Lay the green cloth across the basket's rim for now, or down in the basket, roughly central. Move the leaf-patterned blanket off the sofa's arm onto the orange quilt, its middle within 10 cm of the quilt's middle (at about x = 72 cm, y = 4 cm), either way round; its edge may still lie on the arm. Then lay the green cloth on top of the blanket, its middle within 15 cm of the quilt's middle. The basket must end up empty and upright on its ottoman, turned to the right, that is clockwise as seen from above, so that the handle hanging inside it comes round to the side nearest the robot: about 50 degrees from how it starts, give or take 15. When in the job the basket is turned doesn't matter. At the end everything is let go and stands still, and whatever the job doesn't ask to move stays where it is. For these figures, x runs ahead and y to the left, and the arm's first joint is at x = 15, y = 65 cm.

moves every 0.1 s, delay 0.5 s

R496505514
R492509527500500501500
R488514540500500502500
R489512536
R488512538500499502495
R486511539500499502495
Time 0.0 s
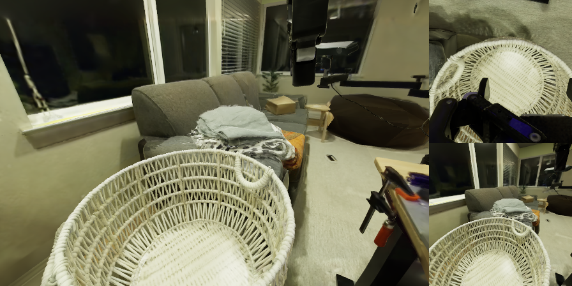C524 R530506310514599501465506407090e634403289

R484511544500499502495
R486507535
R485508537500499501500
R484510539501498502500
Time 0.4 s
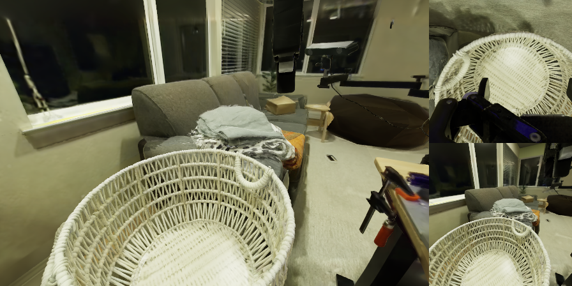C524 R528510319512599500463505407090e630403291

R482511545501498502500
R486508536
R486509538500499501494
R484510540501499502494
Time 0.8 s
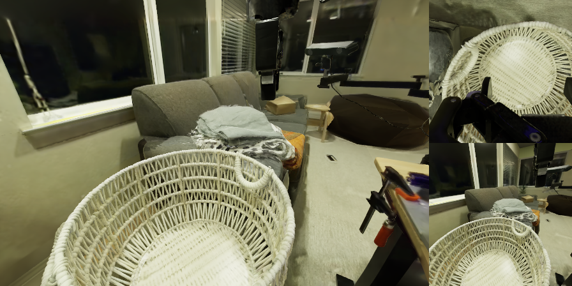C524 R526514329510599500462503407085e625403294

R482511546501498503494
R486509536
R486510538
R485510540501499501500
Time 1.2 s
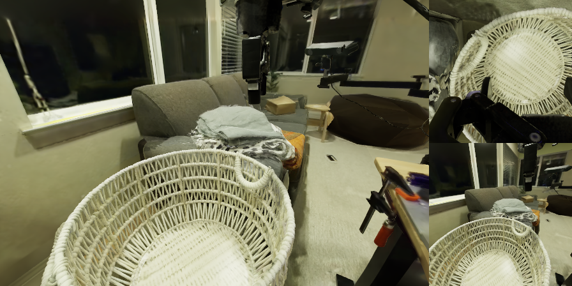C524 R523517339509600500462503407085e620404298

R483511546501499502500
R486508537
R486510539500498501495
R484511541500498502495
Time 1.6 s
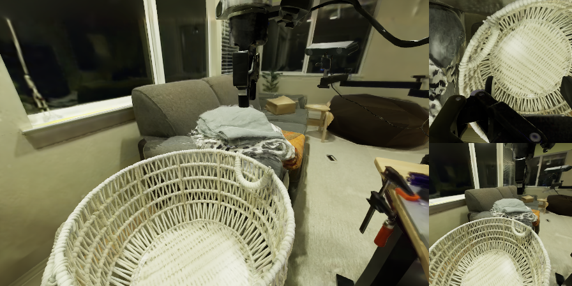C524 R520521350506600500462502408078e614405302

R482512545500499502495
R485509536
R484513536500499502500
R483516536500499503500
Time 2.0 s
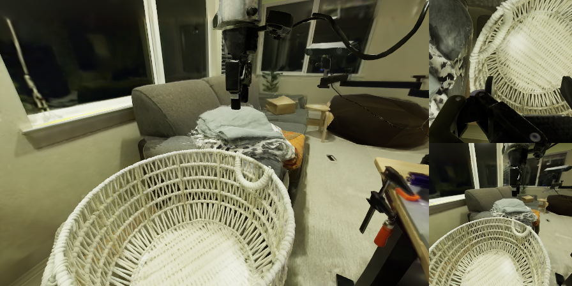C524 R517525360505600500461501408078e609407307

R483517536500499504500
R483523537499499503500
R483529536
R483527530
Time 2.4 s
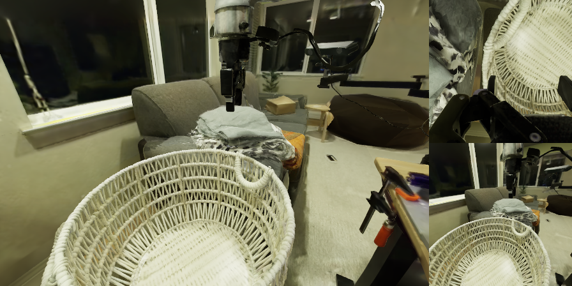C524 R514528371504600500461502408074e603410313

R483532527
R484533522
R486532519
R488522514
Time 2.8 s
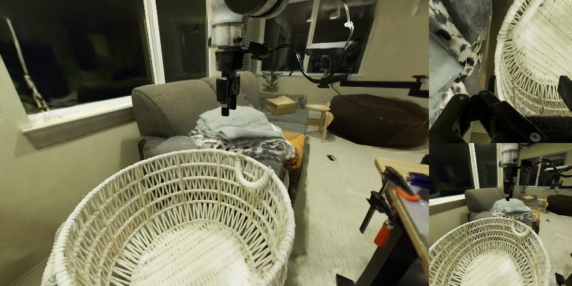C524 R512534380502600501462502408074e597414318

R490517513
R490513512
R491512511
R492511510
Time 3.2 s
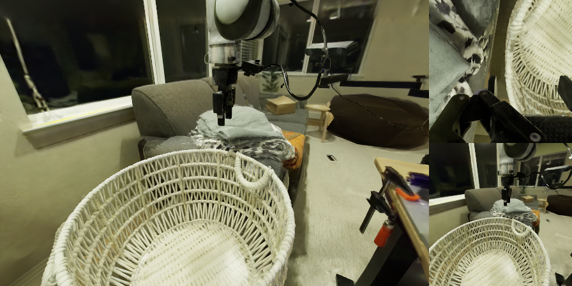C524 R509544387502600501462501408074e591419324

R492511509
R493509508
R493508508
R493507508
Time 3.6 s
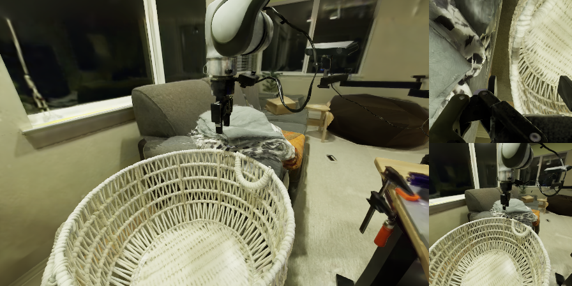C524 R508551390502600501462501408074e587423327

R493507508
R493505507
R494503506
R494500505
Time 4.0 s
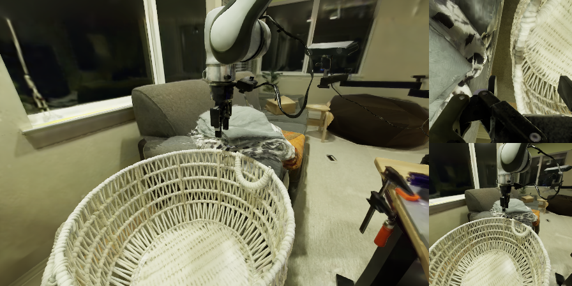C524 R507555392502600501462501408074e585426329

R495499505
R495498505
R495498504
R496499504
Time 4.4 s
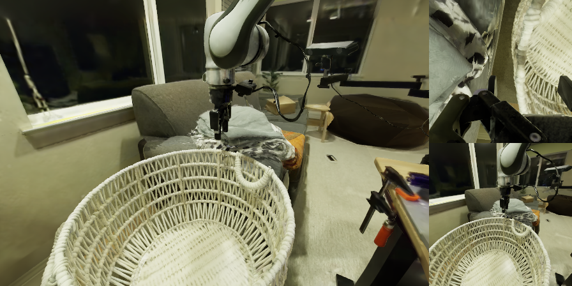C524 R507557392502600501462501408074e584427330

R498500503
hold
hold
hold
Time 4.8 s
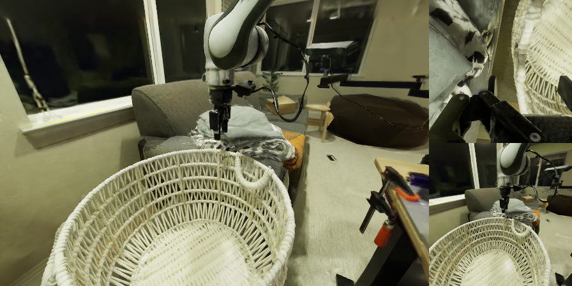C524 R506557393501600500462501408074e584428330

hold
hold
hold
R500514498500500500478
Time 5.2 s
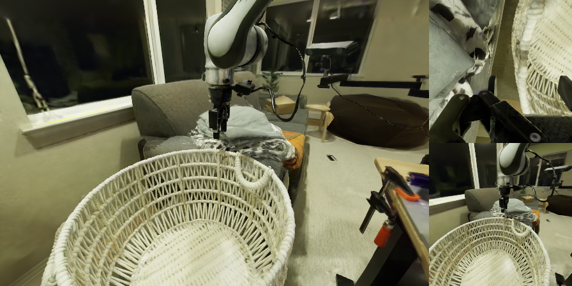C524 R505557394500600500462500407074e584428331

R500528497500500500478
R500537496500500500478
R500540496500500500492
R499536496
R498528496
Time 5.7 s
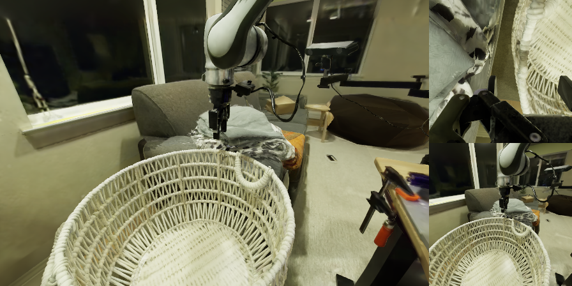C524 R505558394500600500462500407074e583429331

R497520497
R496513497
R496509497
R496508497
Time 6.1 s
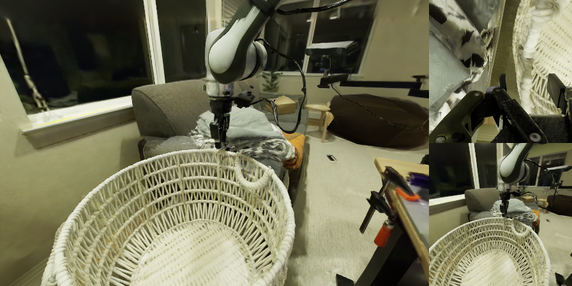C524 R506567394500600500462500407051e581432333

R496509496
R497510496
R497510496
R497509496
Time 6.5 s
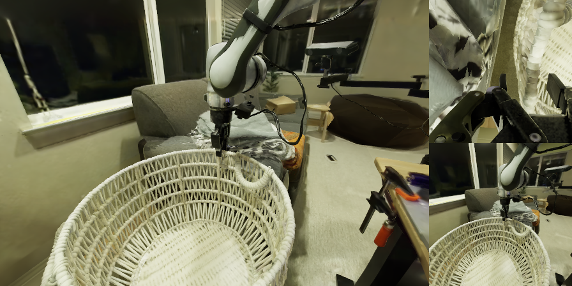C524 R506574394500600500462500407051e578436335

R496506496500500500460
R496503497500500500460
R496501497500500500460
R496500496500500500465
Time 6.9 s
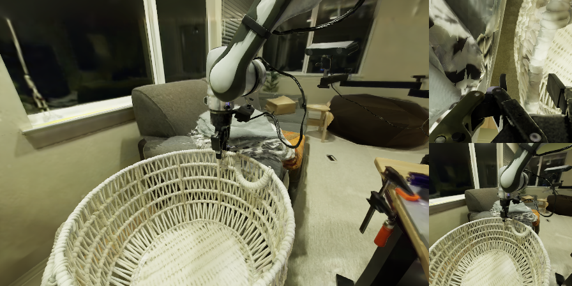C524 R506577394500600500462500407051e577438336

R498500498500500500480
R500500501500500500486
R500500500500500500486
R500500500500500500486
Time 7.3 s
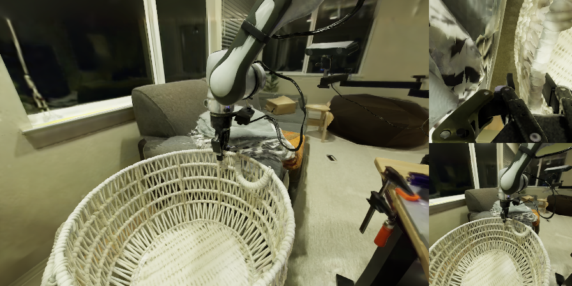C524 R506579394500600500462500407029e577439336

hold
hold
hold
hold
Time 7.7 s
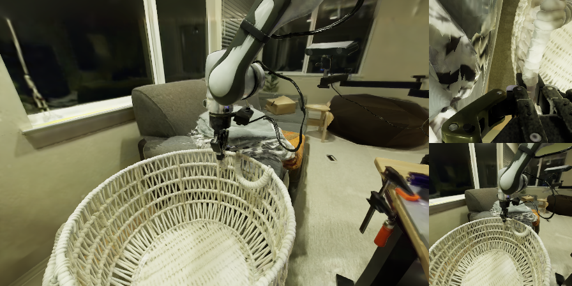C524 R505579393500600500463500407014e577439336

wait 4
R508491497500504500490
R515482494500508500490
R525477489500514500490
R535472483500519500490
R543473477500522500490
R546475473501524500490
R546477469502526501490
R545477466502528501490
R543478462502529501490
R541478460502530501490
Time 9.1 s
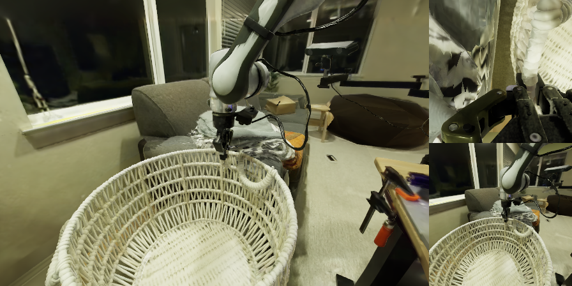C524 R510578391501600499454499411015e578436335

R531479469502524502490
R529480468502523502490
R529481466502524502490
R524481474502521502490
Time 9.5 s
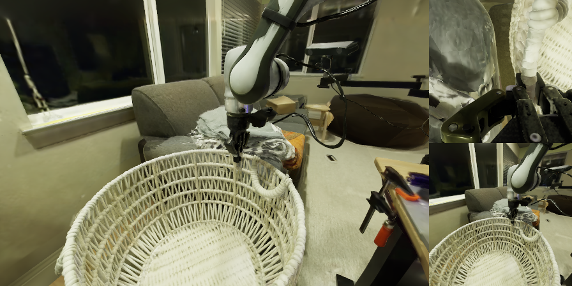C524 R522577383502600498436500423016e582429330

R524481469502520502490
R524481464502521502490
R521482469502518502490
R521483464502519503490
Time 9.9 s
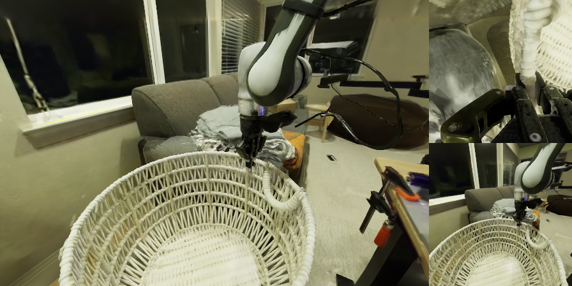C524 R531576373502600498422500437017e585423325

R521483460502519503490
R521484455502521503490
R519484451501521503490
R517484452501521503490
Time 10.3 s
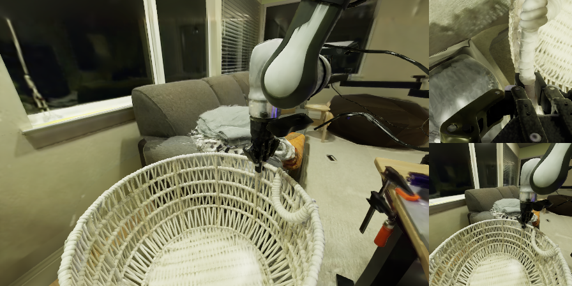C524 R537576365503600498414501450018e588419320

R514484456501519503490
R511485468501515502490
R509485473501514502490
R507486477500513503490
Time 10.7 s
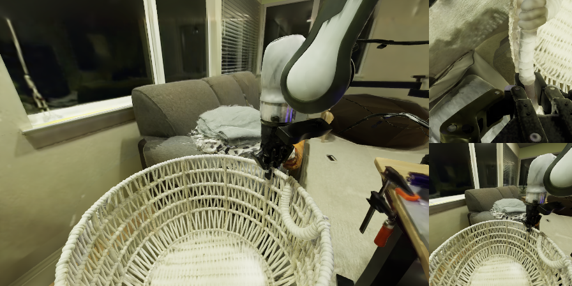C524 R542576355502600499407502462018e590416315

R507487481500512503490
R506491487500510503490
R505495491500508503490
R504498493500507502490
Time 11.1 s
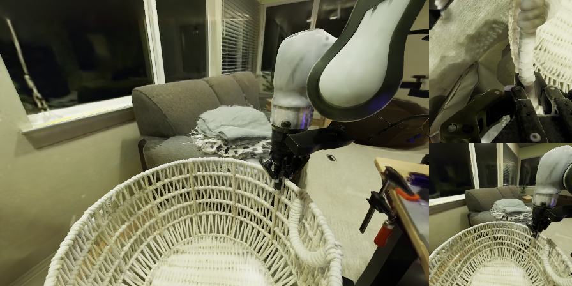C524 R545575343502600500403502475018e592414310

R503497494500507502490
R502499496501506502490
R502502496501506502490
R502503497501506502490
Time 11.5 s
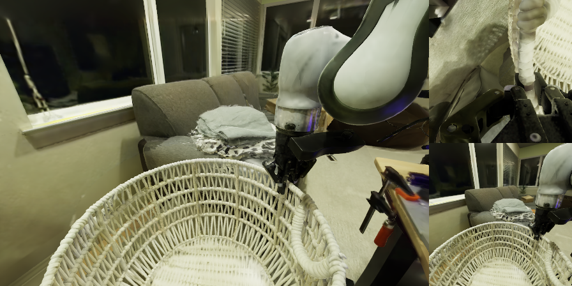C524 R546575339502600500402502480018e593413308

R501504497500506502490
R500505497500505502490
R499504498500505502490
R498503499500504501490
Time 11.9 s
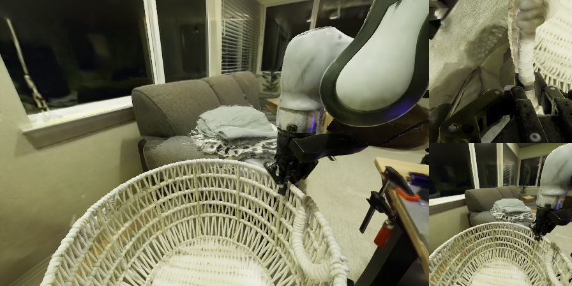C524 R546575338502600500402502481019e593413308

R498502499501504501490
R498502499501504501490
R498502499501504501490
R498502499501504501490
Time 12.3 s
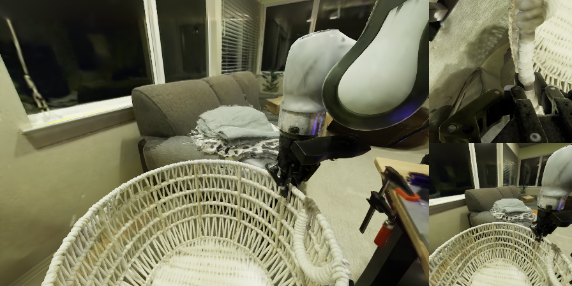C524 R547576338501600500402501482019e592413308

R498502499501504501490
R498502499501504501490
R498502499501504501532
R498502499501504501532
R498502499501504501532
R498502499500503501524
R499501497500502500512
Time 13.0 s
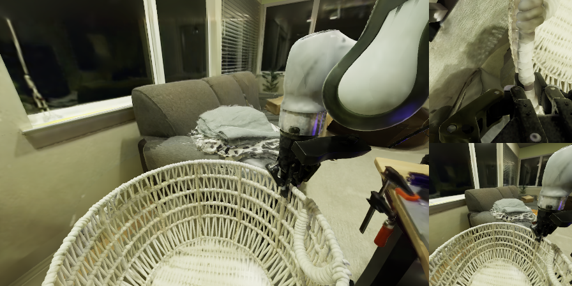C524 R547576338501600499402501482019e592413308

R500501496
R501500496
R501500496
R501500497
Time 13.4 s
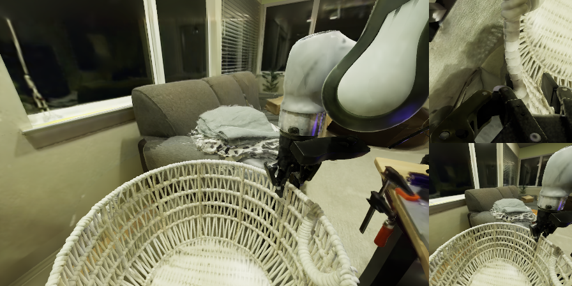C524 R547577338500600500401500485045e592414308

R502500498
R502500499
R502500499
R502477499
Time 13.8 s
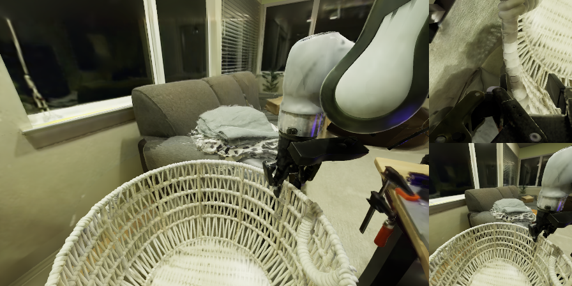C524 R546577338500600500401500486051e591414308

R502454499
R499439503500498499500
R496429504500496499500
R491437510503490497500
R487450518506485493500
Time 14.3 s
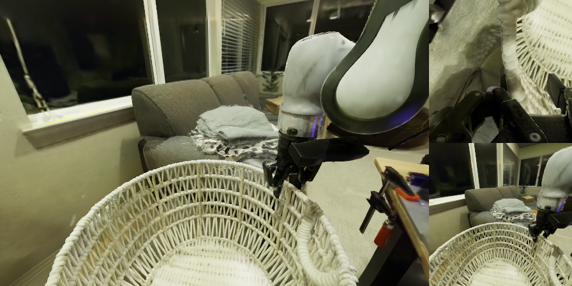C524 R546577338500600500401500486051e592414308

R482466525509482490506
R477478531510481488506
R474484535511480487508
R472488538512479486500
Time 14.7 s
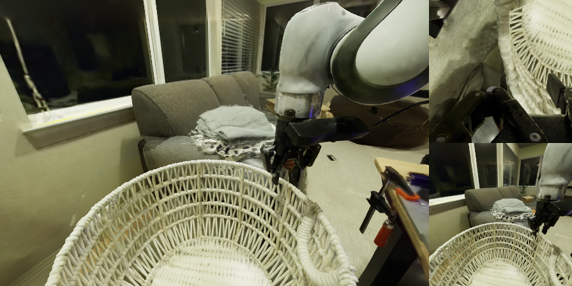C524 R544565339503600502401503483051e601409305

R471490540513478485505
R471491541513477484500
R471490541513477484506
R470489542513477484500
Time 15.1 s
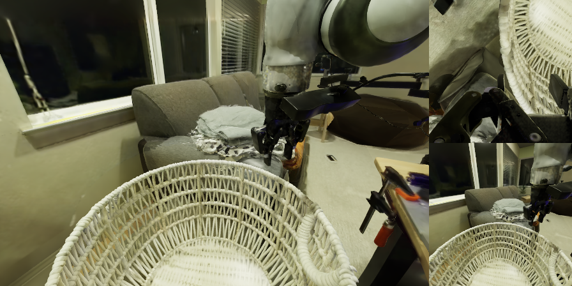C524 R538554344509599510406511467056e608406304

R470488542513477484506
R470486543513477484500
R471485543513478484505
R471485543513478484500
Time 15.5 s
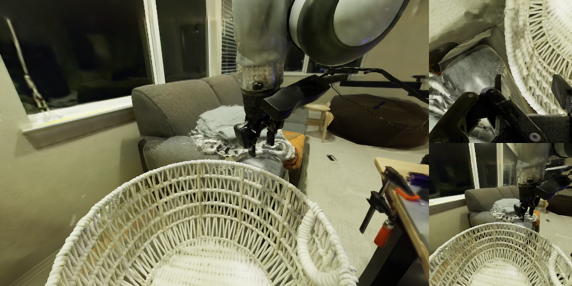C524 R530551352517596523417527451061e601409304

R471484543513478484505
R470484543514478484500
R471485544514478484505
R472486544514478484500
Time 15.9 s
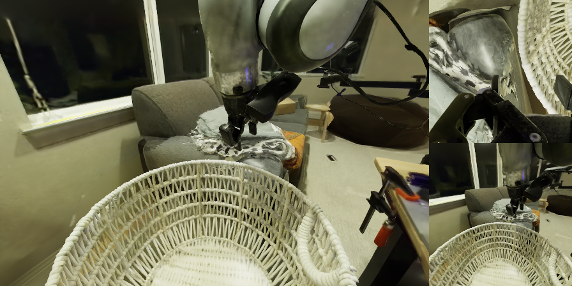C524 R521548361522590538434542438067e592413303

R480494547512482486500
R487502550510486488500
R497513552508491491500
R502519551506494494500
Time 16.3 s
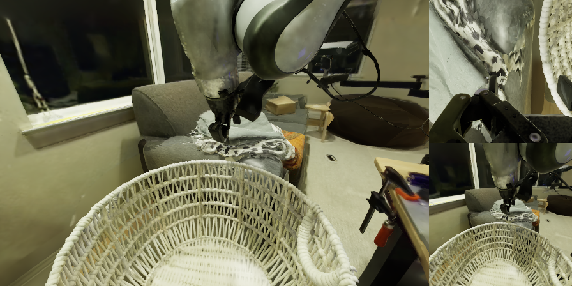C524 R513545370523582552454557432072e585417303

R504521548504496496500
R503513538503497497500
R501509534502497498500
R500505530502497499500
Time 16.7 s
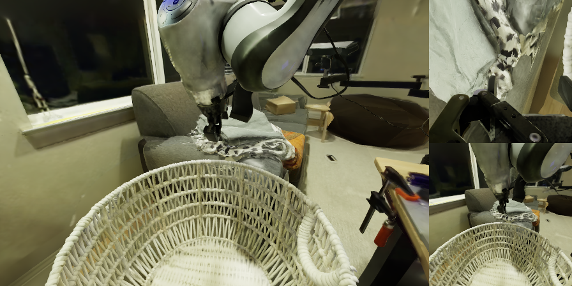C524 R507545379522574563472567431074e579422303

R501504529502497499500
R502504529503497498500
R502504528503497498500
R501503526503497498500
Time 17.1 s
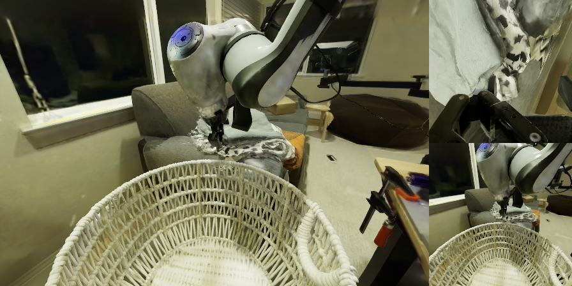C524 R509553387523572565475569432074e574427306

R501502525503497499500
R501502525503497499500
R501502525502498499500
R501500523502498499500
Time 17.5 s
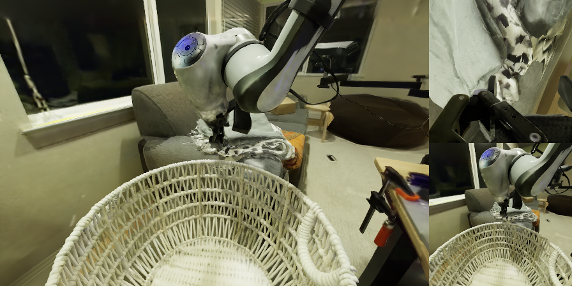C524 R509556391523573565476569432074e572429307

R500498521503498499500
R500496519503498499500
R500495518503498499500
R500495517502498499500
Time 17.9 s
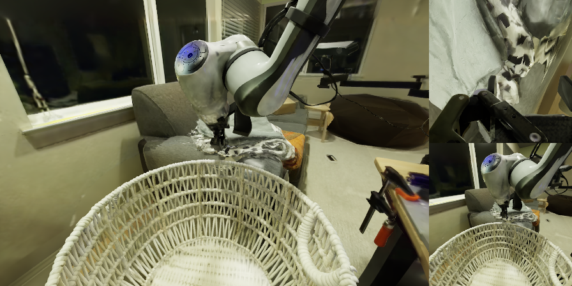C524 R510558393523572565477569432074e571430308

R500495517502498499500
R500496515
R500498511
R500499506
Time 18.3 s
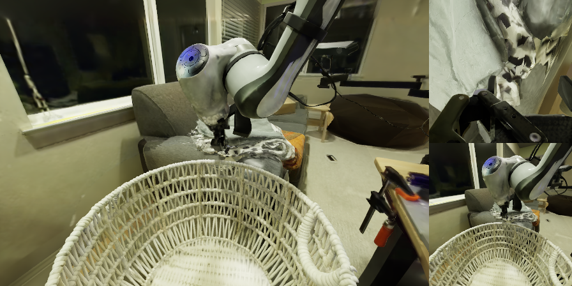C524 R510559394523572565476569432074e570431309

hold
hold
R499500498
R500500498
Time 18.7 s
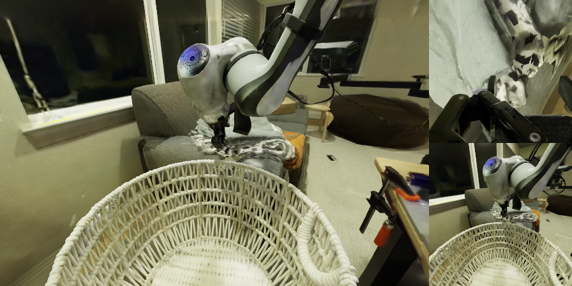C524 R510558398523571567477570433074e570431310

hold
hold
hold
hold
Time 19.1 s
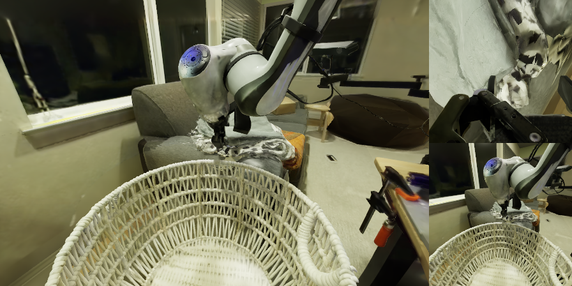C524 R510558399523571567478571433074e570432310

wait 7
R503509508501500500500
R505518517502500500500
R506525525503500500507
R506530533504500500507
R504529534504501501507
R502526533503501501500
R501521530502501502500
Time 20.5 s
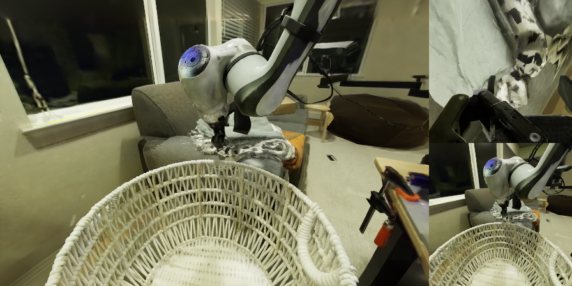C524 R510559399523571567479571432074e569433310

R500516528502500502500
R499510522502500503500
R501505522502500502500
R503501523502501502500
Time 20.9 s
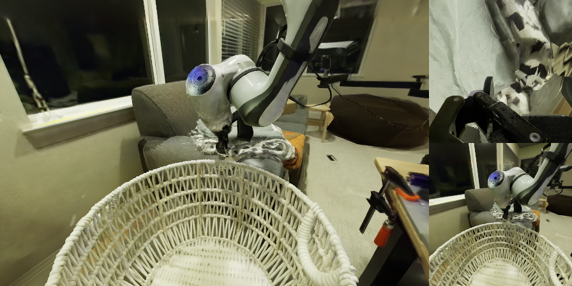C524 R514567405524569568481572433081e566438313

R505500526502501502500
R505501525
R507501527
R508502528
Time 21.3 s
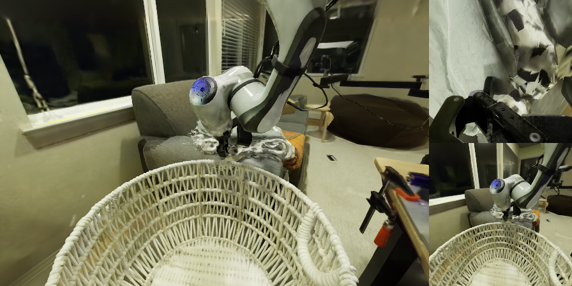C524 R514572410523569568481572433081e563442315

R509502530
R511502532
R512502533
R512503532
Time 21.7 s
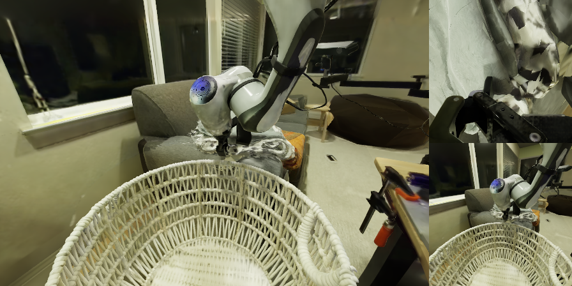C524 R514571411523569568480572433081e563443316

R513504530
R514504529
R514504528
R514505528
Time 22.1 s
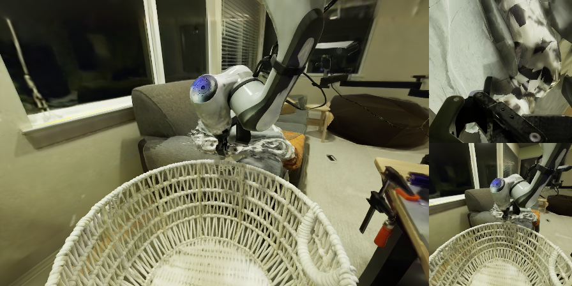C524 R513571412522570568479572433081e564443316

R514505528
R514505528
R514504528
R511498521504501498500
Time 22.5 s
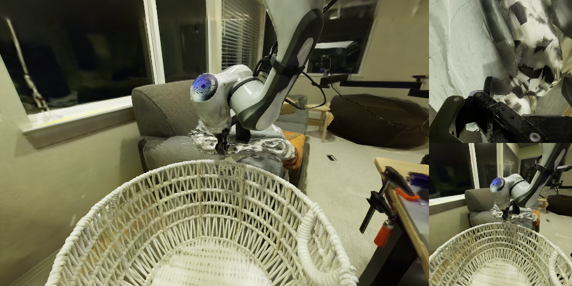C524 R513571413521570568479572433081e564443317

R508491515506501498500
R506486511508502497500
R504481507510502497500
R505482511509502497500
R506485516508502498500
R508489520507502499500
R509492523507502500500
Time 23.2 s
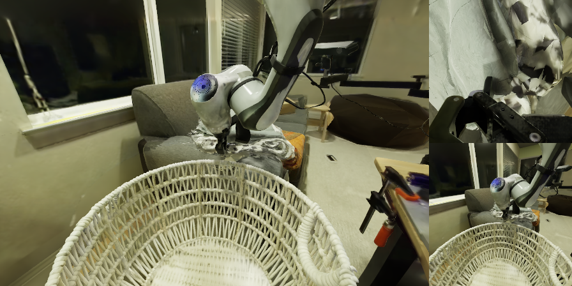C524 R513570413522569569480572434081e564443317

R511493523507503500500
R511495522506503499500
R512496523506503499500
R513496525506503499500
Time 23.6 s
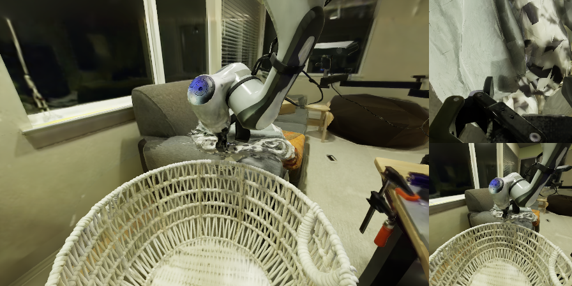C524 R513567414523565572482576438081e563443314

R514496527506503499500
R515496528506503499500
R515496526506503499500
R515497524505503499500
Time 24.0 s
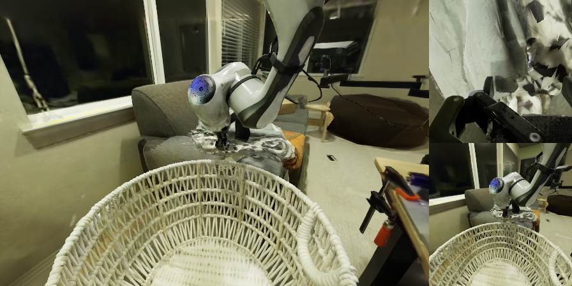C524 R513566415523564574482577439081e563443315

R515497524505503499500
R515497523505503499500
R514497523505503499500
R514497523505503499500
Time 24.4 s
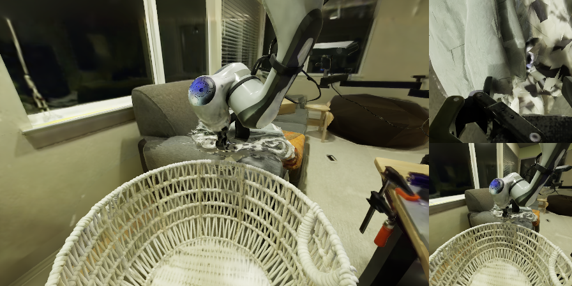C524 R513566417523563575483578440081e563443315

R514497523505503499500
R514497523505503499500
R514497523505503499460
R514497523505503500460
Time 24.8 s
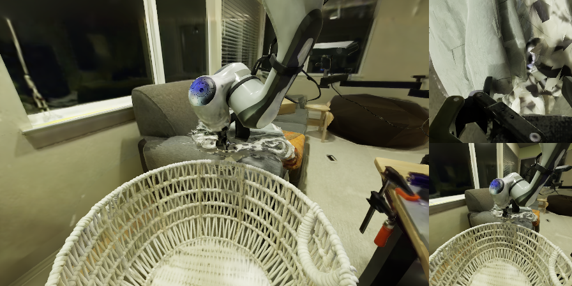C524 R513566417523562575483578440081e563443315

R514497523505503500460
R516497524505504500460
R516497524505504500460
R517499521504504499460
R517500520504504499469
R519501521504504499481
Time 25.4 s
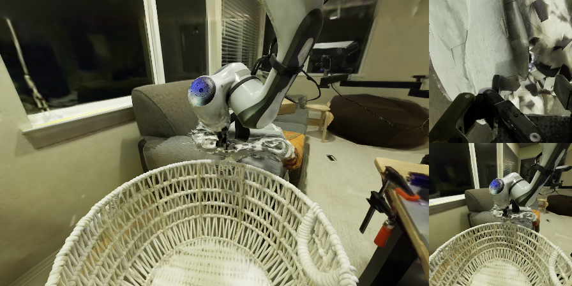C524 R512566417523562575484578440058e563443314

R519502520504504499484
R518502520503504499485
R517503519503504499485
R517503518503503499490
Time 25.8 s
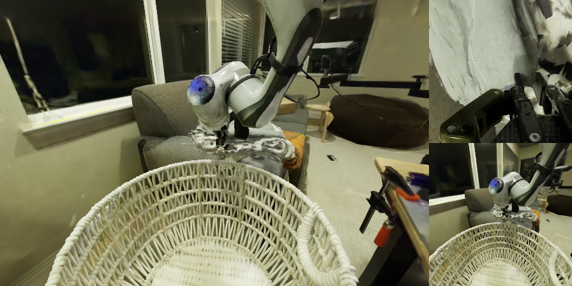C524 R512565417522562576483579441018e563443314

R516503517503503499490
R516503517503503499490
R515503517503503499490
R515503517503503499490
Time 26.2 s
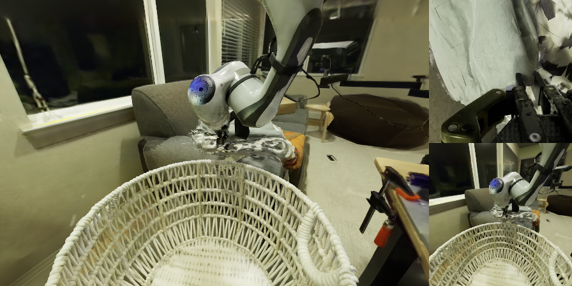C524 R512564418523561576483579441016e563443314

R515502517503503499490
R515502516503503500490
R515502516503503500490
R515502516503503500490
R515503516503503499490
R515503516503503499490
R515503516503503499490
R509497506506503499540
R504493498508503498540
R502491494508503498540
R501493495507503498540
R501495498505502499540
R505496508505502500538
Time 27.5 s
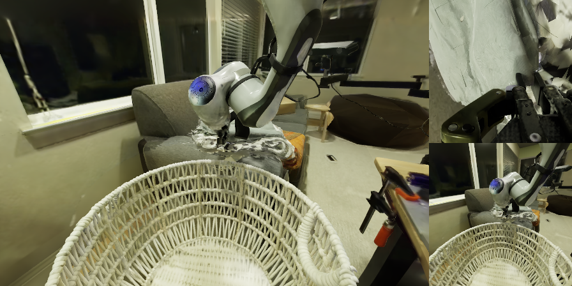C524 R513564419523561576483579442016e562444314

R509496516505502500525
R510496521505502500513
R509496521505501500500
R506497518505501501500
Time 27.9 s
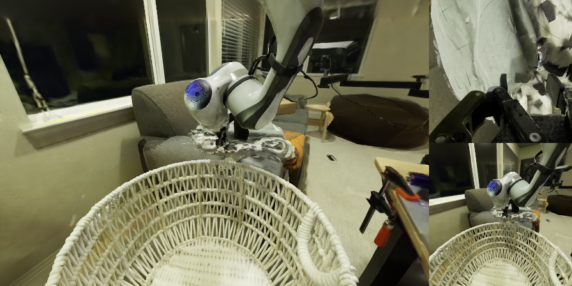C524 R512563416525557578484582445056e562444312

R503498514504501502500
R502499513503501502500
R502499514503501502500
R502499516503500502500
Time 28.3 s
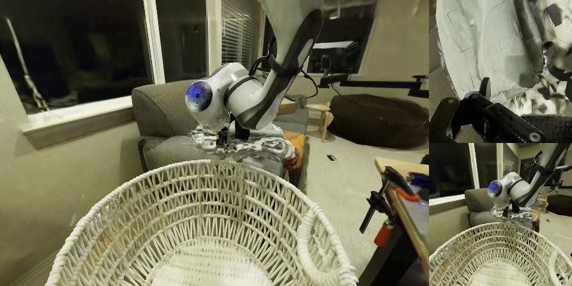C524 R514562418527555579485583447087e561444312

R503500517503500501500
R504501516
R504502514
R504501514
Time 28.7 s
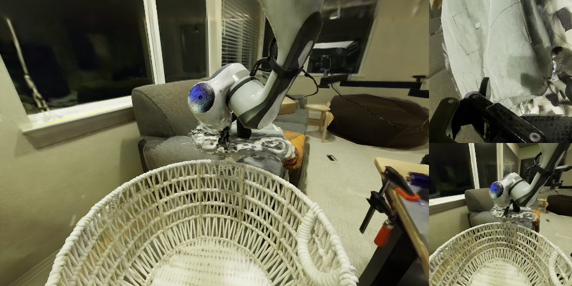C524 R516562421527554580485584448087e561445312

R504501514
R504501514
R504501514
R504501514
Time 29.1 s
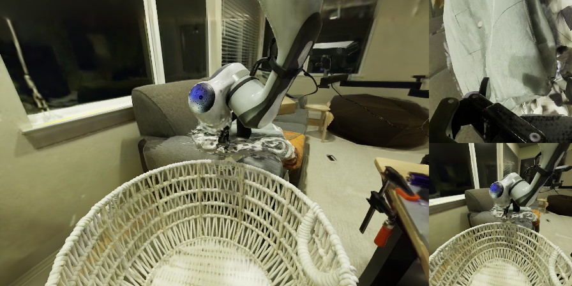C524 R516561422527553581486585449088e561445312

R504501513
R504501513
R504501513502501501460
R504501513502501501460
R504501513502501501460
R507499516503502501460
R510498519503503500460
R512498521503503500460
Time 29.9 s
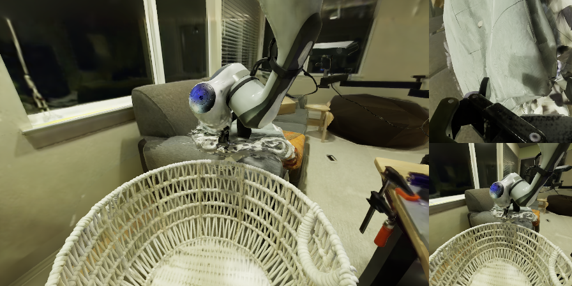C524 R516561422527553581486585449088e561445312

R512498521503503500463
R513498521503503500478
R514500519503503499485
R513501517502502499485
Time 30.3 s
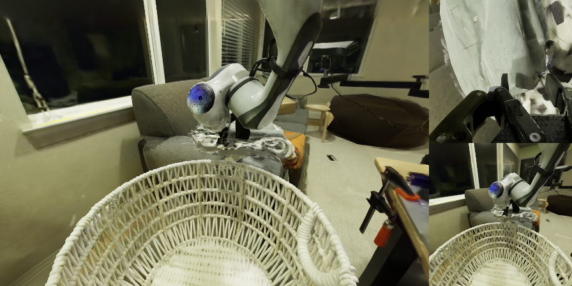C524 R514562420525554581485584448043e561445312

R512502513502502499485
R512503511
R511503511
R511503511
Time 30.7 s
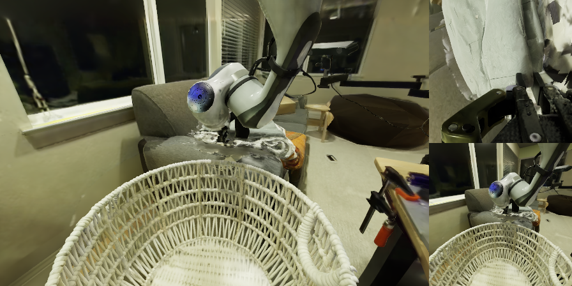C524 R514561422525553581484585449015e561445312

R511502510
R511502510
R511502510
R511502510
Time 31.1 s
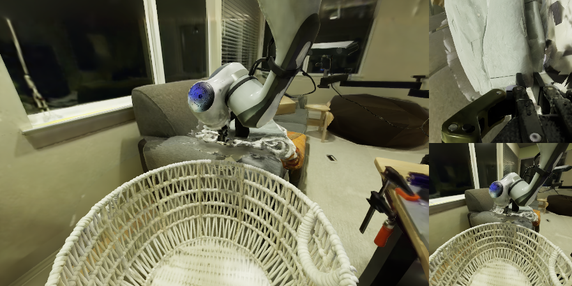C524 R514561423525553581484585449015e561445313

R511502510
R511502510
R511502510
R511502510
R511502510
R509496507
R507490504
R504485500500502499490
R502479497
R501470494498502500490
R499462492496501500490
R499454489493501501490
R500450486490501502490
R501448484488502503489
R502449481487502503490
R503462481489502502490
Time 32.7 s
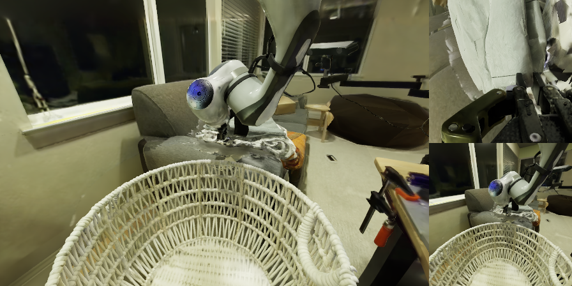C524 R513558423525553581484585450014e562444313

R504475481492502501490
R504486482495501501490
R504493482496501500490
R503494482496501500491
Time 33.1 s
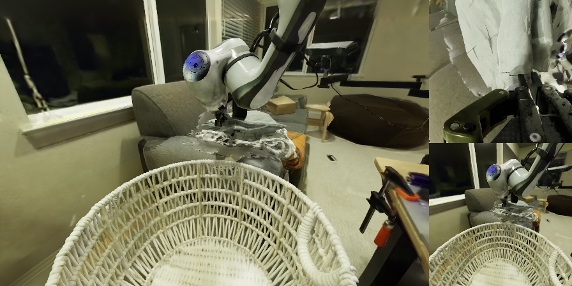C524 R511546424524558578482582445011e567437313

R502492483497501500491
R502490486497502500491
R501490489
R502493493
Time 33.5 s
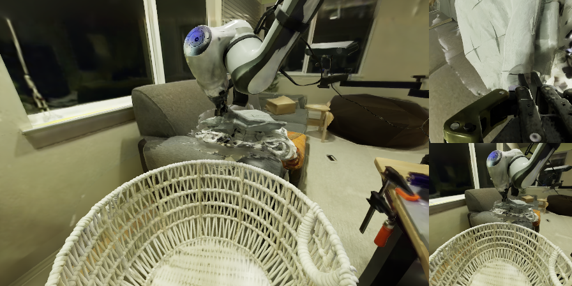C524 R512540423523562575481578441010e572431314

R503496497
R503499500
R502501502
R501502503
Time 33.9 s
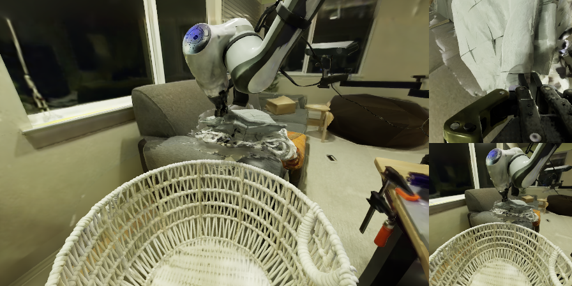C524 R511540420524563574481577440010e573430314

R501502503
R500502503
R500502503
R500502503
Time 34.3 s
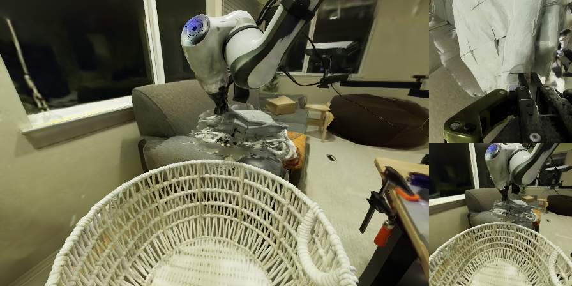C524 R512538418524565572480576439010e574428313

R499502502
R499502502
R499502502
R499502502
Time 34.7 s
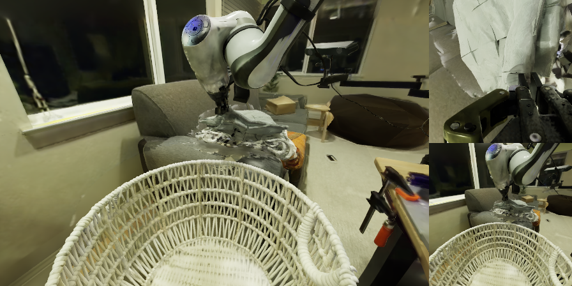C524 R512538419524565572480576438010e574428313

R500481508498499501491
R502460514495499502491
R503440519493499503491
R505425521492498504491
R504419516492498504491
R503419509492498504491
R500420502493498504491
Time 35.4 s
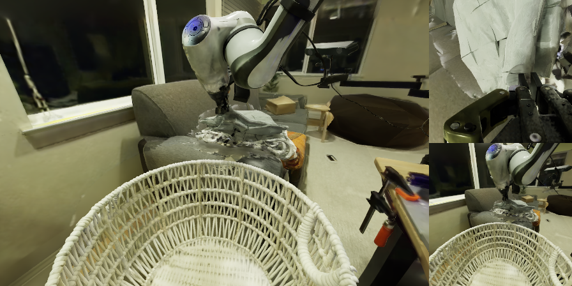C524 R513537419525565571480576438010e575427314

R499422498494498504491
R498422494494498504491
R498422491494498504491
R498421490494499504491
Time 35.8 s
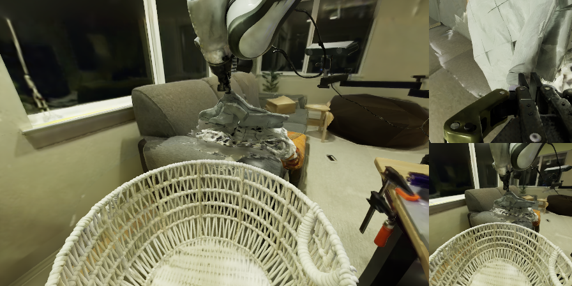C524 R515520426523572565479569431010e583421316

R498420489495499504491
R498419490495499503491
R497419490495499504491
R495424485495499504491
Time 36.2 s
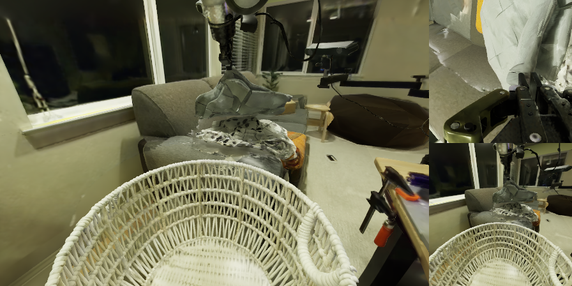C524 R516498426520578559478562425010e593415315

R493429480496499504491
R490443471496499504491
R488454466497500504491
R490464472499501504491
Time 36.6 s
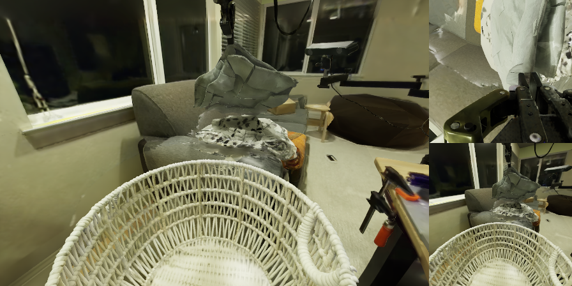C524 R516478422518583552477555420010e599411313

R490473469499502503491
R490478466500503504491
R489481461500504504491
R492483471501504504491
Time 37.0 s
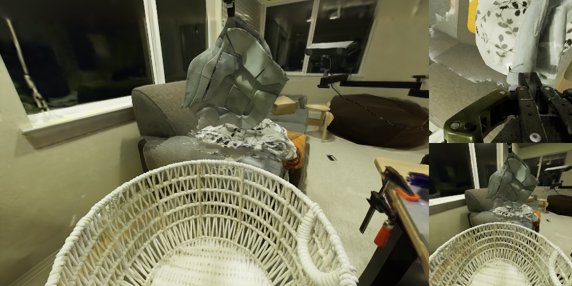C524 R515461414516588545476548416010e601410312

R493483469501504504491
R493484467501504505491
R492485461500505505491
R494486468500505505491
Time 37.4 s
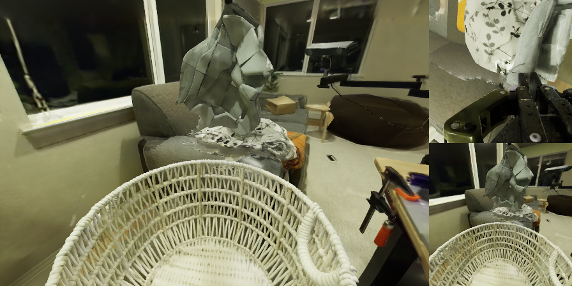C524 R512457403515590541476544413010e602409310

R494486466500505505491
R494487464500505505491
R493487459500505505491
R495487468501504505491
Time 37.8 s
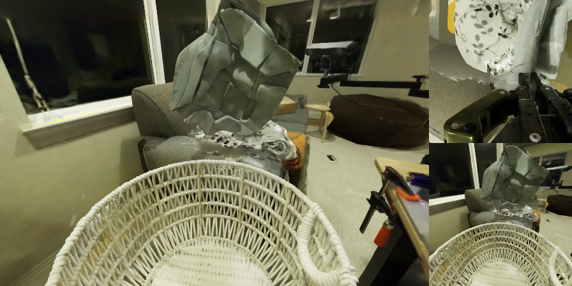C524 R509456392515591538475541412010e603409307

R495487466501504505491
R496488465500505505491
R495488461499505505491
R497488469500505504491
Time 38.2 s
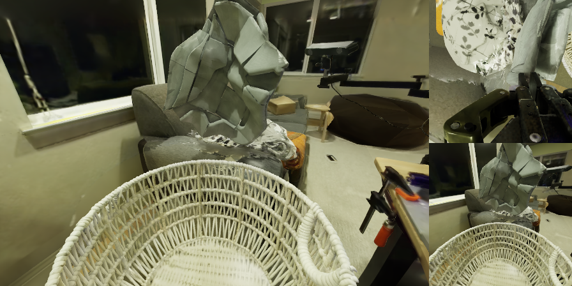C524 R507455380515593534473537411010e604408305

R496488468500505505491
R494488465500505505491
R493487460500505505491
R495487469501505505491
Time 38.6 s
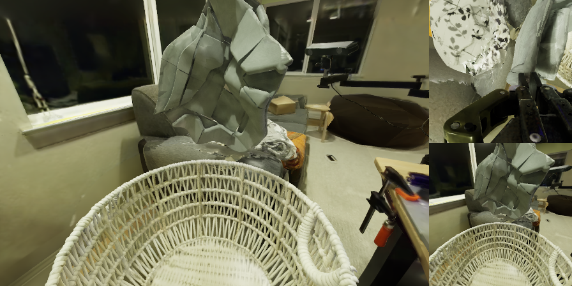C524 R504455368514594531471534411010e605407303

R494489468500505505491
R493491466499506505491
R492493462499506505491
R490498460498507505491
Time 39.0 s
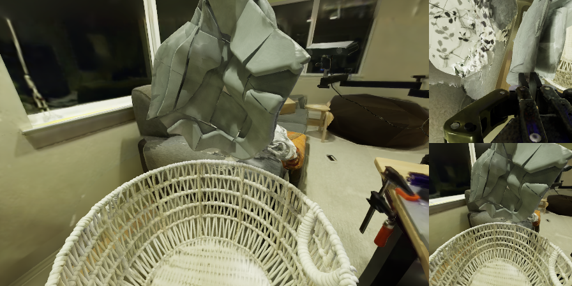C524 R502455356514595528469531410010e605407302

R488502460498507506491
R488506464498507506491
R487512467497507506491
R485517469497507507491
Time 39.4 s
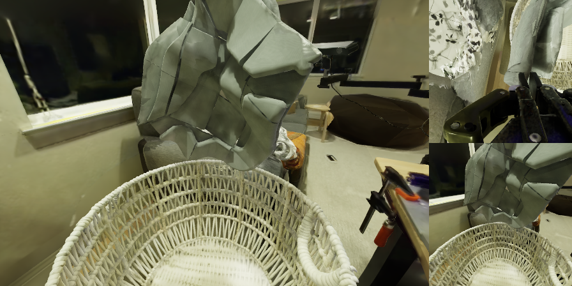C524 R499455344513596524468527409010e605407300

R483520472497508507491
R482524475497508508491
R482527476496508508491
R482525479496508508491
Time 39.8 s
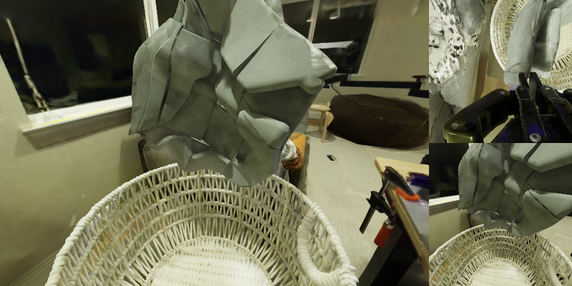C524 R497458330512597519464522409009e605407298

R484529483497507507491
R486532486498507507491
R487529489499506506491
R489532494499505506491
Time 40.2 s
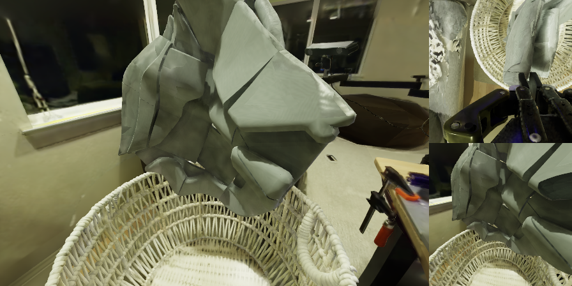C524 R494466320511599512460515409009e605407297

R490535497499505506491
R491531500500505506491
R492534502500505505491
R492536504500505505491
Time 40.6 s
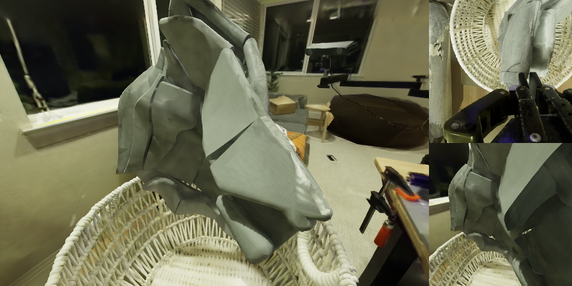C524 R491477313508599507457510410009e605407297

R492533505500505505491
R492536507499505505491
R493537508499505506491
R493533509499504506491
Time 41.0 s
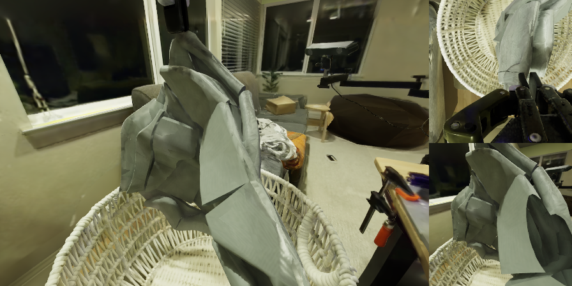C524 R490490311507600505457507410009e605407297

R493535509500504505491
R493534508499503505491
R492531508499503505491
R492520508500502505491
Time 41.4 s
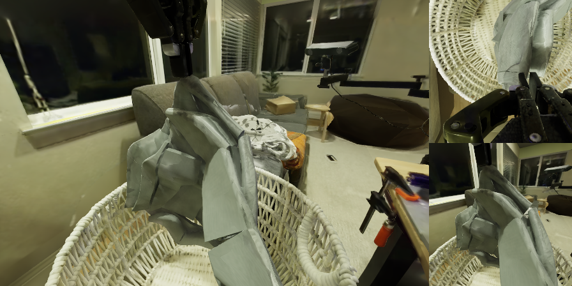C524 R490503310506600503456505410009e603408297

R491516508500502505491
R491511507500502505491
R491510507500502505491
R491509507500501505491
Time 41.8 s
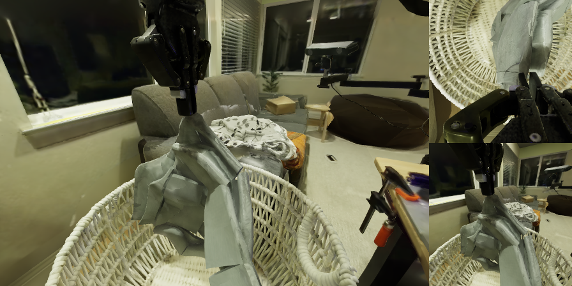C524 R491516311505600501455503411009e600409298

R491507507500501505491
R491505507500501505491
R492504507500501504491
R492503507500501504491
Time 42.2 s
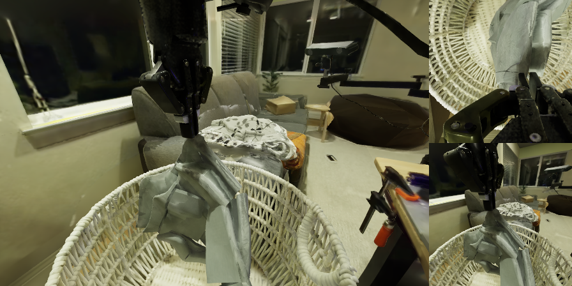C524 R491523311504600501454503411009e598410298

R491503507500502504491
R491502506500502505491
R491499506500502505491
R491496506500501505491
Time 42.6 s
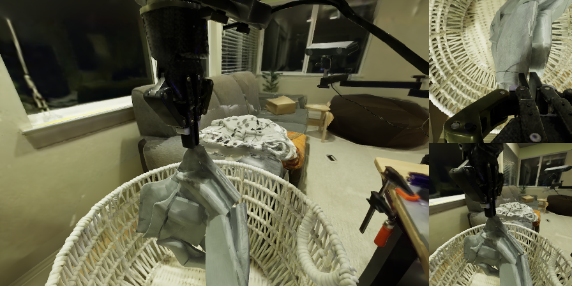C524 R491528312504600500454502411009e596410298

R492494506500501504491
R491493506501501504491
R491493506501501504491
R493494506501501504491
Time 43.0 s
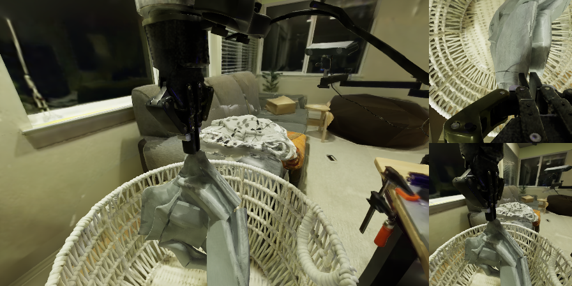C524 R491530312504600500454501411009e595411299

R495495504
R498495503
R499496502
R500496501
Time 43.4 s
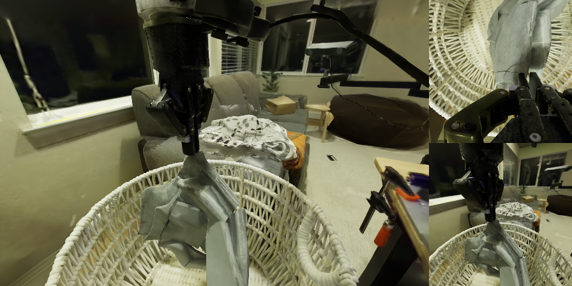C524 R490530312503600499454501411009e595411299

R501497501
R501497501
R502498500
R502500500
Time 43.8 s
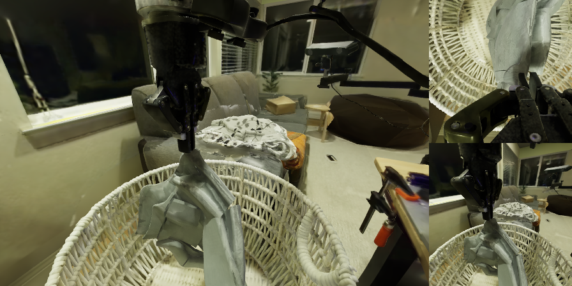C524 R489530313500600500453500412009e595411299

R502501500
R503501500
R503501500
R502501500
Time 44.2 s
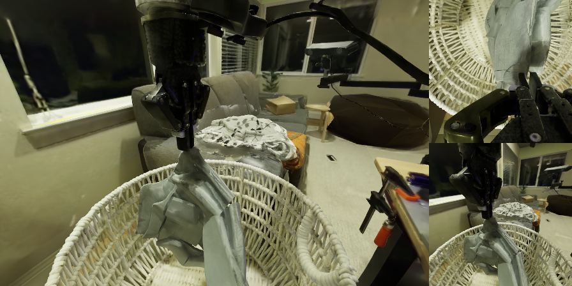C524 R488529313500600500453500412009e596411299

hold
hold
hold
hold
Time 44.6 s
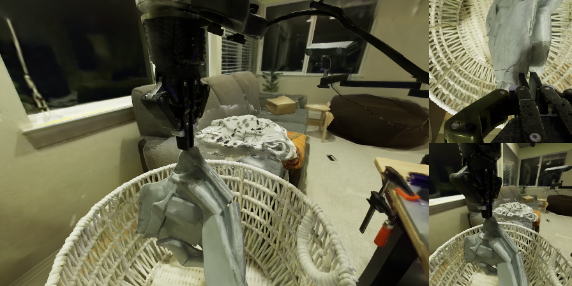C524 R488529313499600500453500412009e596411299

hold
hold
hold
hold
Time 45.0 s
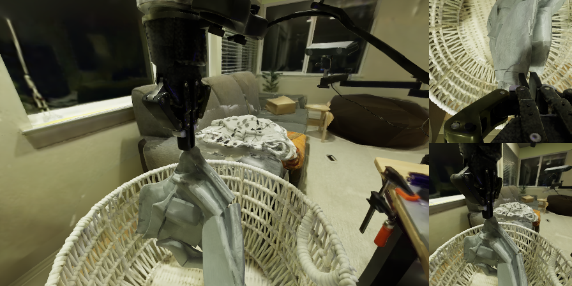C524 R489529313500600500453500412009e596411299

hold
R506510509495500502491
R511520518491500504491
R511519517491500504491
R514523523489500505491
R514525524487499506491
R510518517489499506491
R511521521490499506491
R514526522490499505491
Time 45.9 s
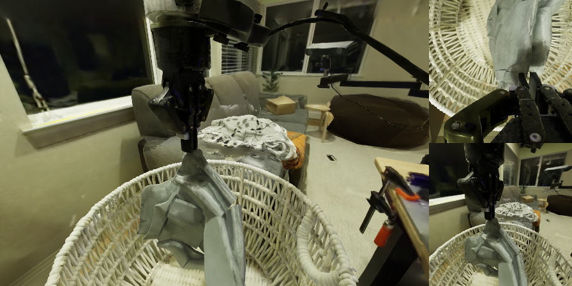C524 R490532316498600497452497412009e596411300

R513524516492499504491
R516529521492499503491
R520536523492499503491
R518535517493499501491
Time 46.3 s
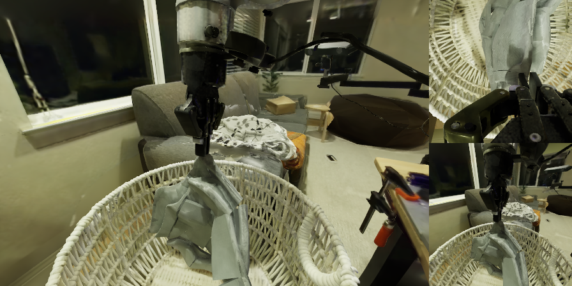C524 R494537323493599488452486413009e597411303

R522543521494499501491
R525550522493499500491
R522549515494499500491
R524556517493500499491
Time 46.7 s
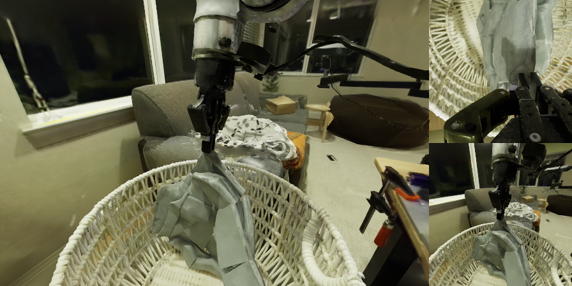C524 R497539330488597481454478414009e597411305

R525563518492500499491
R524571517496500497491
R522574518501500495491
R519575513504501493491
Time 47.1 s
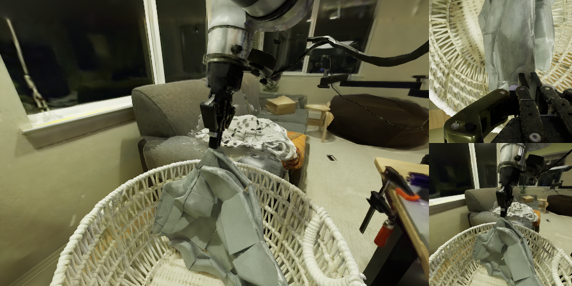C524 R501541338483596477455472415009e598411308

R516572509507500493491
R512565507509499493491
R509557506510499493491
R506550505512501493491
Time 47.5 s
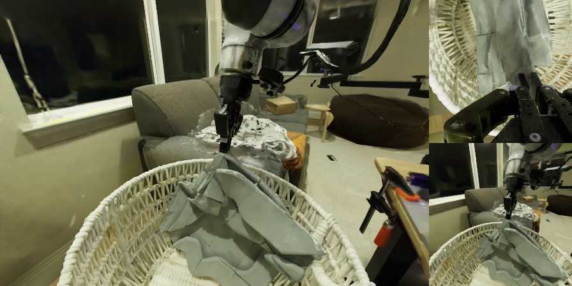C524 R507549344483595474456469416010e595413311

R504546505513502493491
R505535503509501494491
R506535500509501494491
R509535499508501493491
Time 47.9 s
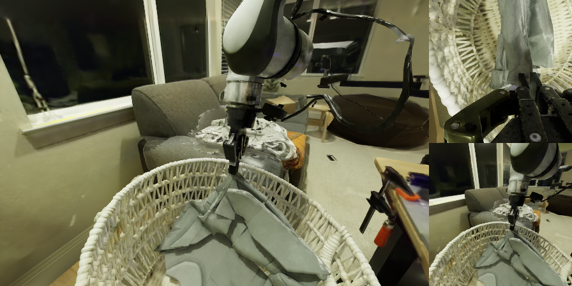C524 R512566347490598481454478414009e587418314

R511539499508501492491
R513537498506501493491
R515539498505501492491
R516539499504500492491
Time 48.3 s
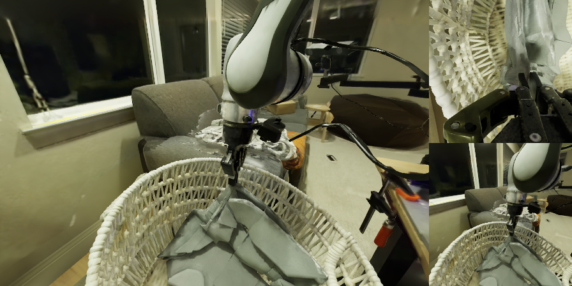C524 R512574348494600493452491413009e580422312

R515537501505500492491
R512534503505500493491
R511532505506500494491
R512532506506500494491
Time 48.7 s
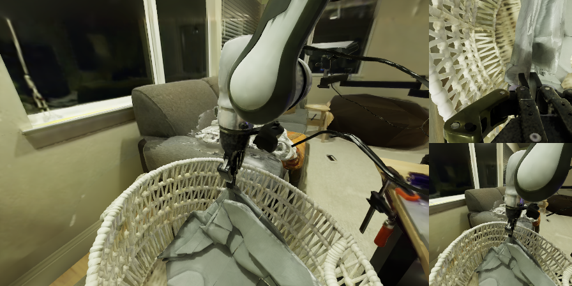C524 R511577347496600501450499413009e577424308

R512529507505500494491
R512527508503499495491
R512525510502499495491
R513525511502499495491
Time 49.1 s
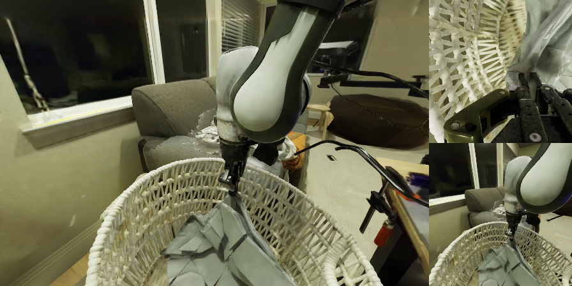C524 R512581345500600504449504414009e573427305

R513524511502499495491
R513524511502500495491
R512523509502500496491
R510520507501500497491
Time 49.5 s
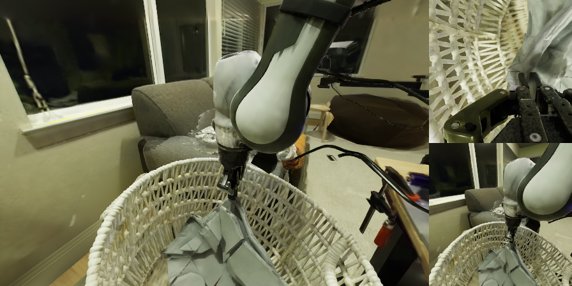C524 R512583344501600507449507414009e571428302

R508517505501500497491
R507515504
R506512503
R504508502
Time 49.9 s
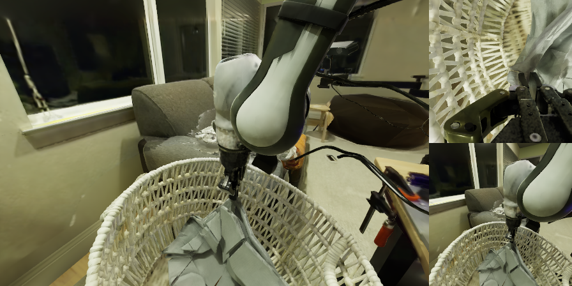C524 R513584345503600508450508414010e571429302

R503503500
R502500499
R502497498
R502496498
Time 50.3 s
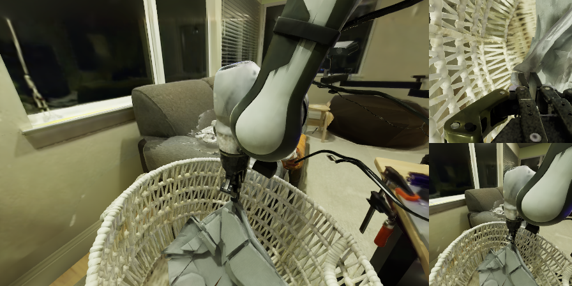C524 R514587347505600509450510414010e569431302

R502496497
R502496497
R502496497
R496493498498499501491
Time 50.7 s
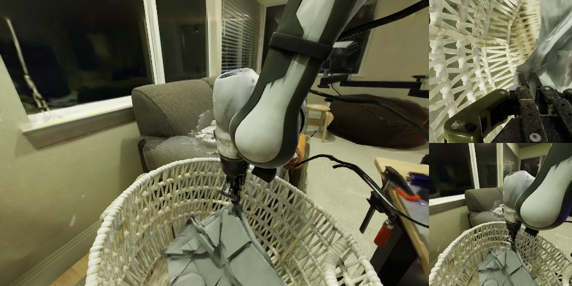C524 R515590348506599510450511414009e567434302

R490490499497499501491
R484487500496498502491
R479484500495497502491
R475483502494497503491
R472482503494496504491
R469482503493495504491
R466482503493493505491
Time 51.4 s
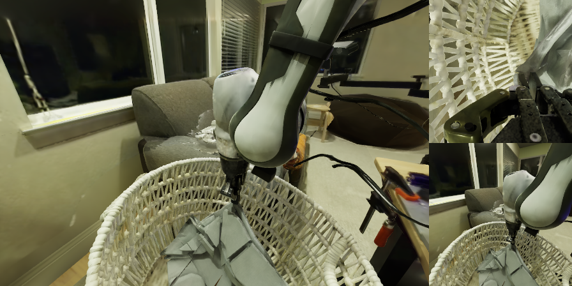C524 R514590347505599509450511414009e567433302

R461483503493491505491
R458484504493490506491
R457485505494491506491
R458486506494492506491
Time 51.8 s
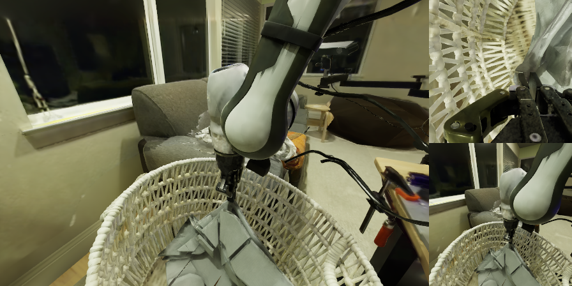C524 R511588348505600506451508413009e568433304

R461489505495493506491
R467492504496494505491
R469494504497495505491
R470496503497495505491
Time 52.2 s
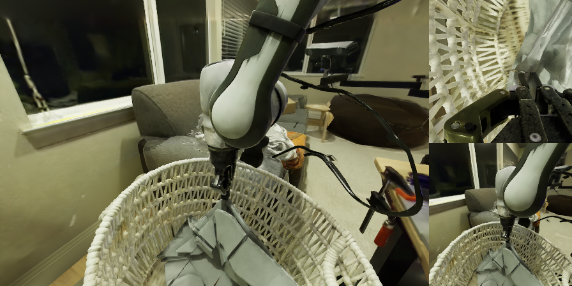C524 R506586348504600501458502409009e568433308

R469496502496495505491
R468496503496495505491
R467495503496495505491
R470495503497495505491
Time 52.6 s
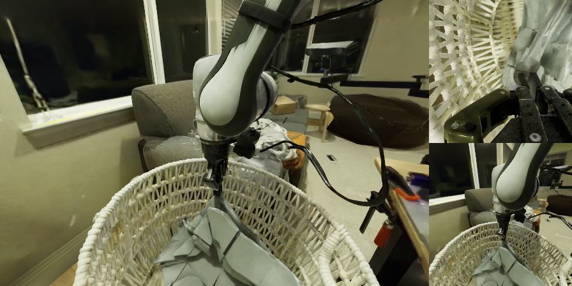C524 R501584349503600497462499407009e569433311

R472495502497496505491
R475496501498497504491
R477496501498497504491
R478496501498498504491
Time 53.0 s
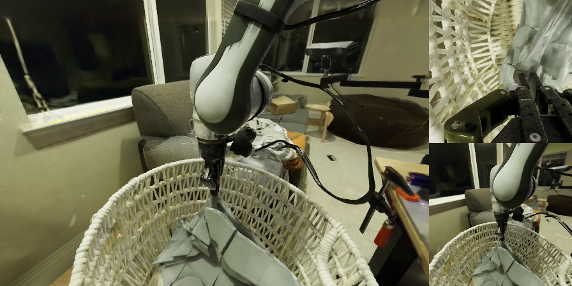C524 R499584349502600496465497406009e568434312

R479495500498498504491
R481496501498498504491
R487497501498499503491
R493499500
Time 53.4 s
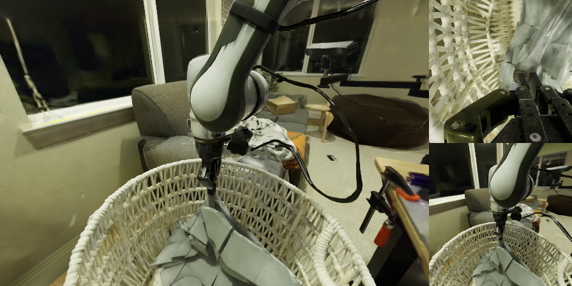C524 R497583350502600495467496406009e568435313

hold
R501501498
R502501497
R503500497
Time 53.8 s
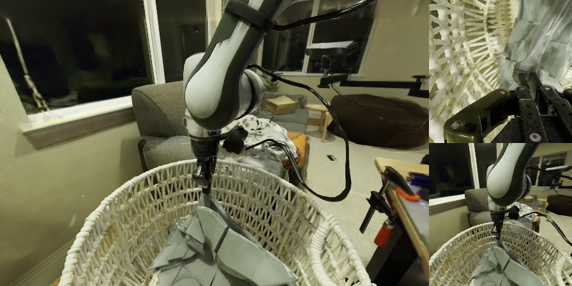C524 R493582350499600494469494405009e568436314

R503500498
R503500499
R503500499
R503500499
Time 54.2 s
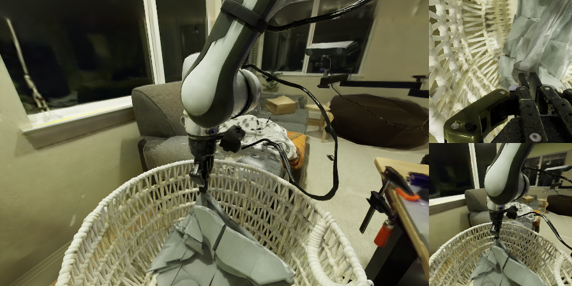C524 R491582351498600493469493405009e568436315

R503500499
R503500499
R503500499
R503500499
R503500499
R503500499
R502500499
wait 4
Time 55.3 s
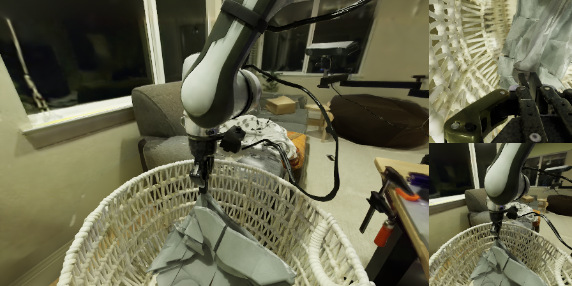C524 R491582350498600493469493405009e568436315

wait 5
R500498501
R493501503502495500491
R485503504504489499491
R479506506506484499491
R473509508507481499491
R471515510508482499491
R472520512508483498491
R475523513508485498491
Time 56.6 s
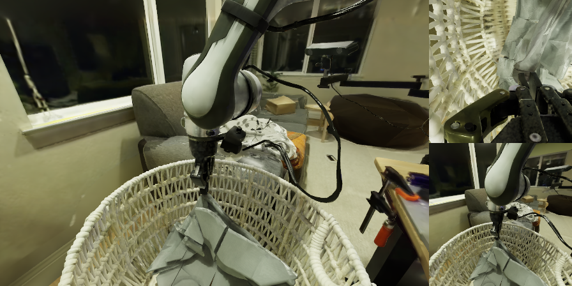C524 R492583350498600493471493405009e567437315

R476523512507487499491
R479522512507489499491
R484518511505492499491
R486517511505492499491
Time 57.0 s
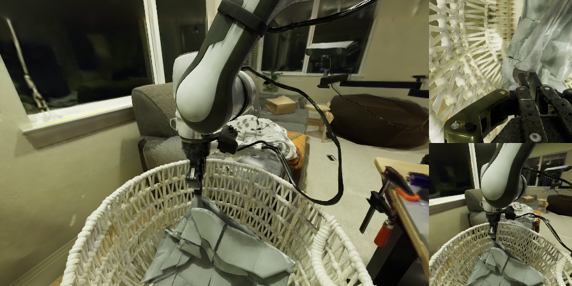C524 R487583349499600498486498401009e566438313

R487516511505492499491
R487516512506492499491
R487517511506492500491
R488517510506492500491
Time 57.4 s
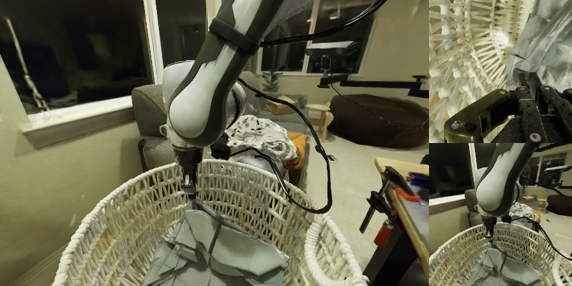C524 R483587349500600502496502400009e562443312

R490515510505493500491
R492513510504495499491
R493511511503496499491
R494510511503496499491
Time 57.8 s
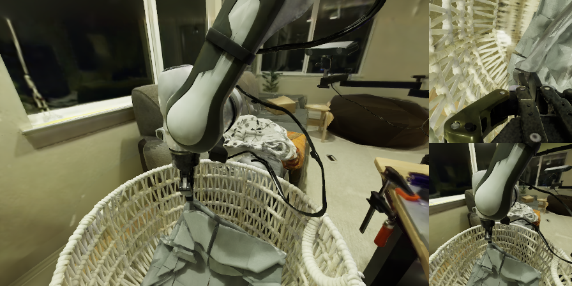C524 R481588350500600504500504400009e561445312

R494510511503496499491
R495509509503497499491
R496508506
R498505503
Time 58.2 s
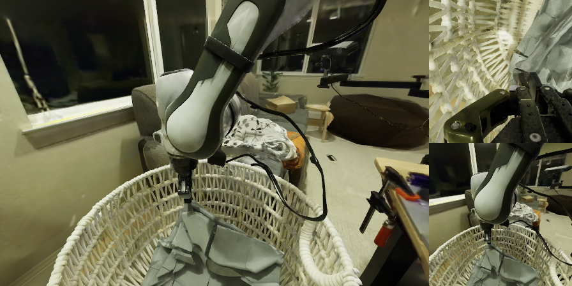C524 R479590350499600506503506400009e560447311

R500503502
R501501501
R501501501
hold
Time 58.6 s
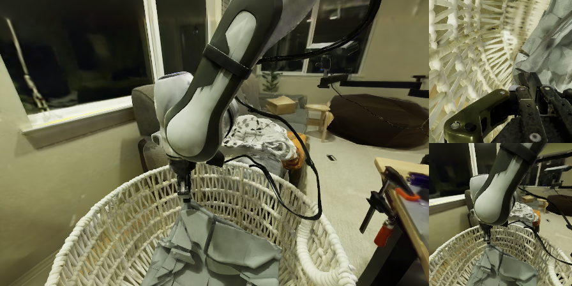C524 R478591352499600508506508401009e559449311

R501501501500500500536
R501500501500500500536
R501500501500500500536
R500500499499501500526
R499499495499501501514
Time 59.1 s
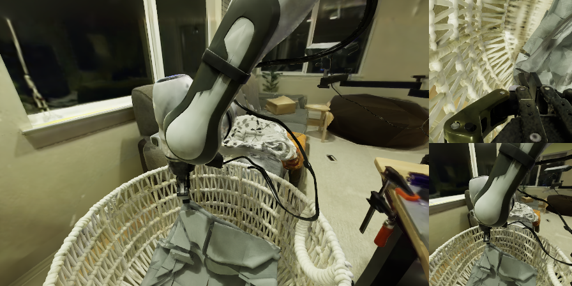C524 R478592352499600509507509401009e558450311

R499498493
R499497493
R499497494
R499497495
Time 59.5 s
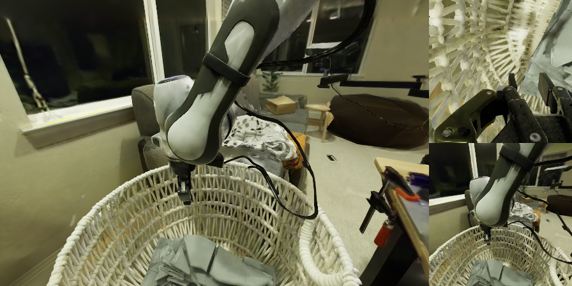C524 R478593354500600510508510401038e558450312

R500497496
R500497497
R501497498
R501497499
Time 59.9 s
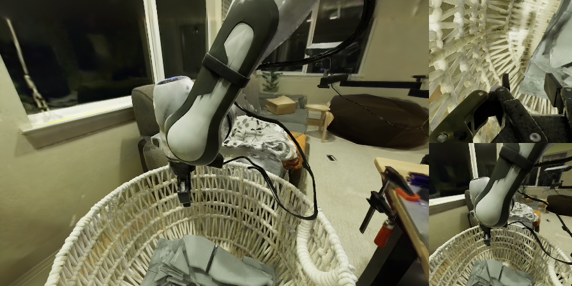C524 R478593354500600510508510401045e558451312

R502479496498504500500
R503461493497506500500
R505444491496508499500
R509435490495509498500
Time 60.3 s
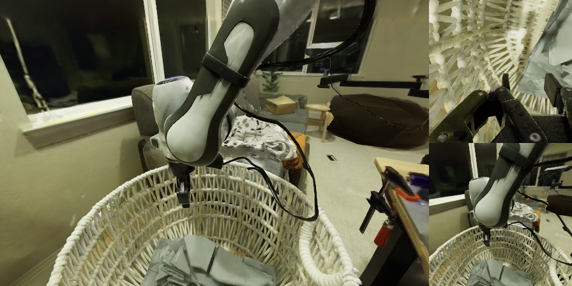C524 R477593353500600510508510401045e558450311

R513432495494510498500
R516434501495511498500
R520437513496514498508
R522439524496517498509
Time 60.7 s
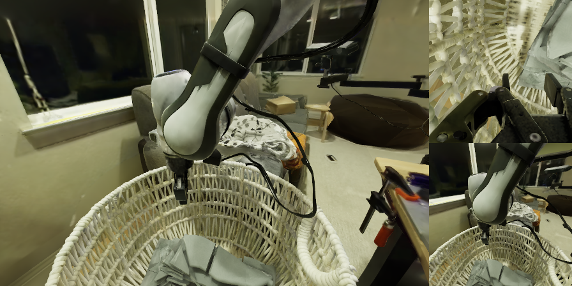C524 R476588353498600509504509400045e560447311

R524444535496519498514
R525449542496520498507
R525462545497519498510
R523473544498518498505
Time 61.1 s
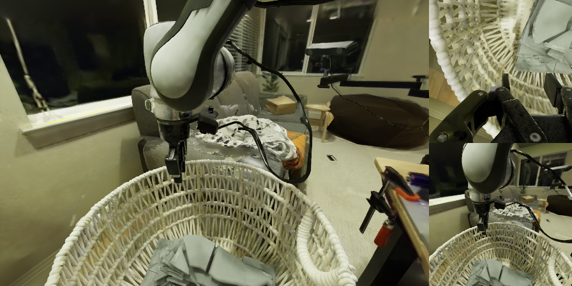C524 R476567351498600504493504400045e567436310

R518482539499517498500
R516490539499516498505
R514495541499516498500
R514497544499516498500
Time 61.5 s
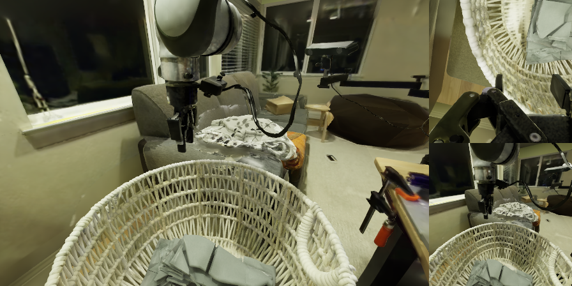C524 R481550361498600501475501403059e575427312

R510499534499512498500
R509500536499512498500
R508502539499513498500
R510503546500515497500
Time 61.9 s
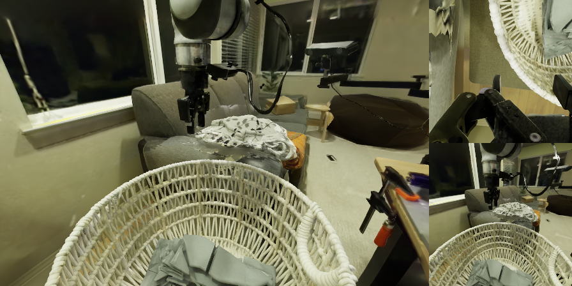C524 R487543374498600501458500409066e579425315

R506504538500511497500
R507505540500511497508
R507505542499513498507
R509504547499515498507
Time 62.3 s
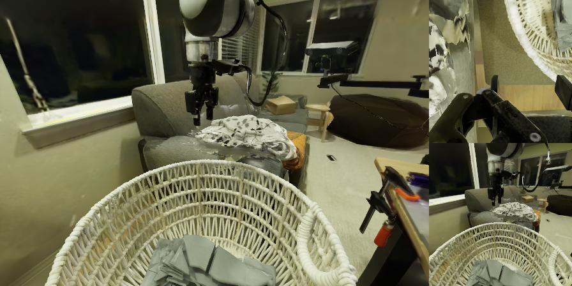C524 R492541384498600500446499416068e580425318

R507504539500511498500
R507506540500511497500
R508507541500513497500
R508508544499515497500
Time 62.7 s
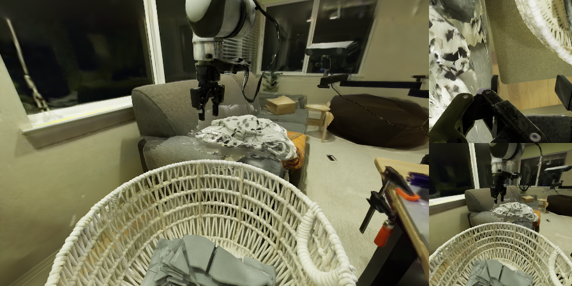C524 R496541394498600500435499424072e579426321

R510513549500514498505
R511518551500512498505
R510520546500509498505
R509526543499508497500
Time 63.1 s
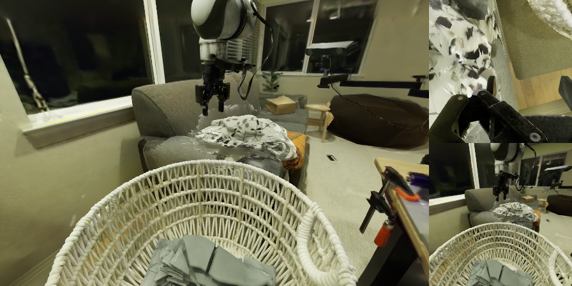C524 R500540405498600500426499433076e579429326

R507528539499507497500
R506528536500506497500
R502522527500503497500
R501520523500503498500
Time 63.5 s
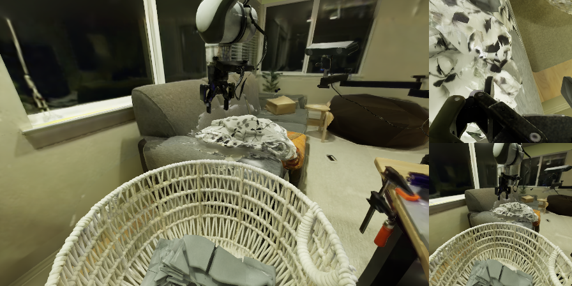C524 R504542417498600500417498444080e578433331

R500517520500502498500
R501515519499502498500
R502515518499502498500
R502514517
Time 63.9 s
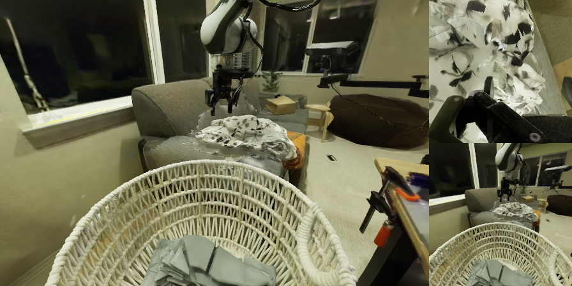C524 R508549427498600500413499450080e576440337

R501513515499502498500
R500513513
R500513512
R500513512499502499500
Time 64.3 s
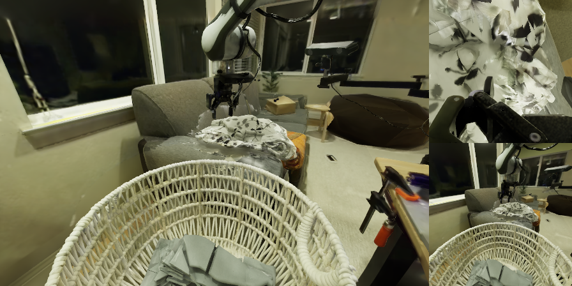C524 R509552432499600500412499452080e575444340

R500511510
R500509508
R499507506
R498506505
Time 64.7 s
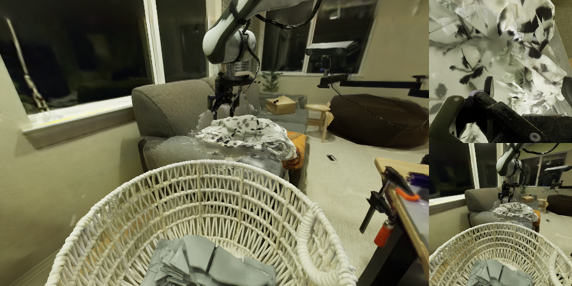C524 R510555435499600500411499454080e575447342

R497506504
R498507504
R498506505
R498505505
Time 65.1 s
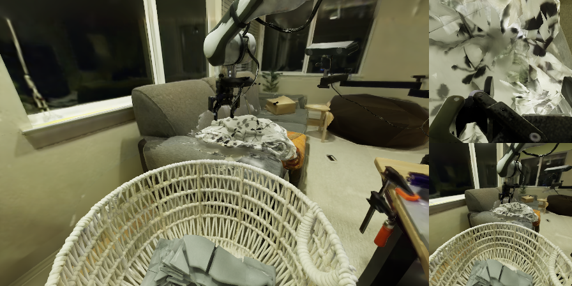C524 R511556437499600500411499455080e575448343

R499502503
hold
R500498500
R501497499
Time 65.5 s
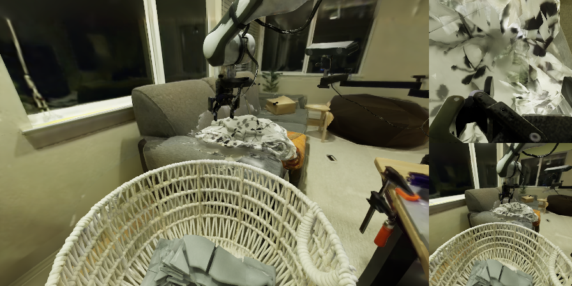C524 R511557437499600500411499455080e575449343

R501498499
R502499499
R502499499
R502499499
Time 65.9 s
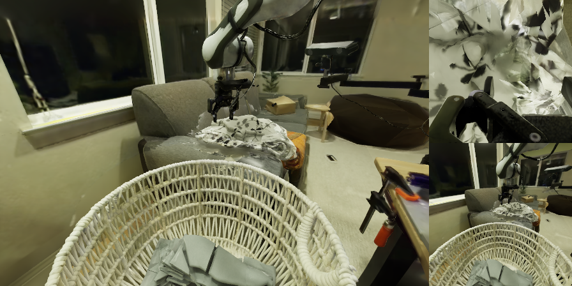C524 R510558438500600499411499455080e574452344

R502499499
R502499499
R502499498
R502499498
R501499498
R501499498
R501499498
R501499498
R501499498
R501499498
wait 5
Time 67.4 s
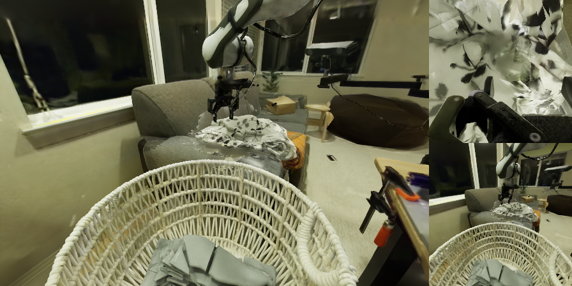C524 R510558438500600499411499455080e574452344

hold
hold
hold
R500500502
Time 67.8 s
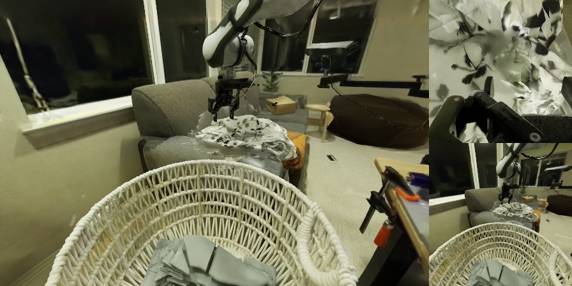C524 R511557438500600499410499455080e575451344

R500503502
R500506502
R500509502
R499511502
R498513503
R497511504
R496513504
R495515504
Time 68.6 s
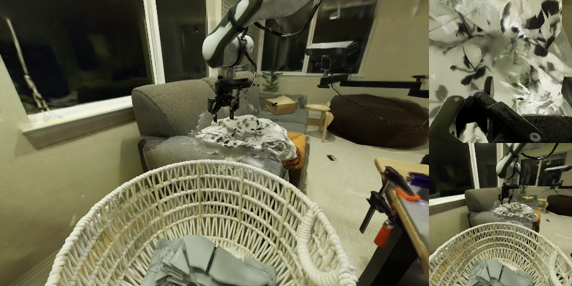C524 R511558437500600499411499455080e574451344

R495517505
R494518505
R494518505
R493515504
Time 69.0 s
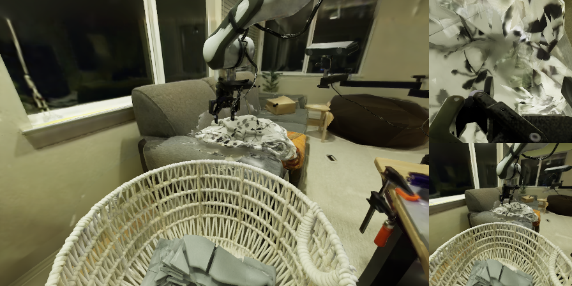C524 R512559437501600498410500456080e574451344

R493515504
R492515504
R492516504
R492518504
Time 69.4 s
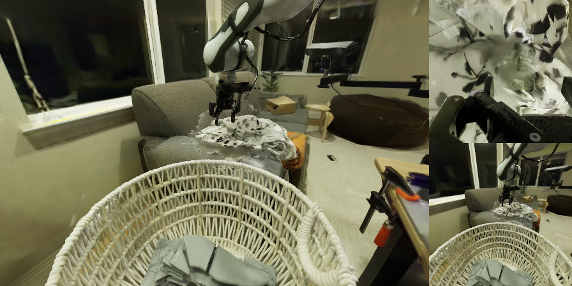C524 R512562437501600499410500456080e574452344

R492518505
R492515505
R492515505
R492515505
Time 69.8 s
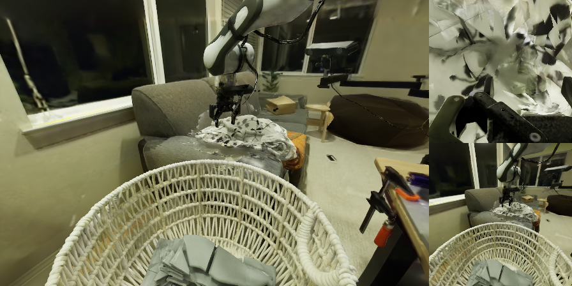C524 R512564437501600499410501456080e574453345

R492516505
R492518506
R492519506
R492516506
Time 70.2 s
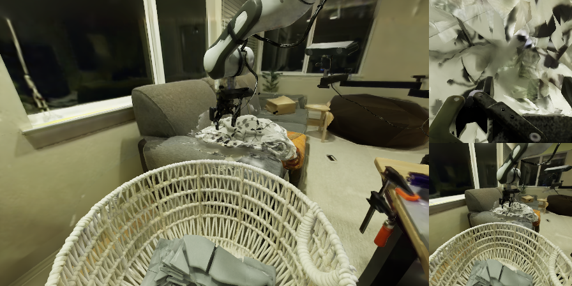C524 R512567436501600499410501456080e573454345

R491515506
R491515506
R491516507
R491517507
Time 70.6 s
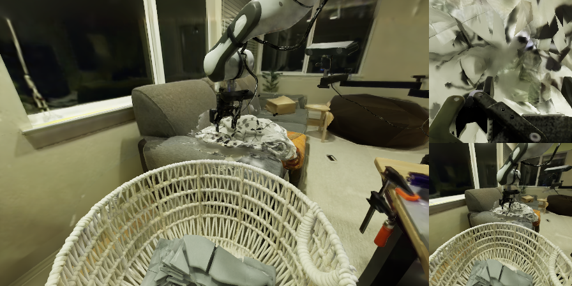C524 R513569436502600499410501456080e573455345

R491518507
R490516507
R490516508
R490517508
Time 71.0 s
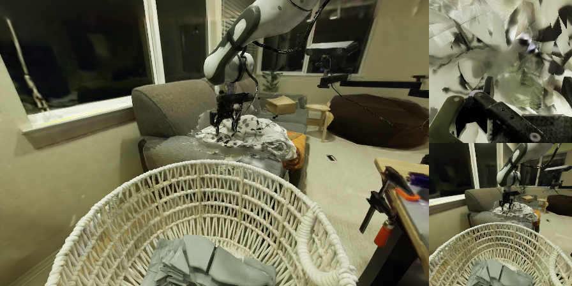C524 R513571436502600499410501456080e572457345

R490519508
R490522508
R490524507
R500500500500500500500
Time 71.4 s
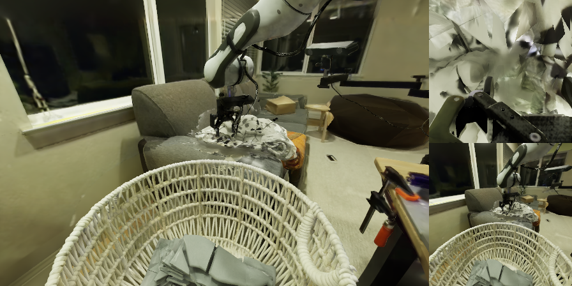C524 R513574436502600499410501456080e572458345

R500500500
hold
hold
R501505499
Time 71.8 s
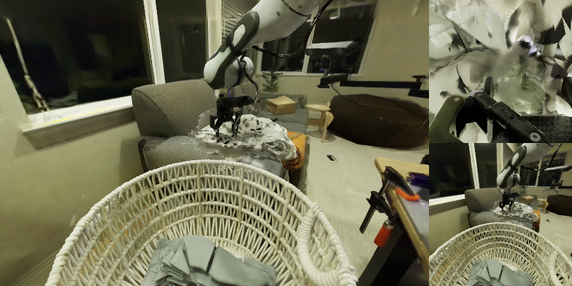C524 R513575436502600499410502455080e572458346

R501508499
R501510499
R500510499500500500460
R500510500500500500460
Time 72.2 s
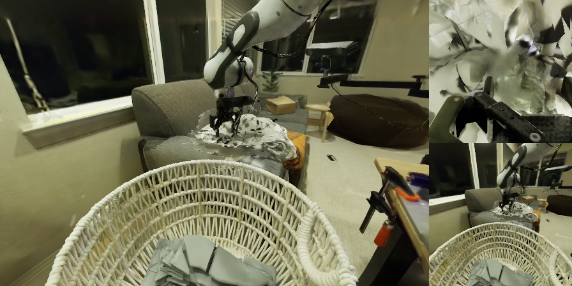C524 R513574436502600499410502455080e572458346

R500509500500500500460
R499510499500500500460
R502514499500500499460
R505517500499500499460
R504516499500500499463
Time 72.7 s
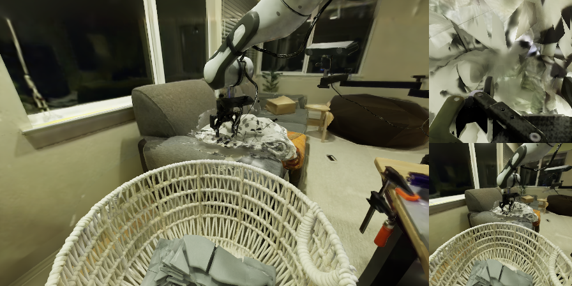C524 R513574436502600499410502456073e572458346

R503516499500500499466
R503516499500500499467
R503516499500500499467
R503516499
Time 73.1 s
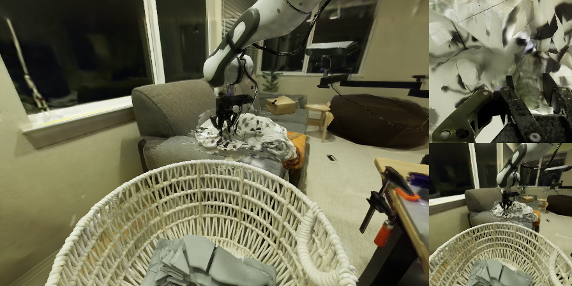C524 R512573436501600500410501456036e572457345

R503516499
R503516499
R503516499
R503516499
R503516499
R503516499
R503516499
R503516499
R503516499
R503516499
R503516499
R503509499
R503502499
R504495499
R504488500499500499470
R506479501499499498473
R508469502499499498474
R510457505500498498476
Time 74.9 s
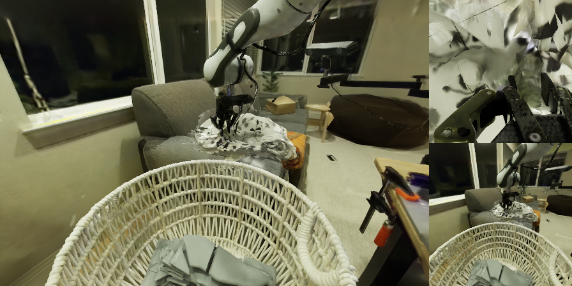C524 R512572436501600500410501456031e572457345

R510448507500498499483
R512442506500498499484
R514439506499499499484
R511454504
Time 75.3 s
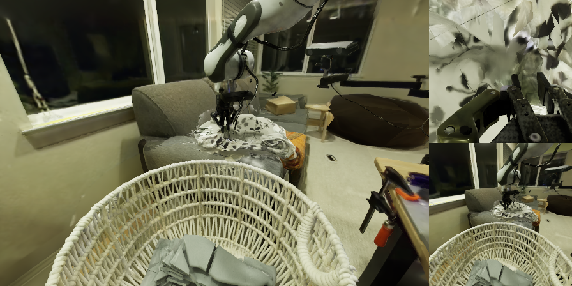C524 R512568436501600499410500457021e573454345

R508470503
R505485503
R503493502500497498490
R502495502501497498490
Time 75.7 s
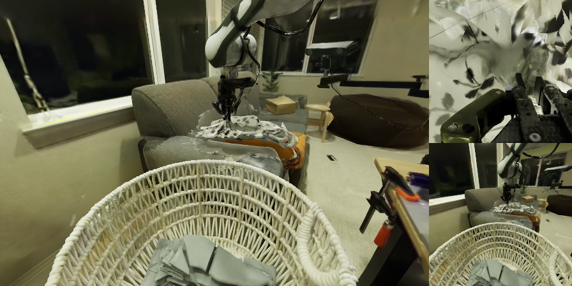C524 R514555438501600500410501457016e576449344

R501494503
R499494503
R497494502
R497495501
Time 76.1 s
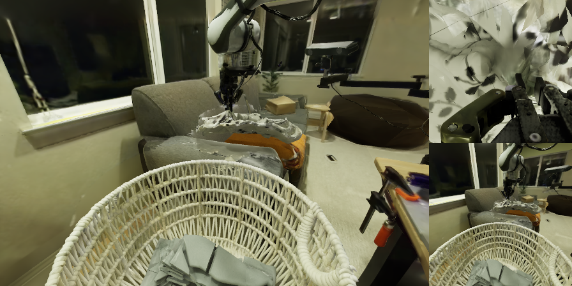C524 R516547439501600499410500457016e578444343

R497497501
R497498501
R498500501
hold
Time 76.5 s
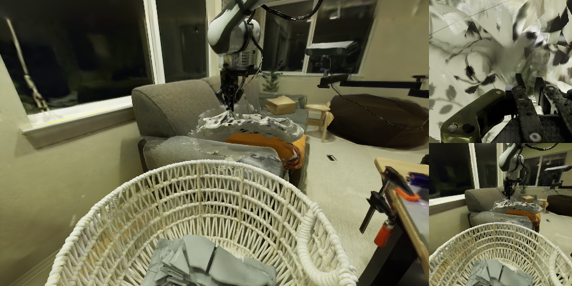C524 R518547439503600500410503456016e578444343

hold
hold
hold
hold
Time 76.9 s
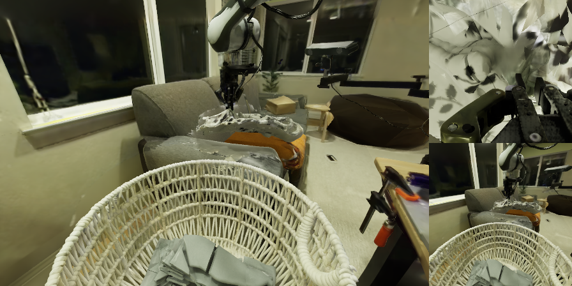C524 R517545439503600500411502455016e578444343

R512485507504500498490
R524469513508500496490
R535455519511501494490
R542447520513502494490
R546451522513503494490
R546459523513503494490
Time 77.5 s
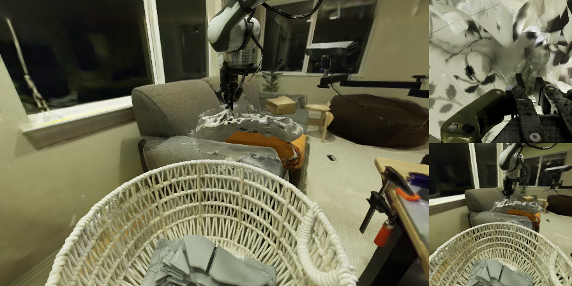C524 R517545439503600500411502455016e579443343

R542474527512503495490
R538485530510502496490
R531493528509502496490
R529497532508501497490
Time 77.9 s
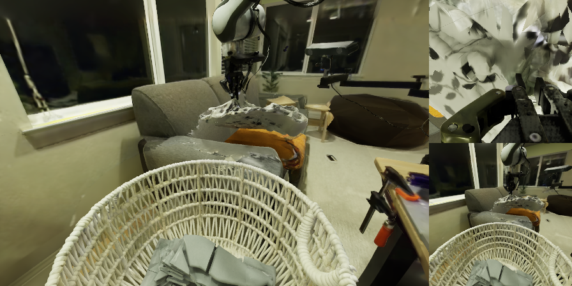C524 R525533447508599509412511454016e581439341

R529497537508500497490
R528498541508500497490
R530500546509499496490
R529502550510499495490
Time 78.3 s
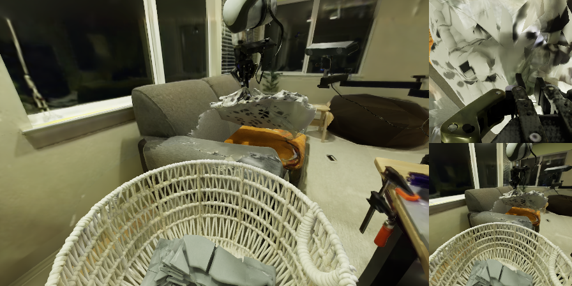C524 R537523455513597518412520457016e585433339

R522503546510499495490
R518510542509499496490
R515515538508498496490
R510526529507498496490
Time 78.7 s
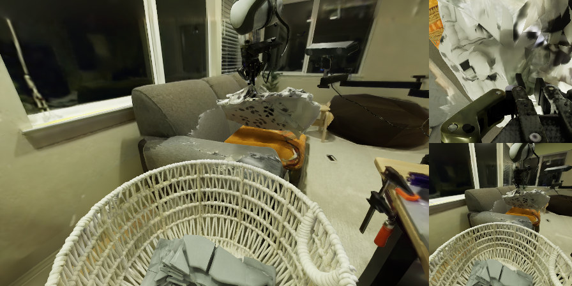C524 R545522462515596522412523459016e586434341

R506535521506498497490
R501542513506498497490
R499546507505498498490
R500535504504499498490
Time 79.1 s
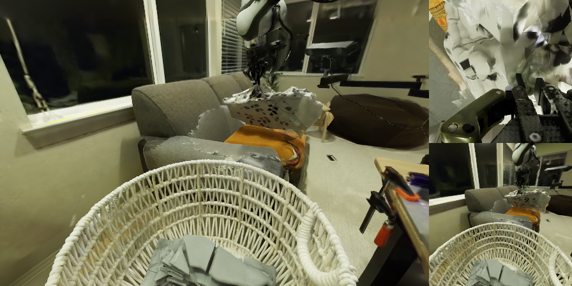C524 R553524472518595526412527461016e587437345

R507538500503501498490
R513539499502502498490
R517541498502503498490
R520537498501503497490
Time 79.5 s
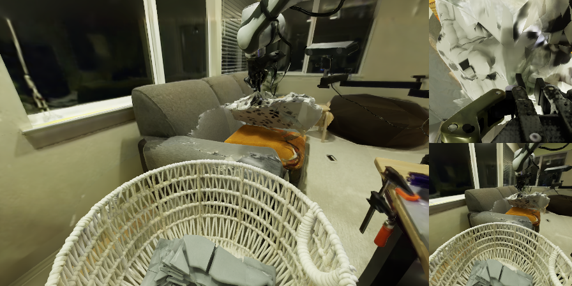C524 R554533476518594529413530460016e586442348

R524538497501503496490
R526537497500503496490
R528537497500503496490
R529536498500504496490
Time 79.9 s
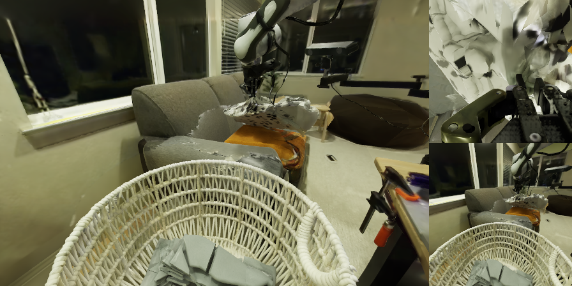C524 R549539476516593532414529458015e584445349

R529535498500504495490
R529533498500503495490
R528532498500503496490
R527531498500503496490
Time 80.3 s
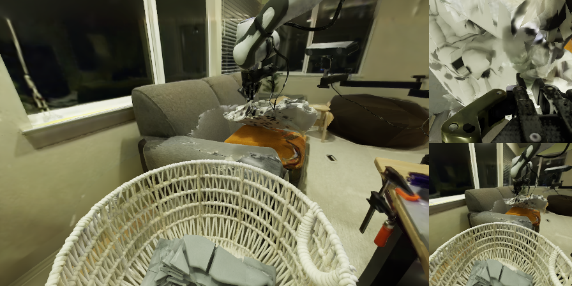C524 R547544475515593533414529458015e583446349

R527528499500503496490
R527524500500502496490
R526521501501502496490
R526519502501502496490
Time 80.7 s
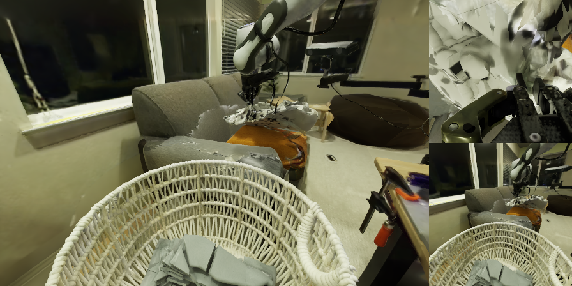C524 R547548474516593533413529459014e582448349

R526518502501502496490
R526518502501502496490
R526518502501502496490
R526518502501502496490
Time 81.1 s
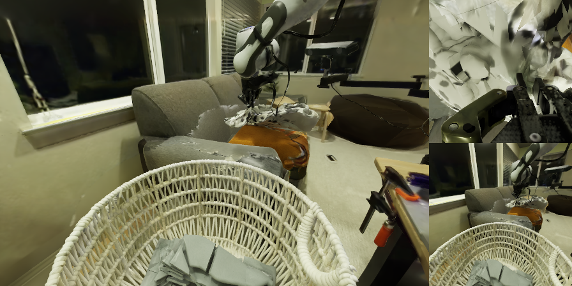C524 R548551473516593532413529459014e582449350

R526518502501502496490
R518520495500502497490
R510522489499502497490
R504525484498502498490
R499527481498502498490
R501531483497501498490
R503533487496500499490
R505536491496500500490
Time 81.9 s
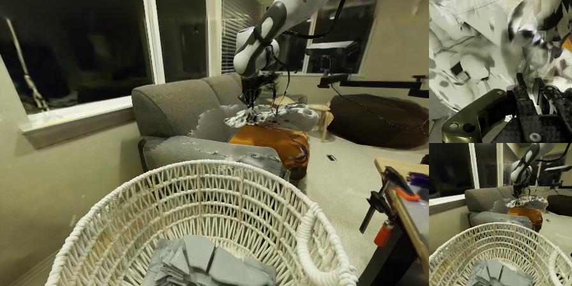C524 R547551473516593532413529459014e581449350

R507538494495500500490
R509538497496499500490
R509537500496499500490
R510538500496499500490
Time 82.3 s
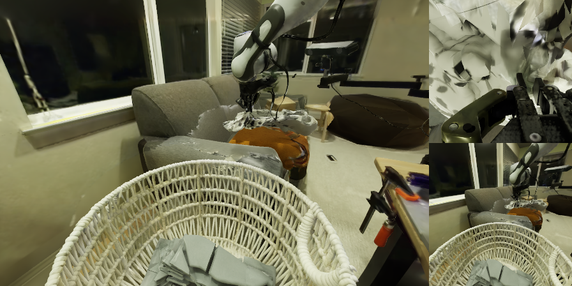C524 R545556468516594529412527460014e580449349

R511537501496499500490
R511539500496499500490
R512539500496498499490
R513539501496498499490
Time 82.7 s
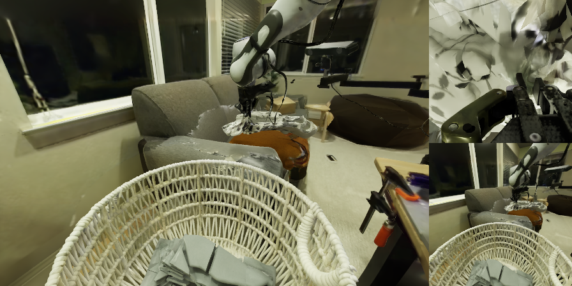C524 R543561466515595526412525460015e580451350

R513539501496498499490
R514539501496498499490
R514537502497498499490
R514533502497498498490
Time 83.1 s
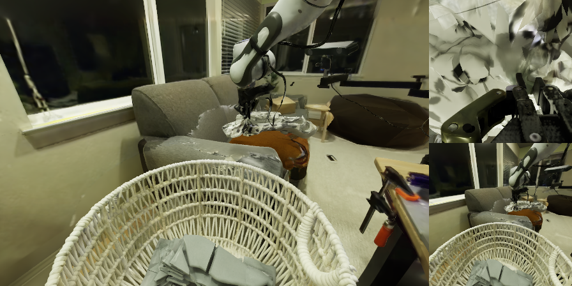C524 R542563465514596524411523460015e580452351

R514529503498498498490
R515526503498498498490
R515525502498498498490
R515525502498498498490
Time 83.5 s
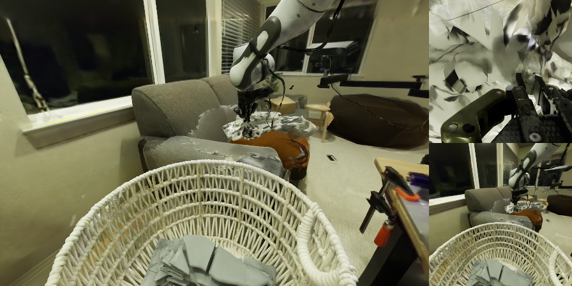C524 R542567465513597522411521460016e581454352

R515525502498498498490
R515525502498498498490
R515525502498498498490
R513506500499498498490
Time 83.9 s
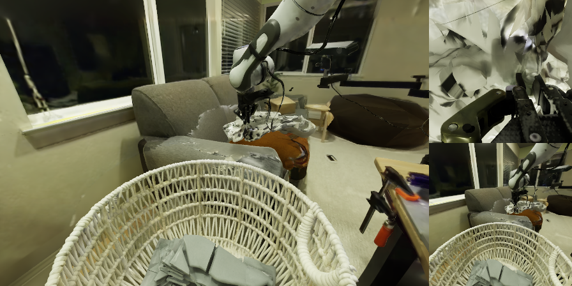C524 R542568465513597522411521460016e581455353

R511488498499498498490
R510470496500498497490
R508453494501498497490
R505442491501498497490
R502437487502498496490
R501437484502498496490
R502439484502498496490
R505440486503499496490
R508440490504500496490
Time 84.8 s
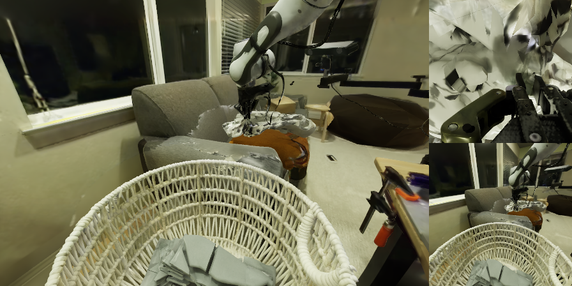C524 R542560466513597522411521460016e581452351

R512440493505501496490
R513440495506501495490
R513440495506502495490
R512440495506502496490
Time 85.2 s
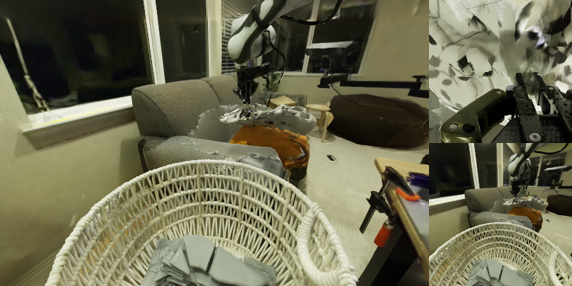C524 R540541464514596524412523459015e583442346

R511443498506502496490
R512445502506502497490
R515456512506502497490
R518465521506502497490
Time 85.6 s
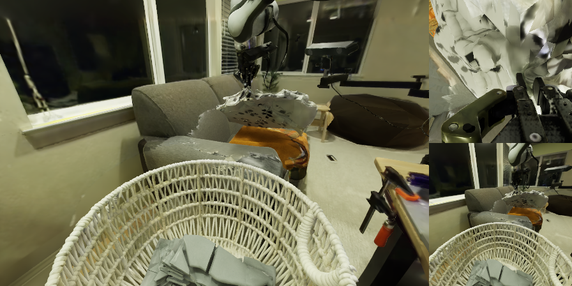C524 R541523464517594528414528458015e585435341

R523477532506502496490
R526485541506501496490
R527491546506500496490
R524496545505499495490
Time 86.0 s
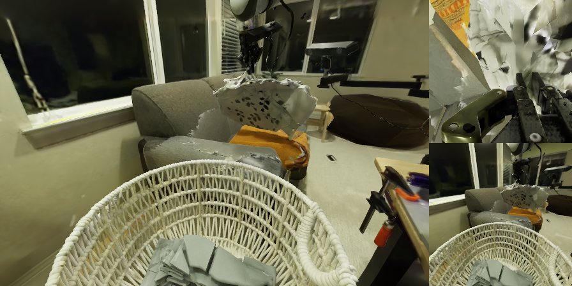C524 R544506464519593532414531460014e588429338

R518498540505499496490
R508500529504499497490
R503499524504499497490
R501499521503499498490
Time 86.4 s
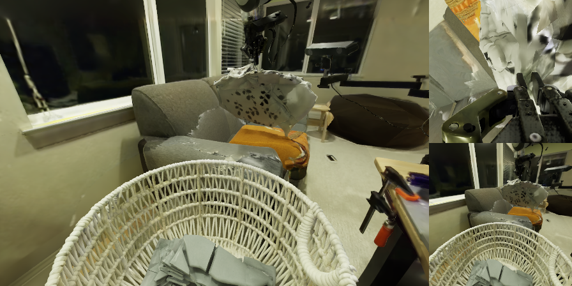C524 R550498470520592535413533463013e590429339

R502498520503498498490
R503498520503498498490
R503498520503498499490
R502498519503499499490
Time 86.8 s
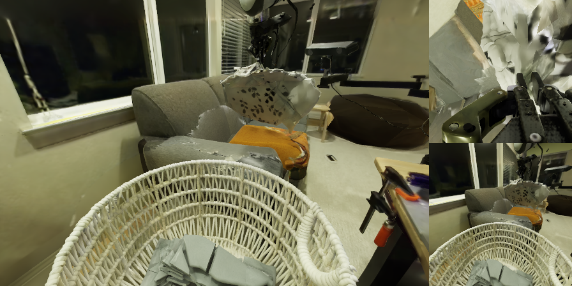C524 R557498479523590537414537464013e591433344

R501498518
R500498518
R498499515
R497500511
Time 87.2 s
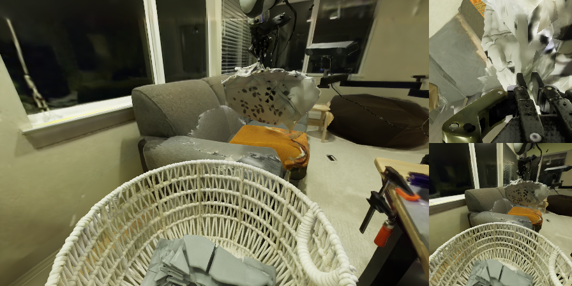C524 R559497482524589538415538464013e591435346

R495501509
R494501507
R494500507
R494500507
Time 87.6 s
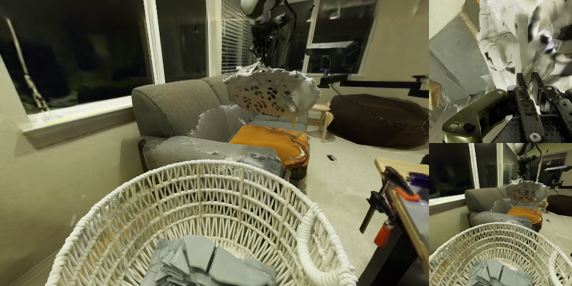C524 R561497485525589539415539465013e591436348

R495500506
R498500505
R500500504
R502499503
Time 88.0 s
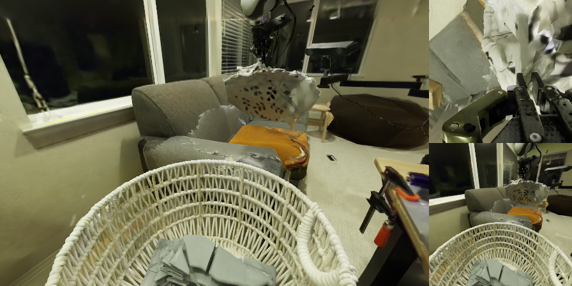C524 R562497486525588539415540465013e591437349

R502498501
R501498500
hold
hold
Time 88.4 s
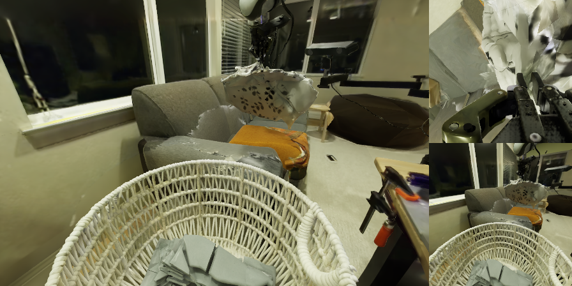C524 R560497487524588540415539464013e590439349

hold
hold
hold
hold
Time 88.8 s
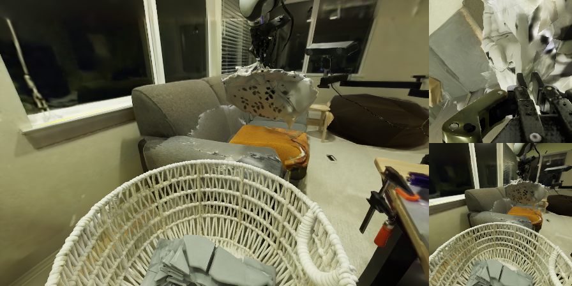C524 R560497488524588540415540465013e590439350

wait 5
R510500511503500498490
R519500523506500497490
R518500524506500497490
R523501532508499496490
R525501538510499494490
R521499533509499495490
R523498537510499494490
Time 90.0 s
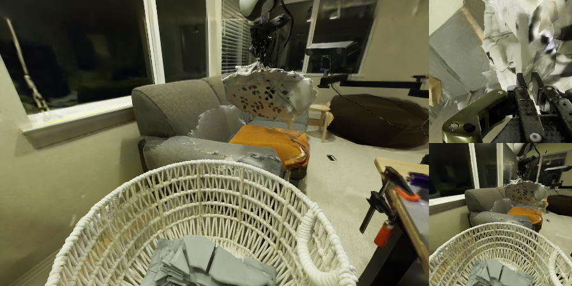C524 R561496489525588541415540465013e590439350

R524497541511499493490
R519496536509499494490
R521498538510499494490
R522499540511499493490
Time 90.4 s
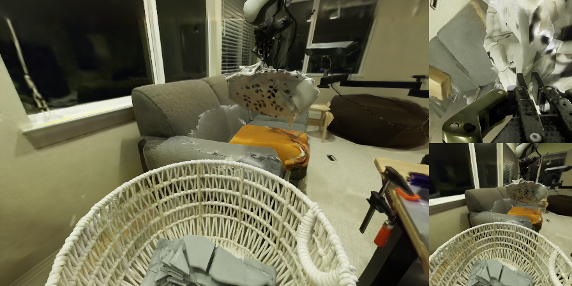C524 R567497495527584546416544468013e591441352

R519508536510499494490
R515518530508500495490
R509526521506500497490
R505527516505500498490
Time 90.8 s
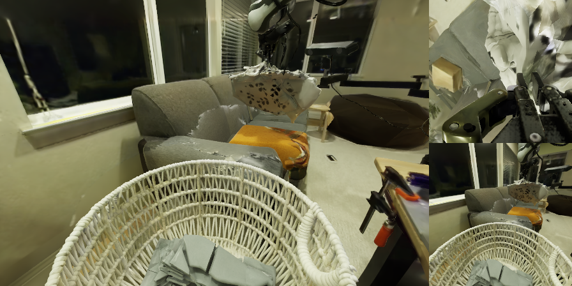C524 R574497503530580552418550471013e592445355

R503523512504501498490
R504514509504501499490
R504510508504501499490
R505507508504501499490
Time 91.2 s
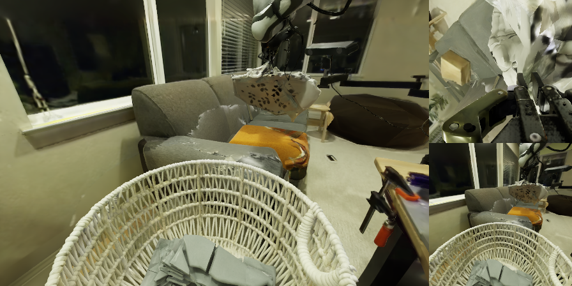C524 R579500510533576557421555473013e593449358

R506509507504502500490
R506511507504502500490
R506513506503502500490
R506514506503502500490
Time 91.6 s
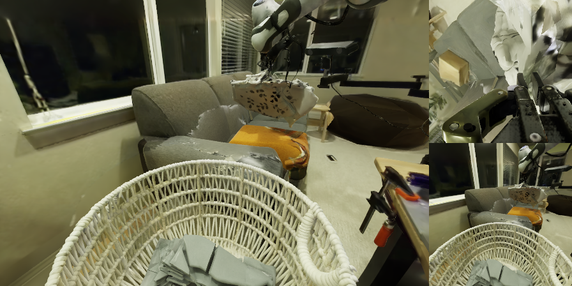C524 R578508511533575557422556473012e592453360

R506514506503502500490
R506511506503502500490
R506508506503502500490
R506506506503502500490
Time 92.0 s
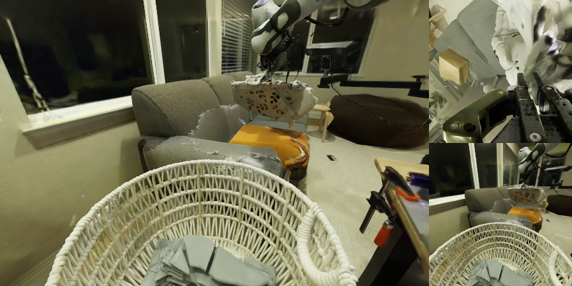C524 R578509512533575558422556473012e592454360

R506504506503501500490
R506503506503501500490
R506502506503501500490
R505502505503501500490
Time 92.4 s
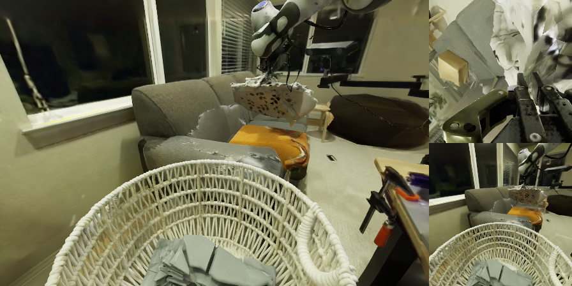C524 R578512512534575558422556473012e592455360

R503503503
R500502501
R498501499
R497500499
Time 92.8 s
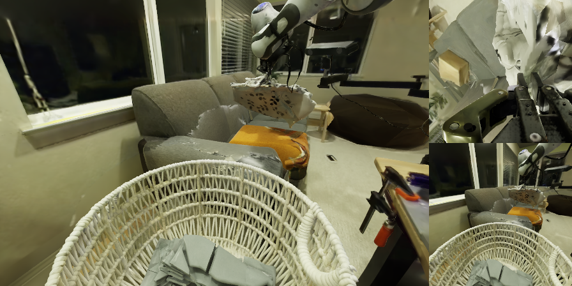C524 R579512512534574558422557474012e592455360

R498500498
R500500500
R500500500
hold
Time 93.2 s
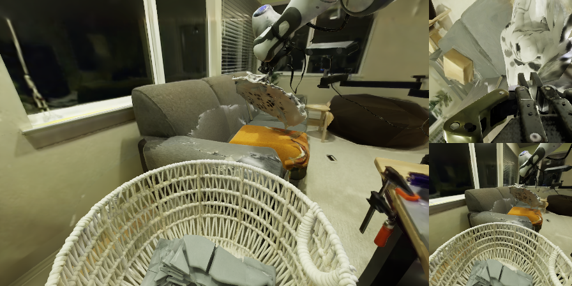C524 R580513514535572560422558476010e592455361

hold
hold
R496494504500499501491
R492490507499498502491
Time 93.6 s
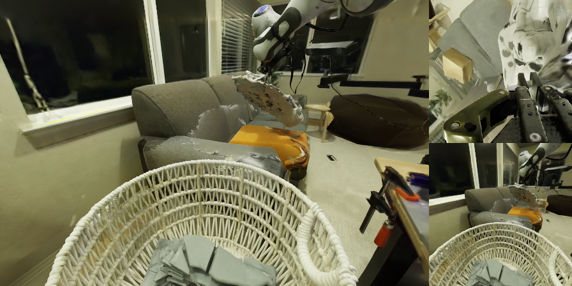C524 R580513514534572560422557476010e592456361

R492490507
R494493505
R496497503
R497501501
R497503501
R497504501
R498503501
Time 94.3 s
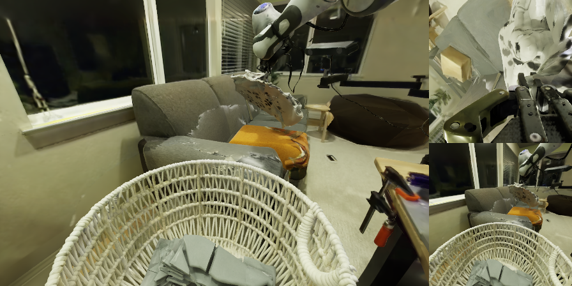C524 R578511515532573561420555476010e593456362

R499503500
R500502500
hold
hold
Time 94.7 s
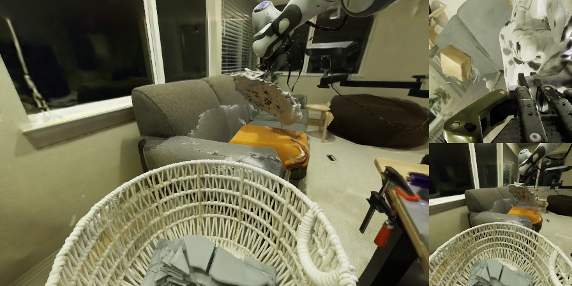C524 R578510515532573561421556475010e594456362

hold
hold
hold
hold
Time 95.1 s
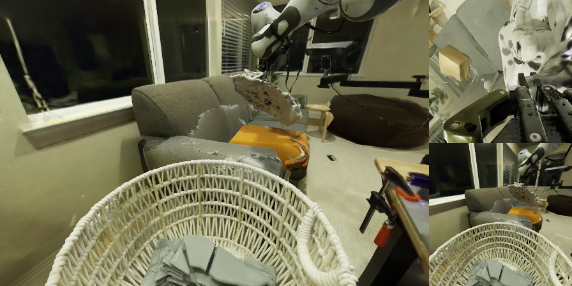C524 R577511516532573560421556474010e594458363

R498514494498501498491
R496528490496502497491
R492540484495503496491
R489547481494503495491
R490534486497503497491
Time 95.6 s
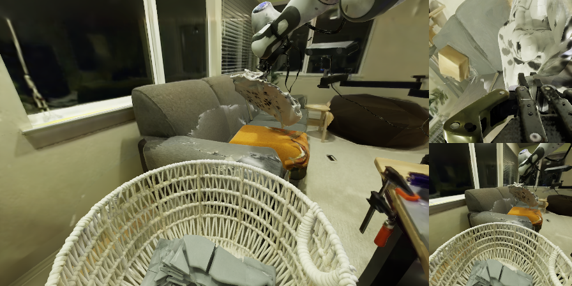C524 R577511516532574560421555474010e594458363

R489530482497503498491
R488526478497504499491
R491519479497504499491
R490523473496504500491
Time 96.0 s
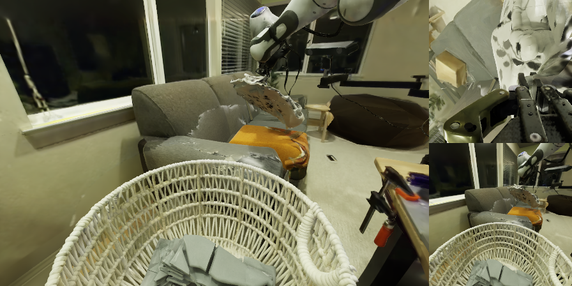C524 R577518513534575556422556472010e593460363

R488528468495504500491
R491525470495504500491
R489528466494505500491
R488529463494505500491
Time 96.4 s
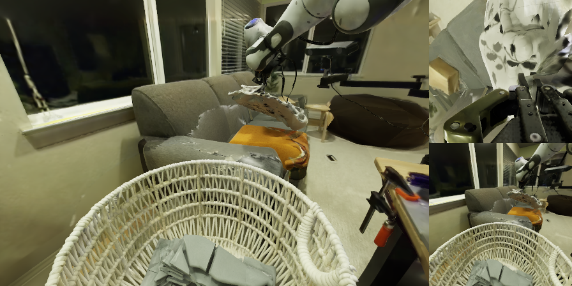C524 R573528509536577553424557469010e590463363

R491524468495505500491
R490527467495504501491
R490530466495504501491
R494524471496504501491
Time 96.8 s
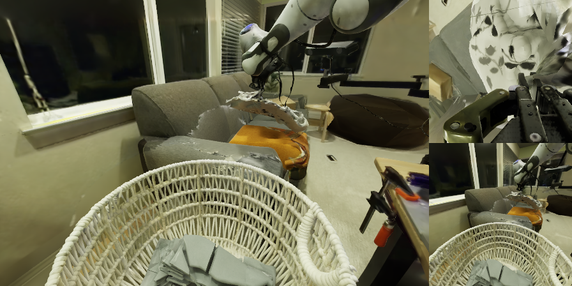C524 R568535503537579549424556467010e587464361

R493528470496504502491
R492532469496504503491
R490537466496504504491
R488542465496504504491
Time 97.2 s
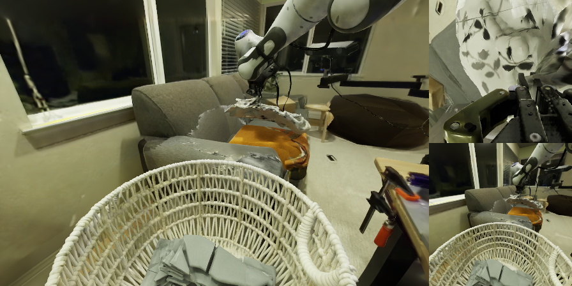C524 R564543496537581544423554465010e584464359

R489542466496504504491
R490541470497503503491
R494533477498502503491
R496536479498501503491
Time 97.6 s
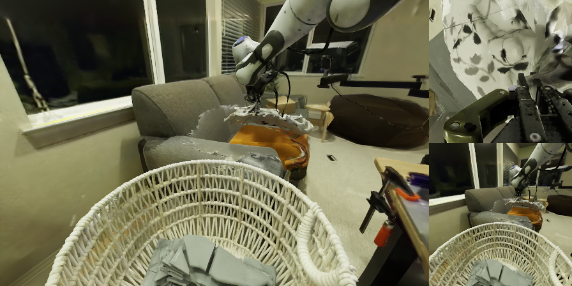C524 R561551490537584540423552463010e582464358

R497538480497501503491
R497540479497501502491
R499537481497501502491
R500538482497501502491
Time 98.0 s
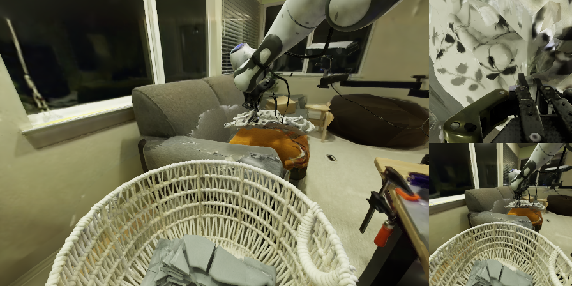C524 R558559484536586537421549464010e581464357

R500538483
R500539483
R500541482
R500543482497500502491
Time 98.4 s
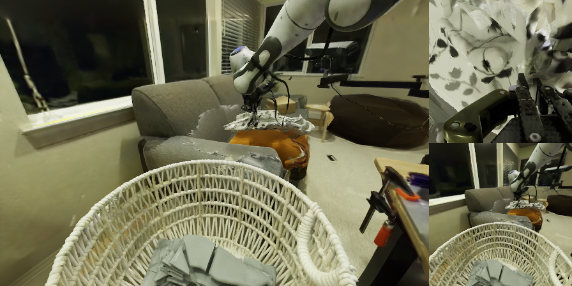C524 R556562483535587536420547464010e580465356

R500544482497500502491
R502542483
R504538485
R504530488
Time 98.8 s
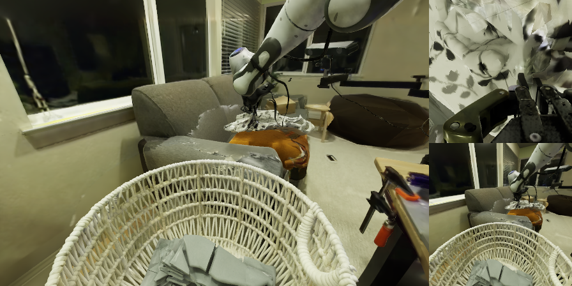C524 R556563482534587536419547464010e580465356

R502522490
R502519491
R502518491
R502517491
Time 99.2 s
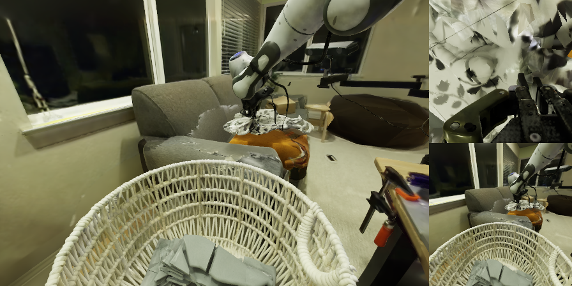C524 R555568480534588534419545463010e580467356

R502517491
R502517491
R499521493500499502491
R497526495501498503491
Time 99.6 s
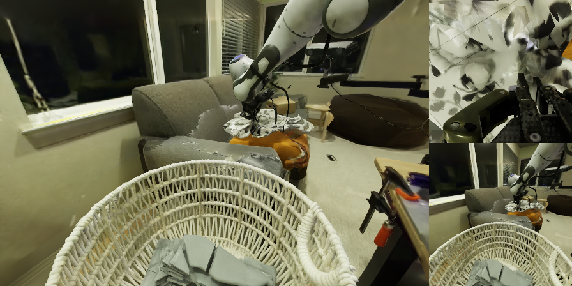C524 R555570479534588534419545463010e579468356

R494529497502498504491
R491531498503498505491
R487530499503498505491
R484529500503498505491
R480528500503498505491
R477528501503498505491
R473527501503498506491
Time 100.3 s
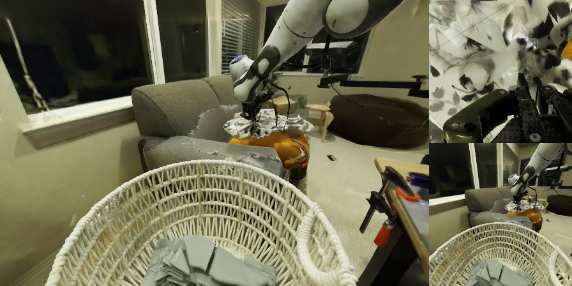C524 R555571479533588535418545464010e579468356

R470527501503498506491
R470527501503497506491
R470527501503497506491
R472527500503497505491
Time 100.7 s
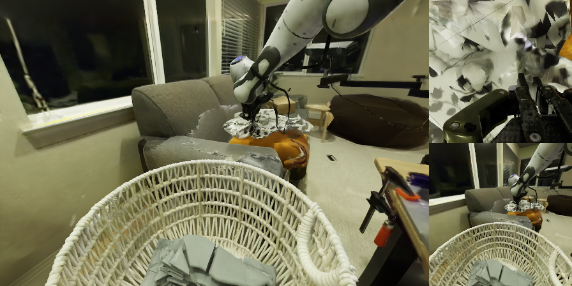C524 R553572480531588536417544466010e579468356

R473526499502497505490
R473526499502497505490
R472526498502497505490
R475526498501497505490
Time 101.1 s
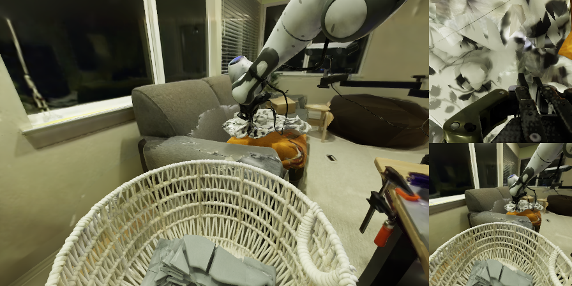C524 R550572481530588537416542467010e579470357

R477525497501497504490
R479525496501497504490
R481525496500497504490
R481525495500497504490
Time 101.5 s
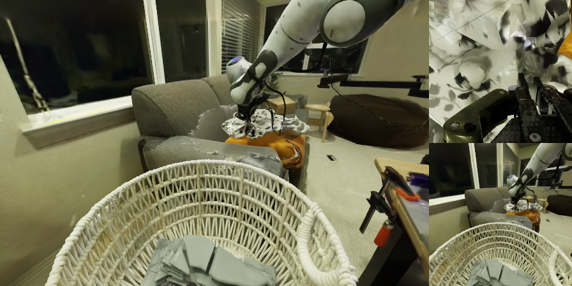C524 R547572482529588539415542468011e579472357

R481525495500497504490
R482525495500497504490
R482525495500497504490
R482525495500497504490
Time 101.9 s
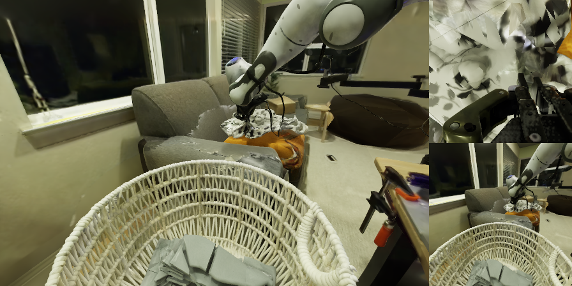C524 R546572482528588539415541469011e579472357

R492507498500497504490
R501489500500497504490
R501489500500497504540
R500491498500496503540
R499494496499497502540
R500499492498498501531
R500502490498498501518
R501503490498498501506
R502503490
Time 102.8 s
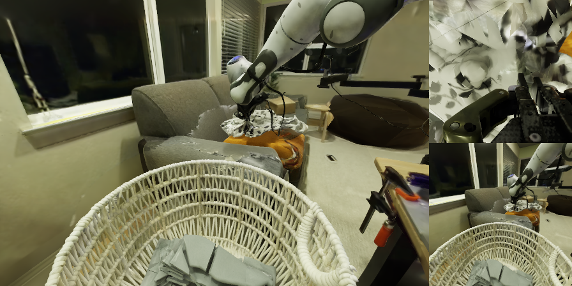C524 R546570484526588541414540469015e579472357

R503502491
R503501494
R502500497
hold
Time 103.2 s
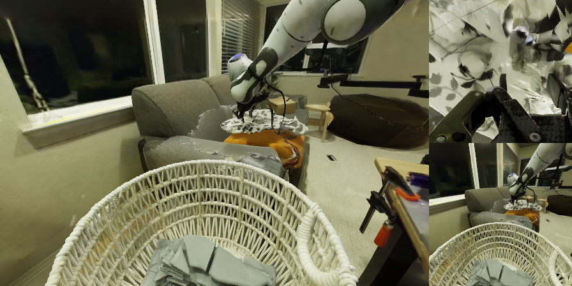C524 R546569484524588542414539467051e579470357

hold
hold
R496481494
R494461487
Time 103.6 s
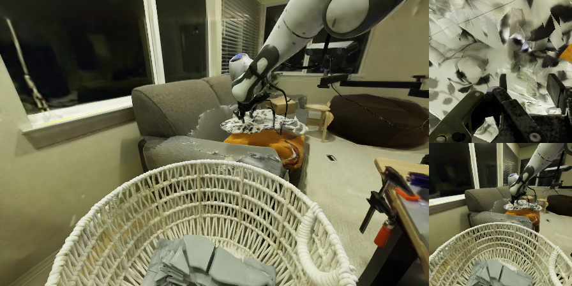C524 R546570482523589540414538466051e580468357

R492444479501501499508
R493434474500501498508
R494437465498498497510
R494444458496495497500
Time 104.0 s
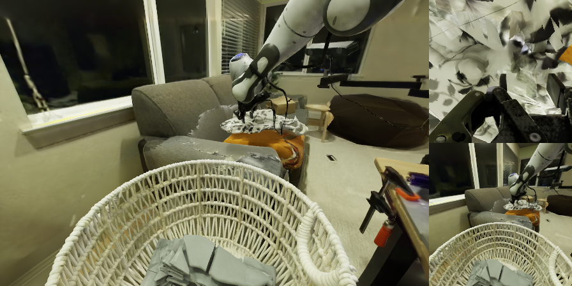C524 R546569482523589540414538466051e579466356

R494459454495491497500
R494471453493488497500
R494480456493487497500
R492483458493485498500
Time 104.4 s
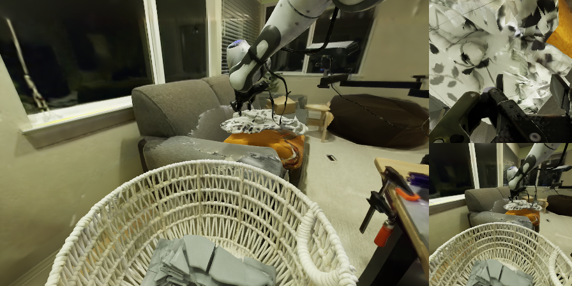C524 R541555477521589541414537465058e579457351

R490483459494484498500
R489483461494484499500
R487482461495484500500
R486481461495484500500
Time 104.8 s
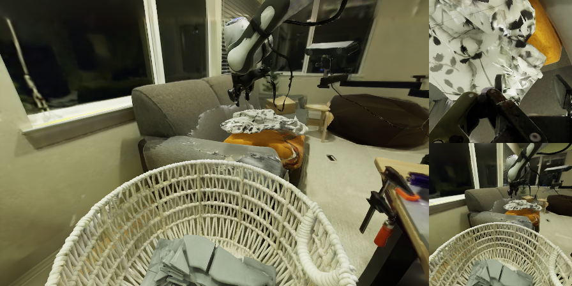C524 R535542465517590539418535454060e580442343

R487481463495485500500
R487480463495485499500
R487480463495485499500
R487481464494485499500
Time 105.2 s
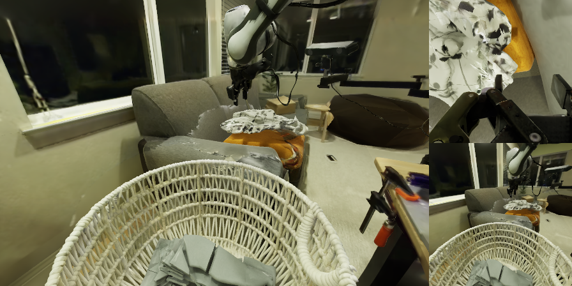C524 R530539452512593534428532439060e583433337

R486482463493485499500
R485483462493485499500
R485484465493486500500
R483487465494485499500
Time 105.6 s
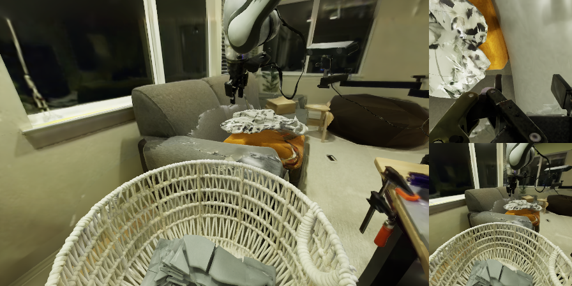C524 R524534439506595530439527425060e587426332

R481490466495485499500
R482492470496486499500
R478495470497485498500
R476497470498484498500
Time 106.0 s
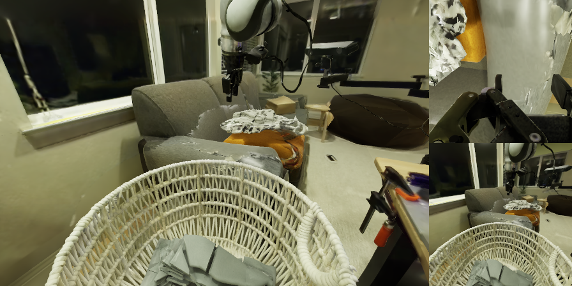C524 R518530427501597526454524414060e591421328

R477498474498486498500
R475498474499485498500
R474498475499484498500
R476498478500486498500
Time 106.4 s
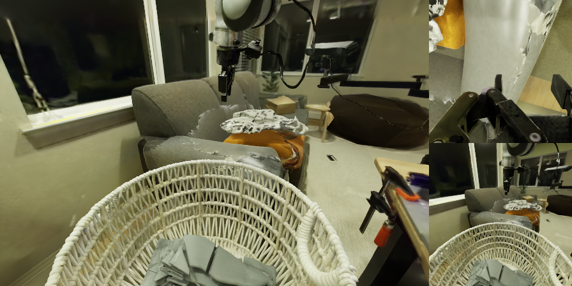C524 R511528416498597522471521407060e592419325

R474499478500485498505
R472499477500484498505
R474500481501485498505
R472500481501485498500
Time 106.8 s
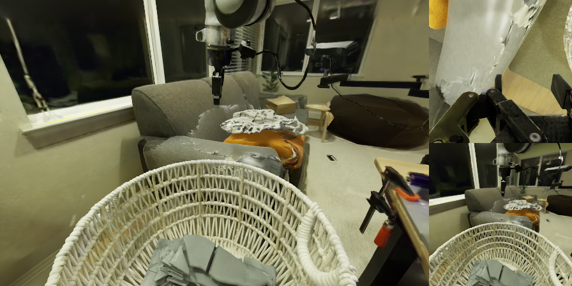C524 R502529405495598520488520403060e591418323

R469501481501484498500
R470502485501485498500
R467503485501485498500
R464504485502484497500
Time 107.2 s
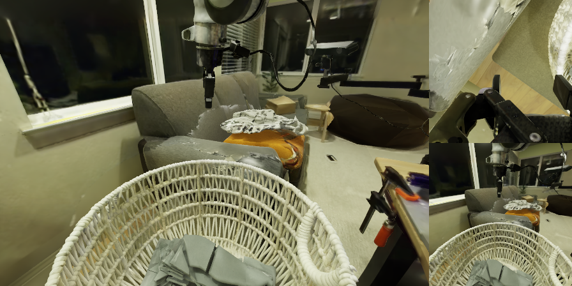C524 R494529394493598518506519402065e590418321

R465504488502485497500
R463505486501485497500
R462505485501484497500
R464505488501485497500
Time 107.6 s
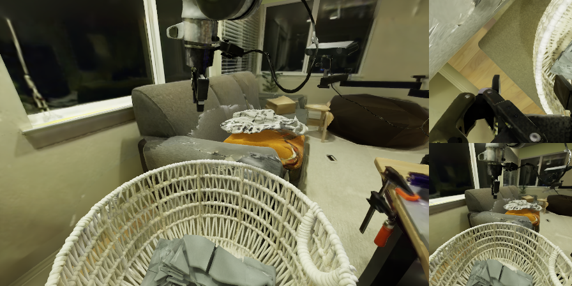C524 R487529384491598516524518405066e589419319

R463507487501484497505
R462510486501483497505
R466510490501486497505
R466518492501490497500
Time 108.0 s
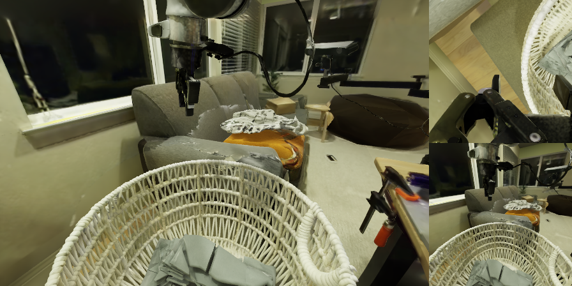C524 R478530374489598515541519411066e586420318

R465525494501493497500
R470523500501496498500
R471530503
R473533507
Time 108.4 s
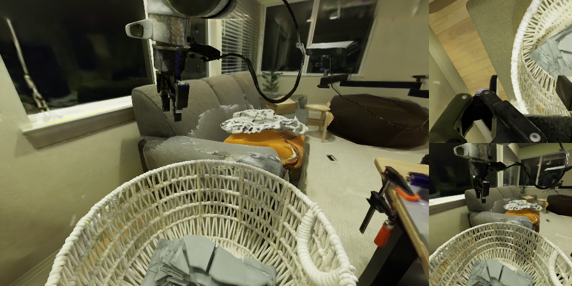C524 R469531365487598514558518421070e582423318

R474534509
R477526511
R478523512
R479520512501503501500
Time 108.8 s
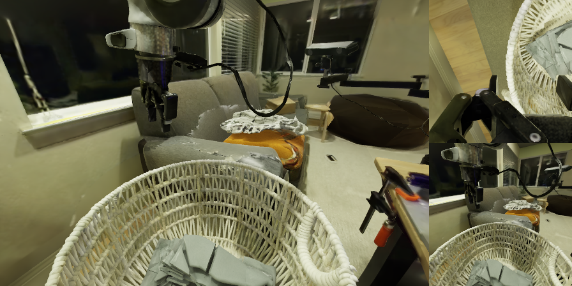C524 R462537359487598513566518427071e577428319

R480518513502503501500
R481517513502504501500
R482515513502504501500
R483514513502504501500
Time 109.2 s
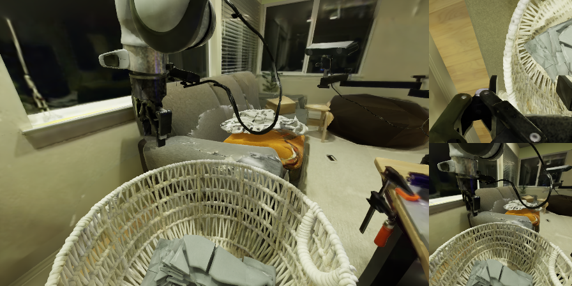C524 R459546356489599512568516428071e572433320

R484513514502505501500
R484513514502505501500
R484513514502505501500
R485511514502505501500
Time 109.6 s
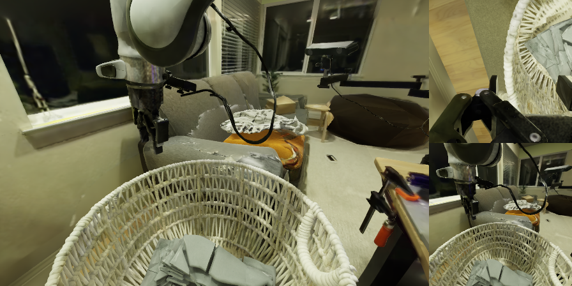C524 R457550356489599511568516429071e569437320

R486509515502505501500
R487507516502504501500
R488505516502504501500
R489504516502504501500
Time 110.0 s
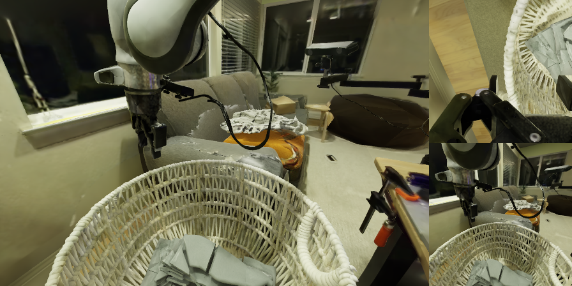C524 R455553355489599511569515429071e568439320

R490504516502504501500
R490504514502504501500
R491501511502503501500
R493497507
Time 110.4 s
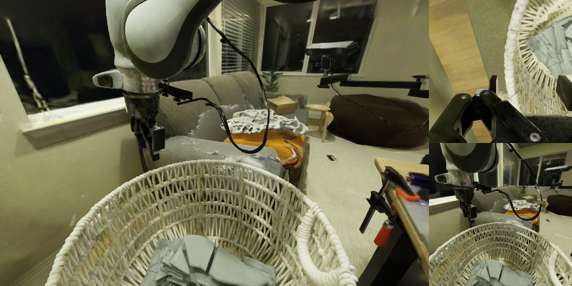C524 R454554355489599511568515429071e567440321

R495495503
R499495500
R501496499
R503498498
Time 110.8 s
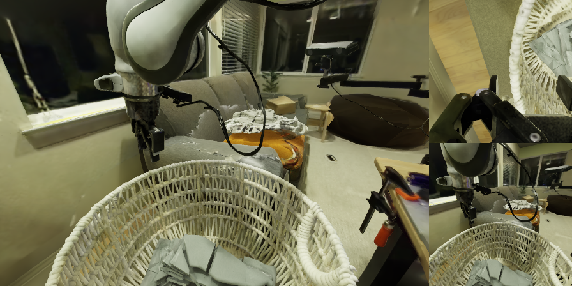C524 R453556357489599512567516427071e566442321

R504499499
R504499499
R504499500
R503498500
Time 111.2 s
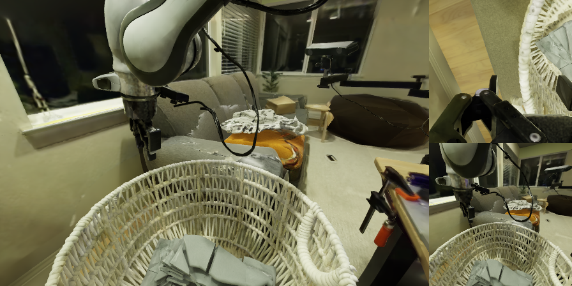C524 R451556359488598513565518427071e565444322

R503498500
R503498499
R502498499
R502498499
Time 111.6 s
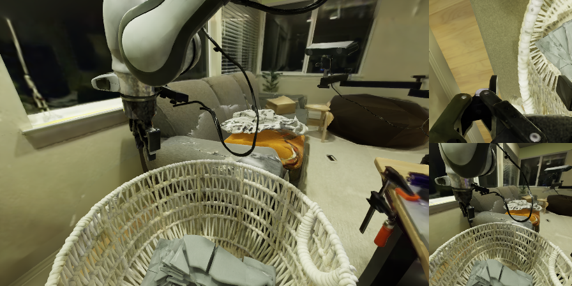C524 R451556359488598513566518427071e565444321

R502498499
R502499499
R502500499
R502501499
R502501499
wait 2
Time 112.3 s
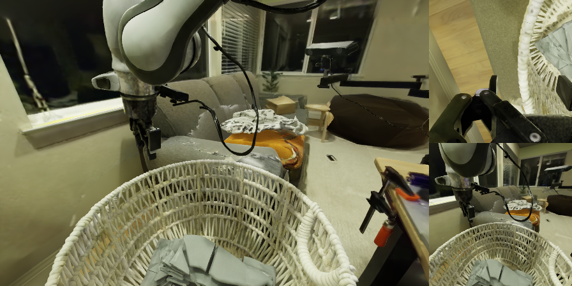C524 R451555359488598514565518427071e565444321

hold
hold
hold
R499515500500500500487
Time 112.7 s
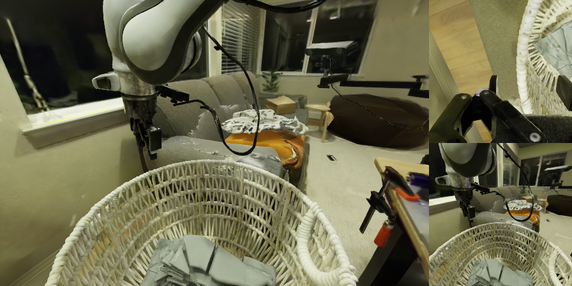C524 R452555359489598513566517427071e565443321

R499530500500500500487
R498531500500500501487
R494538502500500502491
R491539503500500502493
R490535504500500502493
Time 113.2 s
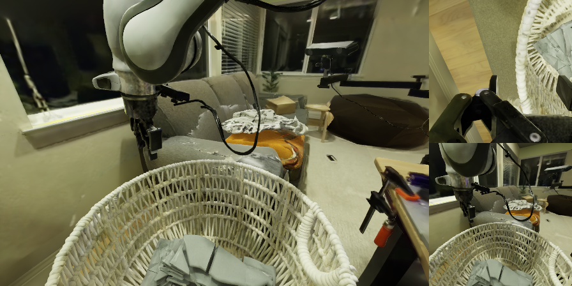C524 R452555359489598513566517427071e565443321

R488532505
R486527506
R484523506
R484520506
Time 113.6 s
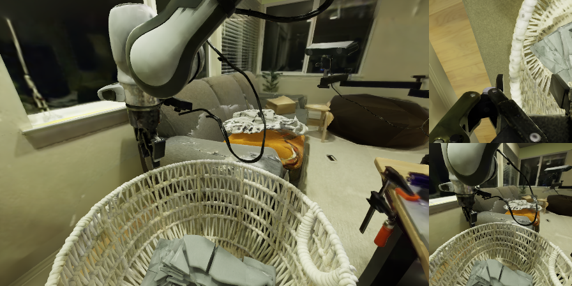C524 R454562358490599513566516427054e564445322

R484517506
R485516506
R485516506
R485517505
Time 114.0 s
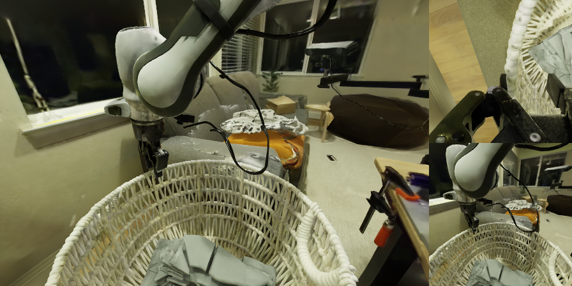C524 R455570358490599512566516427050e562449323

R485518505
R486516505
R486513505501500502460
R487510504501500502460
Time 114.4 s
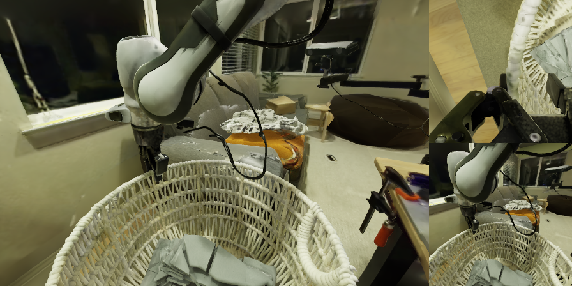C524 R454573359490599512566516427050e561452323

R487508504501500502460
R490509501500500501465
R492513496499500500480
R493513496499500500482
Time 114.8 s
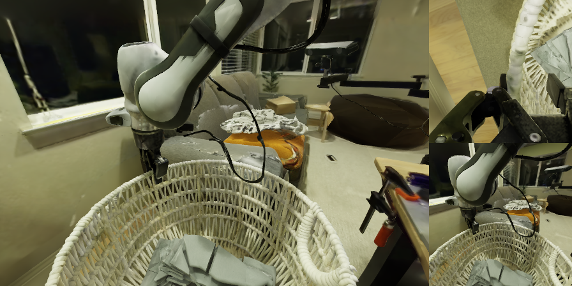C524 R454576359490599512566515426050e560454324

R494512495499499500482
R496511495499499500482
R497510494
R497510494
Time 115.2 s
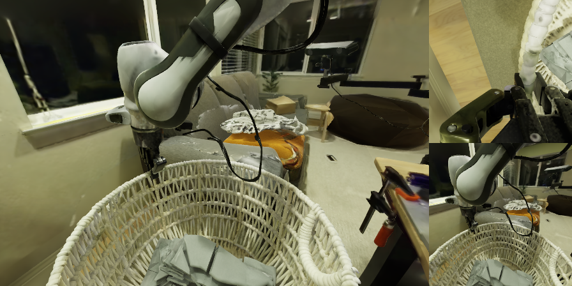C524 R452575361489598514565517426019e560455324

R497510494
R497510494
R497510494
R497510494
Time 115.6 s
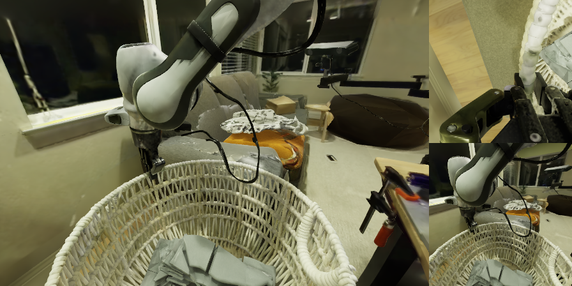C524 R451576361489598514565518426019e560456324

R497510494
R497510494
R497510494
R497510494
R497510494
R497510494
R496504497
R495497500
R492496506500500500490
R489494512
R486494519501502501490
R483494525501503502490
R481493531502504503490
R480492537503504504490
R479491540503504505490
R479490542503503505490
R480490541503503505490
R481492538503502505490
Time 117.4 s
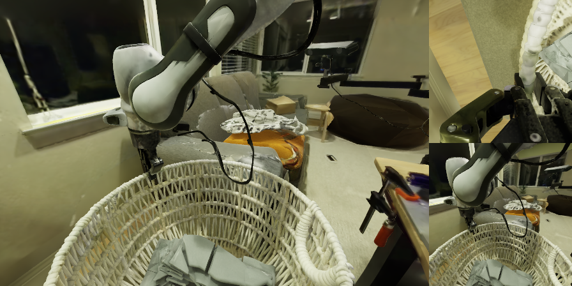C524 R450576362491599514564517425019e559458324

R482494536503502505490
R484495533503501505490
R486498531503501505490
R488501529503501505490
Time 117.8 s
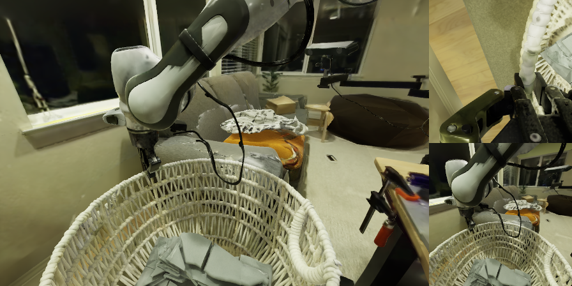C524 R448577366491598515561517423019e558462325

R489503527502501504490
R489503527502500504490
R490503527502500504490
R490503526503500504490
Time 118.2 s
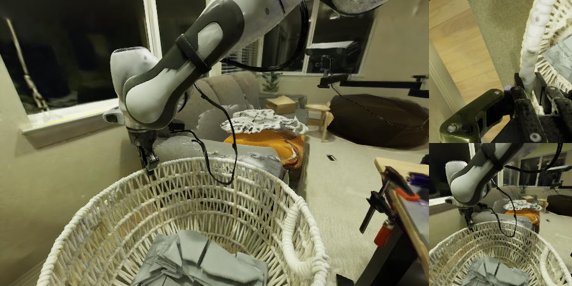C524 R446577369491598516560518422019e557466325

R491503526503500504490
R491503526503500505490
R491503526503500505490
R491503526503500505490
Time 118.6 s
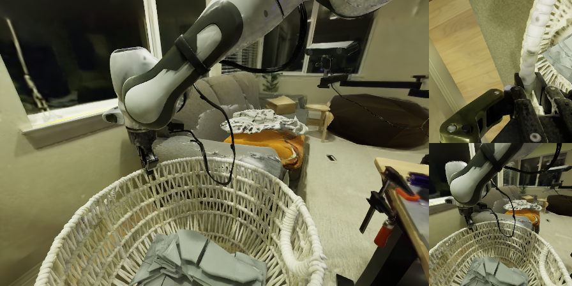C524 R446577370491598516559518421019e557466325

R491503526503500505490
R491503526503500505490
R491493525503500505490
R492484525503500505490
R492479528503500504490
R491474530503500504490
R489475535502500504490
R488476538502500504490
R488477536502499504490
R487481531502498504490
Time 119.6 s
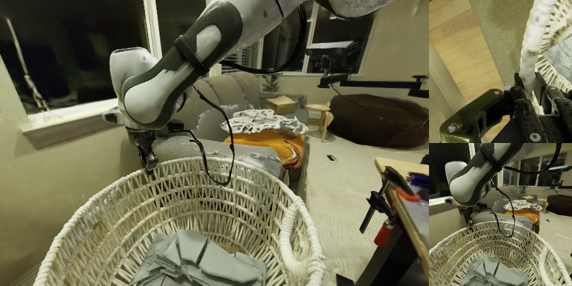C524 R445577370491598516559518421019e557467325

R487485525502497504490
R487486521502497504490
R488488519502497504490
R489490518502497504490
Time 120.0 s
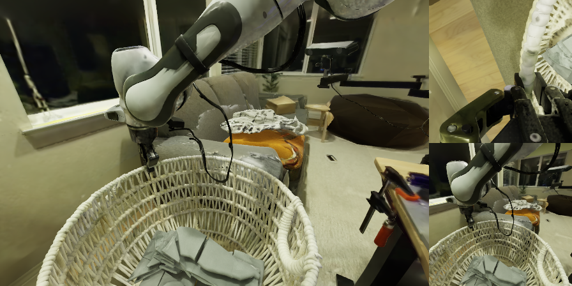C524 R446576373491598517558519420019e557467326

R489493517502497504490
R489493517502497504490
R489493517502497504490
R489493517502497504490
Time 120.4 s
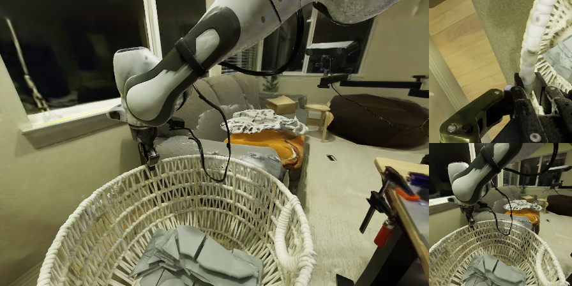C524 R446576375491598517557519420019e557469327

R489493517502497504490
R490493517502497504490
R490493516502497504490
R491493516502497504490
R491493516502497504490
R491493516502497504490
R495495510502497504490
R500497503502497504490
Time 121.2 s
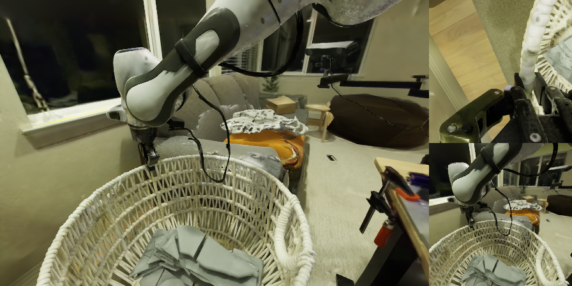C524 R445577375491598517557519420019e557469327

R500497503502497504532
R501496503502497503531
R501496503501497502531
R503497502501498501524
R505497500500499500511
R506497499
R506497498
R506496498
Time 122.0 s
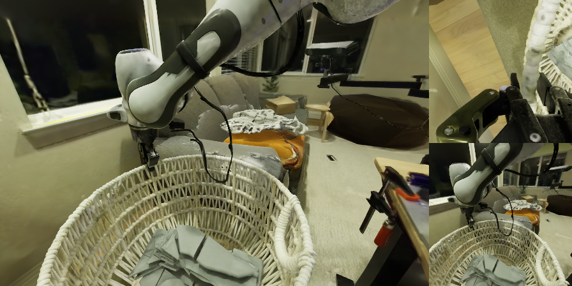C524 R444577376488598518557522421033e557469327

R505496499
R503497499
R502498500
R500500500
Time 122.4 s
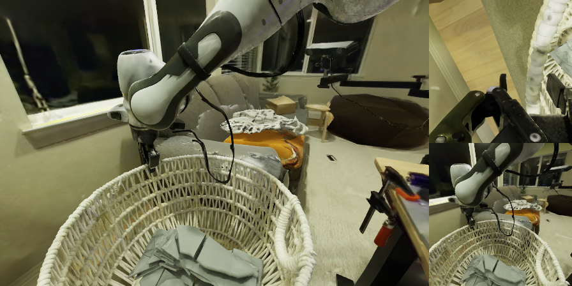C524 R444577376486597519558523422051e557468327

R502484497
R503466494
R507454491
R511448487
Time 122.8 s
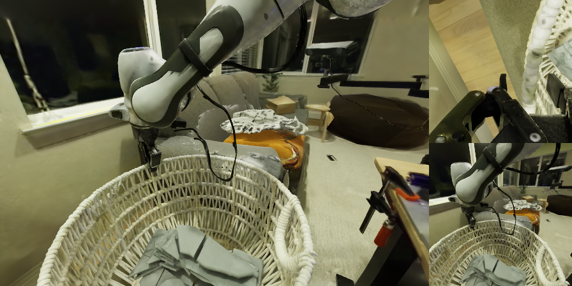C524 R445576376487597519558523422051e558466327

R519457483497507499500
R526469480494514498500
R531485477491521498500
R534494477490524498500
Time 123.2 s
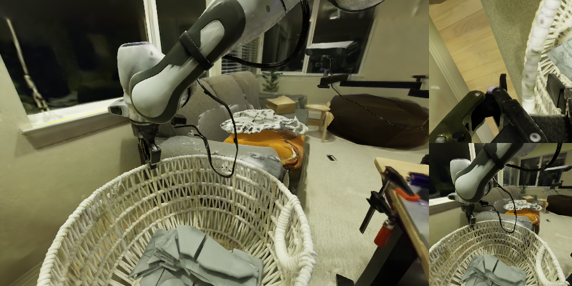C524 R445571376486597519558523422051e558463326

R535499478491526498500
R535500479491526498500
R534498480491526498500
R532496480491526498500
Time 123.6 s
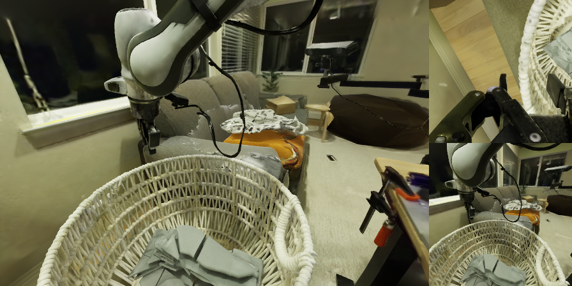C524 R449558373486597518553523418051e562450325

R530496480492527499500
R530496480492527499500
R528505481493526499500
R525513482494525499500
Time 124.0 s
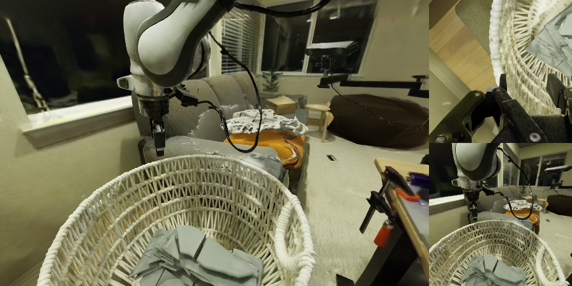C524 R459558367491599512532515407051e566443323

R520526485495524499500
R515536487497522499500
R508532490498517500500
R504536492499516500500
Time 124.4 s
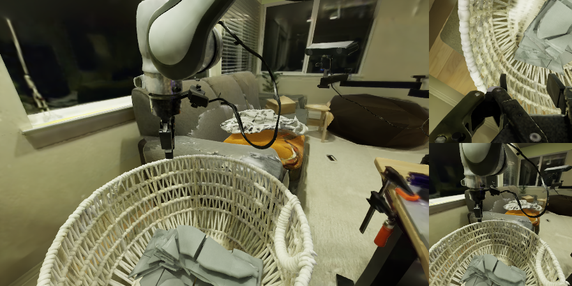C524 R468558363495600506508506401051e570437321

R500537493499516500500
R498538494499516500500
R494529495499512500500
R493526496499510500500
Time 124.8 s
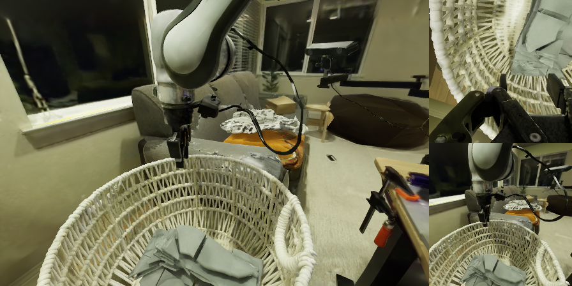C524 R477565359498600502486502401051e571435321

R492522496499509500500
R492520497500509501500
R491520497500508501500
R491518497500507501500
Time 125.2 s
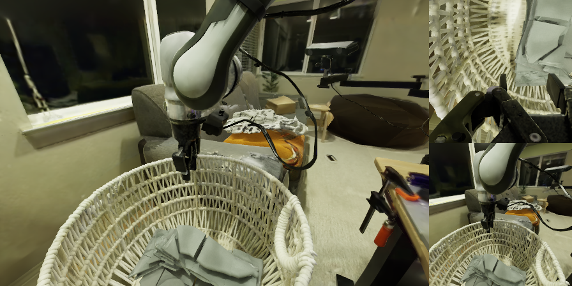C524 R482574357500600501473501404051e569437320

R491517496500507501500
R491516496500506501500
R491516496500506500500
R491516496500506500500
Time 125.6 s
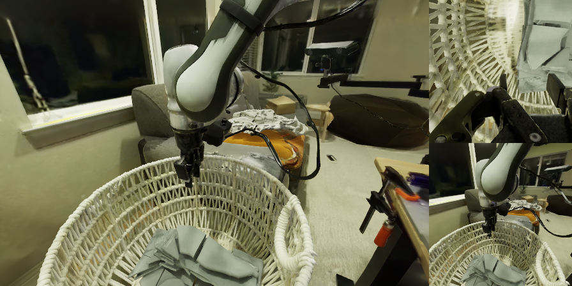C524 R483579357501600500466501406051e567439321

R490513497500505501500
R489510498500504501500
R488508498500503501500
R488507498500503501500
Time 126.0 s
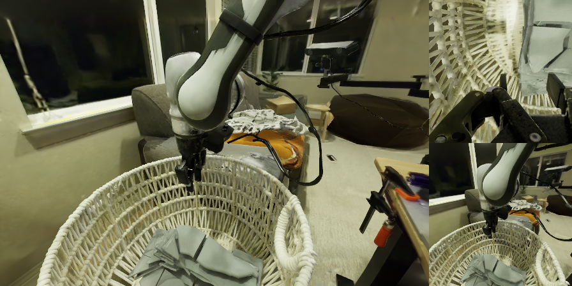C524 R484582356501600500462501408051e566441321

R488507498500503501500
R488507497500503501500
R488506498
R490505500
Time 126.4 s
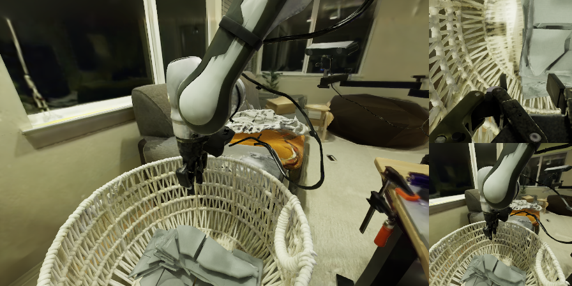C524 R485584356501600500460501408051e566442321

R492504501
R496502502
hold
R501499501
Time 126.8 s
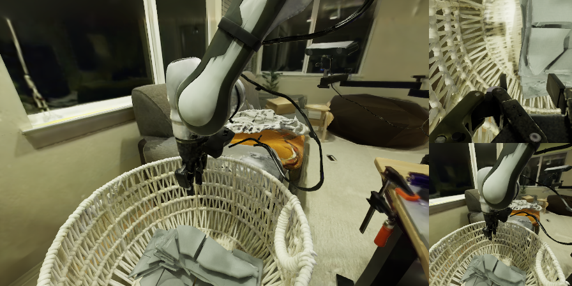C524 R484585355501600500458500409051e565443320

R502498500
R503498499
R503498499
R503498499
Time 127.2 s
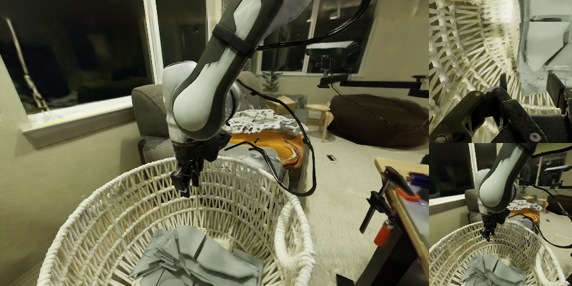C524 R481587355500600500457500410051e564445320

R503498499
R503498499
R503498499
R503498499
R503498499
R502498499
R502498499
R502498499
R501498499
R501511497499500500507
R500525496499500500507
R499537495498500501515
R496548494498500502509
R492552495498499503515
R488549497499499503508
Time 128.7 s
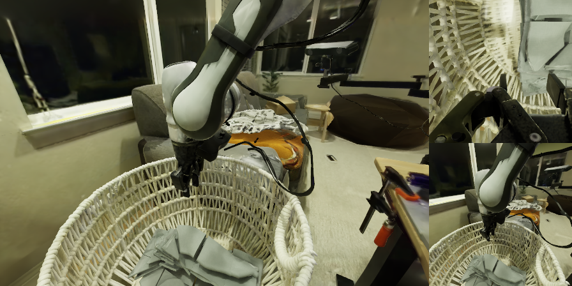C524 R481587356500600500457500410051e563445320

R485543499499499504507
R484531501499499504500
R484525501499499504508
R485522501499499504508
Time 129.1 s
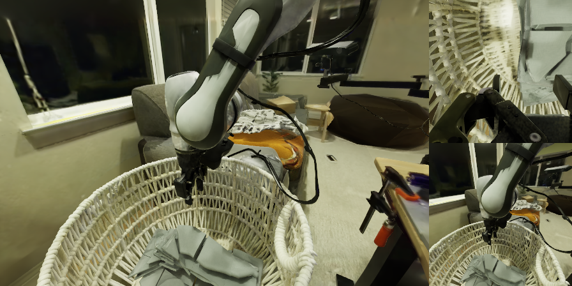C524 R484593354502600499457500410065e562448321

R485521501499499504508
R486522500499499504500
R487522500499499504500
R487522500499499504500
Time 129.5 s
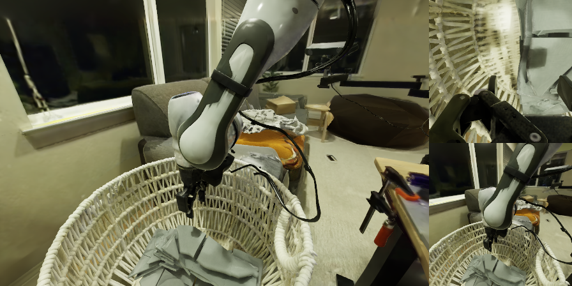C524 R485603352502600498457499410073e559455322

R488522500499499504500
R488520501499499504500
R488517501500498504500
R488515501500498503500
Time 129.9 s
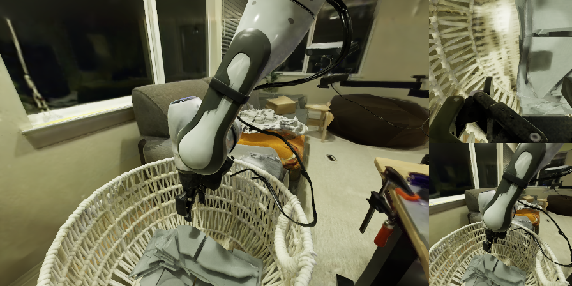C524 R484606352502600497456499410081e558458323

R488513501500498503500
R488512501500498503500
R489511501500498503500
R490511500500498503500
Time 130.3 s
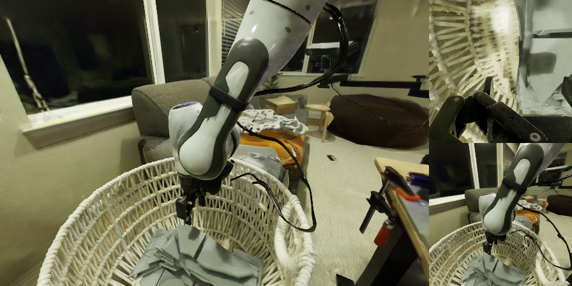C524 R484609352502600497456498410081e558460323

R491511500500499503500
R494509501
R496505501
R498501501
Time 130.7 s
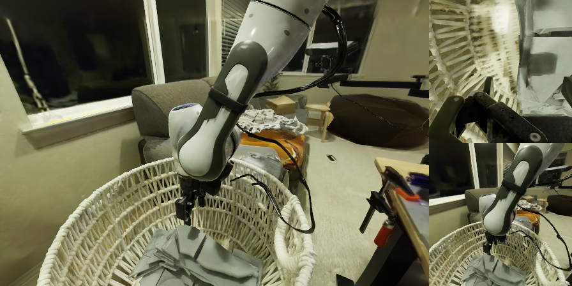C524 R483610352501600497456498410081e558461323

R499497501
R500496500
R501497499
R502497498
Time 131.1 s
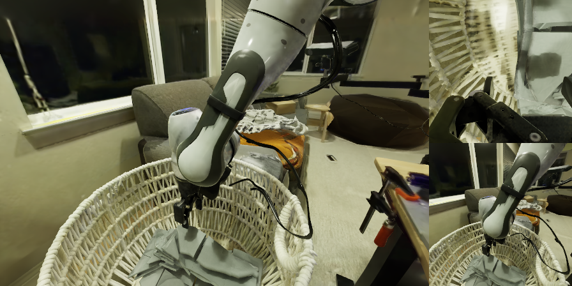C524 R481613352499600497457497410081e557464324

R503497498
R503498499
R503498499
R503498499
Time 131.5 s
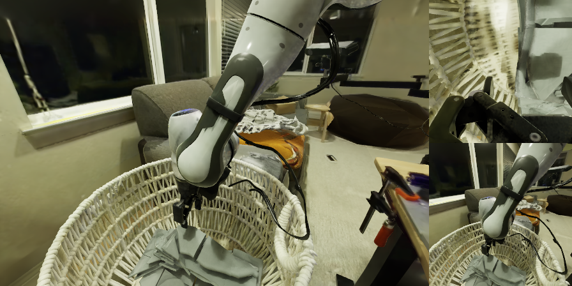C524 R480613353498600497457497410081e557465324

R503498499
R503498499
R503498499
R503498499
R502498499
R502498500
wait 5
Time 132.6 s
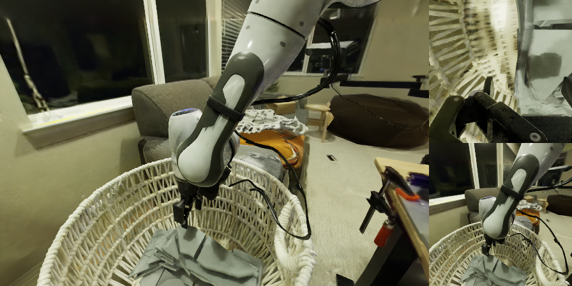C524 R481613352499600497457497410081e557464324

R499503500
R499506500
R499509500
R499512500
R499515500
R498514501
R497516501
R495517501
R494518502
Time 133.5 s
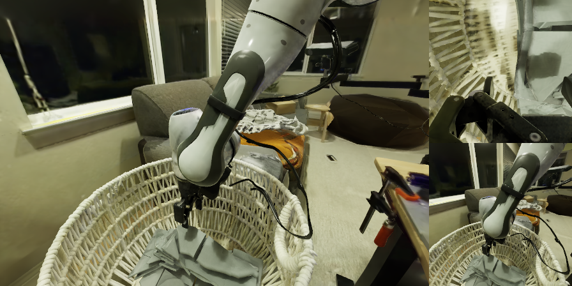C524 R481612352499600497457497410081e557464324

R492519502
R491520503
R489518503
R489518503
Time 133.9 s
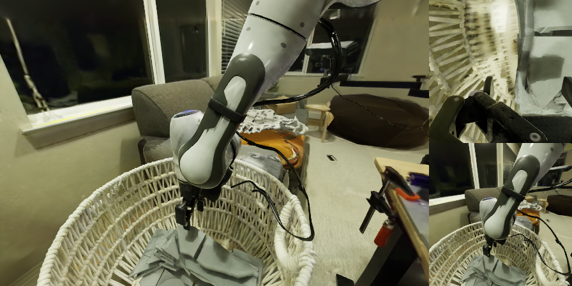C524 R482614352500600497457497410081e557464324

R489519503
R489520503
R489521503
R489521503
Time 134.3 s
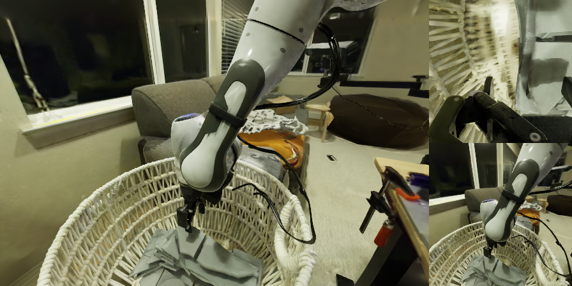C524 R483616351501600496457497410081e557466324

R489518503
R489518503
R489518503
R489519503
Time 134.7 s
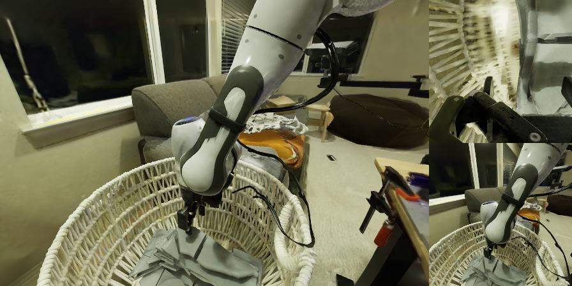C524 R483619351501600496457497410081e556468324

R489521502
R489522502
R489519502
R489519502
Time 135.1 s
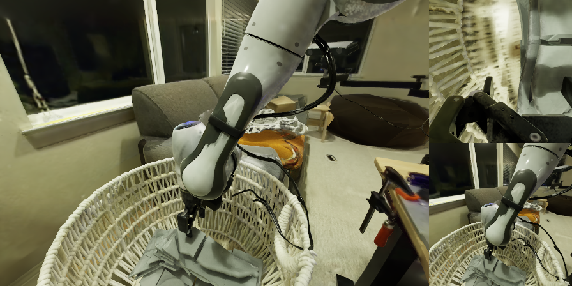C524 R483621351501600496457497410081e556470324

R489519502
R489519502
R489520502
R489521501
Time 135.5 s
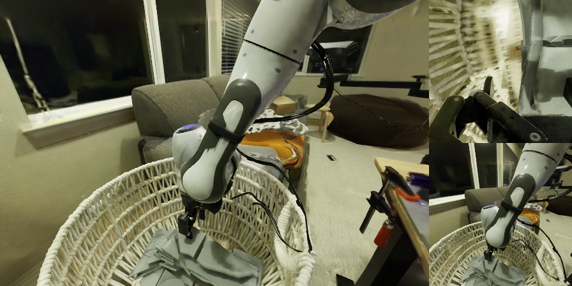C524 R483624351501600496457497410081e555472325

R490519501
R490519501
R490519501
R489520501
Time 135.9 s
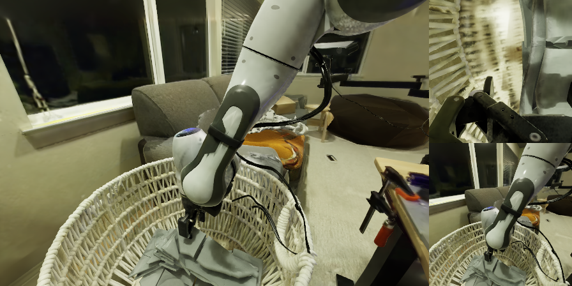C524 R483626351501600496457497410081e555475325

R489521501
R500500500500500500500
R500500500
hold
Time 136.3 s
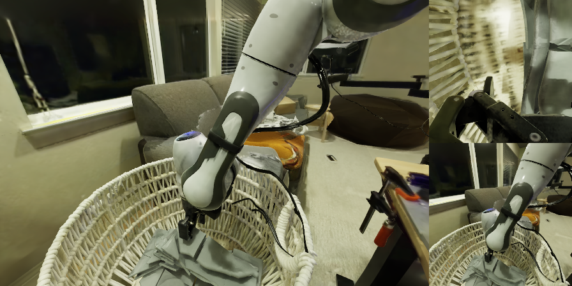C524 R483629351501600496457497410081e555477325

hold
hold
R500505499498500501500
R499510499497500502500
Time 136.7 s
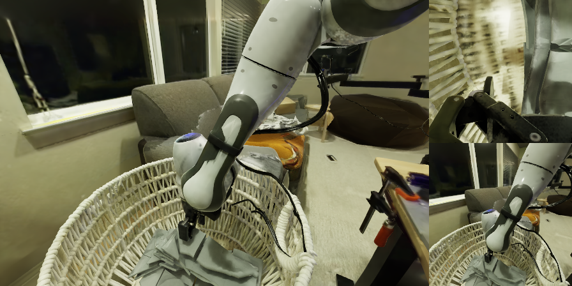C524 R483629352500600496457497410081e555478325

R498513499496500503500
R498516499496500503500
R497518499496500503500
R496520499496500504500
R495522499496500504500
R494524499496500504500
R494524499497500503500
R495523499498501503500
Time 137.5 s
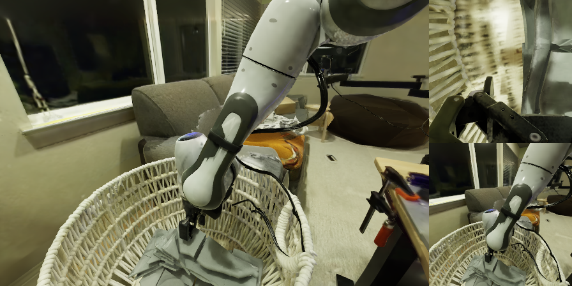C524 R483630351499600493457494410081e556478327

R495522499
R495522499
R495521500
R495521500
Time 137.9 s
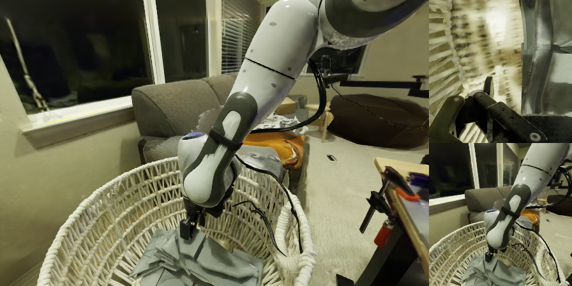C524 R483630351497599490458490410081e557479330

R495521500
R495521500
R495519499499500502505
R496516498499500502505
R496513497498501503505
R496509496498501503500
R496506495498501503500
R497504495498501503500
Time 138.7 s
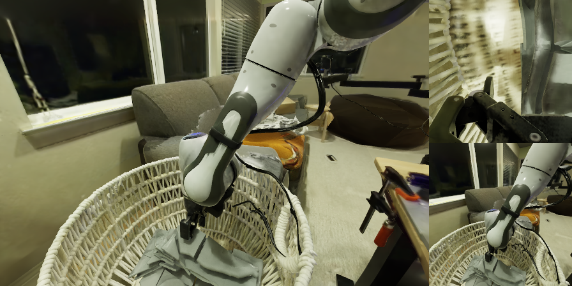C524 R483631351497599489458488410081e557479331

R498503497498500503500
R498502495497500503500
R497502494497500503500
R497502492496501503500
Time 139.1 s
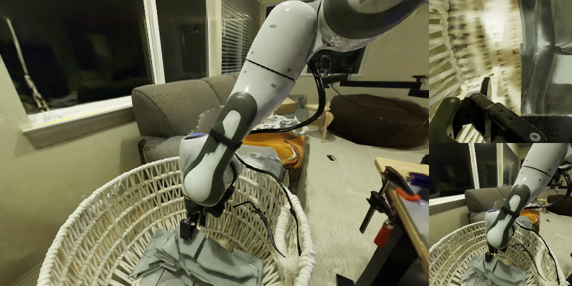C524 R483631351496599488458487410086e557480331

R496502491496501503500
R497503492497501503500
R496503492497501503500
R495503492497501503500
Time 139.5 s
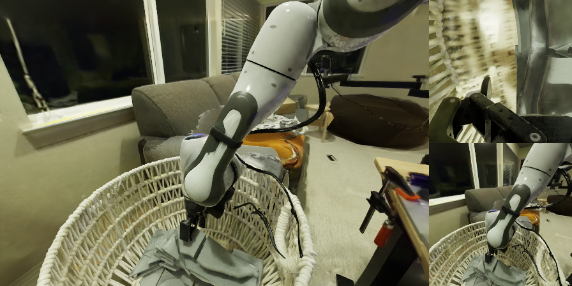C524 R483631349495599486458485410086e558480332

R494504492496501504500
R494504492496501504500
R494505492496501504500
R495506495497501503500
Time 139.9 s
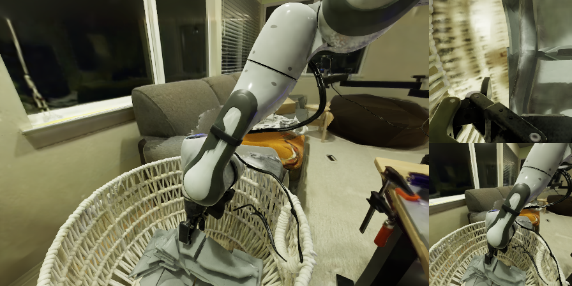C524 R482631346494598483458482411086e558479333

R494507495497501503500
R493507494497501503500
R493507492497501503500
R492508492496501503500
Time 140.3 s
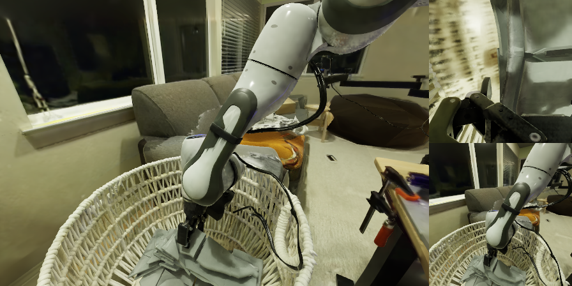C524 R481630344492598480459478412086e559479334

R492508492496501503500
R493508494497501503500
R493506494496501503500
R492504492496501503500
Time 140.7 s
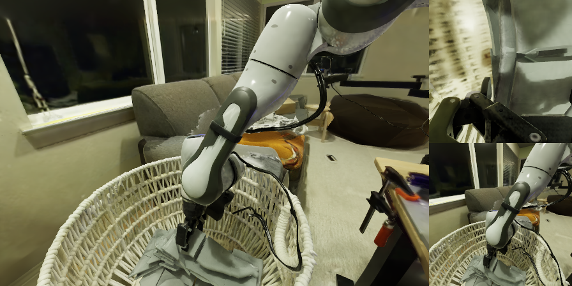C524 R480630342491597477459476412086e559479335

R491501491495502503500
R492500491495502503500
R492498490495501503500
R494498491495501503500
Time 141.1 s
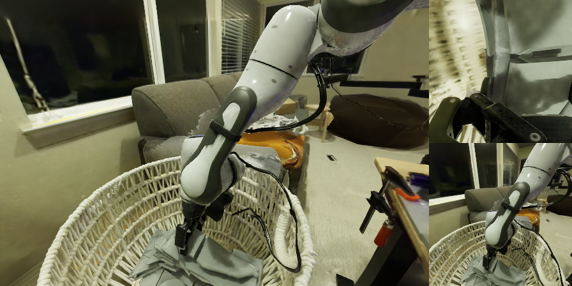C524 R480630340490596475460474412086e560480336

R494497491495501503500
R495495491495501502500
R496494492495501502500
R496493492495501502500
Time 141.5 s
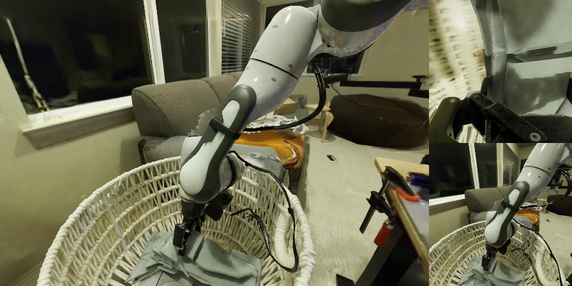C524 R478628339488596473460471413086e560480337

R497492491495501502500
R497490491495501502500
R498491492495500501500
R498490493496500501500
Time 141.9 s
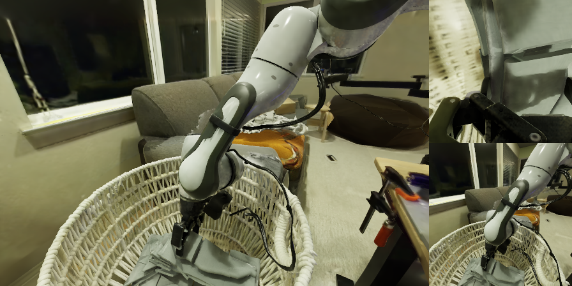C524 R477627337486595470460467414086e561479338

R499489494496500501500
R499488494496500501500
R499487493495501501500
R499487493495501501500
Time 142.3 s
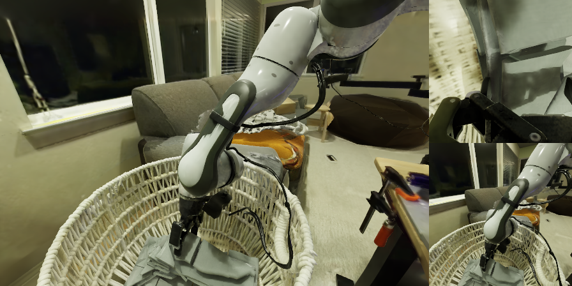C524 R476626336484593468460464415086e562479339

R499487493495500501500
R501489496496500501500
R501489496496500500500
R500488496495501500500
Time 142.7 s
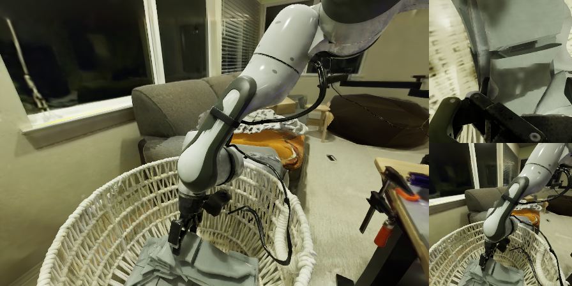C524 R475623335483592466461462416086e563478341

R500487495495501501500
R499486495495501501500
R499486495495500501500
R499486495496500501500
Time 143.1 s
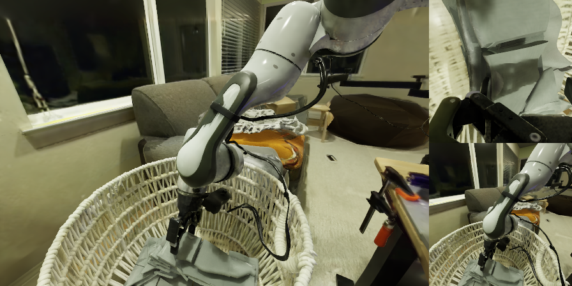C524 R475621333482591463462459417086e564477342

R499487496496500501500
R499490497497501501500
R499492499
R499494499
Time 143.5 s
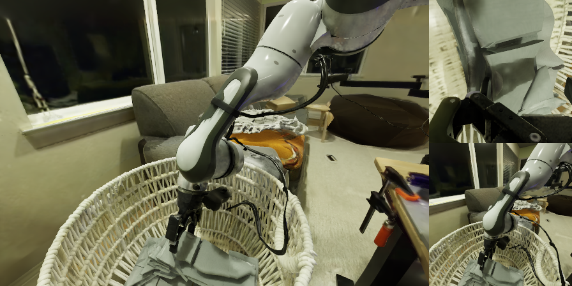C524 R474618332481590461462456418086e565475343

R499494499
R499495499
R499495500
R499496500
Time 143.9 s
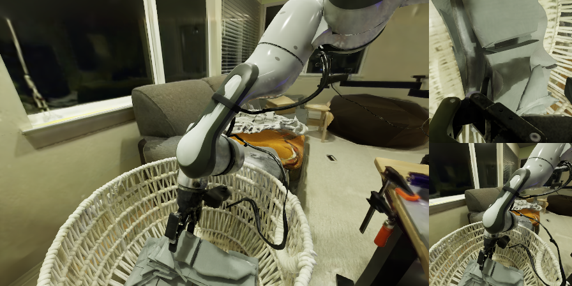C524 R474616332481589459463455419086e566474344

R499498501
hold
hold
hold
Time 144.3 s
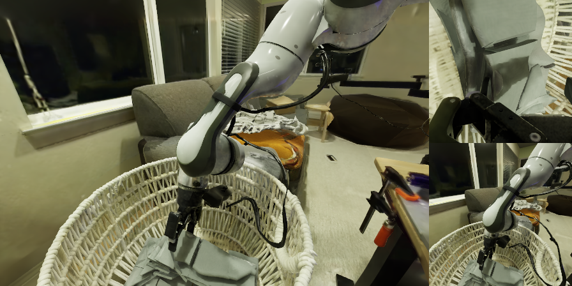C524 R474616331480589458462454420086e566474344

hold
R504506512504497500500
R508512523508494501500
R512518533511493502500
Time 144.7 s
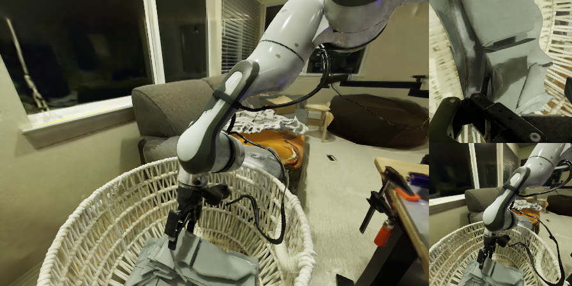C524 R474615331480588457462453420086e567473345

R514522539514492502500
R510529532513494501500
R506535521510496500500
R502542512508498499500
R498549507508498499500
R493546503506499500500
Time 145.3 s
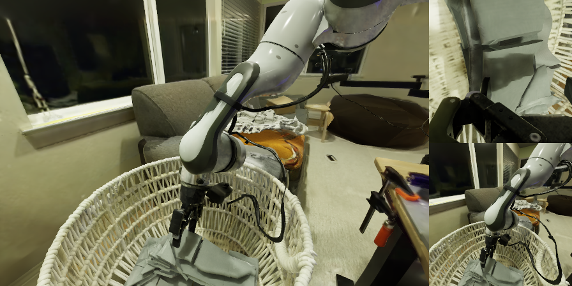C524 R476617336480590460467456417086e567474345

R489541499504499501500
R487532496502499503500
R485525494501499504500
R485520492499500505500
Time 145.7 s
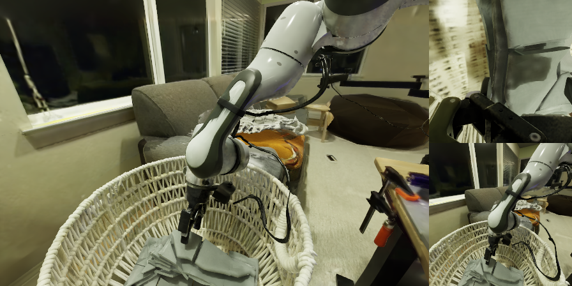C524 R480622341482592464469460414086e567476345

R485518492499500505500
R487517493499500504500
R490516495499500504500
R490516494499500503500
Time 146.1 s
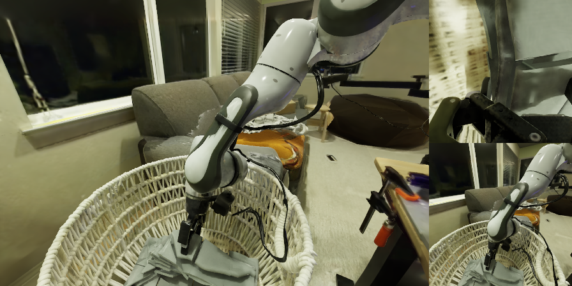C524 R479629338483592464470460413086e565483344

R490515493498501503500
R490515491498501504500
R490515490497500504500
R491514492498500503500
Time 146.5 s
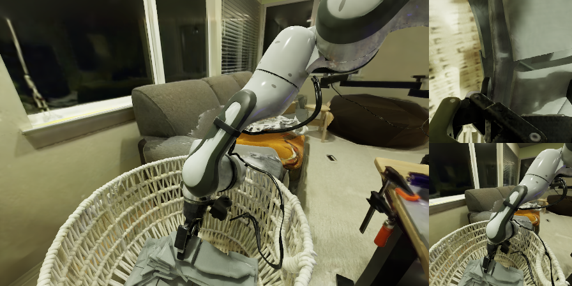C524 R476631336481590462471458414086e565486344

R492514495
R493513497
R494512497
R494512498
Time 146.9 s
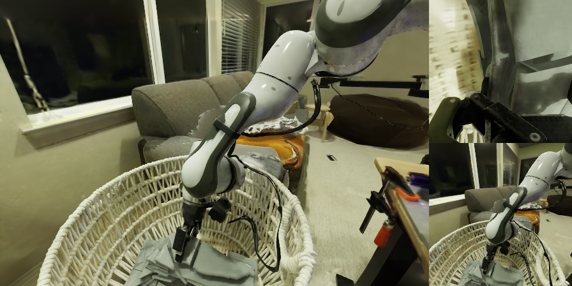C524 R475631334479589460472456415086e565487344

R495513498
R496512499
R498510499
R499506500
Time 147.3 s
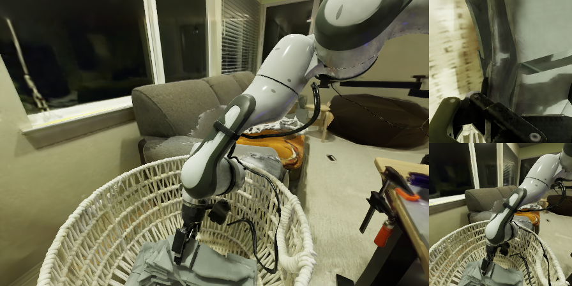C524 R474632333478589459472454416086e566489344

R499502501
R500500502
R501499502
R502499502
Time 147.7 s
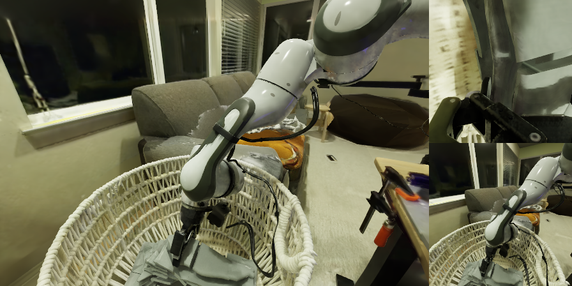C524 R473634332477588458472453416086e566491344

R502499502
R502499502
R502499502
R502499502
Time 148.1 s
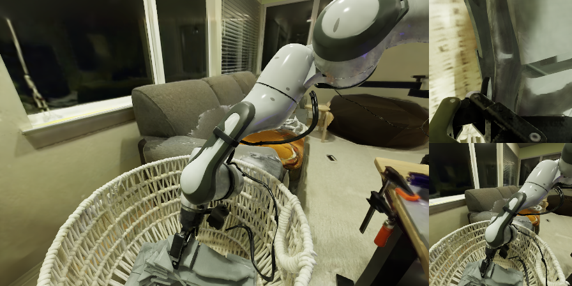C524 R473635332477588458473453416086e566493344

R502499501
R502499501
R502499501
R502499501
R502499500
R502499500
R502499500
R502499500
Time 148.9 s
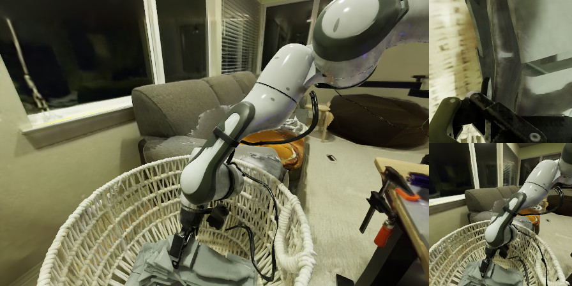C524 R472635332477588459473453416086e566493344

R502499500
R502499500
R502499499
hold
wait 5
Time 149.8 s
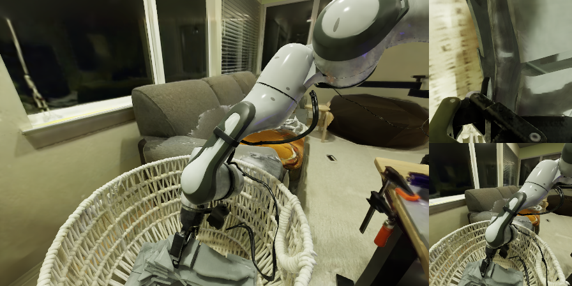C524 R473635333477588459473454416086e566493344

R500500499500500500460
R499500499500500500460
R499500499500500500460
R501502500500500500460
R503507499500500500460
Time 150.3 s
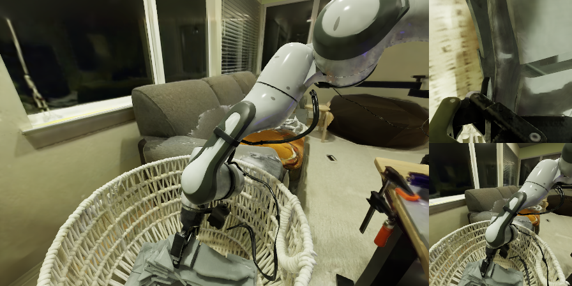C524 R473635333477588459473454416086e566492344

R504511499500500500460
R505513499500500500460
R505514499500500500460
R505514499500500500460
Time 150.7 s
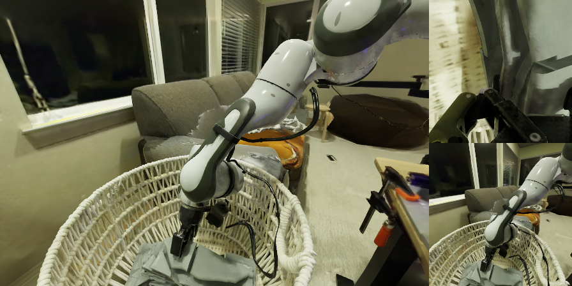C524 R472632333477588459472454416060e566491344

R505515499500500500460
R505515499
R505515499
R505515499
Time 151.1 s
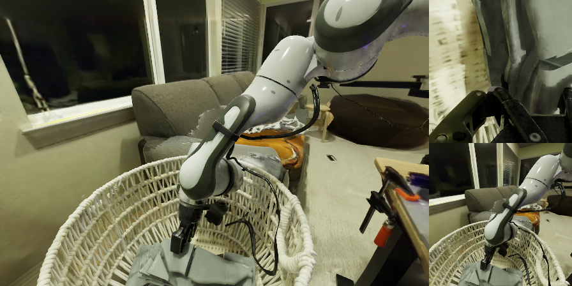C524 R472631333477588460472454416048e566490344

R505515499
R505515499
R505515499
R505515499
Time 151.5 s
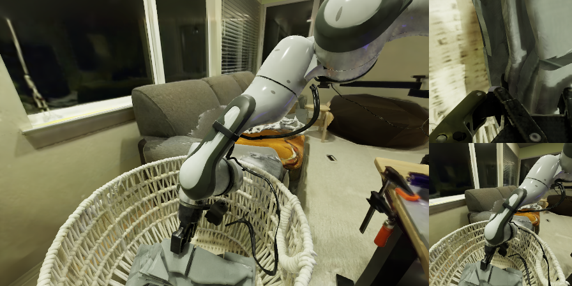C524 R472631333477588460472454416048e566489344

R505515499
R505515499
R505515499
R505515499
R505515499
R504507499
R504499499
R504491498
R503485498
R503480498
R502476498499499500460
R502474498499499500460
R501472499499499501460
R500470499499499501461
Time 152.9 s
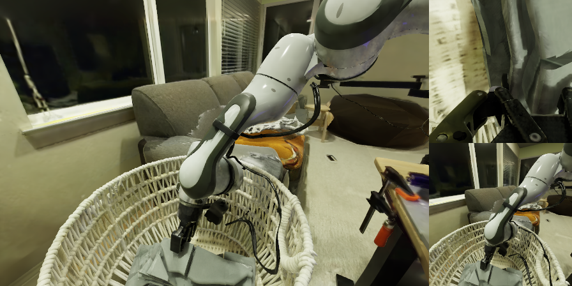C524 R472630333476589460472454416046e566488344

R498468499499500501463
R496467499498501501464
R495466498498501502464
R494465497498501502464
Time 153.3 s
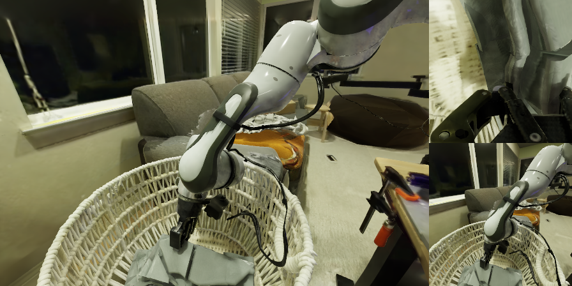C524 R472624332477589460472455415039e566482345

R493464497497501502490
R492470496497501502490
R491477496496501502466
R490484497496501502468
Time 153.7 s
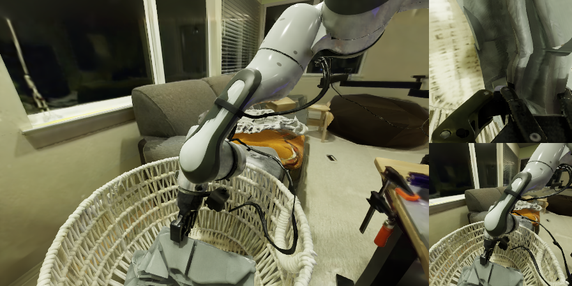C524 R473617332478590461472456414036e567475345

R490488497496502502469
R490489497496502502469
R490489497496502502490
R490490498496501502490
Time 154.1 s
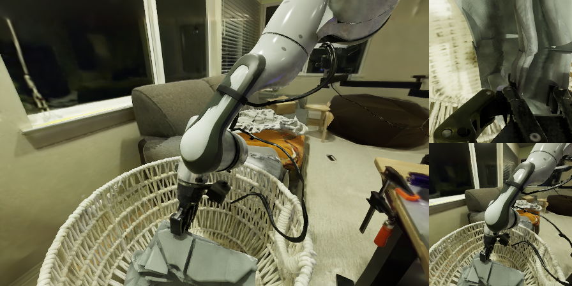C524 R474611332479590462473457414032e567470345

R491492499497501502490
R493495500
R494498501
R495500501
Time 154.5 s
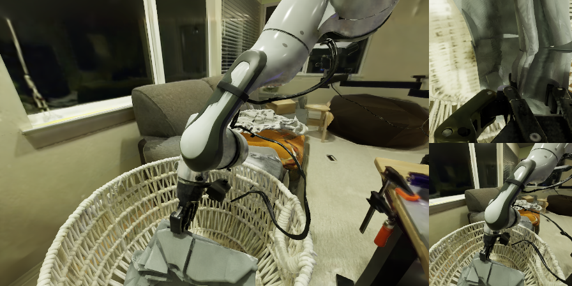C524 R474610331479590462473457414031e568468345

R496501501
R497501501
R497502501
R497502501
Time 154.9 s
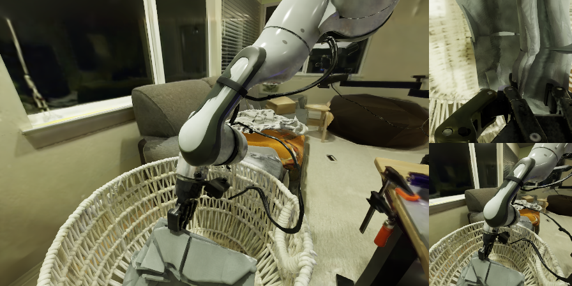C524 R473608331477588459471454416030e569468346

R497502501
R497502500
R498502500
R498502500
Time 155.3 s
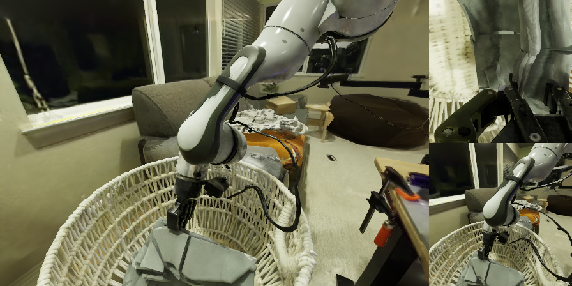C524 R472607331477588459472453416030e569468346

R498502500
R499490499504500498490
R501478498507501496490
R504466498510501494490
R507456498512502492490
R512449498513502491490
R517447497514502490490
R523448497513502488490
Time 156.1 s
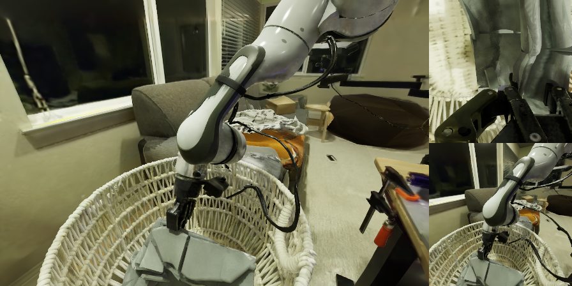C524 R472607331477588459473454416030e568467345

R527451497513503488490
R529454500513503488490
R530456503512503489490
R530457505512503490490
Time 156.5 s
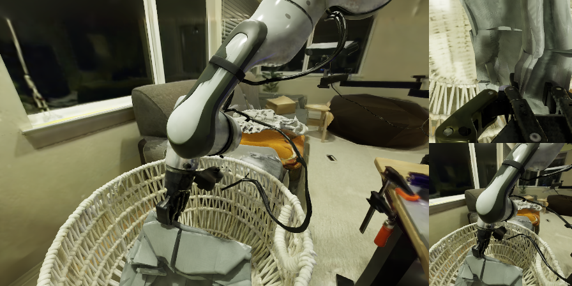C524 R468597330479592468471463412029e566458337

R529456507511503491490
R528456508511504492490
R528455509511504492490
R528455509512504492490
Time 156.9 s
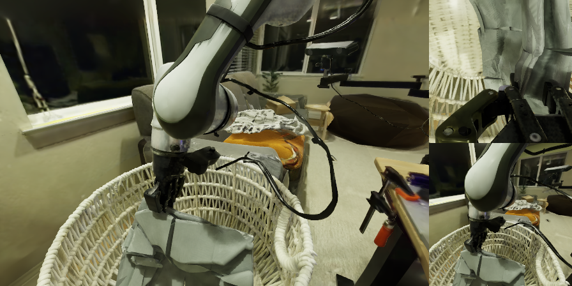C524 R468583327486596477467474409029e566445326

R527455510512504492490
R527454510512504493490
R526454511512504493490
R524467513510504494490
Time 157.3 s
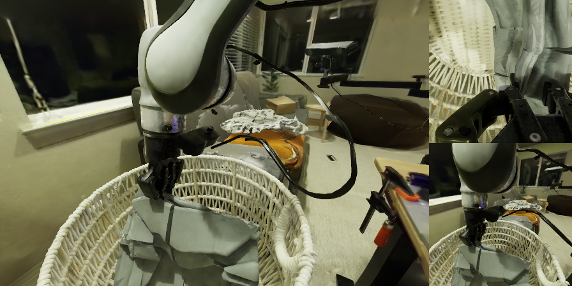C524 R470571326491598485465482408029e569436319

R523479515508504496490
R522490517506504496490
R522496520506504496490
R522497520506504496490
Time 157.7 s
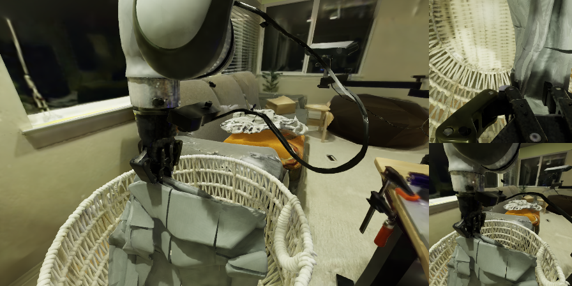C524 R472558324496600492464491407029e573429313

R520496519506503497490
R517494514504503498490
R513493508503502499490
R507494503
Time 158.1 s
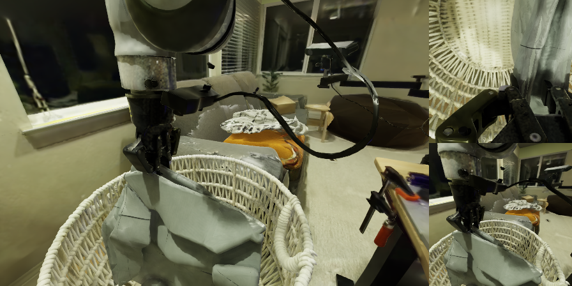C524 R472552323497600495463494407029e576426311

R503496499
R500499497
R498502498
R498503500
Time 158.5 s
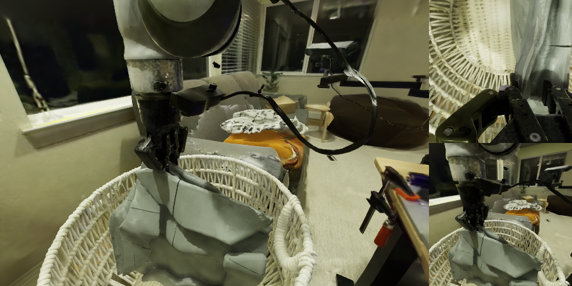C524 R476553327500600499461499408029e577425311

R497503501
R497503502
R497503502
R497503502
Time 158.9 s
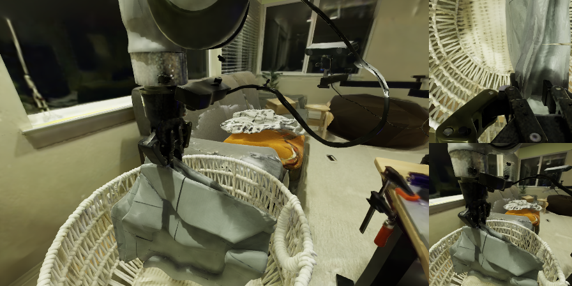C524 R478551327500600500460500408029e579423310

R497503501
R497502501
R497502500
R496502500
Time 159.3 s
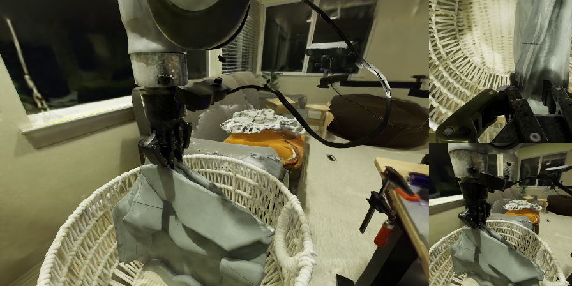C524 R478551327500600500460500408029e579423310

R497502500499499500476
R499504500499499500480
R499504500499499499481
R499504500499499499481
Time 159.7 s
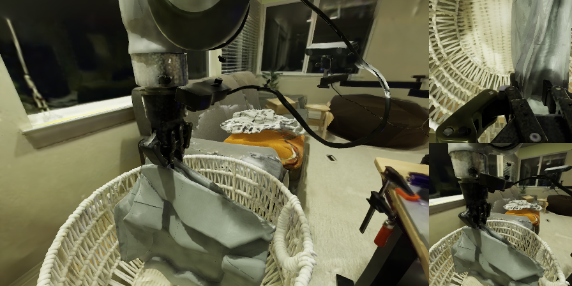C524 R478551328500600500460500408027e578423310

R500504500499499499481
R501504499
R502503499
R502502499
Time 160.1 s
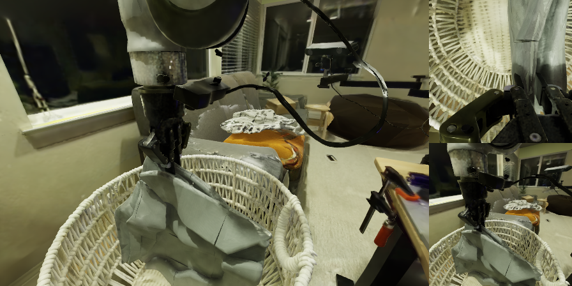C524 R478550328500600500460500408019e578423310

hold
R500498499
R499497498
R499496497
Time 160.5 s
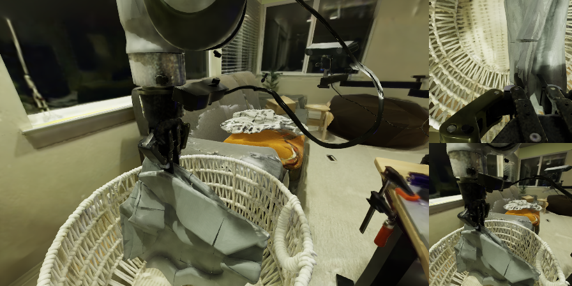C524 R477551328500600500460500408019e578424310

R499497498
R500497499
R501498500
R501498500
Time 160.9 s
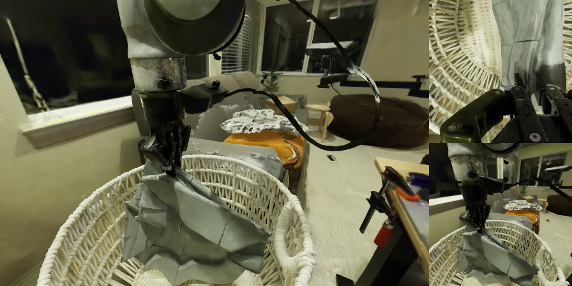C524 R478552328501600500461500408018e577424310

R501498500
R501498500
R500479500502501500490
R499460501505501499490
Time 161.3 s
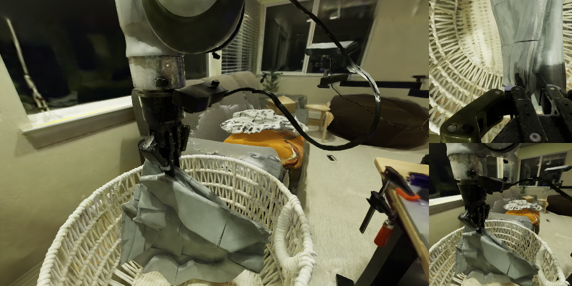C524 R477552328501600500461500408018e577424310

R499443501507501498490
R498431501509501498484
R498426503511501498487
R498426505512501498487
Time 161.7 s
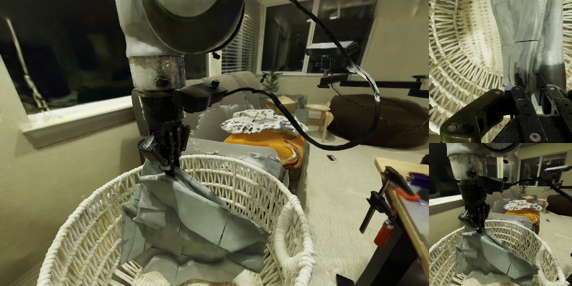C524 R477552328501600500461500408018e578424310

R500428509513501497487
R500430512514502497490
R499430514515502496490
R498429515516502496490
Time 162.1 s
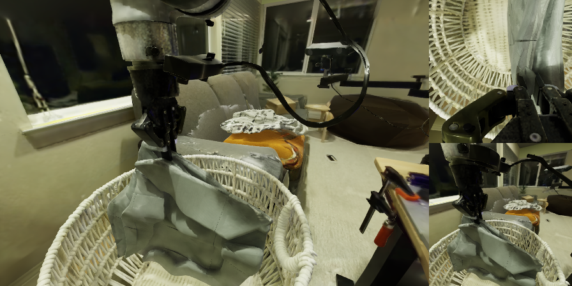C524 R477539327504600502462504408014e581421308

R498428516516502496490
R497427517516502497490
R496427518516502497490
R496427519517502497490
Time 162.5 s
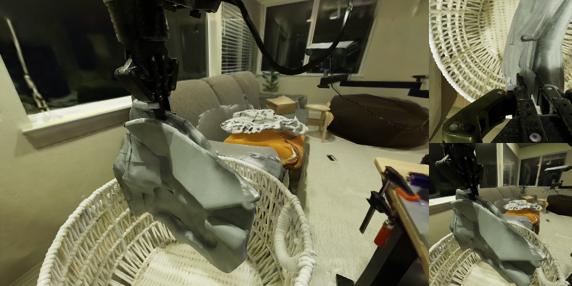C524 R477518328507599511463513408014e586417305

R495427518517502497490
R494427518517502497490
R491428517517501497490
R488430517516501497490
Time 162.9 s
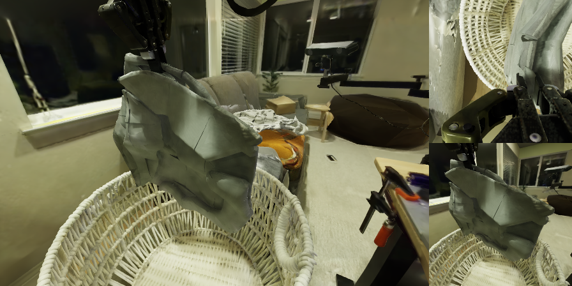C524 R477498331513597523465526410014e587416302

R485452514513500498490
R485473513510500499490
R487490512507500500490
R488497511506500500490
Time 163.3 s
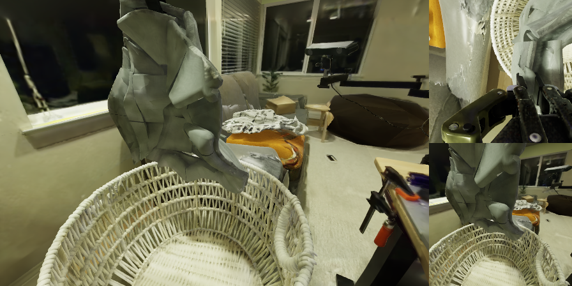C524 R480476334518592535465539415013e586416300

R490497510506500500490
R491495508506499500490
R493494506505499500490
R496495504504500500490
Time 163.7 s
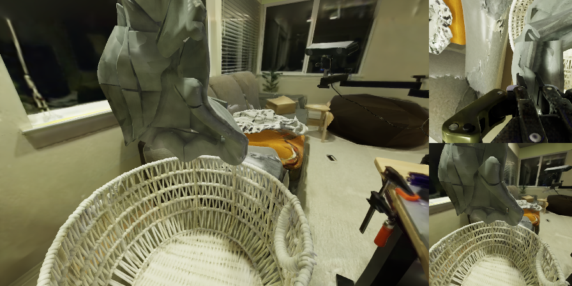C524 R479462335520589541466545418013e582419299

R499497503
R500499502
hold
hold
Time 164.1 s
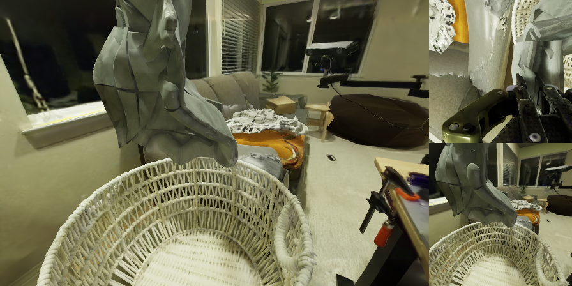C524 R477462337520588543466548419013e580420299

hold
hold
R506498514
R512495527502500499490
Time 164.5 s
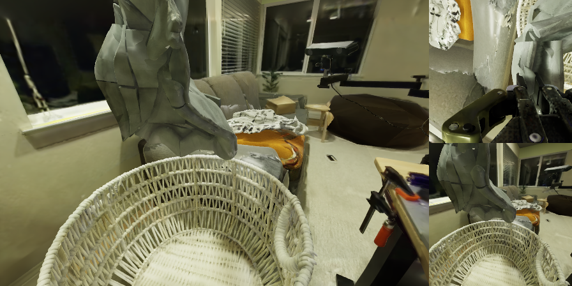C524 R476461338520587546466550421013e579421298

R518493540
R517494535
R519493536502499500490
R520492536
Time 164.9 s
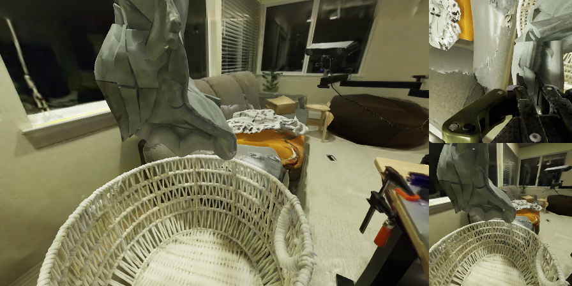C524 R476461338520587546466550421013e579421298

R522492539502498501490
R519494530
R520494532502498501490
R521494534503498501490
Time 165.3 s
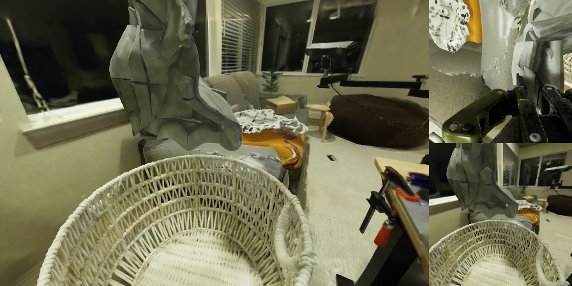C524 R479459348523585547466553422013e580421300

R522493539503498500490
R518495531
R519495533502498501490
R519495534502498501490
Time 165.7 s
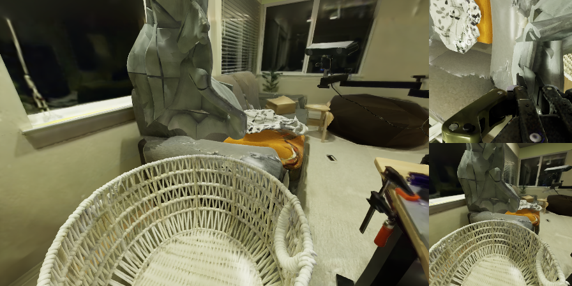C524 R484457359524584549466554423013e583419303

R520494539503498501490
R517495531
R518494532502498501490
R519494534502498501490
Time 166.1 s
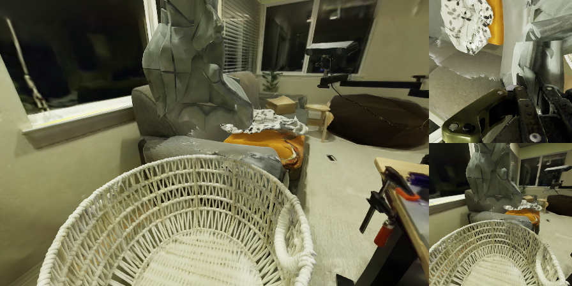C524 R489455370525582551467557425013e586417305

R520493538503498501490
R517495531502498501490
R518495533502498501490
R519495534503498501490
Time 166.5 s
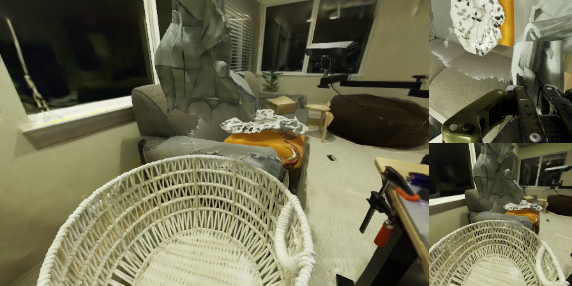C524 R494453381527581553467559426013e588416307

R520494539503497501490
R516496531502497502490
R518496532502498501490
R519496534503498501490
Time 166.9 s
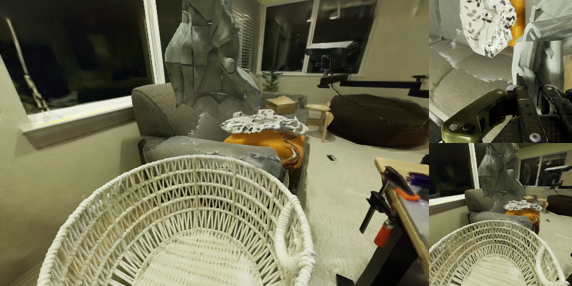C524 R499451391528579554467561428013e589415309

R521496538504498501490
R517498530503498501490
R518498532503498501490
R519498534504498500490
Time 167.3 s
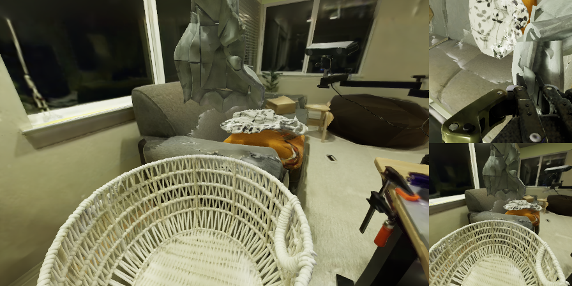C524 R504449402529578556468563429013e590415312

R521498538505498500490
R517500531504498501490
R518501533504498501490
R519501535504498500490
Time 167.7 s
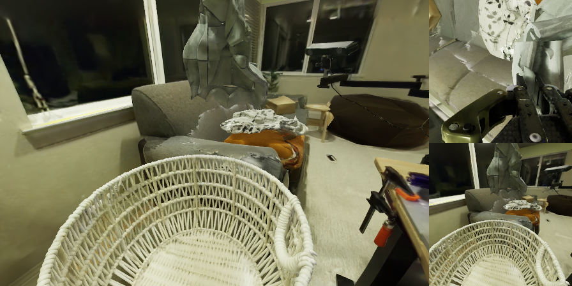C524 R509448413530576558468565431013e592415314

R521501539504498500490
R516501532503498500490
R517502535504498500490
R516502537505498500490
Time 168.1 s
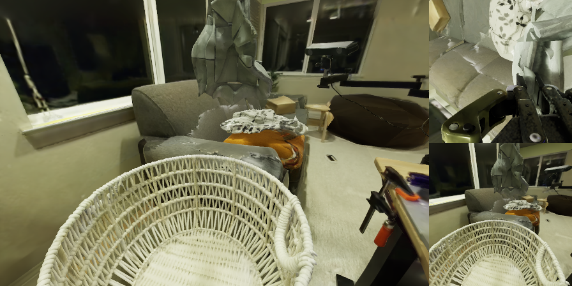C524 R515447423532573560469568434013e593415316

R517503542505498500490
R513503535504498500490
R515503537504498500490
R515502540505499500490
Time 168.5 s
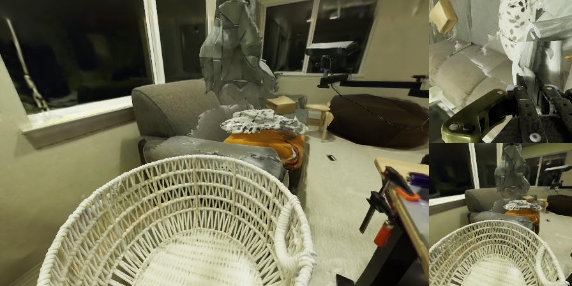C524 R522446433533571562470571436013e594415318

R517501544505499500490
R513501537505498500490
R514500539505498500490
R515499541505499500490
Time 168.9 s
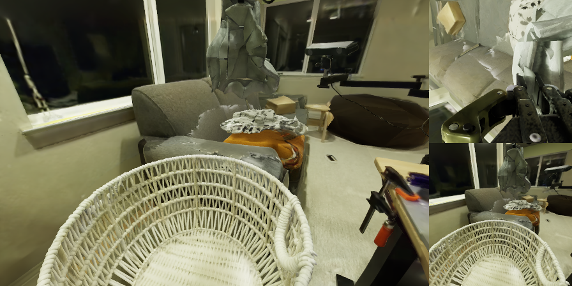C524 R528446443535568564471573439013e595416321

R517498545506499500490
R513498538505499500490
R514498540505499500490
R516498541505499500490
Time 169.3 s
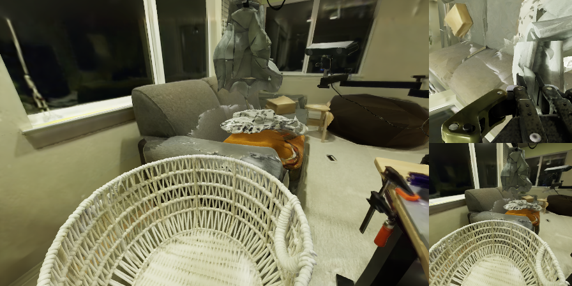C524 R534447452537565566472576441014e595417324

R519498546506498500490
R514498537505498501490
R517499538505499501490
R519498539505499500490
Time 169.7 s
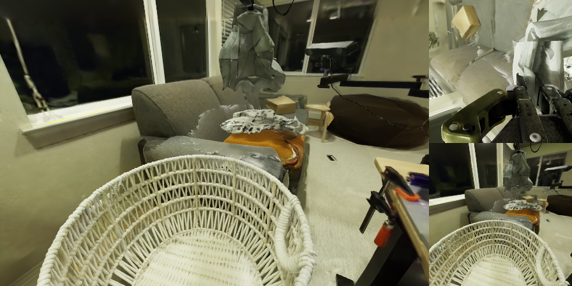C524 R540447462538562568472578444014e595418327

R521498543505499500490
R525498546505499500490
R528499548506499500490
R528499547506499500490
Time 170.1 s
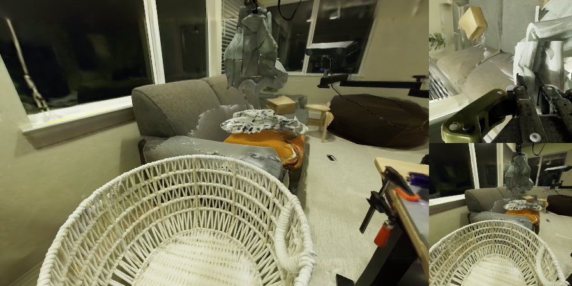C524 R547448471540560570473580447014e595421331

R528499547506499500490
R528499546505499500490
R527498545505499500490
R527498546505499501490
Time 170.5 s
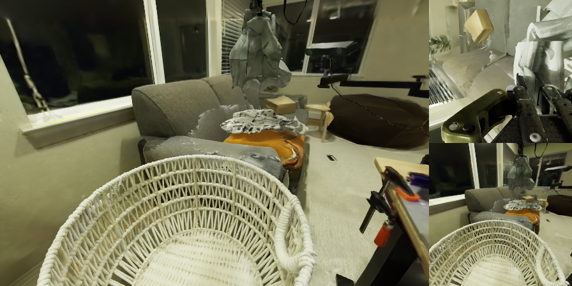C524 R554448481541557571474582449014e595423335

R527499547506499501490
R525499545505499502490
R518499536504499502490
R515499532504499503490
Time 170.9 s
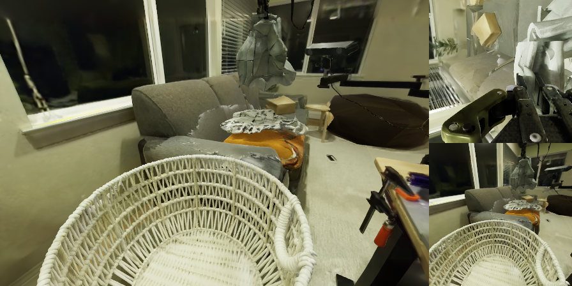C524 R564449492543554572476584452014e596427341

R512498528504498503490
R511498526504498504490
R511498525503498504490
R511498523503498504490
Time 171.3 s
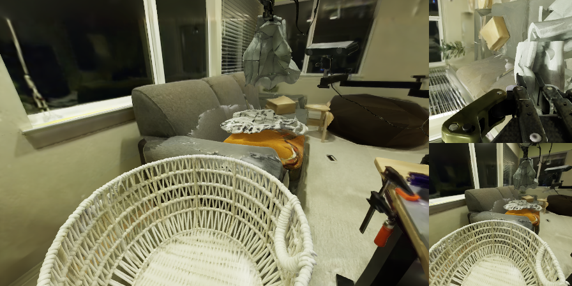C524 R573449502546550573478586455014e597431347

R510498522503498503490
R509498520503498503490
R508499519503498504490
R508499519503498504490
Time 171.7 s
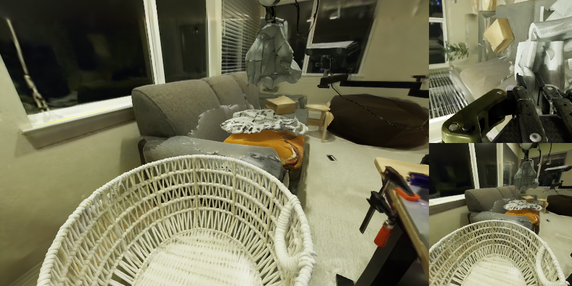C524 R577449507547549574478587456014e597436352

R508498518503498504490
R507498516503498504490
R505498514503498504490
R504498512502498504490
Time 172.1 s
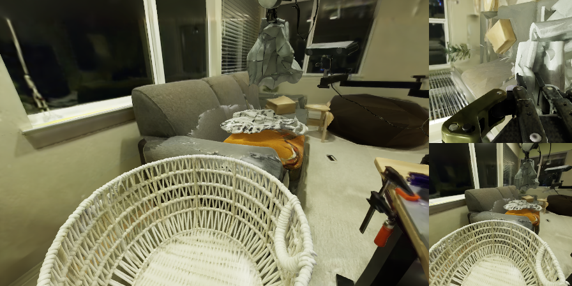C524 R579449510547548574479588457014e598439354

R503498511502498504490
R504498511502498504490
R505498511502498504490
R505498510502498503490
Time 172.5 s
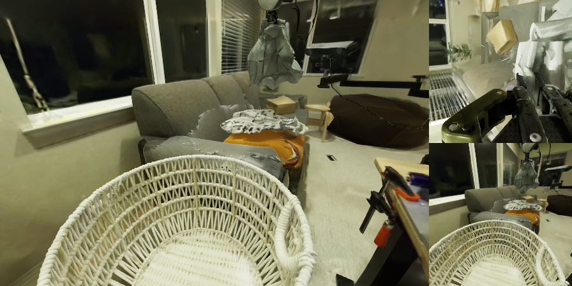C524 R581450512548547574479588458014e598440356

R504499507
R501500503
R499500500
R497500499
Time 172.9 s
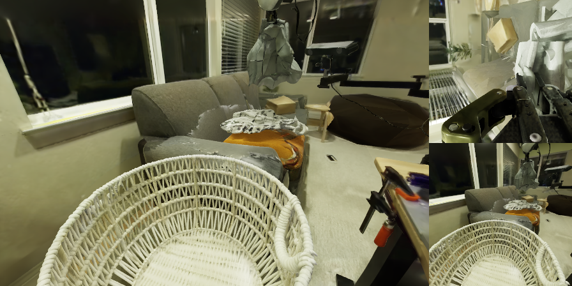C524 R580450513547547575478588458014e599441356

R497500498
R498500498
R499500498
R499501498
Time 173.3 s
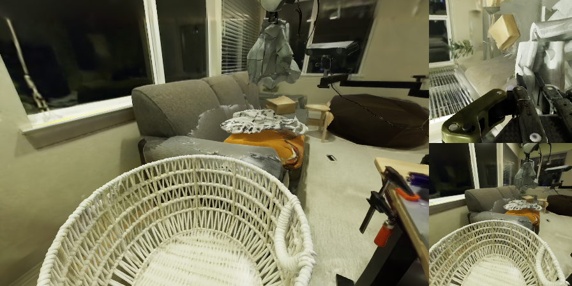C524 R582449516545547576477588459014e600442357

R500501499
hold
hold
hold
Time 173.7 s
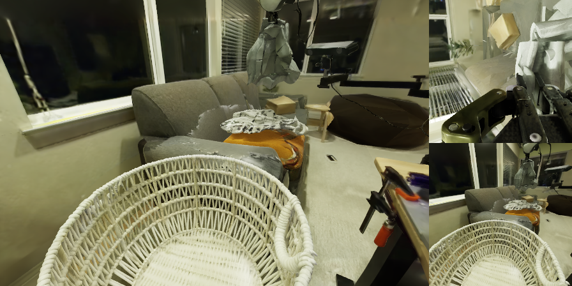C524 R582449516544547576477588459014e600442357

hold
R504514493500502500490
R506528488
R506527488
R507532482500503501490
R509533477500503501490
R508523478
R508526475
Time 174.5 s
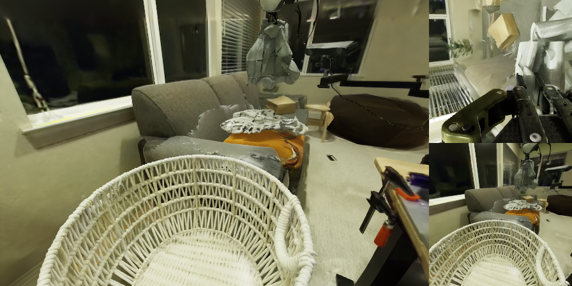C524 R582451515545547576477588459015e599442357

R508530473500502501490
R507523476
R503525471500502501490
R499526467500502500490
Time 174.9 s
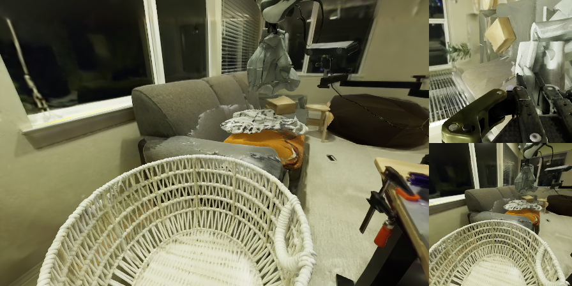C524 R583461514546547575476588460015e598439354

R492525460501503500490
R486525454501503500490
R487517460
R486514457501503500490
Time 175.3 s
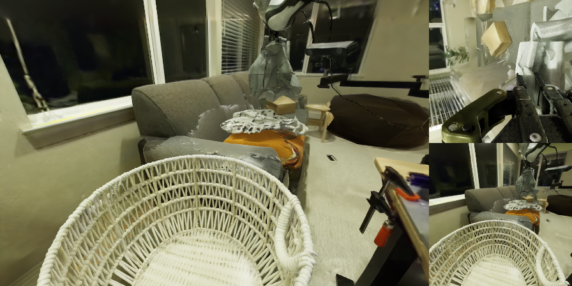C524 R584470509548547574475588460015e597435350

R487511455501504499490
R490509458501504499490
R488511455501504499490
R486513453501505499490
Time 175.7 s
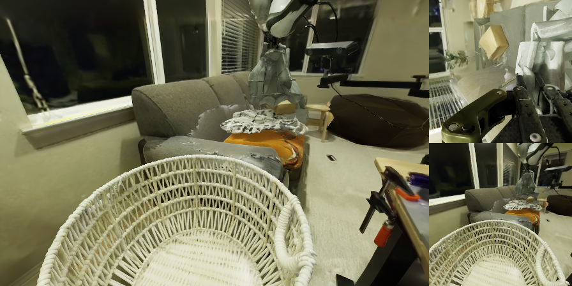C524 R581479502550547573474588461015e595431346

R489510458501504499490
R487513457502504498490
R486516456502504498490
R490513463502503498490
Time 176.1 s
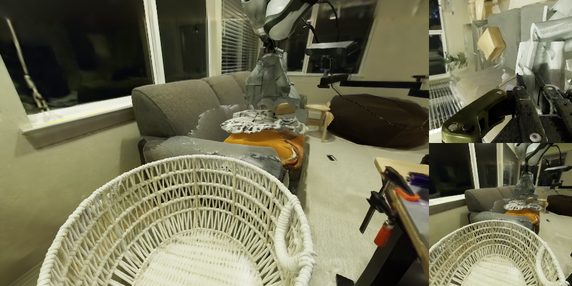C524 R576483493551546573473589462015e593429341

R488518463502503498490
R487521464502502498490
R491516470501502498490
R488522469501502498490
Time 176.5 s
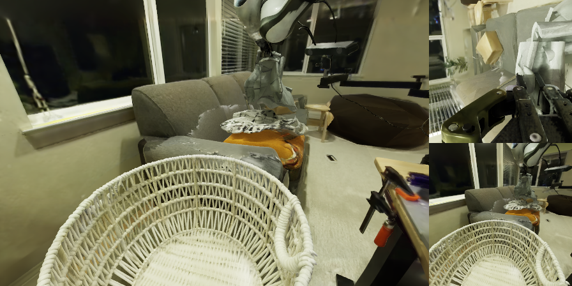C524 R571488484554546571472589464015e590427337

R486526469502502498490
R488522474502502498490
R486526474502502497490
R487527475502502497490
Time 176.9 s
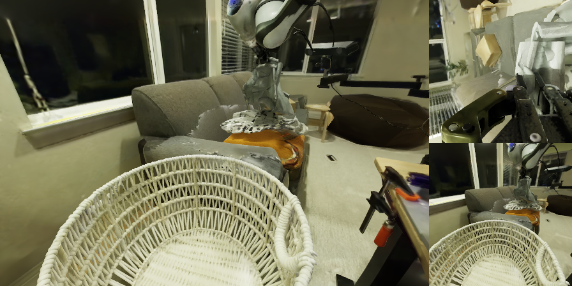C524 R566494477555545570472589465015e588427334

R488530475501502497490
R492527478501502498490
R495527479
R497527480500502498490
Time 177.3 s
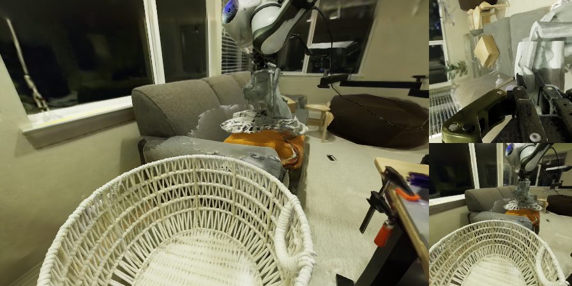C524 R562500472556544570472590466014e586427332

R498527480500503498490
R499528481500503498490
R500528481500503498490
R501528482500503498490
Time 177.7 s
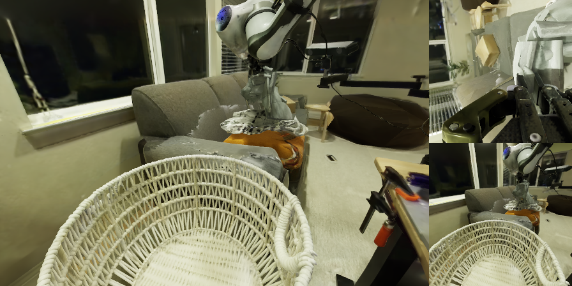C524 R557504468557542571473591468013e583429331

R501528483
R502528483
R503526484
R504524486
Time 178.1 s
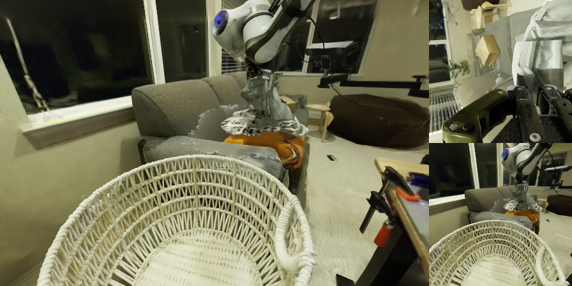C524 R555506466557542571473591468013e581430331

R505523487
R506522487
R506522488
R506522488
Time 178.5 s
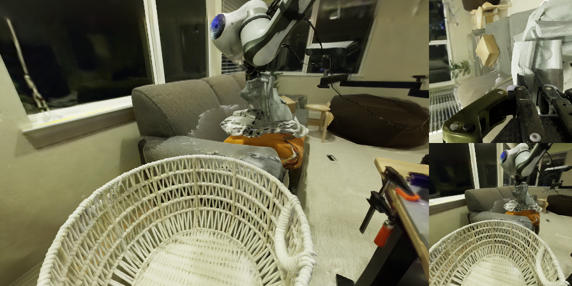C524 R554508465557541571474591469012e580431330

R507521489
R508518490
R508517491
R509517491
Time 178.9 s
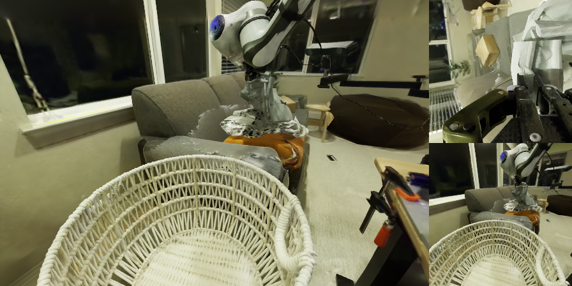C524 R553508464557541571474591469012e580431330

R509517491
R499515499
R489513508
R480511516
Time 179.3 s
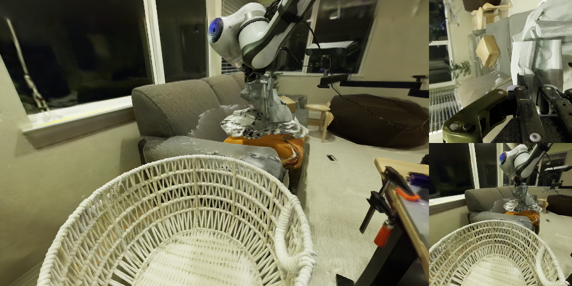C524 R553510464558540571474592469012e579431330

R473510522
R470511525
R469513527
R469518525498500499490
R469523524
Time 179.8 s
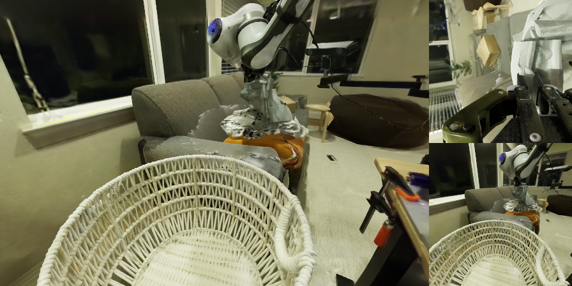C524 R551510465558540571474592470012e579433331

R471525521498499499490
R475525519
R480522516
R488516511
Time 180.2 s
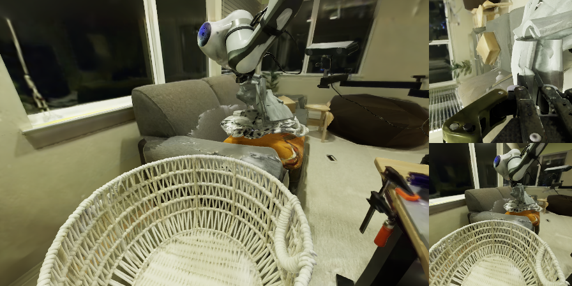C524 R543511471558540571473592470012e574442336

R490512509
R492510508497501500490
R493509507497500500490
R493508506497500500490
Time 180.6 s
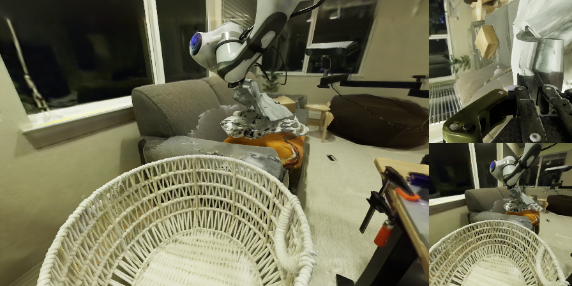C524 R535517477557539572474592470012e571454342

R494508505497500500490
R494508504497501500490
R494507504497501499490
R495506504497501499490
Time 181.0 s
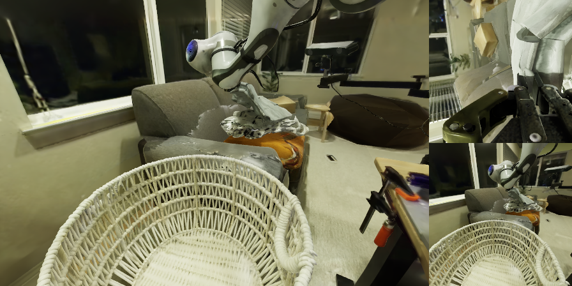C524 R531521480557539573475592470012e570462345

R496505503497501500490
R498503502497501500490
R499501500497501500490
R500500500497501500490
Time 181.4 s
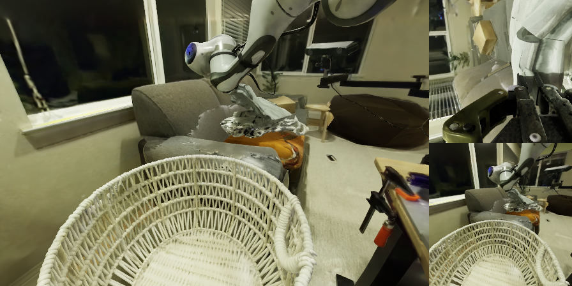C524 R530523482556539573475592470012e570466346

R501500499497501500490
R501500499497501500490
hold
hold
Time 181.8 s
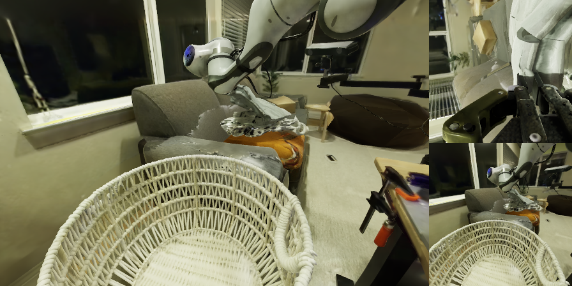C524 R528524483556539573475592470012e570470348

R501501498
R501502498
R501502499
hold
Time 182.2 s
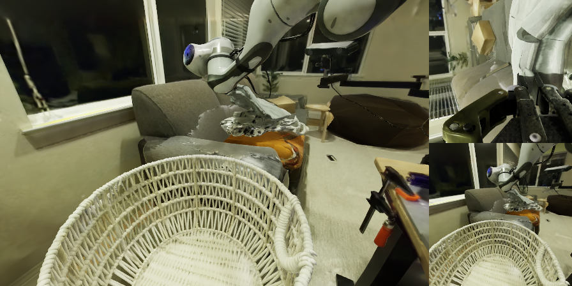C524 R528524483556540572475592469012e570471348

hold
hold
hold
R499510497
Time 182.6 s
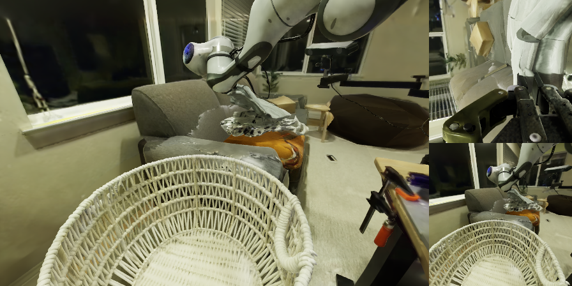C524 R528524483557541572475591468012e570471349

R498520494501501499490
R496529491502502498490
R495535490503502498490
R494536490505503498490
R494534491506503499490
R495530492506502499490
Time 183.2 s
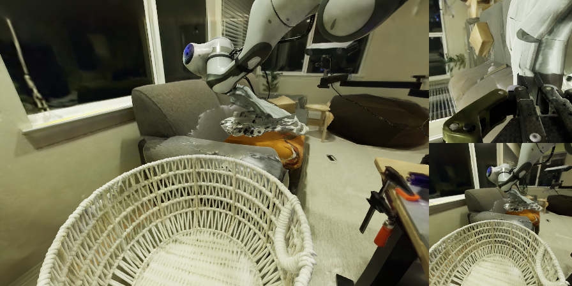C524 R528525483557541571475591468012e570472349

R497527493506502499490
R500517496505502499490
R503514498505502499490
R504512499505502499490
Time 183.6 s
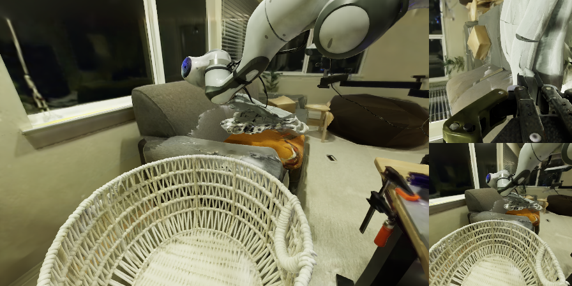C524 R527535479559539570477592468012e569479348

R505512499505503499490
R506509500505502499490
R505509501505502499490e506524502
R506509502504501499490
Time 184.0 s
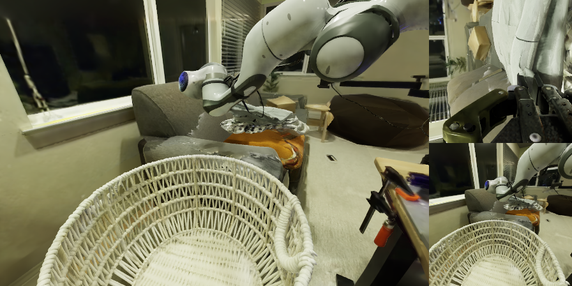C524 R525544477560537571478593470012e569489348

R506508502504502499490
R507509503504501499490
R507509503504502499490
R507508503503501499490
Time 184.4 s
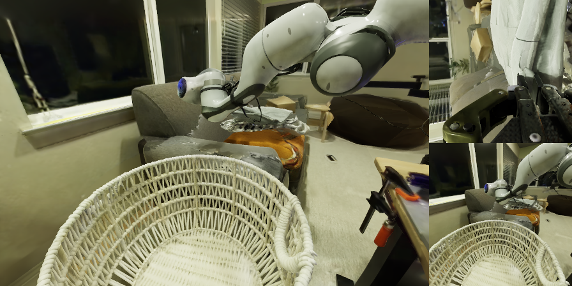C524 R525547475561535571479594472012e570495348

R508506504503502499490
R508504505503502499490
R508503505503502499490
R508503505503502499490
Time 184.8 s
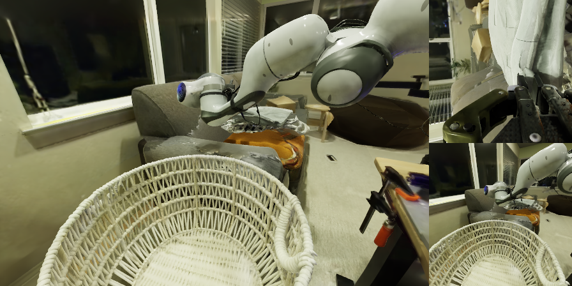C524 R525549474562534571479594473012e571500348

R508503504
R507503504
R507503504
R507503504
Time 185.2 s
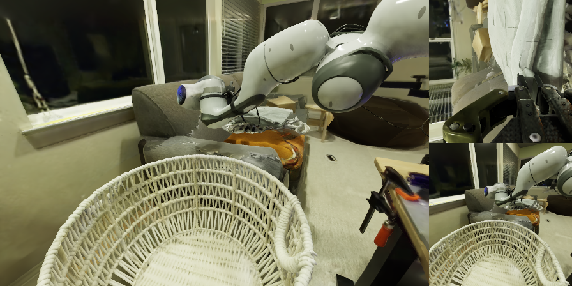C524 R525550474562533572479594474012e571502348

R506503504
R506503504
R506503504
R507503504502501500539
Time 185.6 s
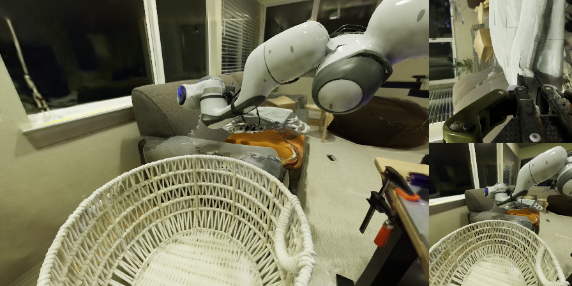C524 R525550474562532572480595475012e571502348

R507503504502501500539
R507503504502501500539
R505503504502500500529
R501502502501500501516
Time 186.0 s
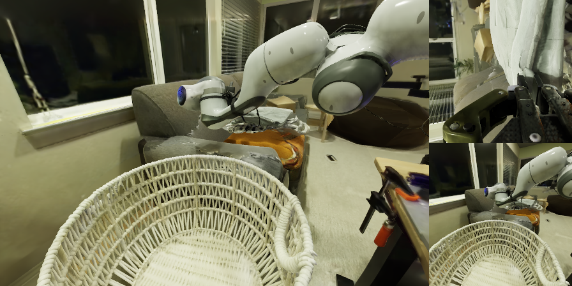C524 R525550474562532572480595475012e572503348

R498501501
R497500500
R497500501
R497500501
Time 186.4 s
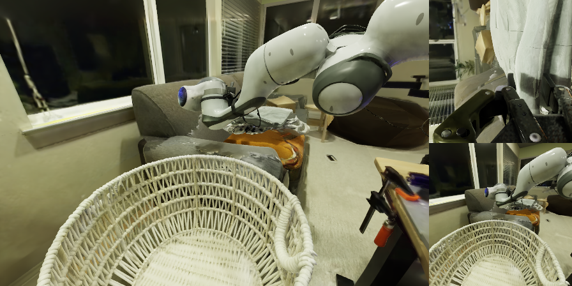C524 R527551475563531571480595476040e572503349

R497500501
R497500500
R498499500
hold
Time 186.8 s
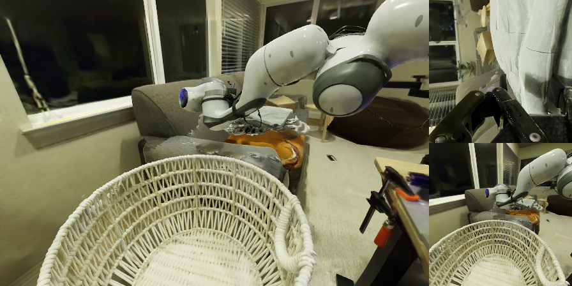C524 R527551475563530571480595477050e572503349

R493500488499499501500
R487501476498499501500
R482501464497498502500e467426471
R480501455496497502500e465418466
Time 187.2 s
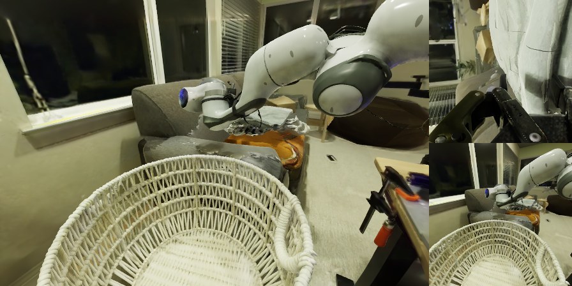C524 R527551475562531572480595477050e572503349

R484491446494499503500e469408463
R489482441492500504500
R495483454493500503500
R501475455491502505500
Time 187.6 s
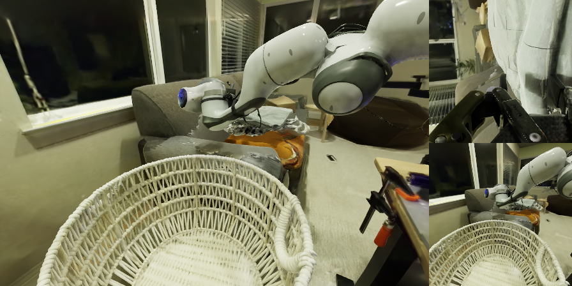C524 R525552474561532572478595477050e570500347

R505468455489503507500
R506461450487504510500
R505455444486505512500
R504452440485505513500
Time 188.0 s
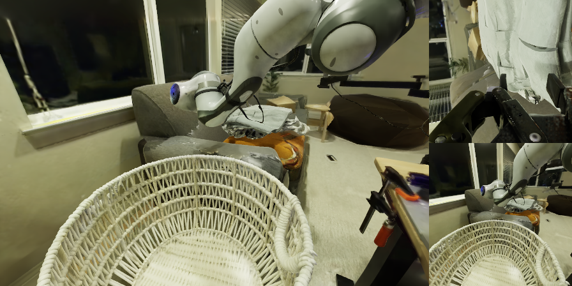C524 R519550462559537571474593473050e562481340

R503451438485505512500
R504452437485505511500
R505452438485505510500
R505451440486505509500
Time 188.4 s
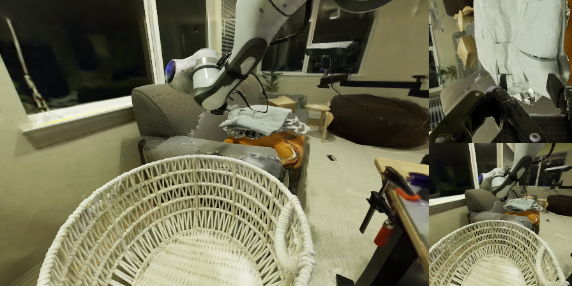C524 R519540451559548565465588467050e563461333

R505450441486504509500
R504449443486504509500
R504448443486503510500
R502462459490501506500
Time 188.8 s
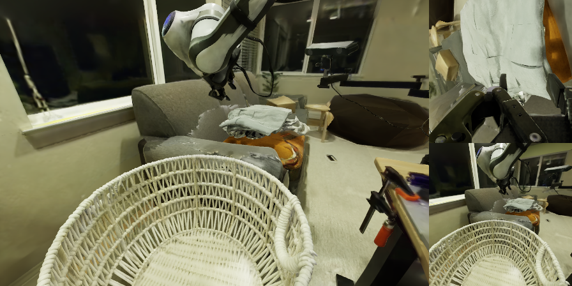C524 R519525435555564554449576460050e570440327

R502477475494499502500
R501491488496498499500
R499500494497498498500
R497501497498498497500
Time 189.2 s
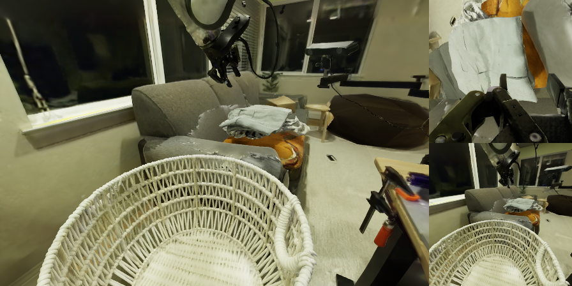C524 R520511419549577540437563455050e579427322

R496498498498497498500
R495497499499498498500
R496496501
R497496503
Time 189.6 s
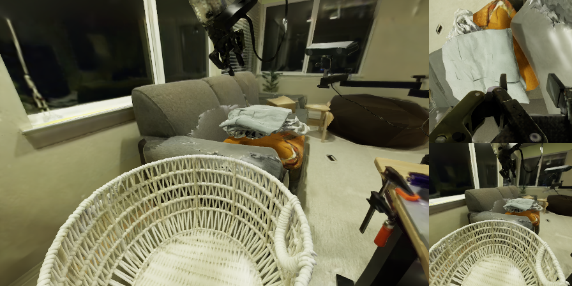C524 R522503411545582535432557454050e586420319

R497497505
R498499505
R499501505
R499502503
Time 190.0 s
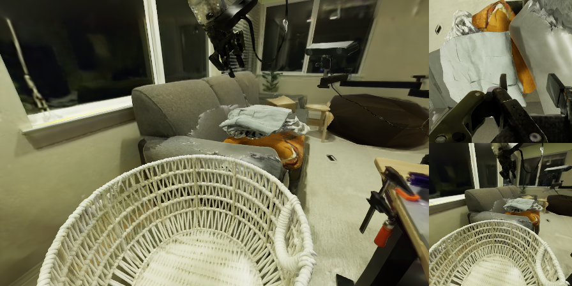C524 R521504410545582534434557451050e586420318

R499501502
hold
hold
R501498500
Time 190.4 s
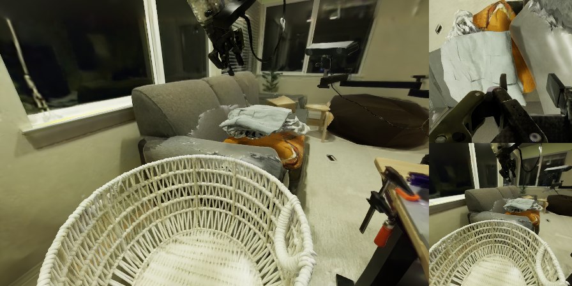C524 R521503410546582534434557451050e585421319

R501498500
hold
hold
hold
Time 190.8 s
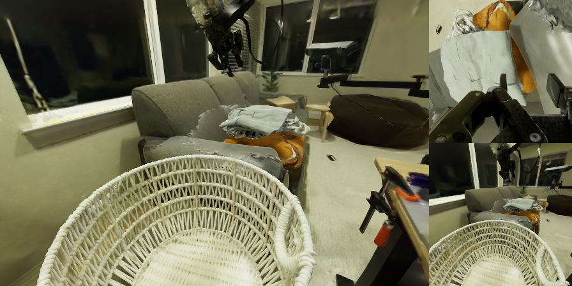C524 R520504411546582534434557451050e585421319

hold
hold
hold
hold
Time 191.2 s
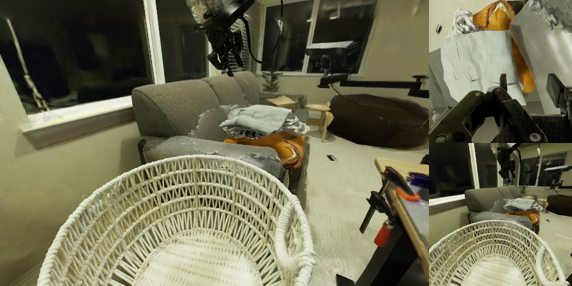C524 R520504411546582534434557451050e585421319

hold
hold
hold
hold
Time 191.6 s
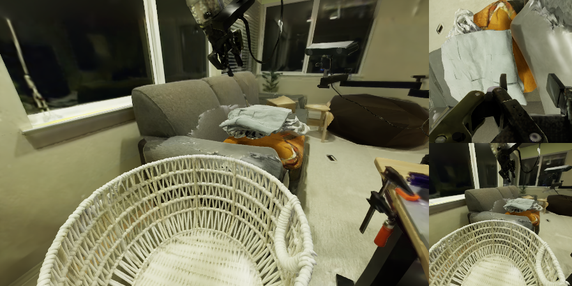C524 R520503411546582535434558451050e585421319

hold
hold
hold
hold
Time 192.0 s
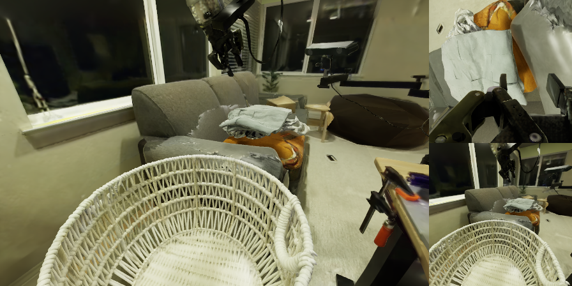C524 R520503411546582535434558451050e585421319

done
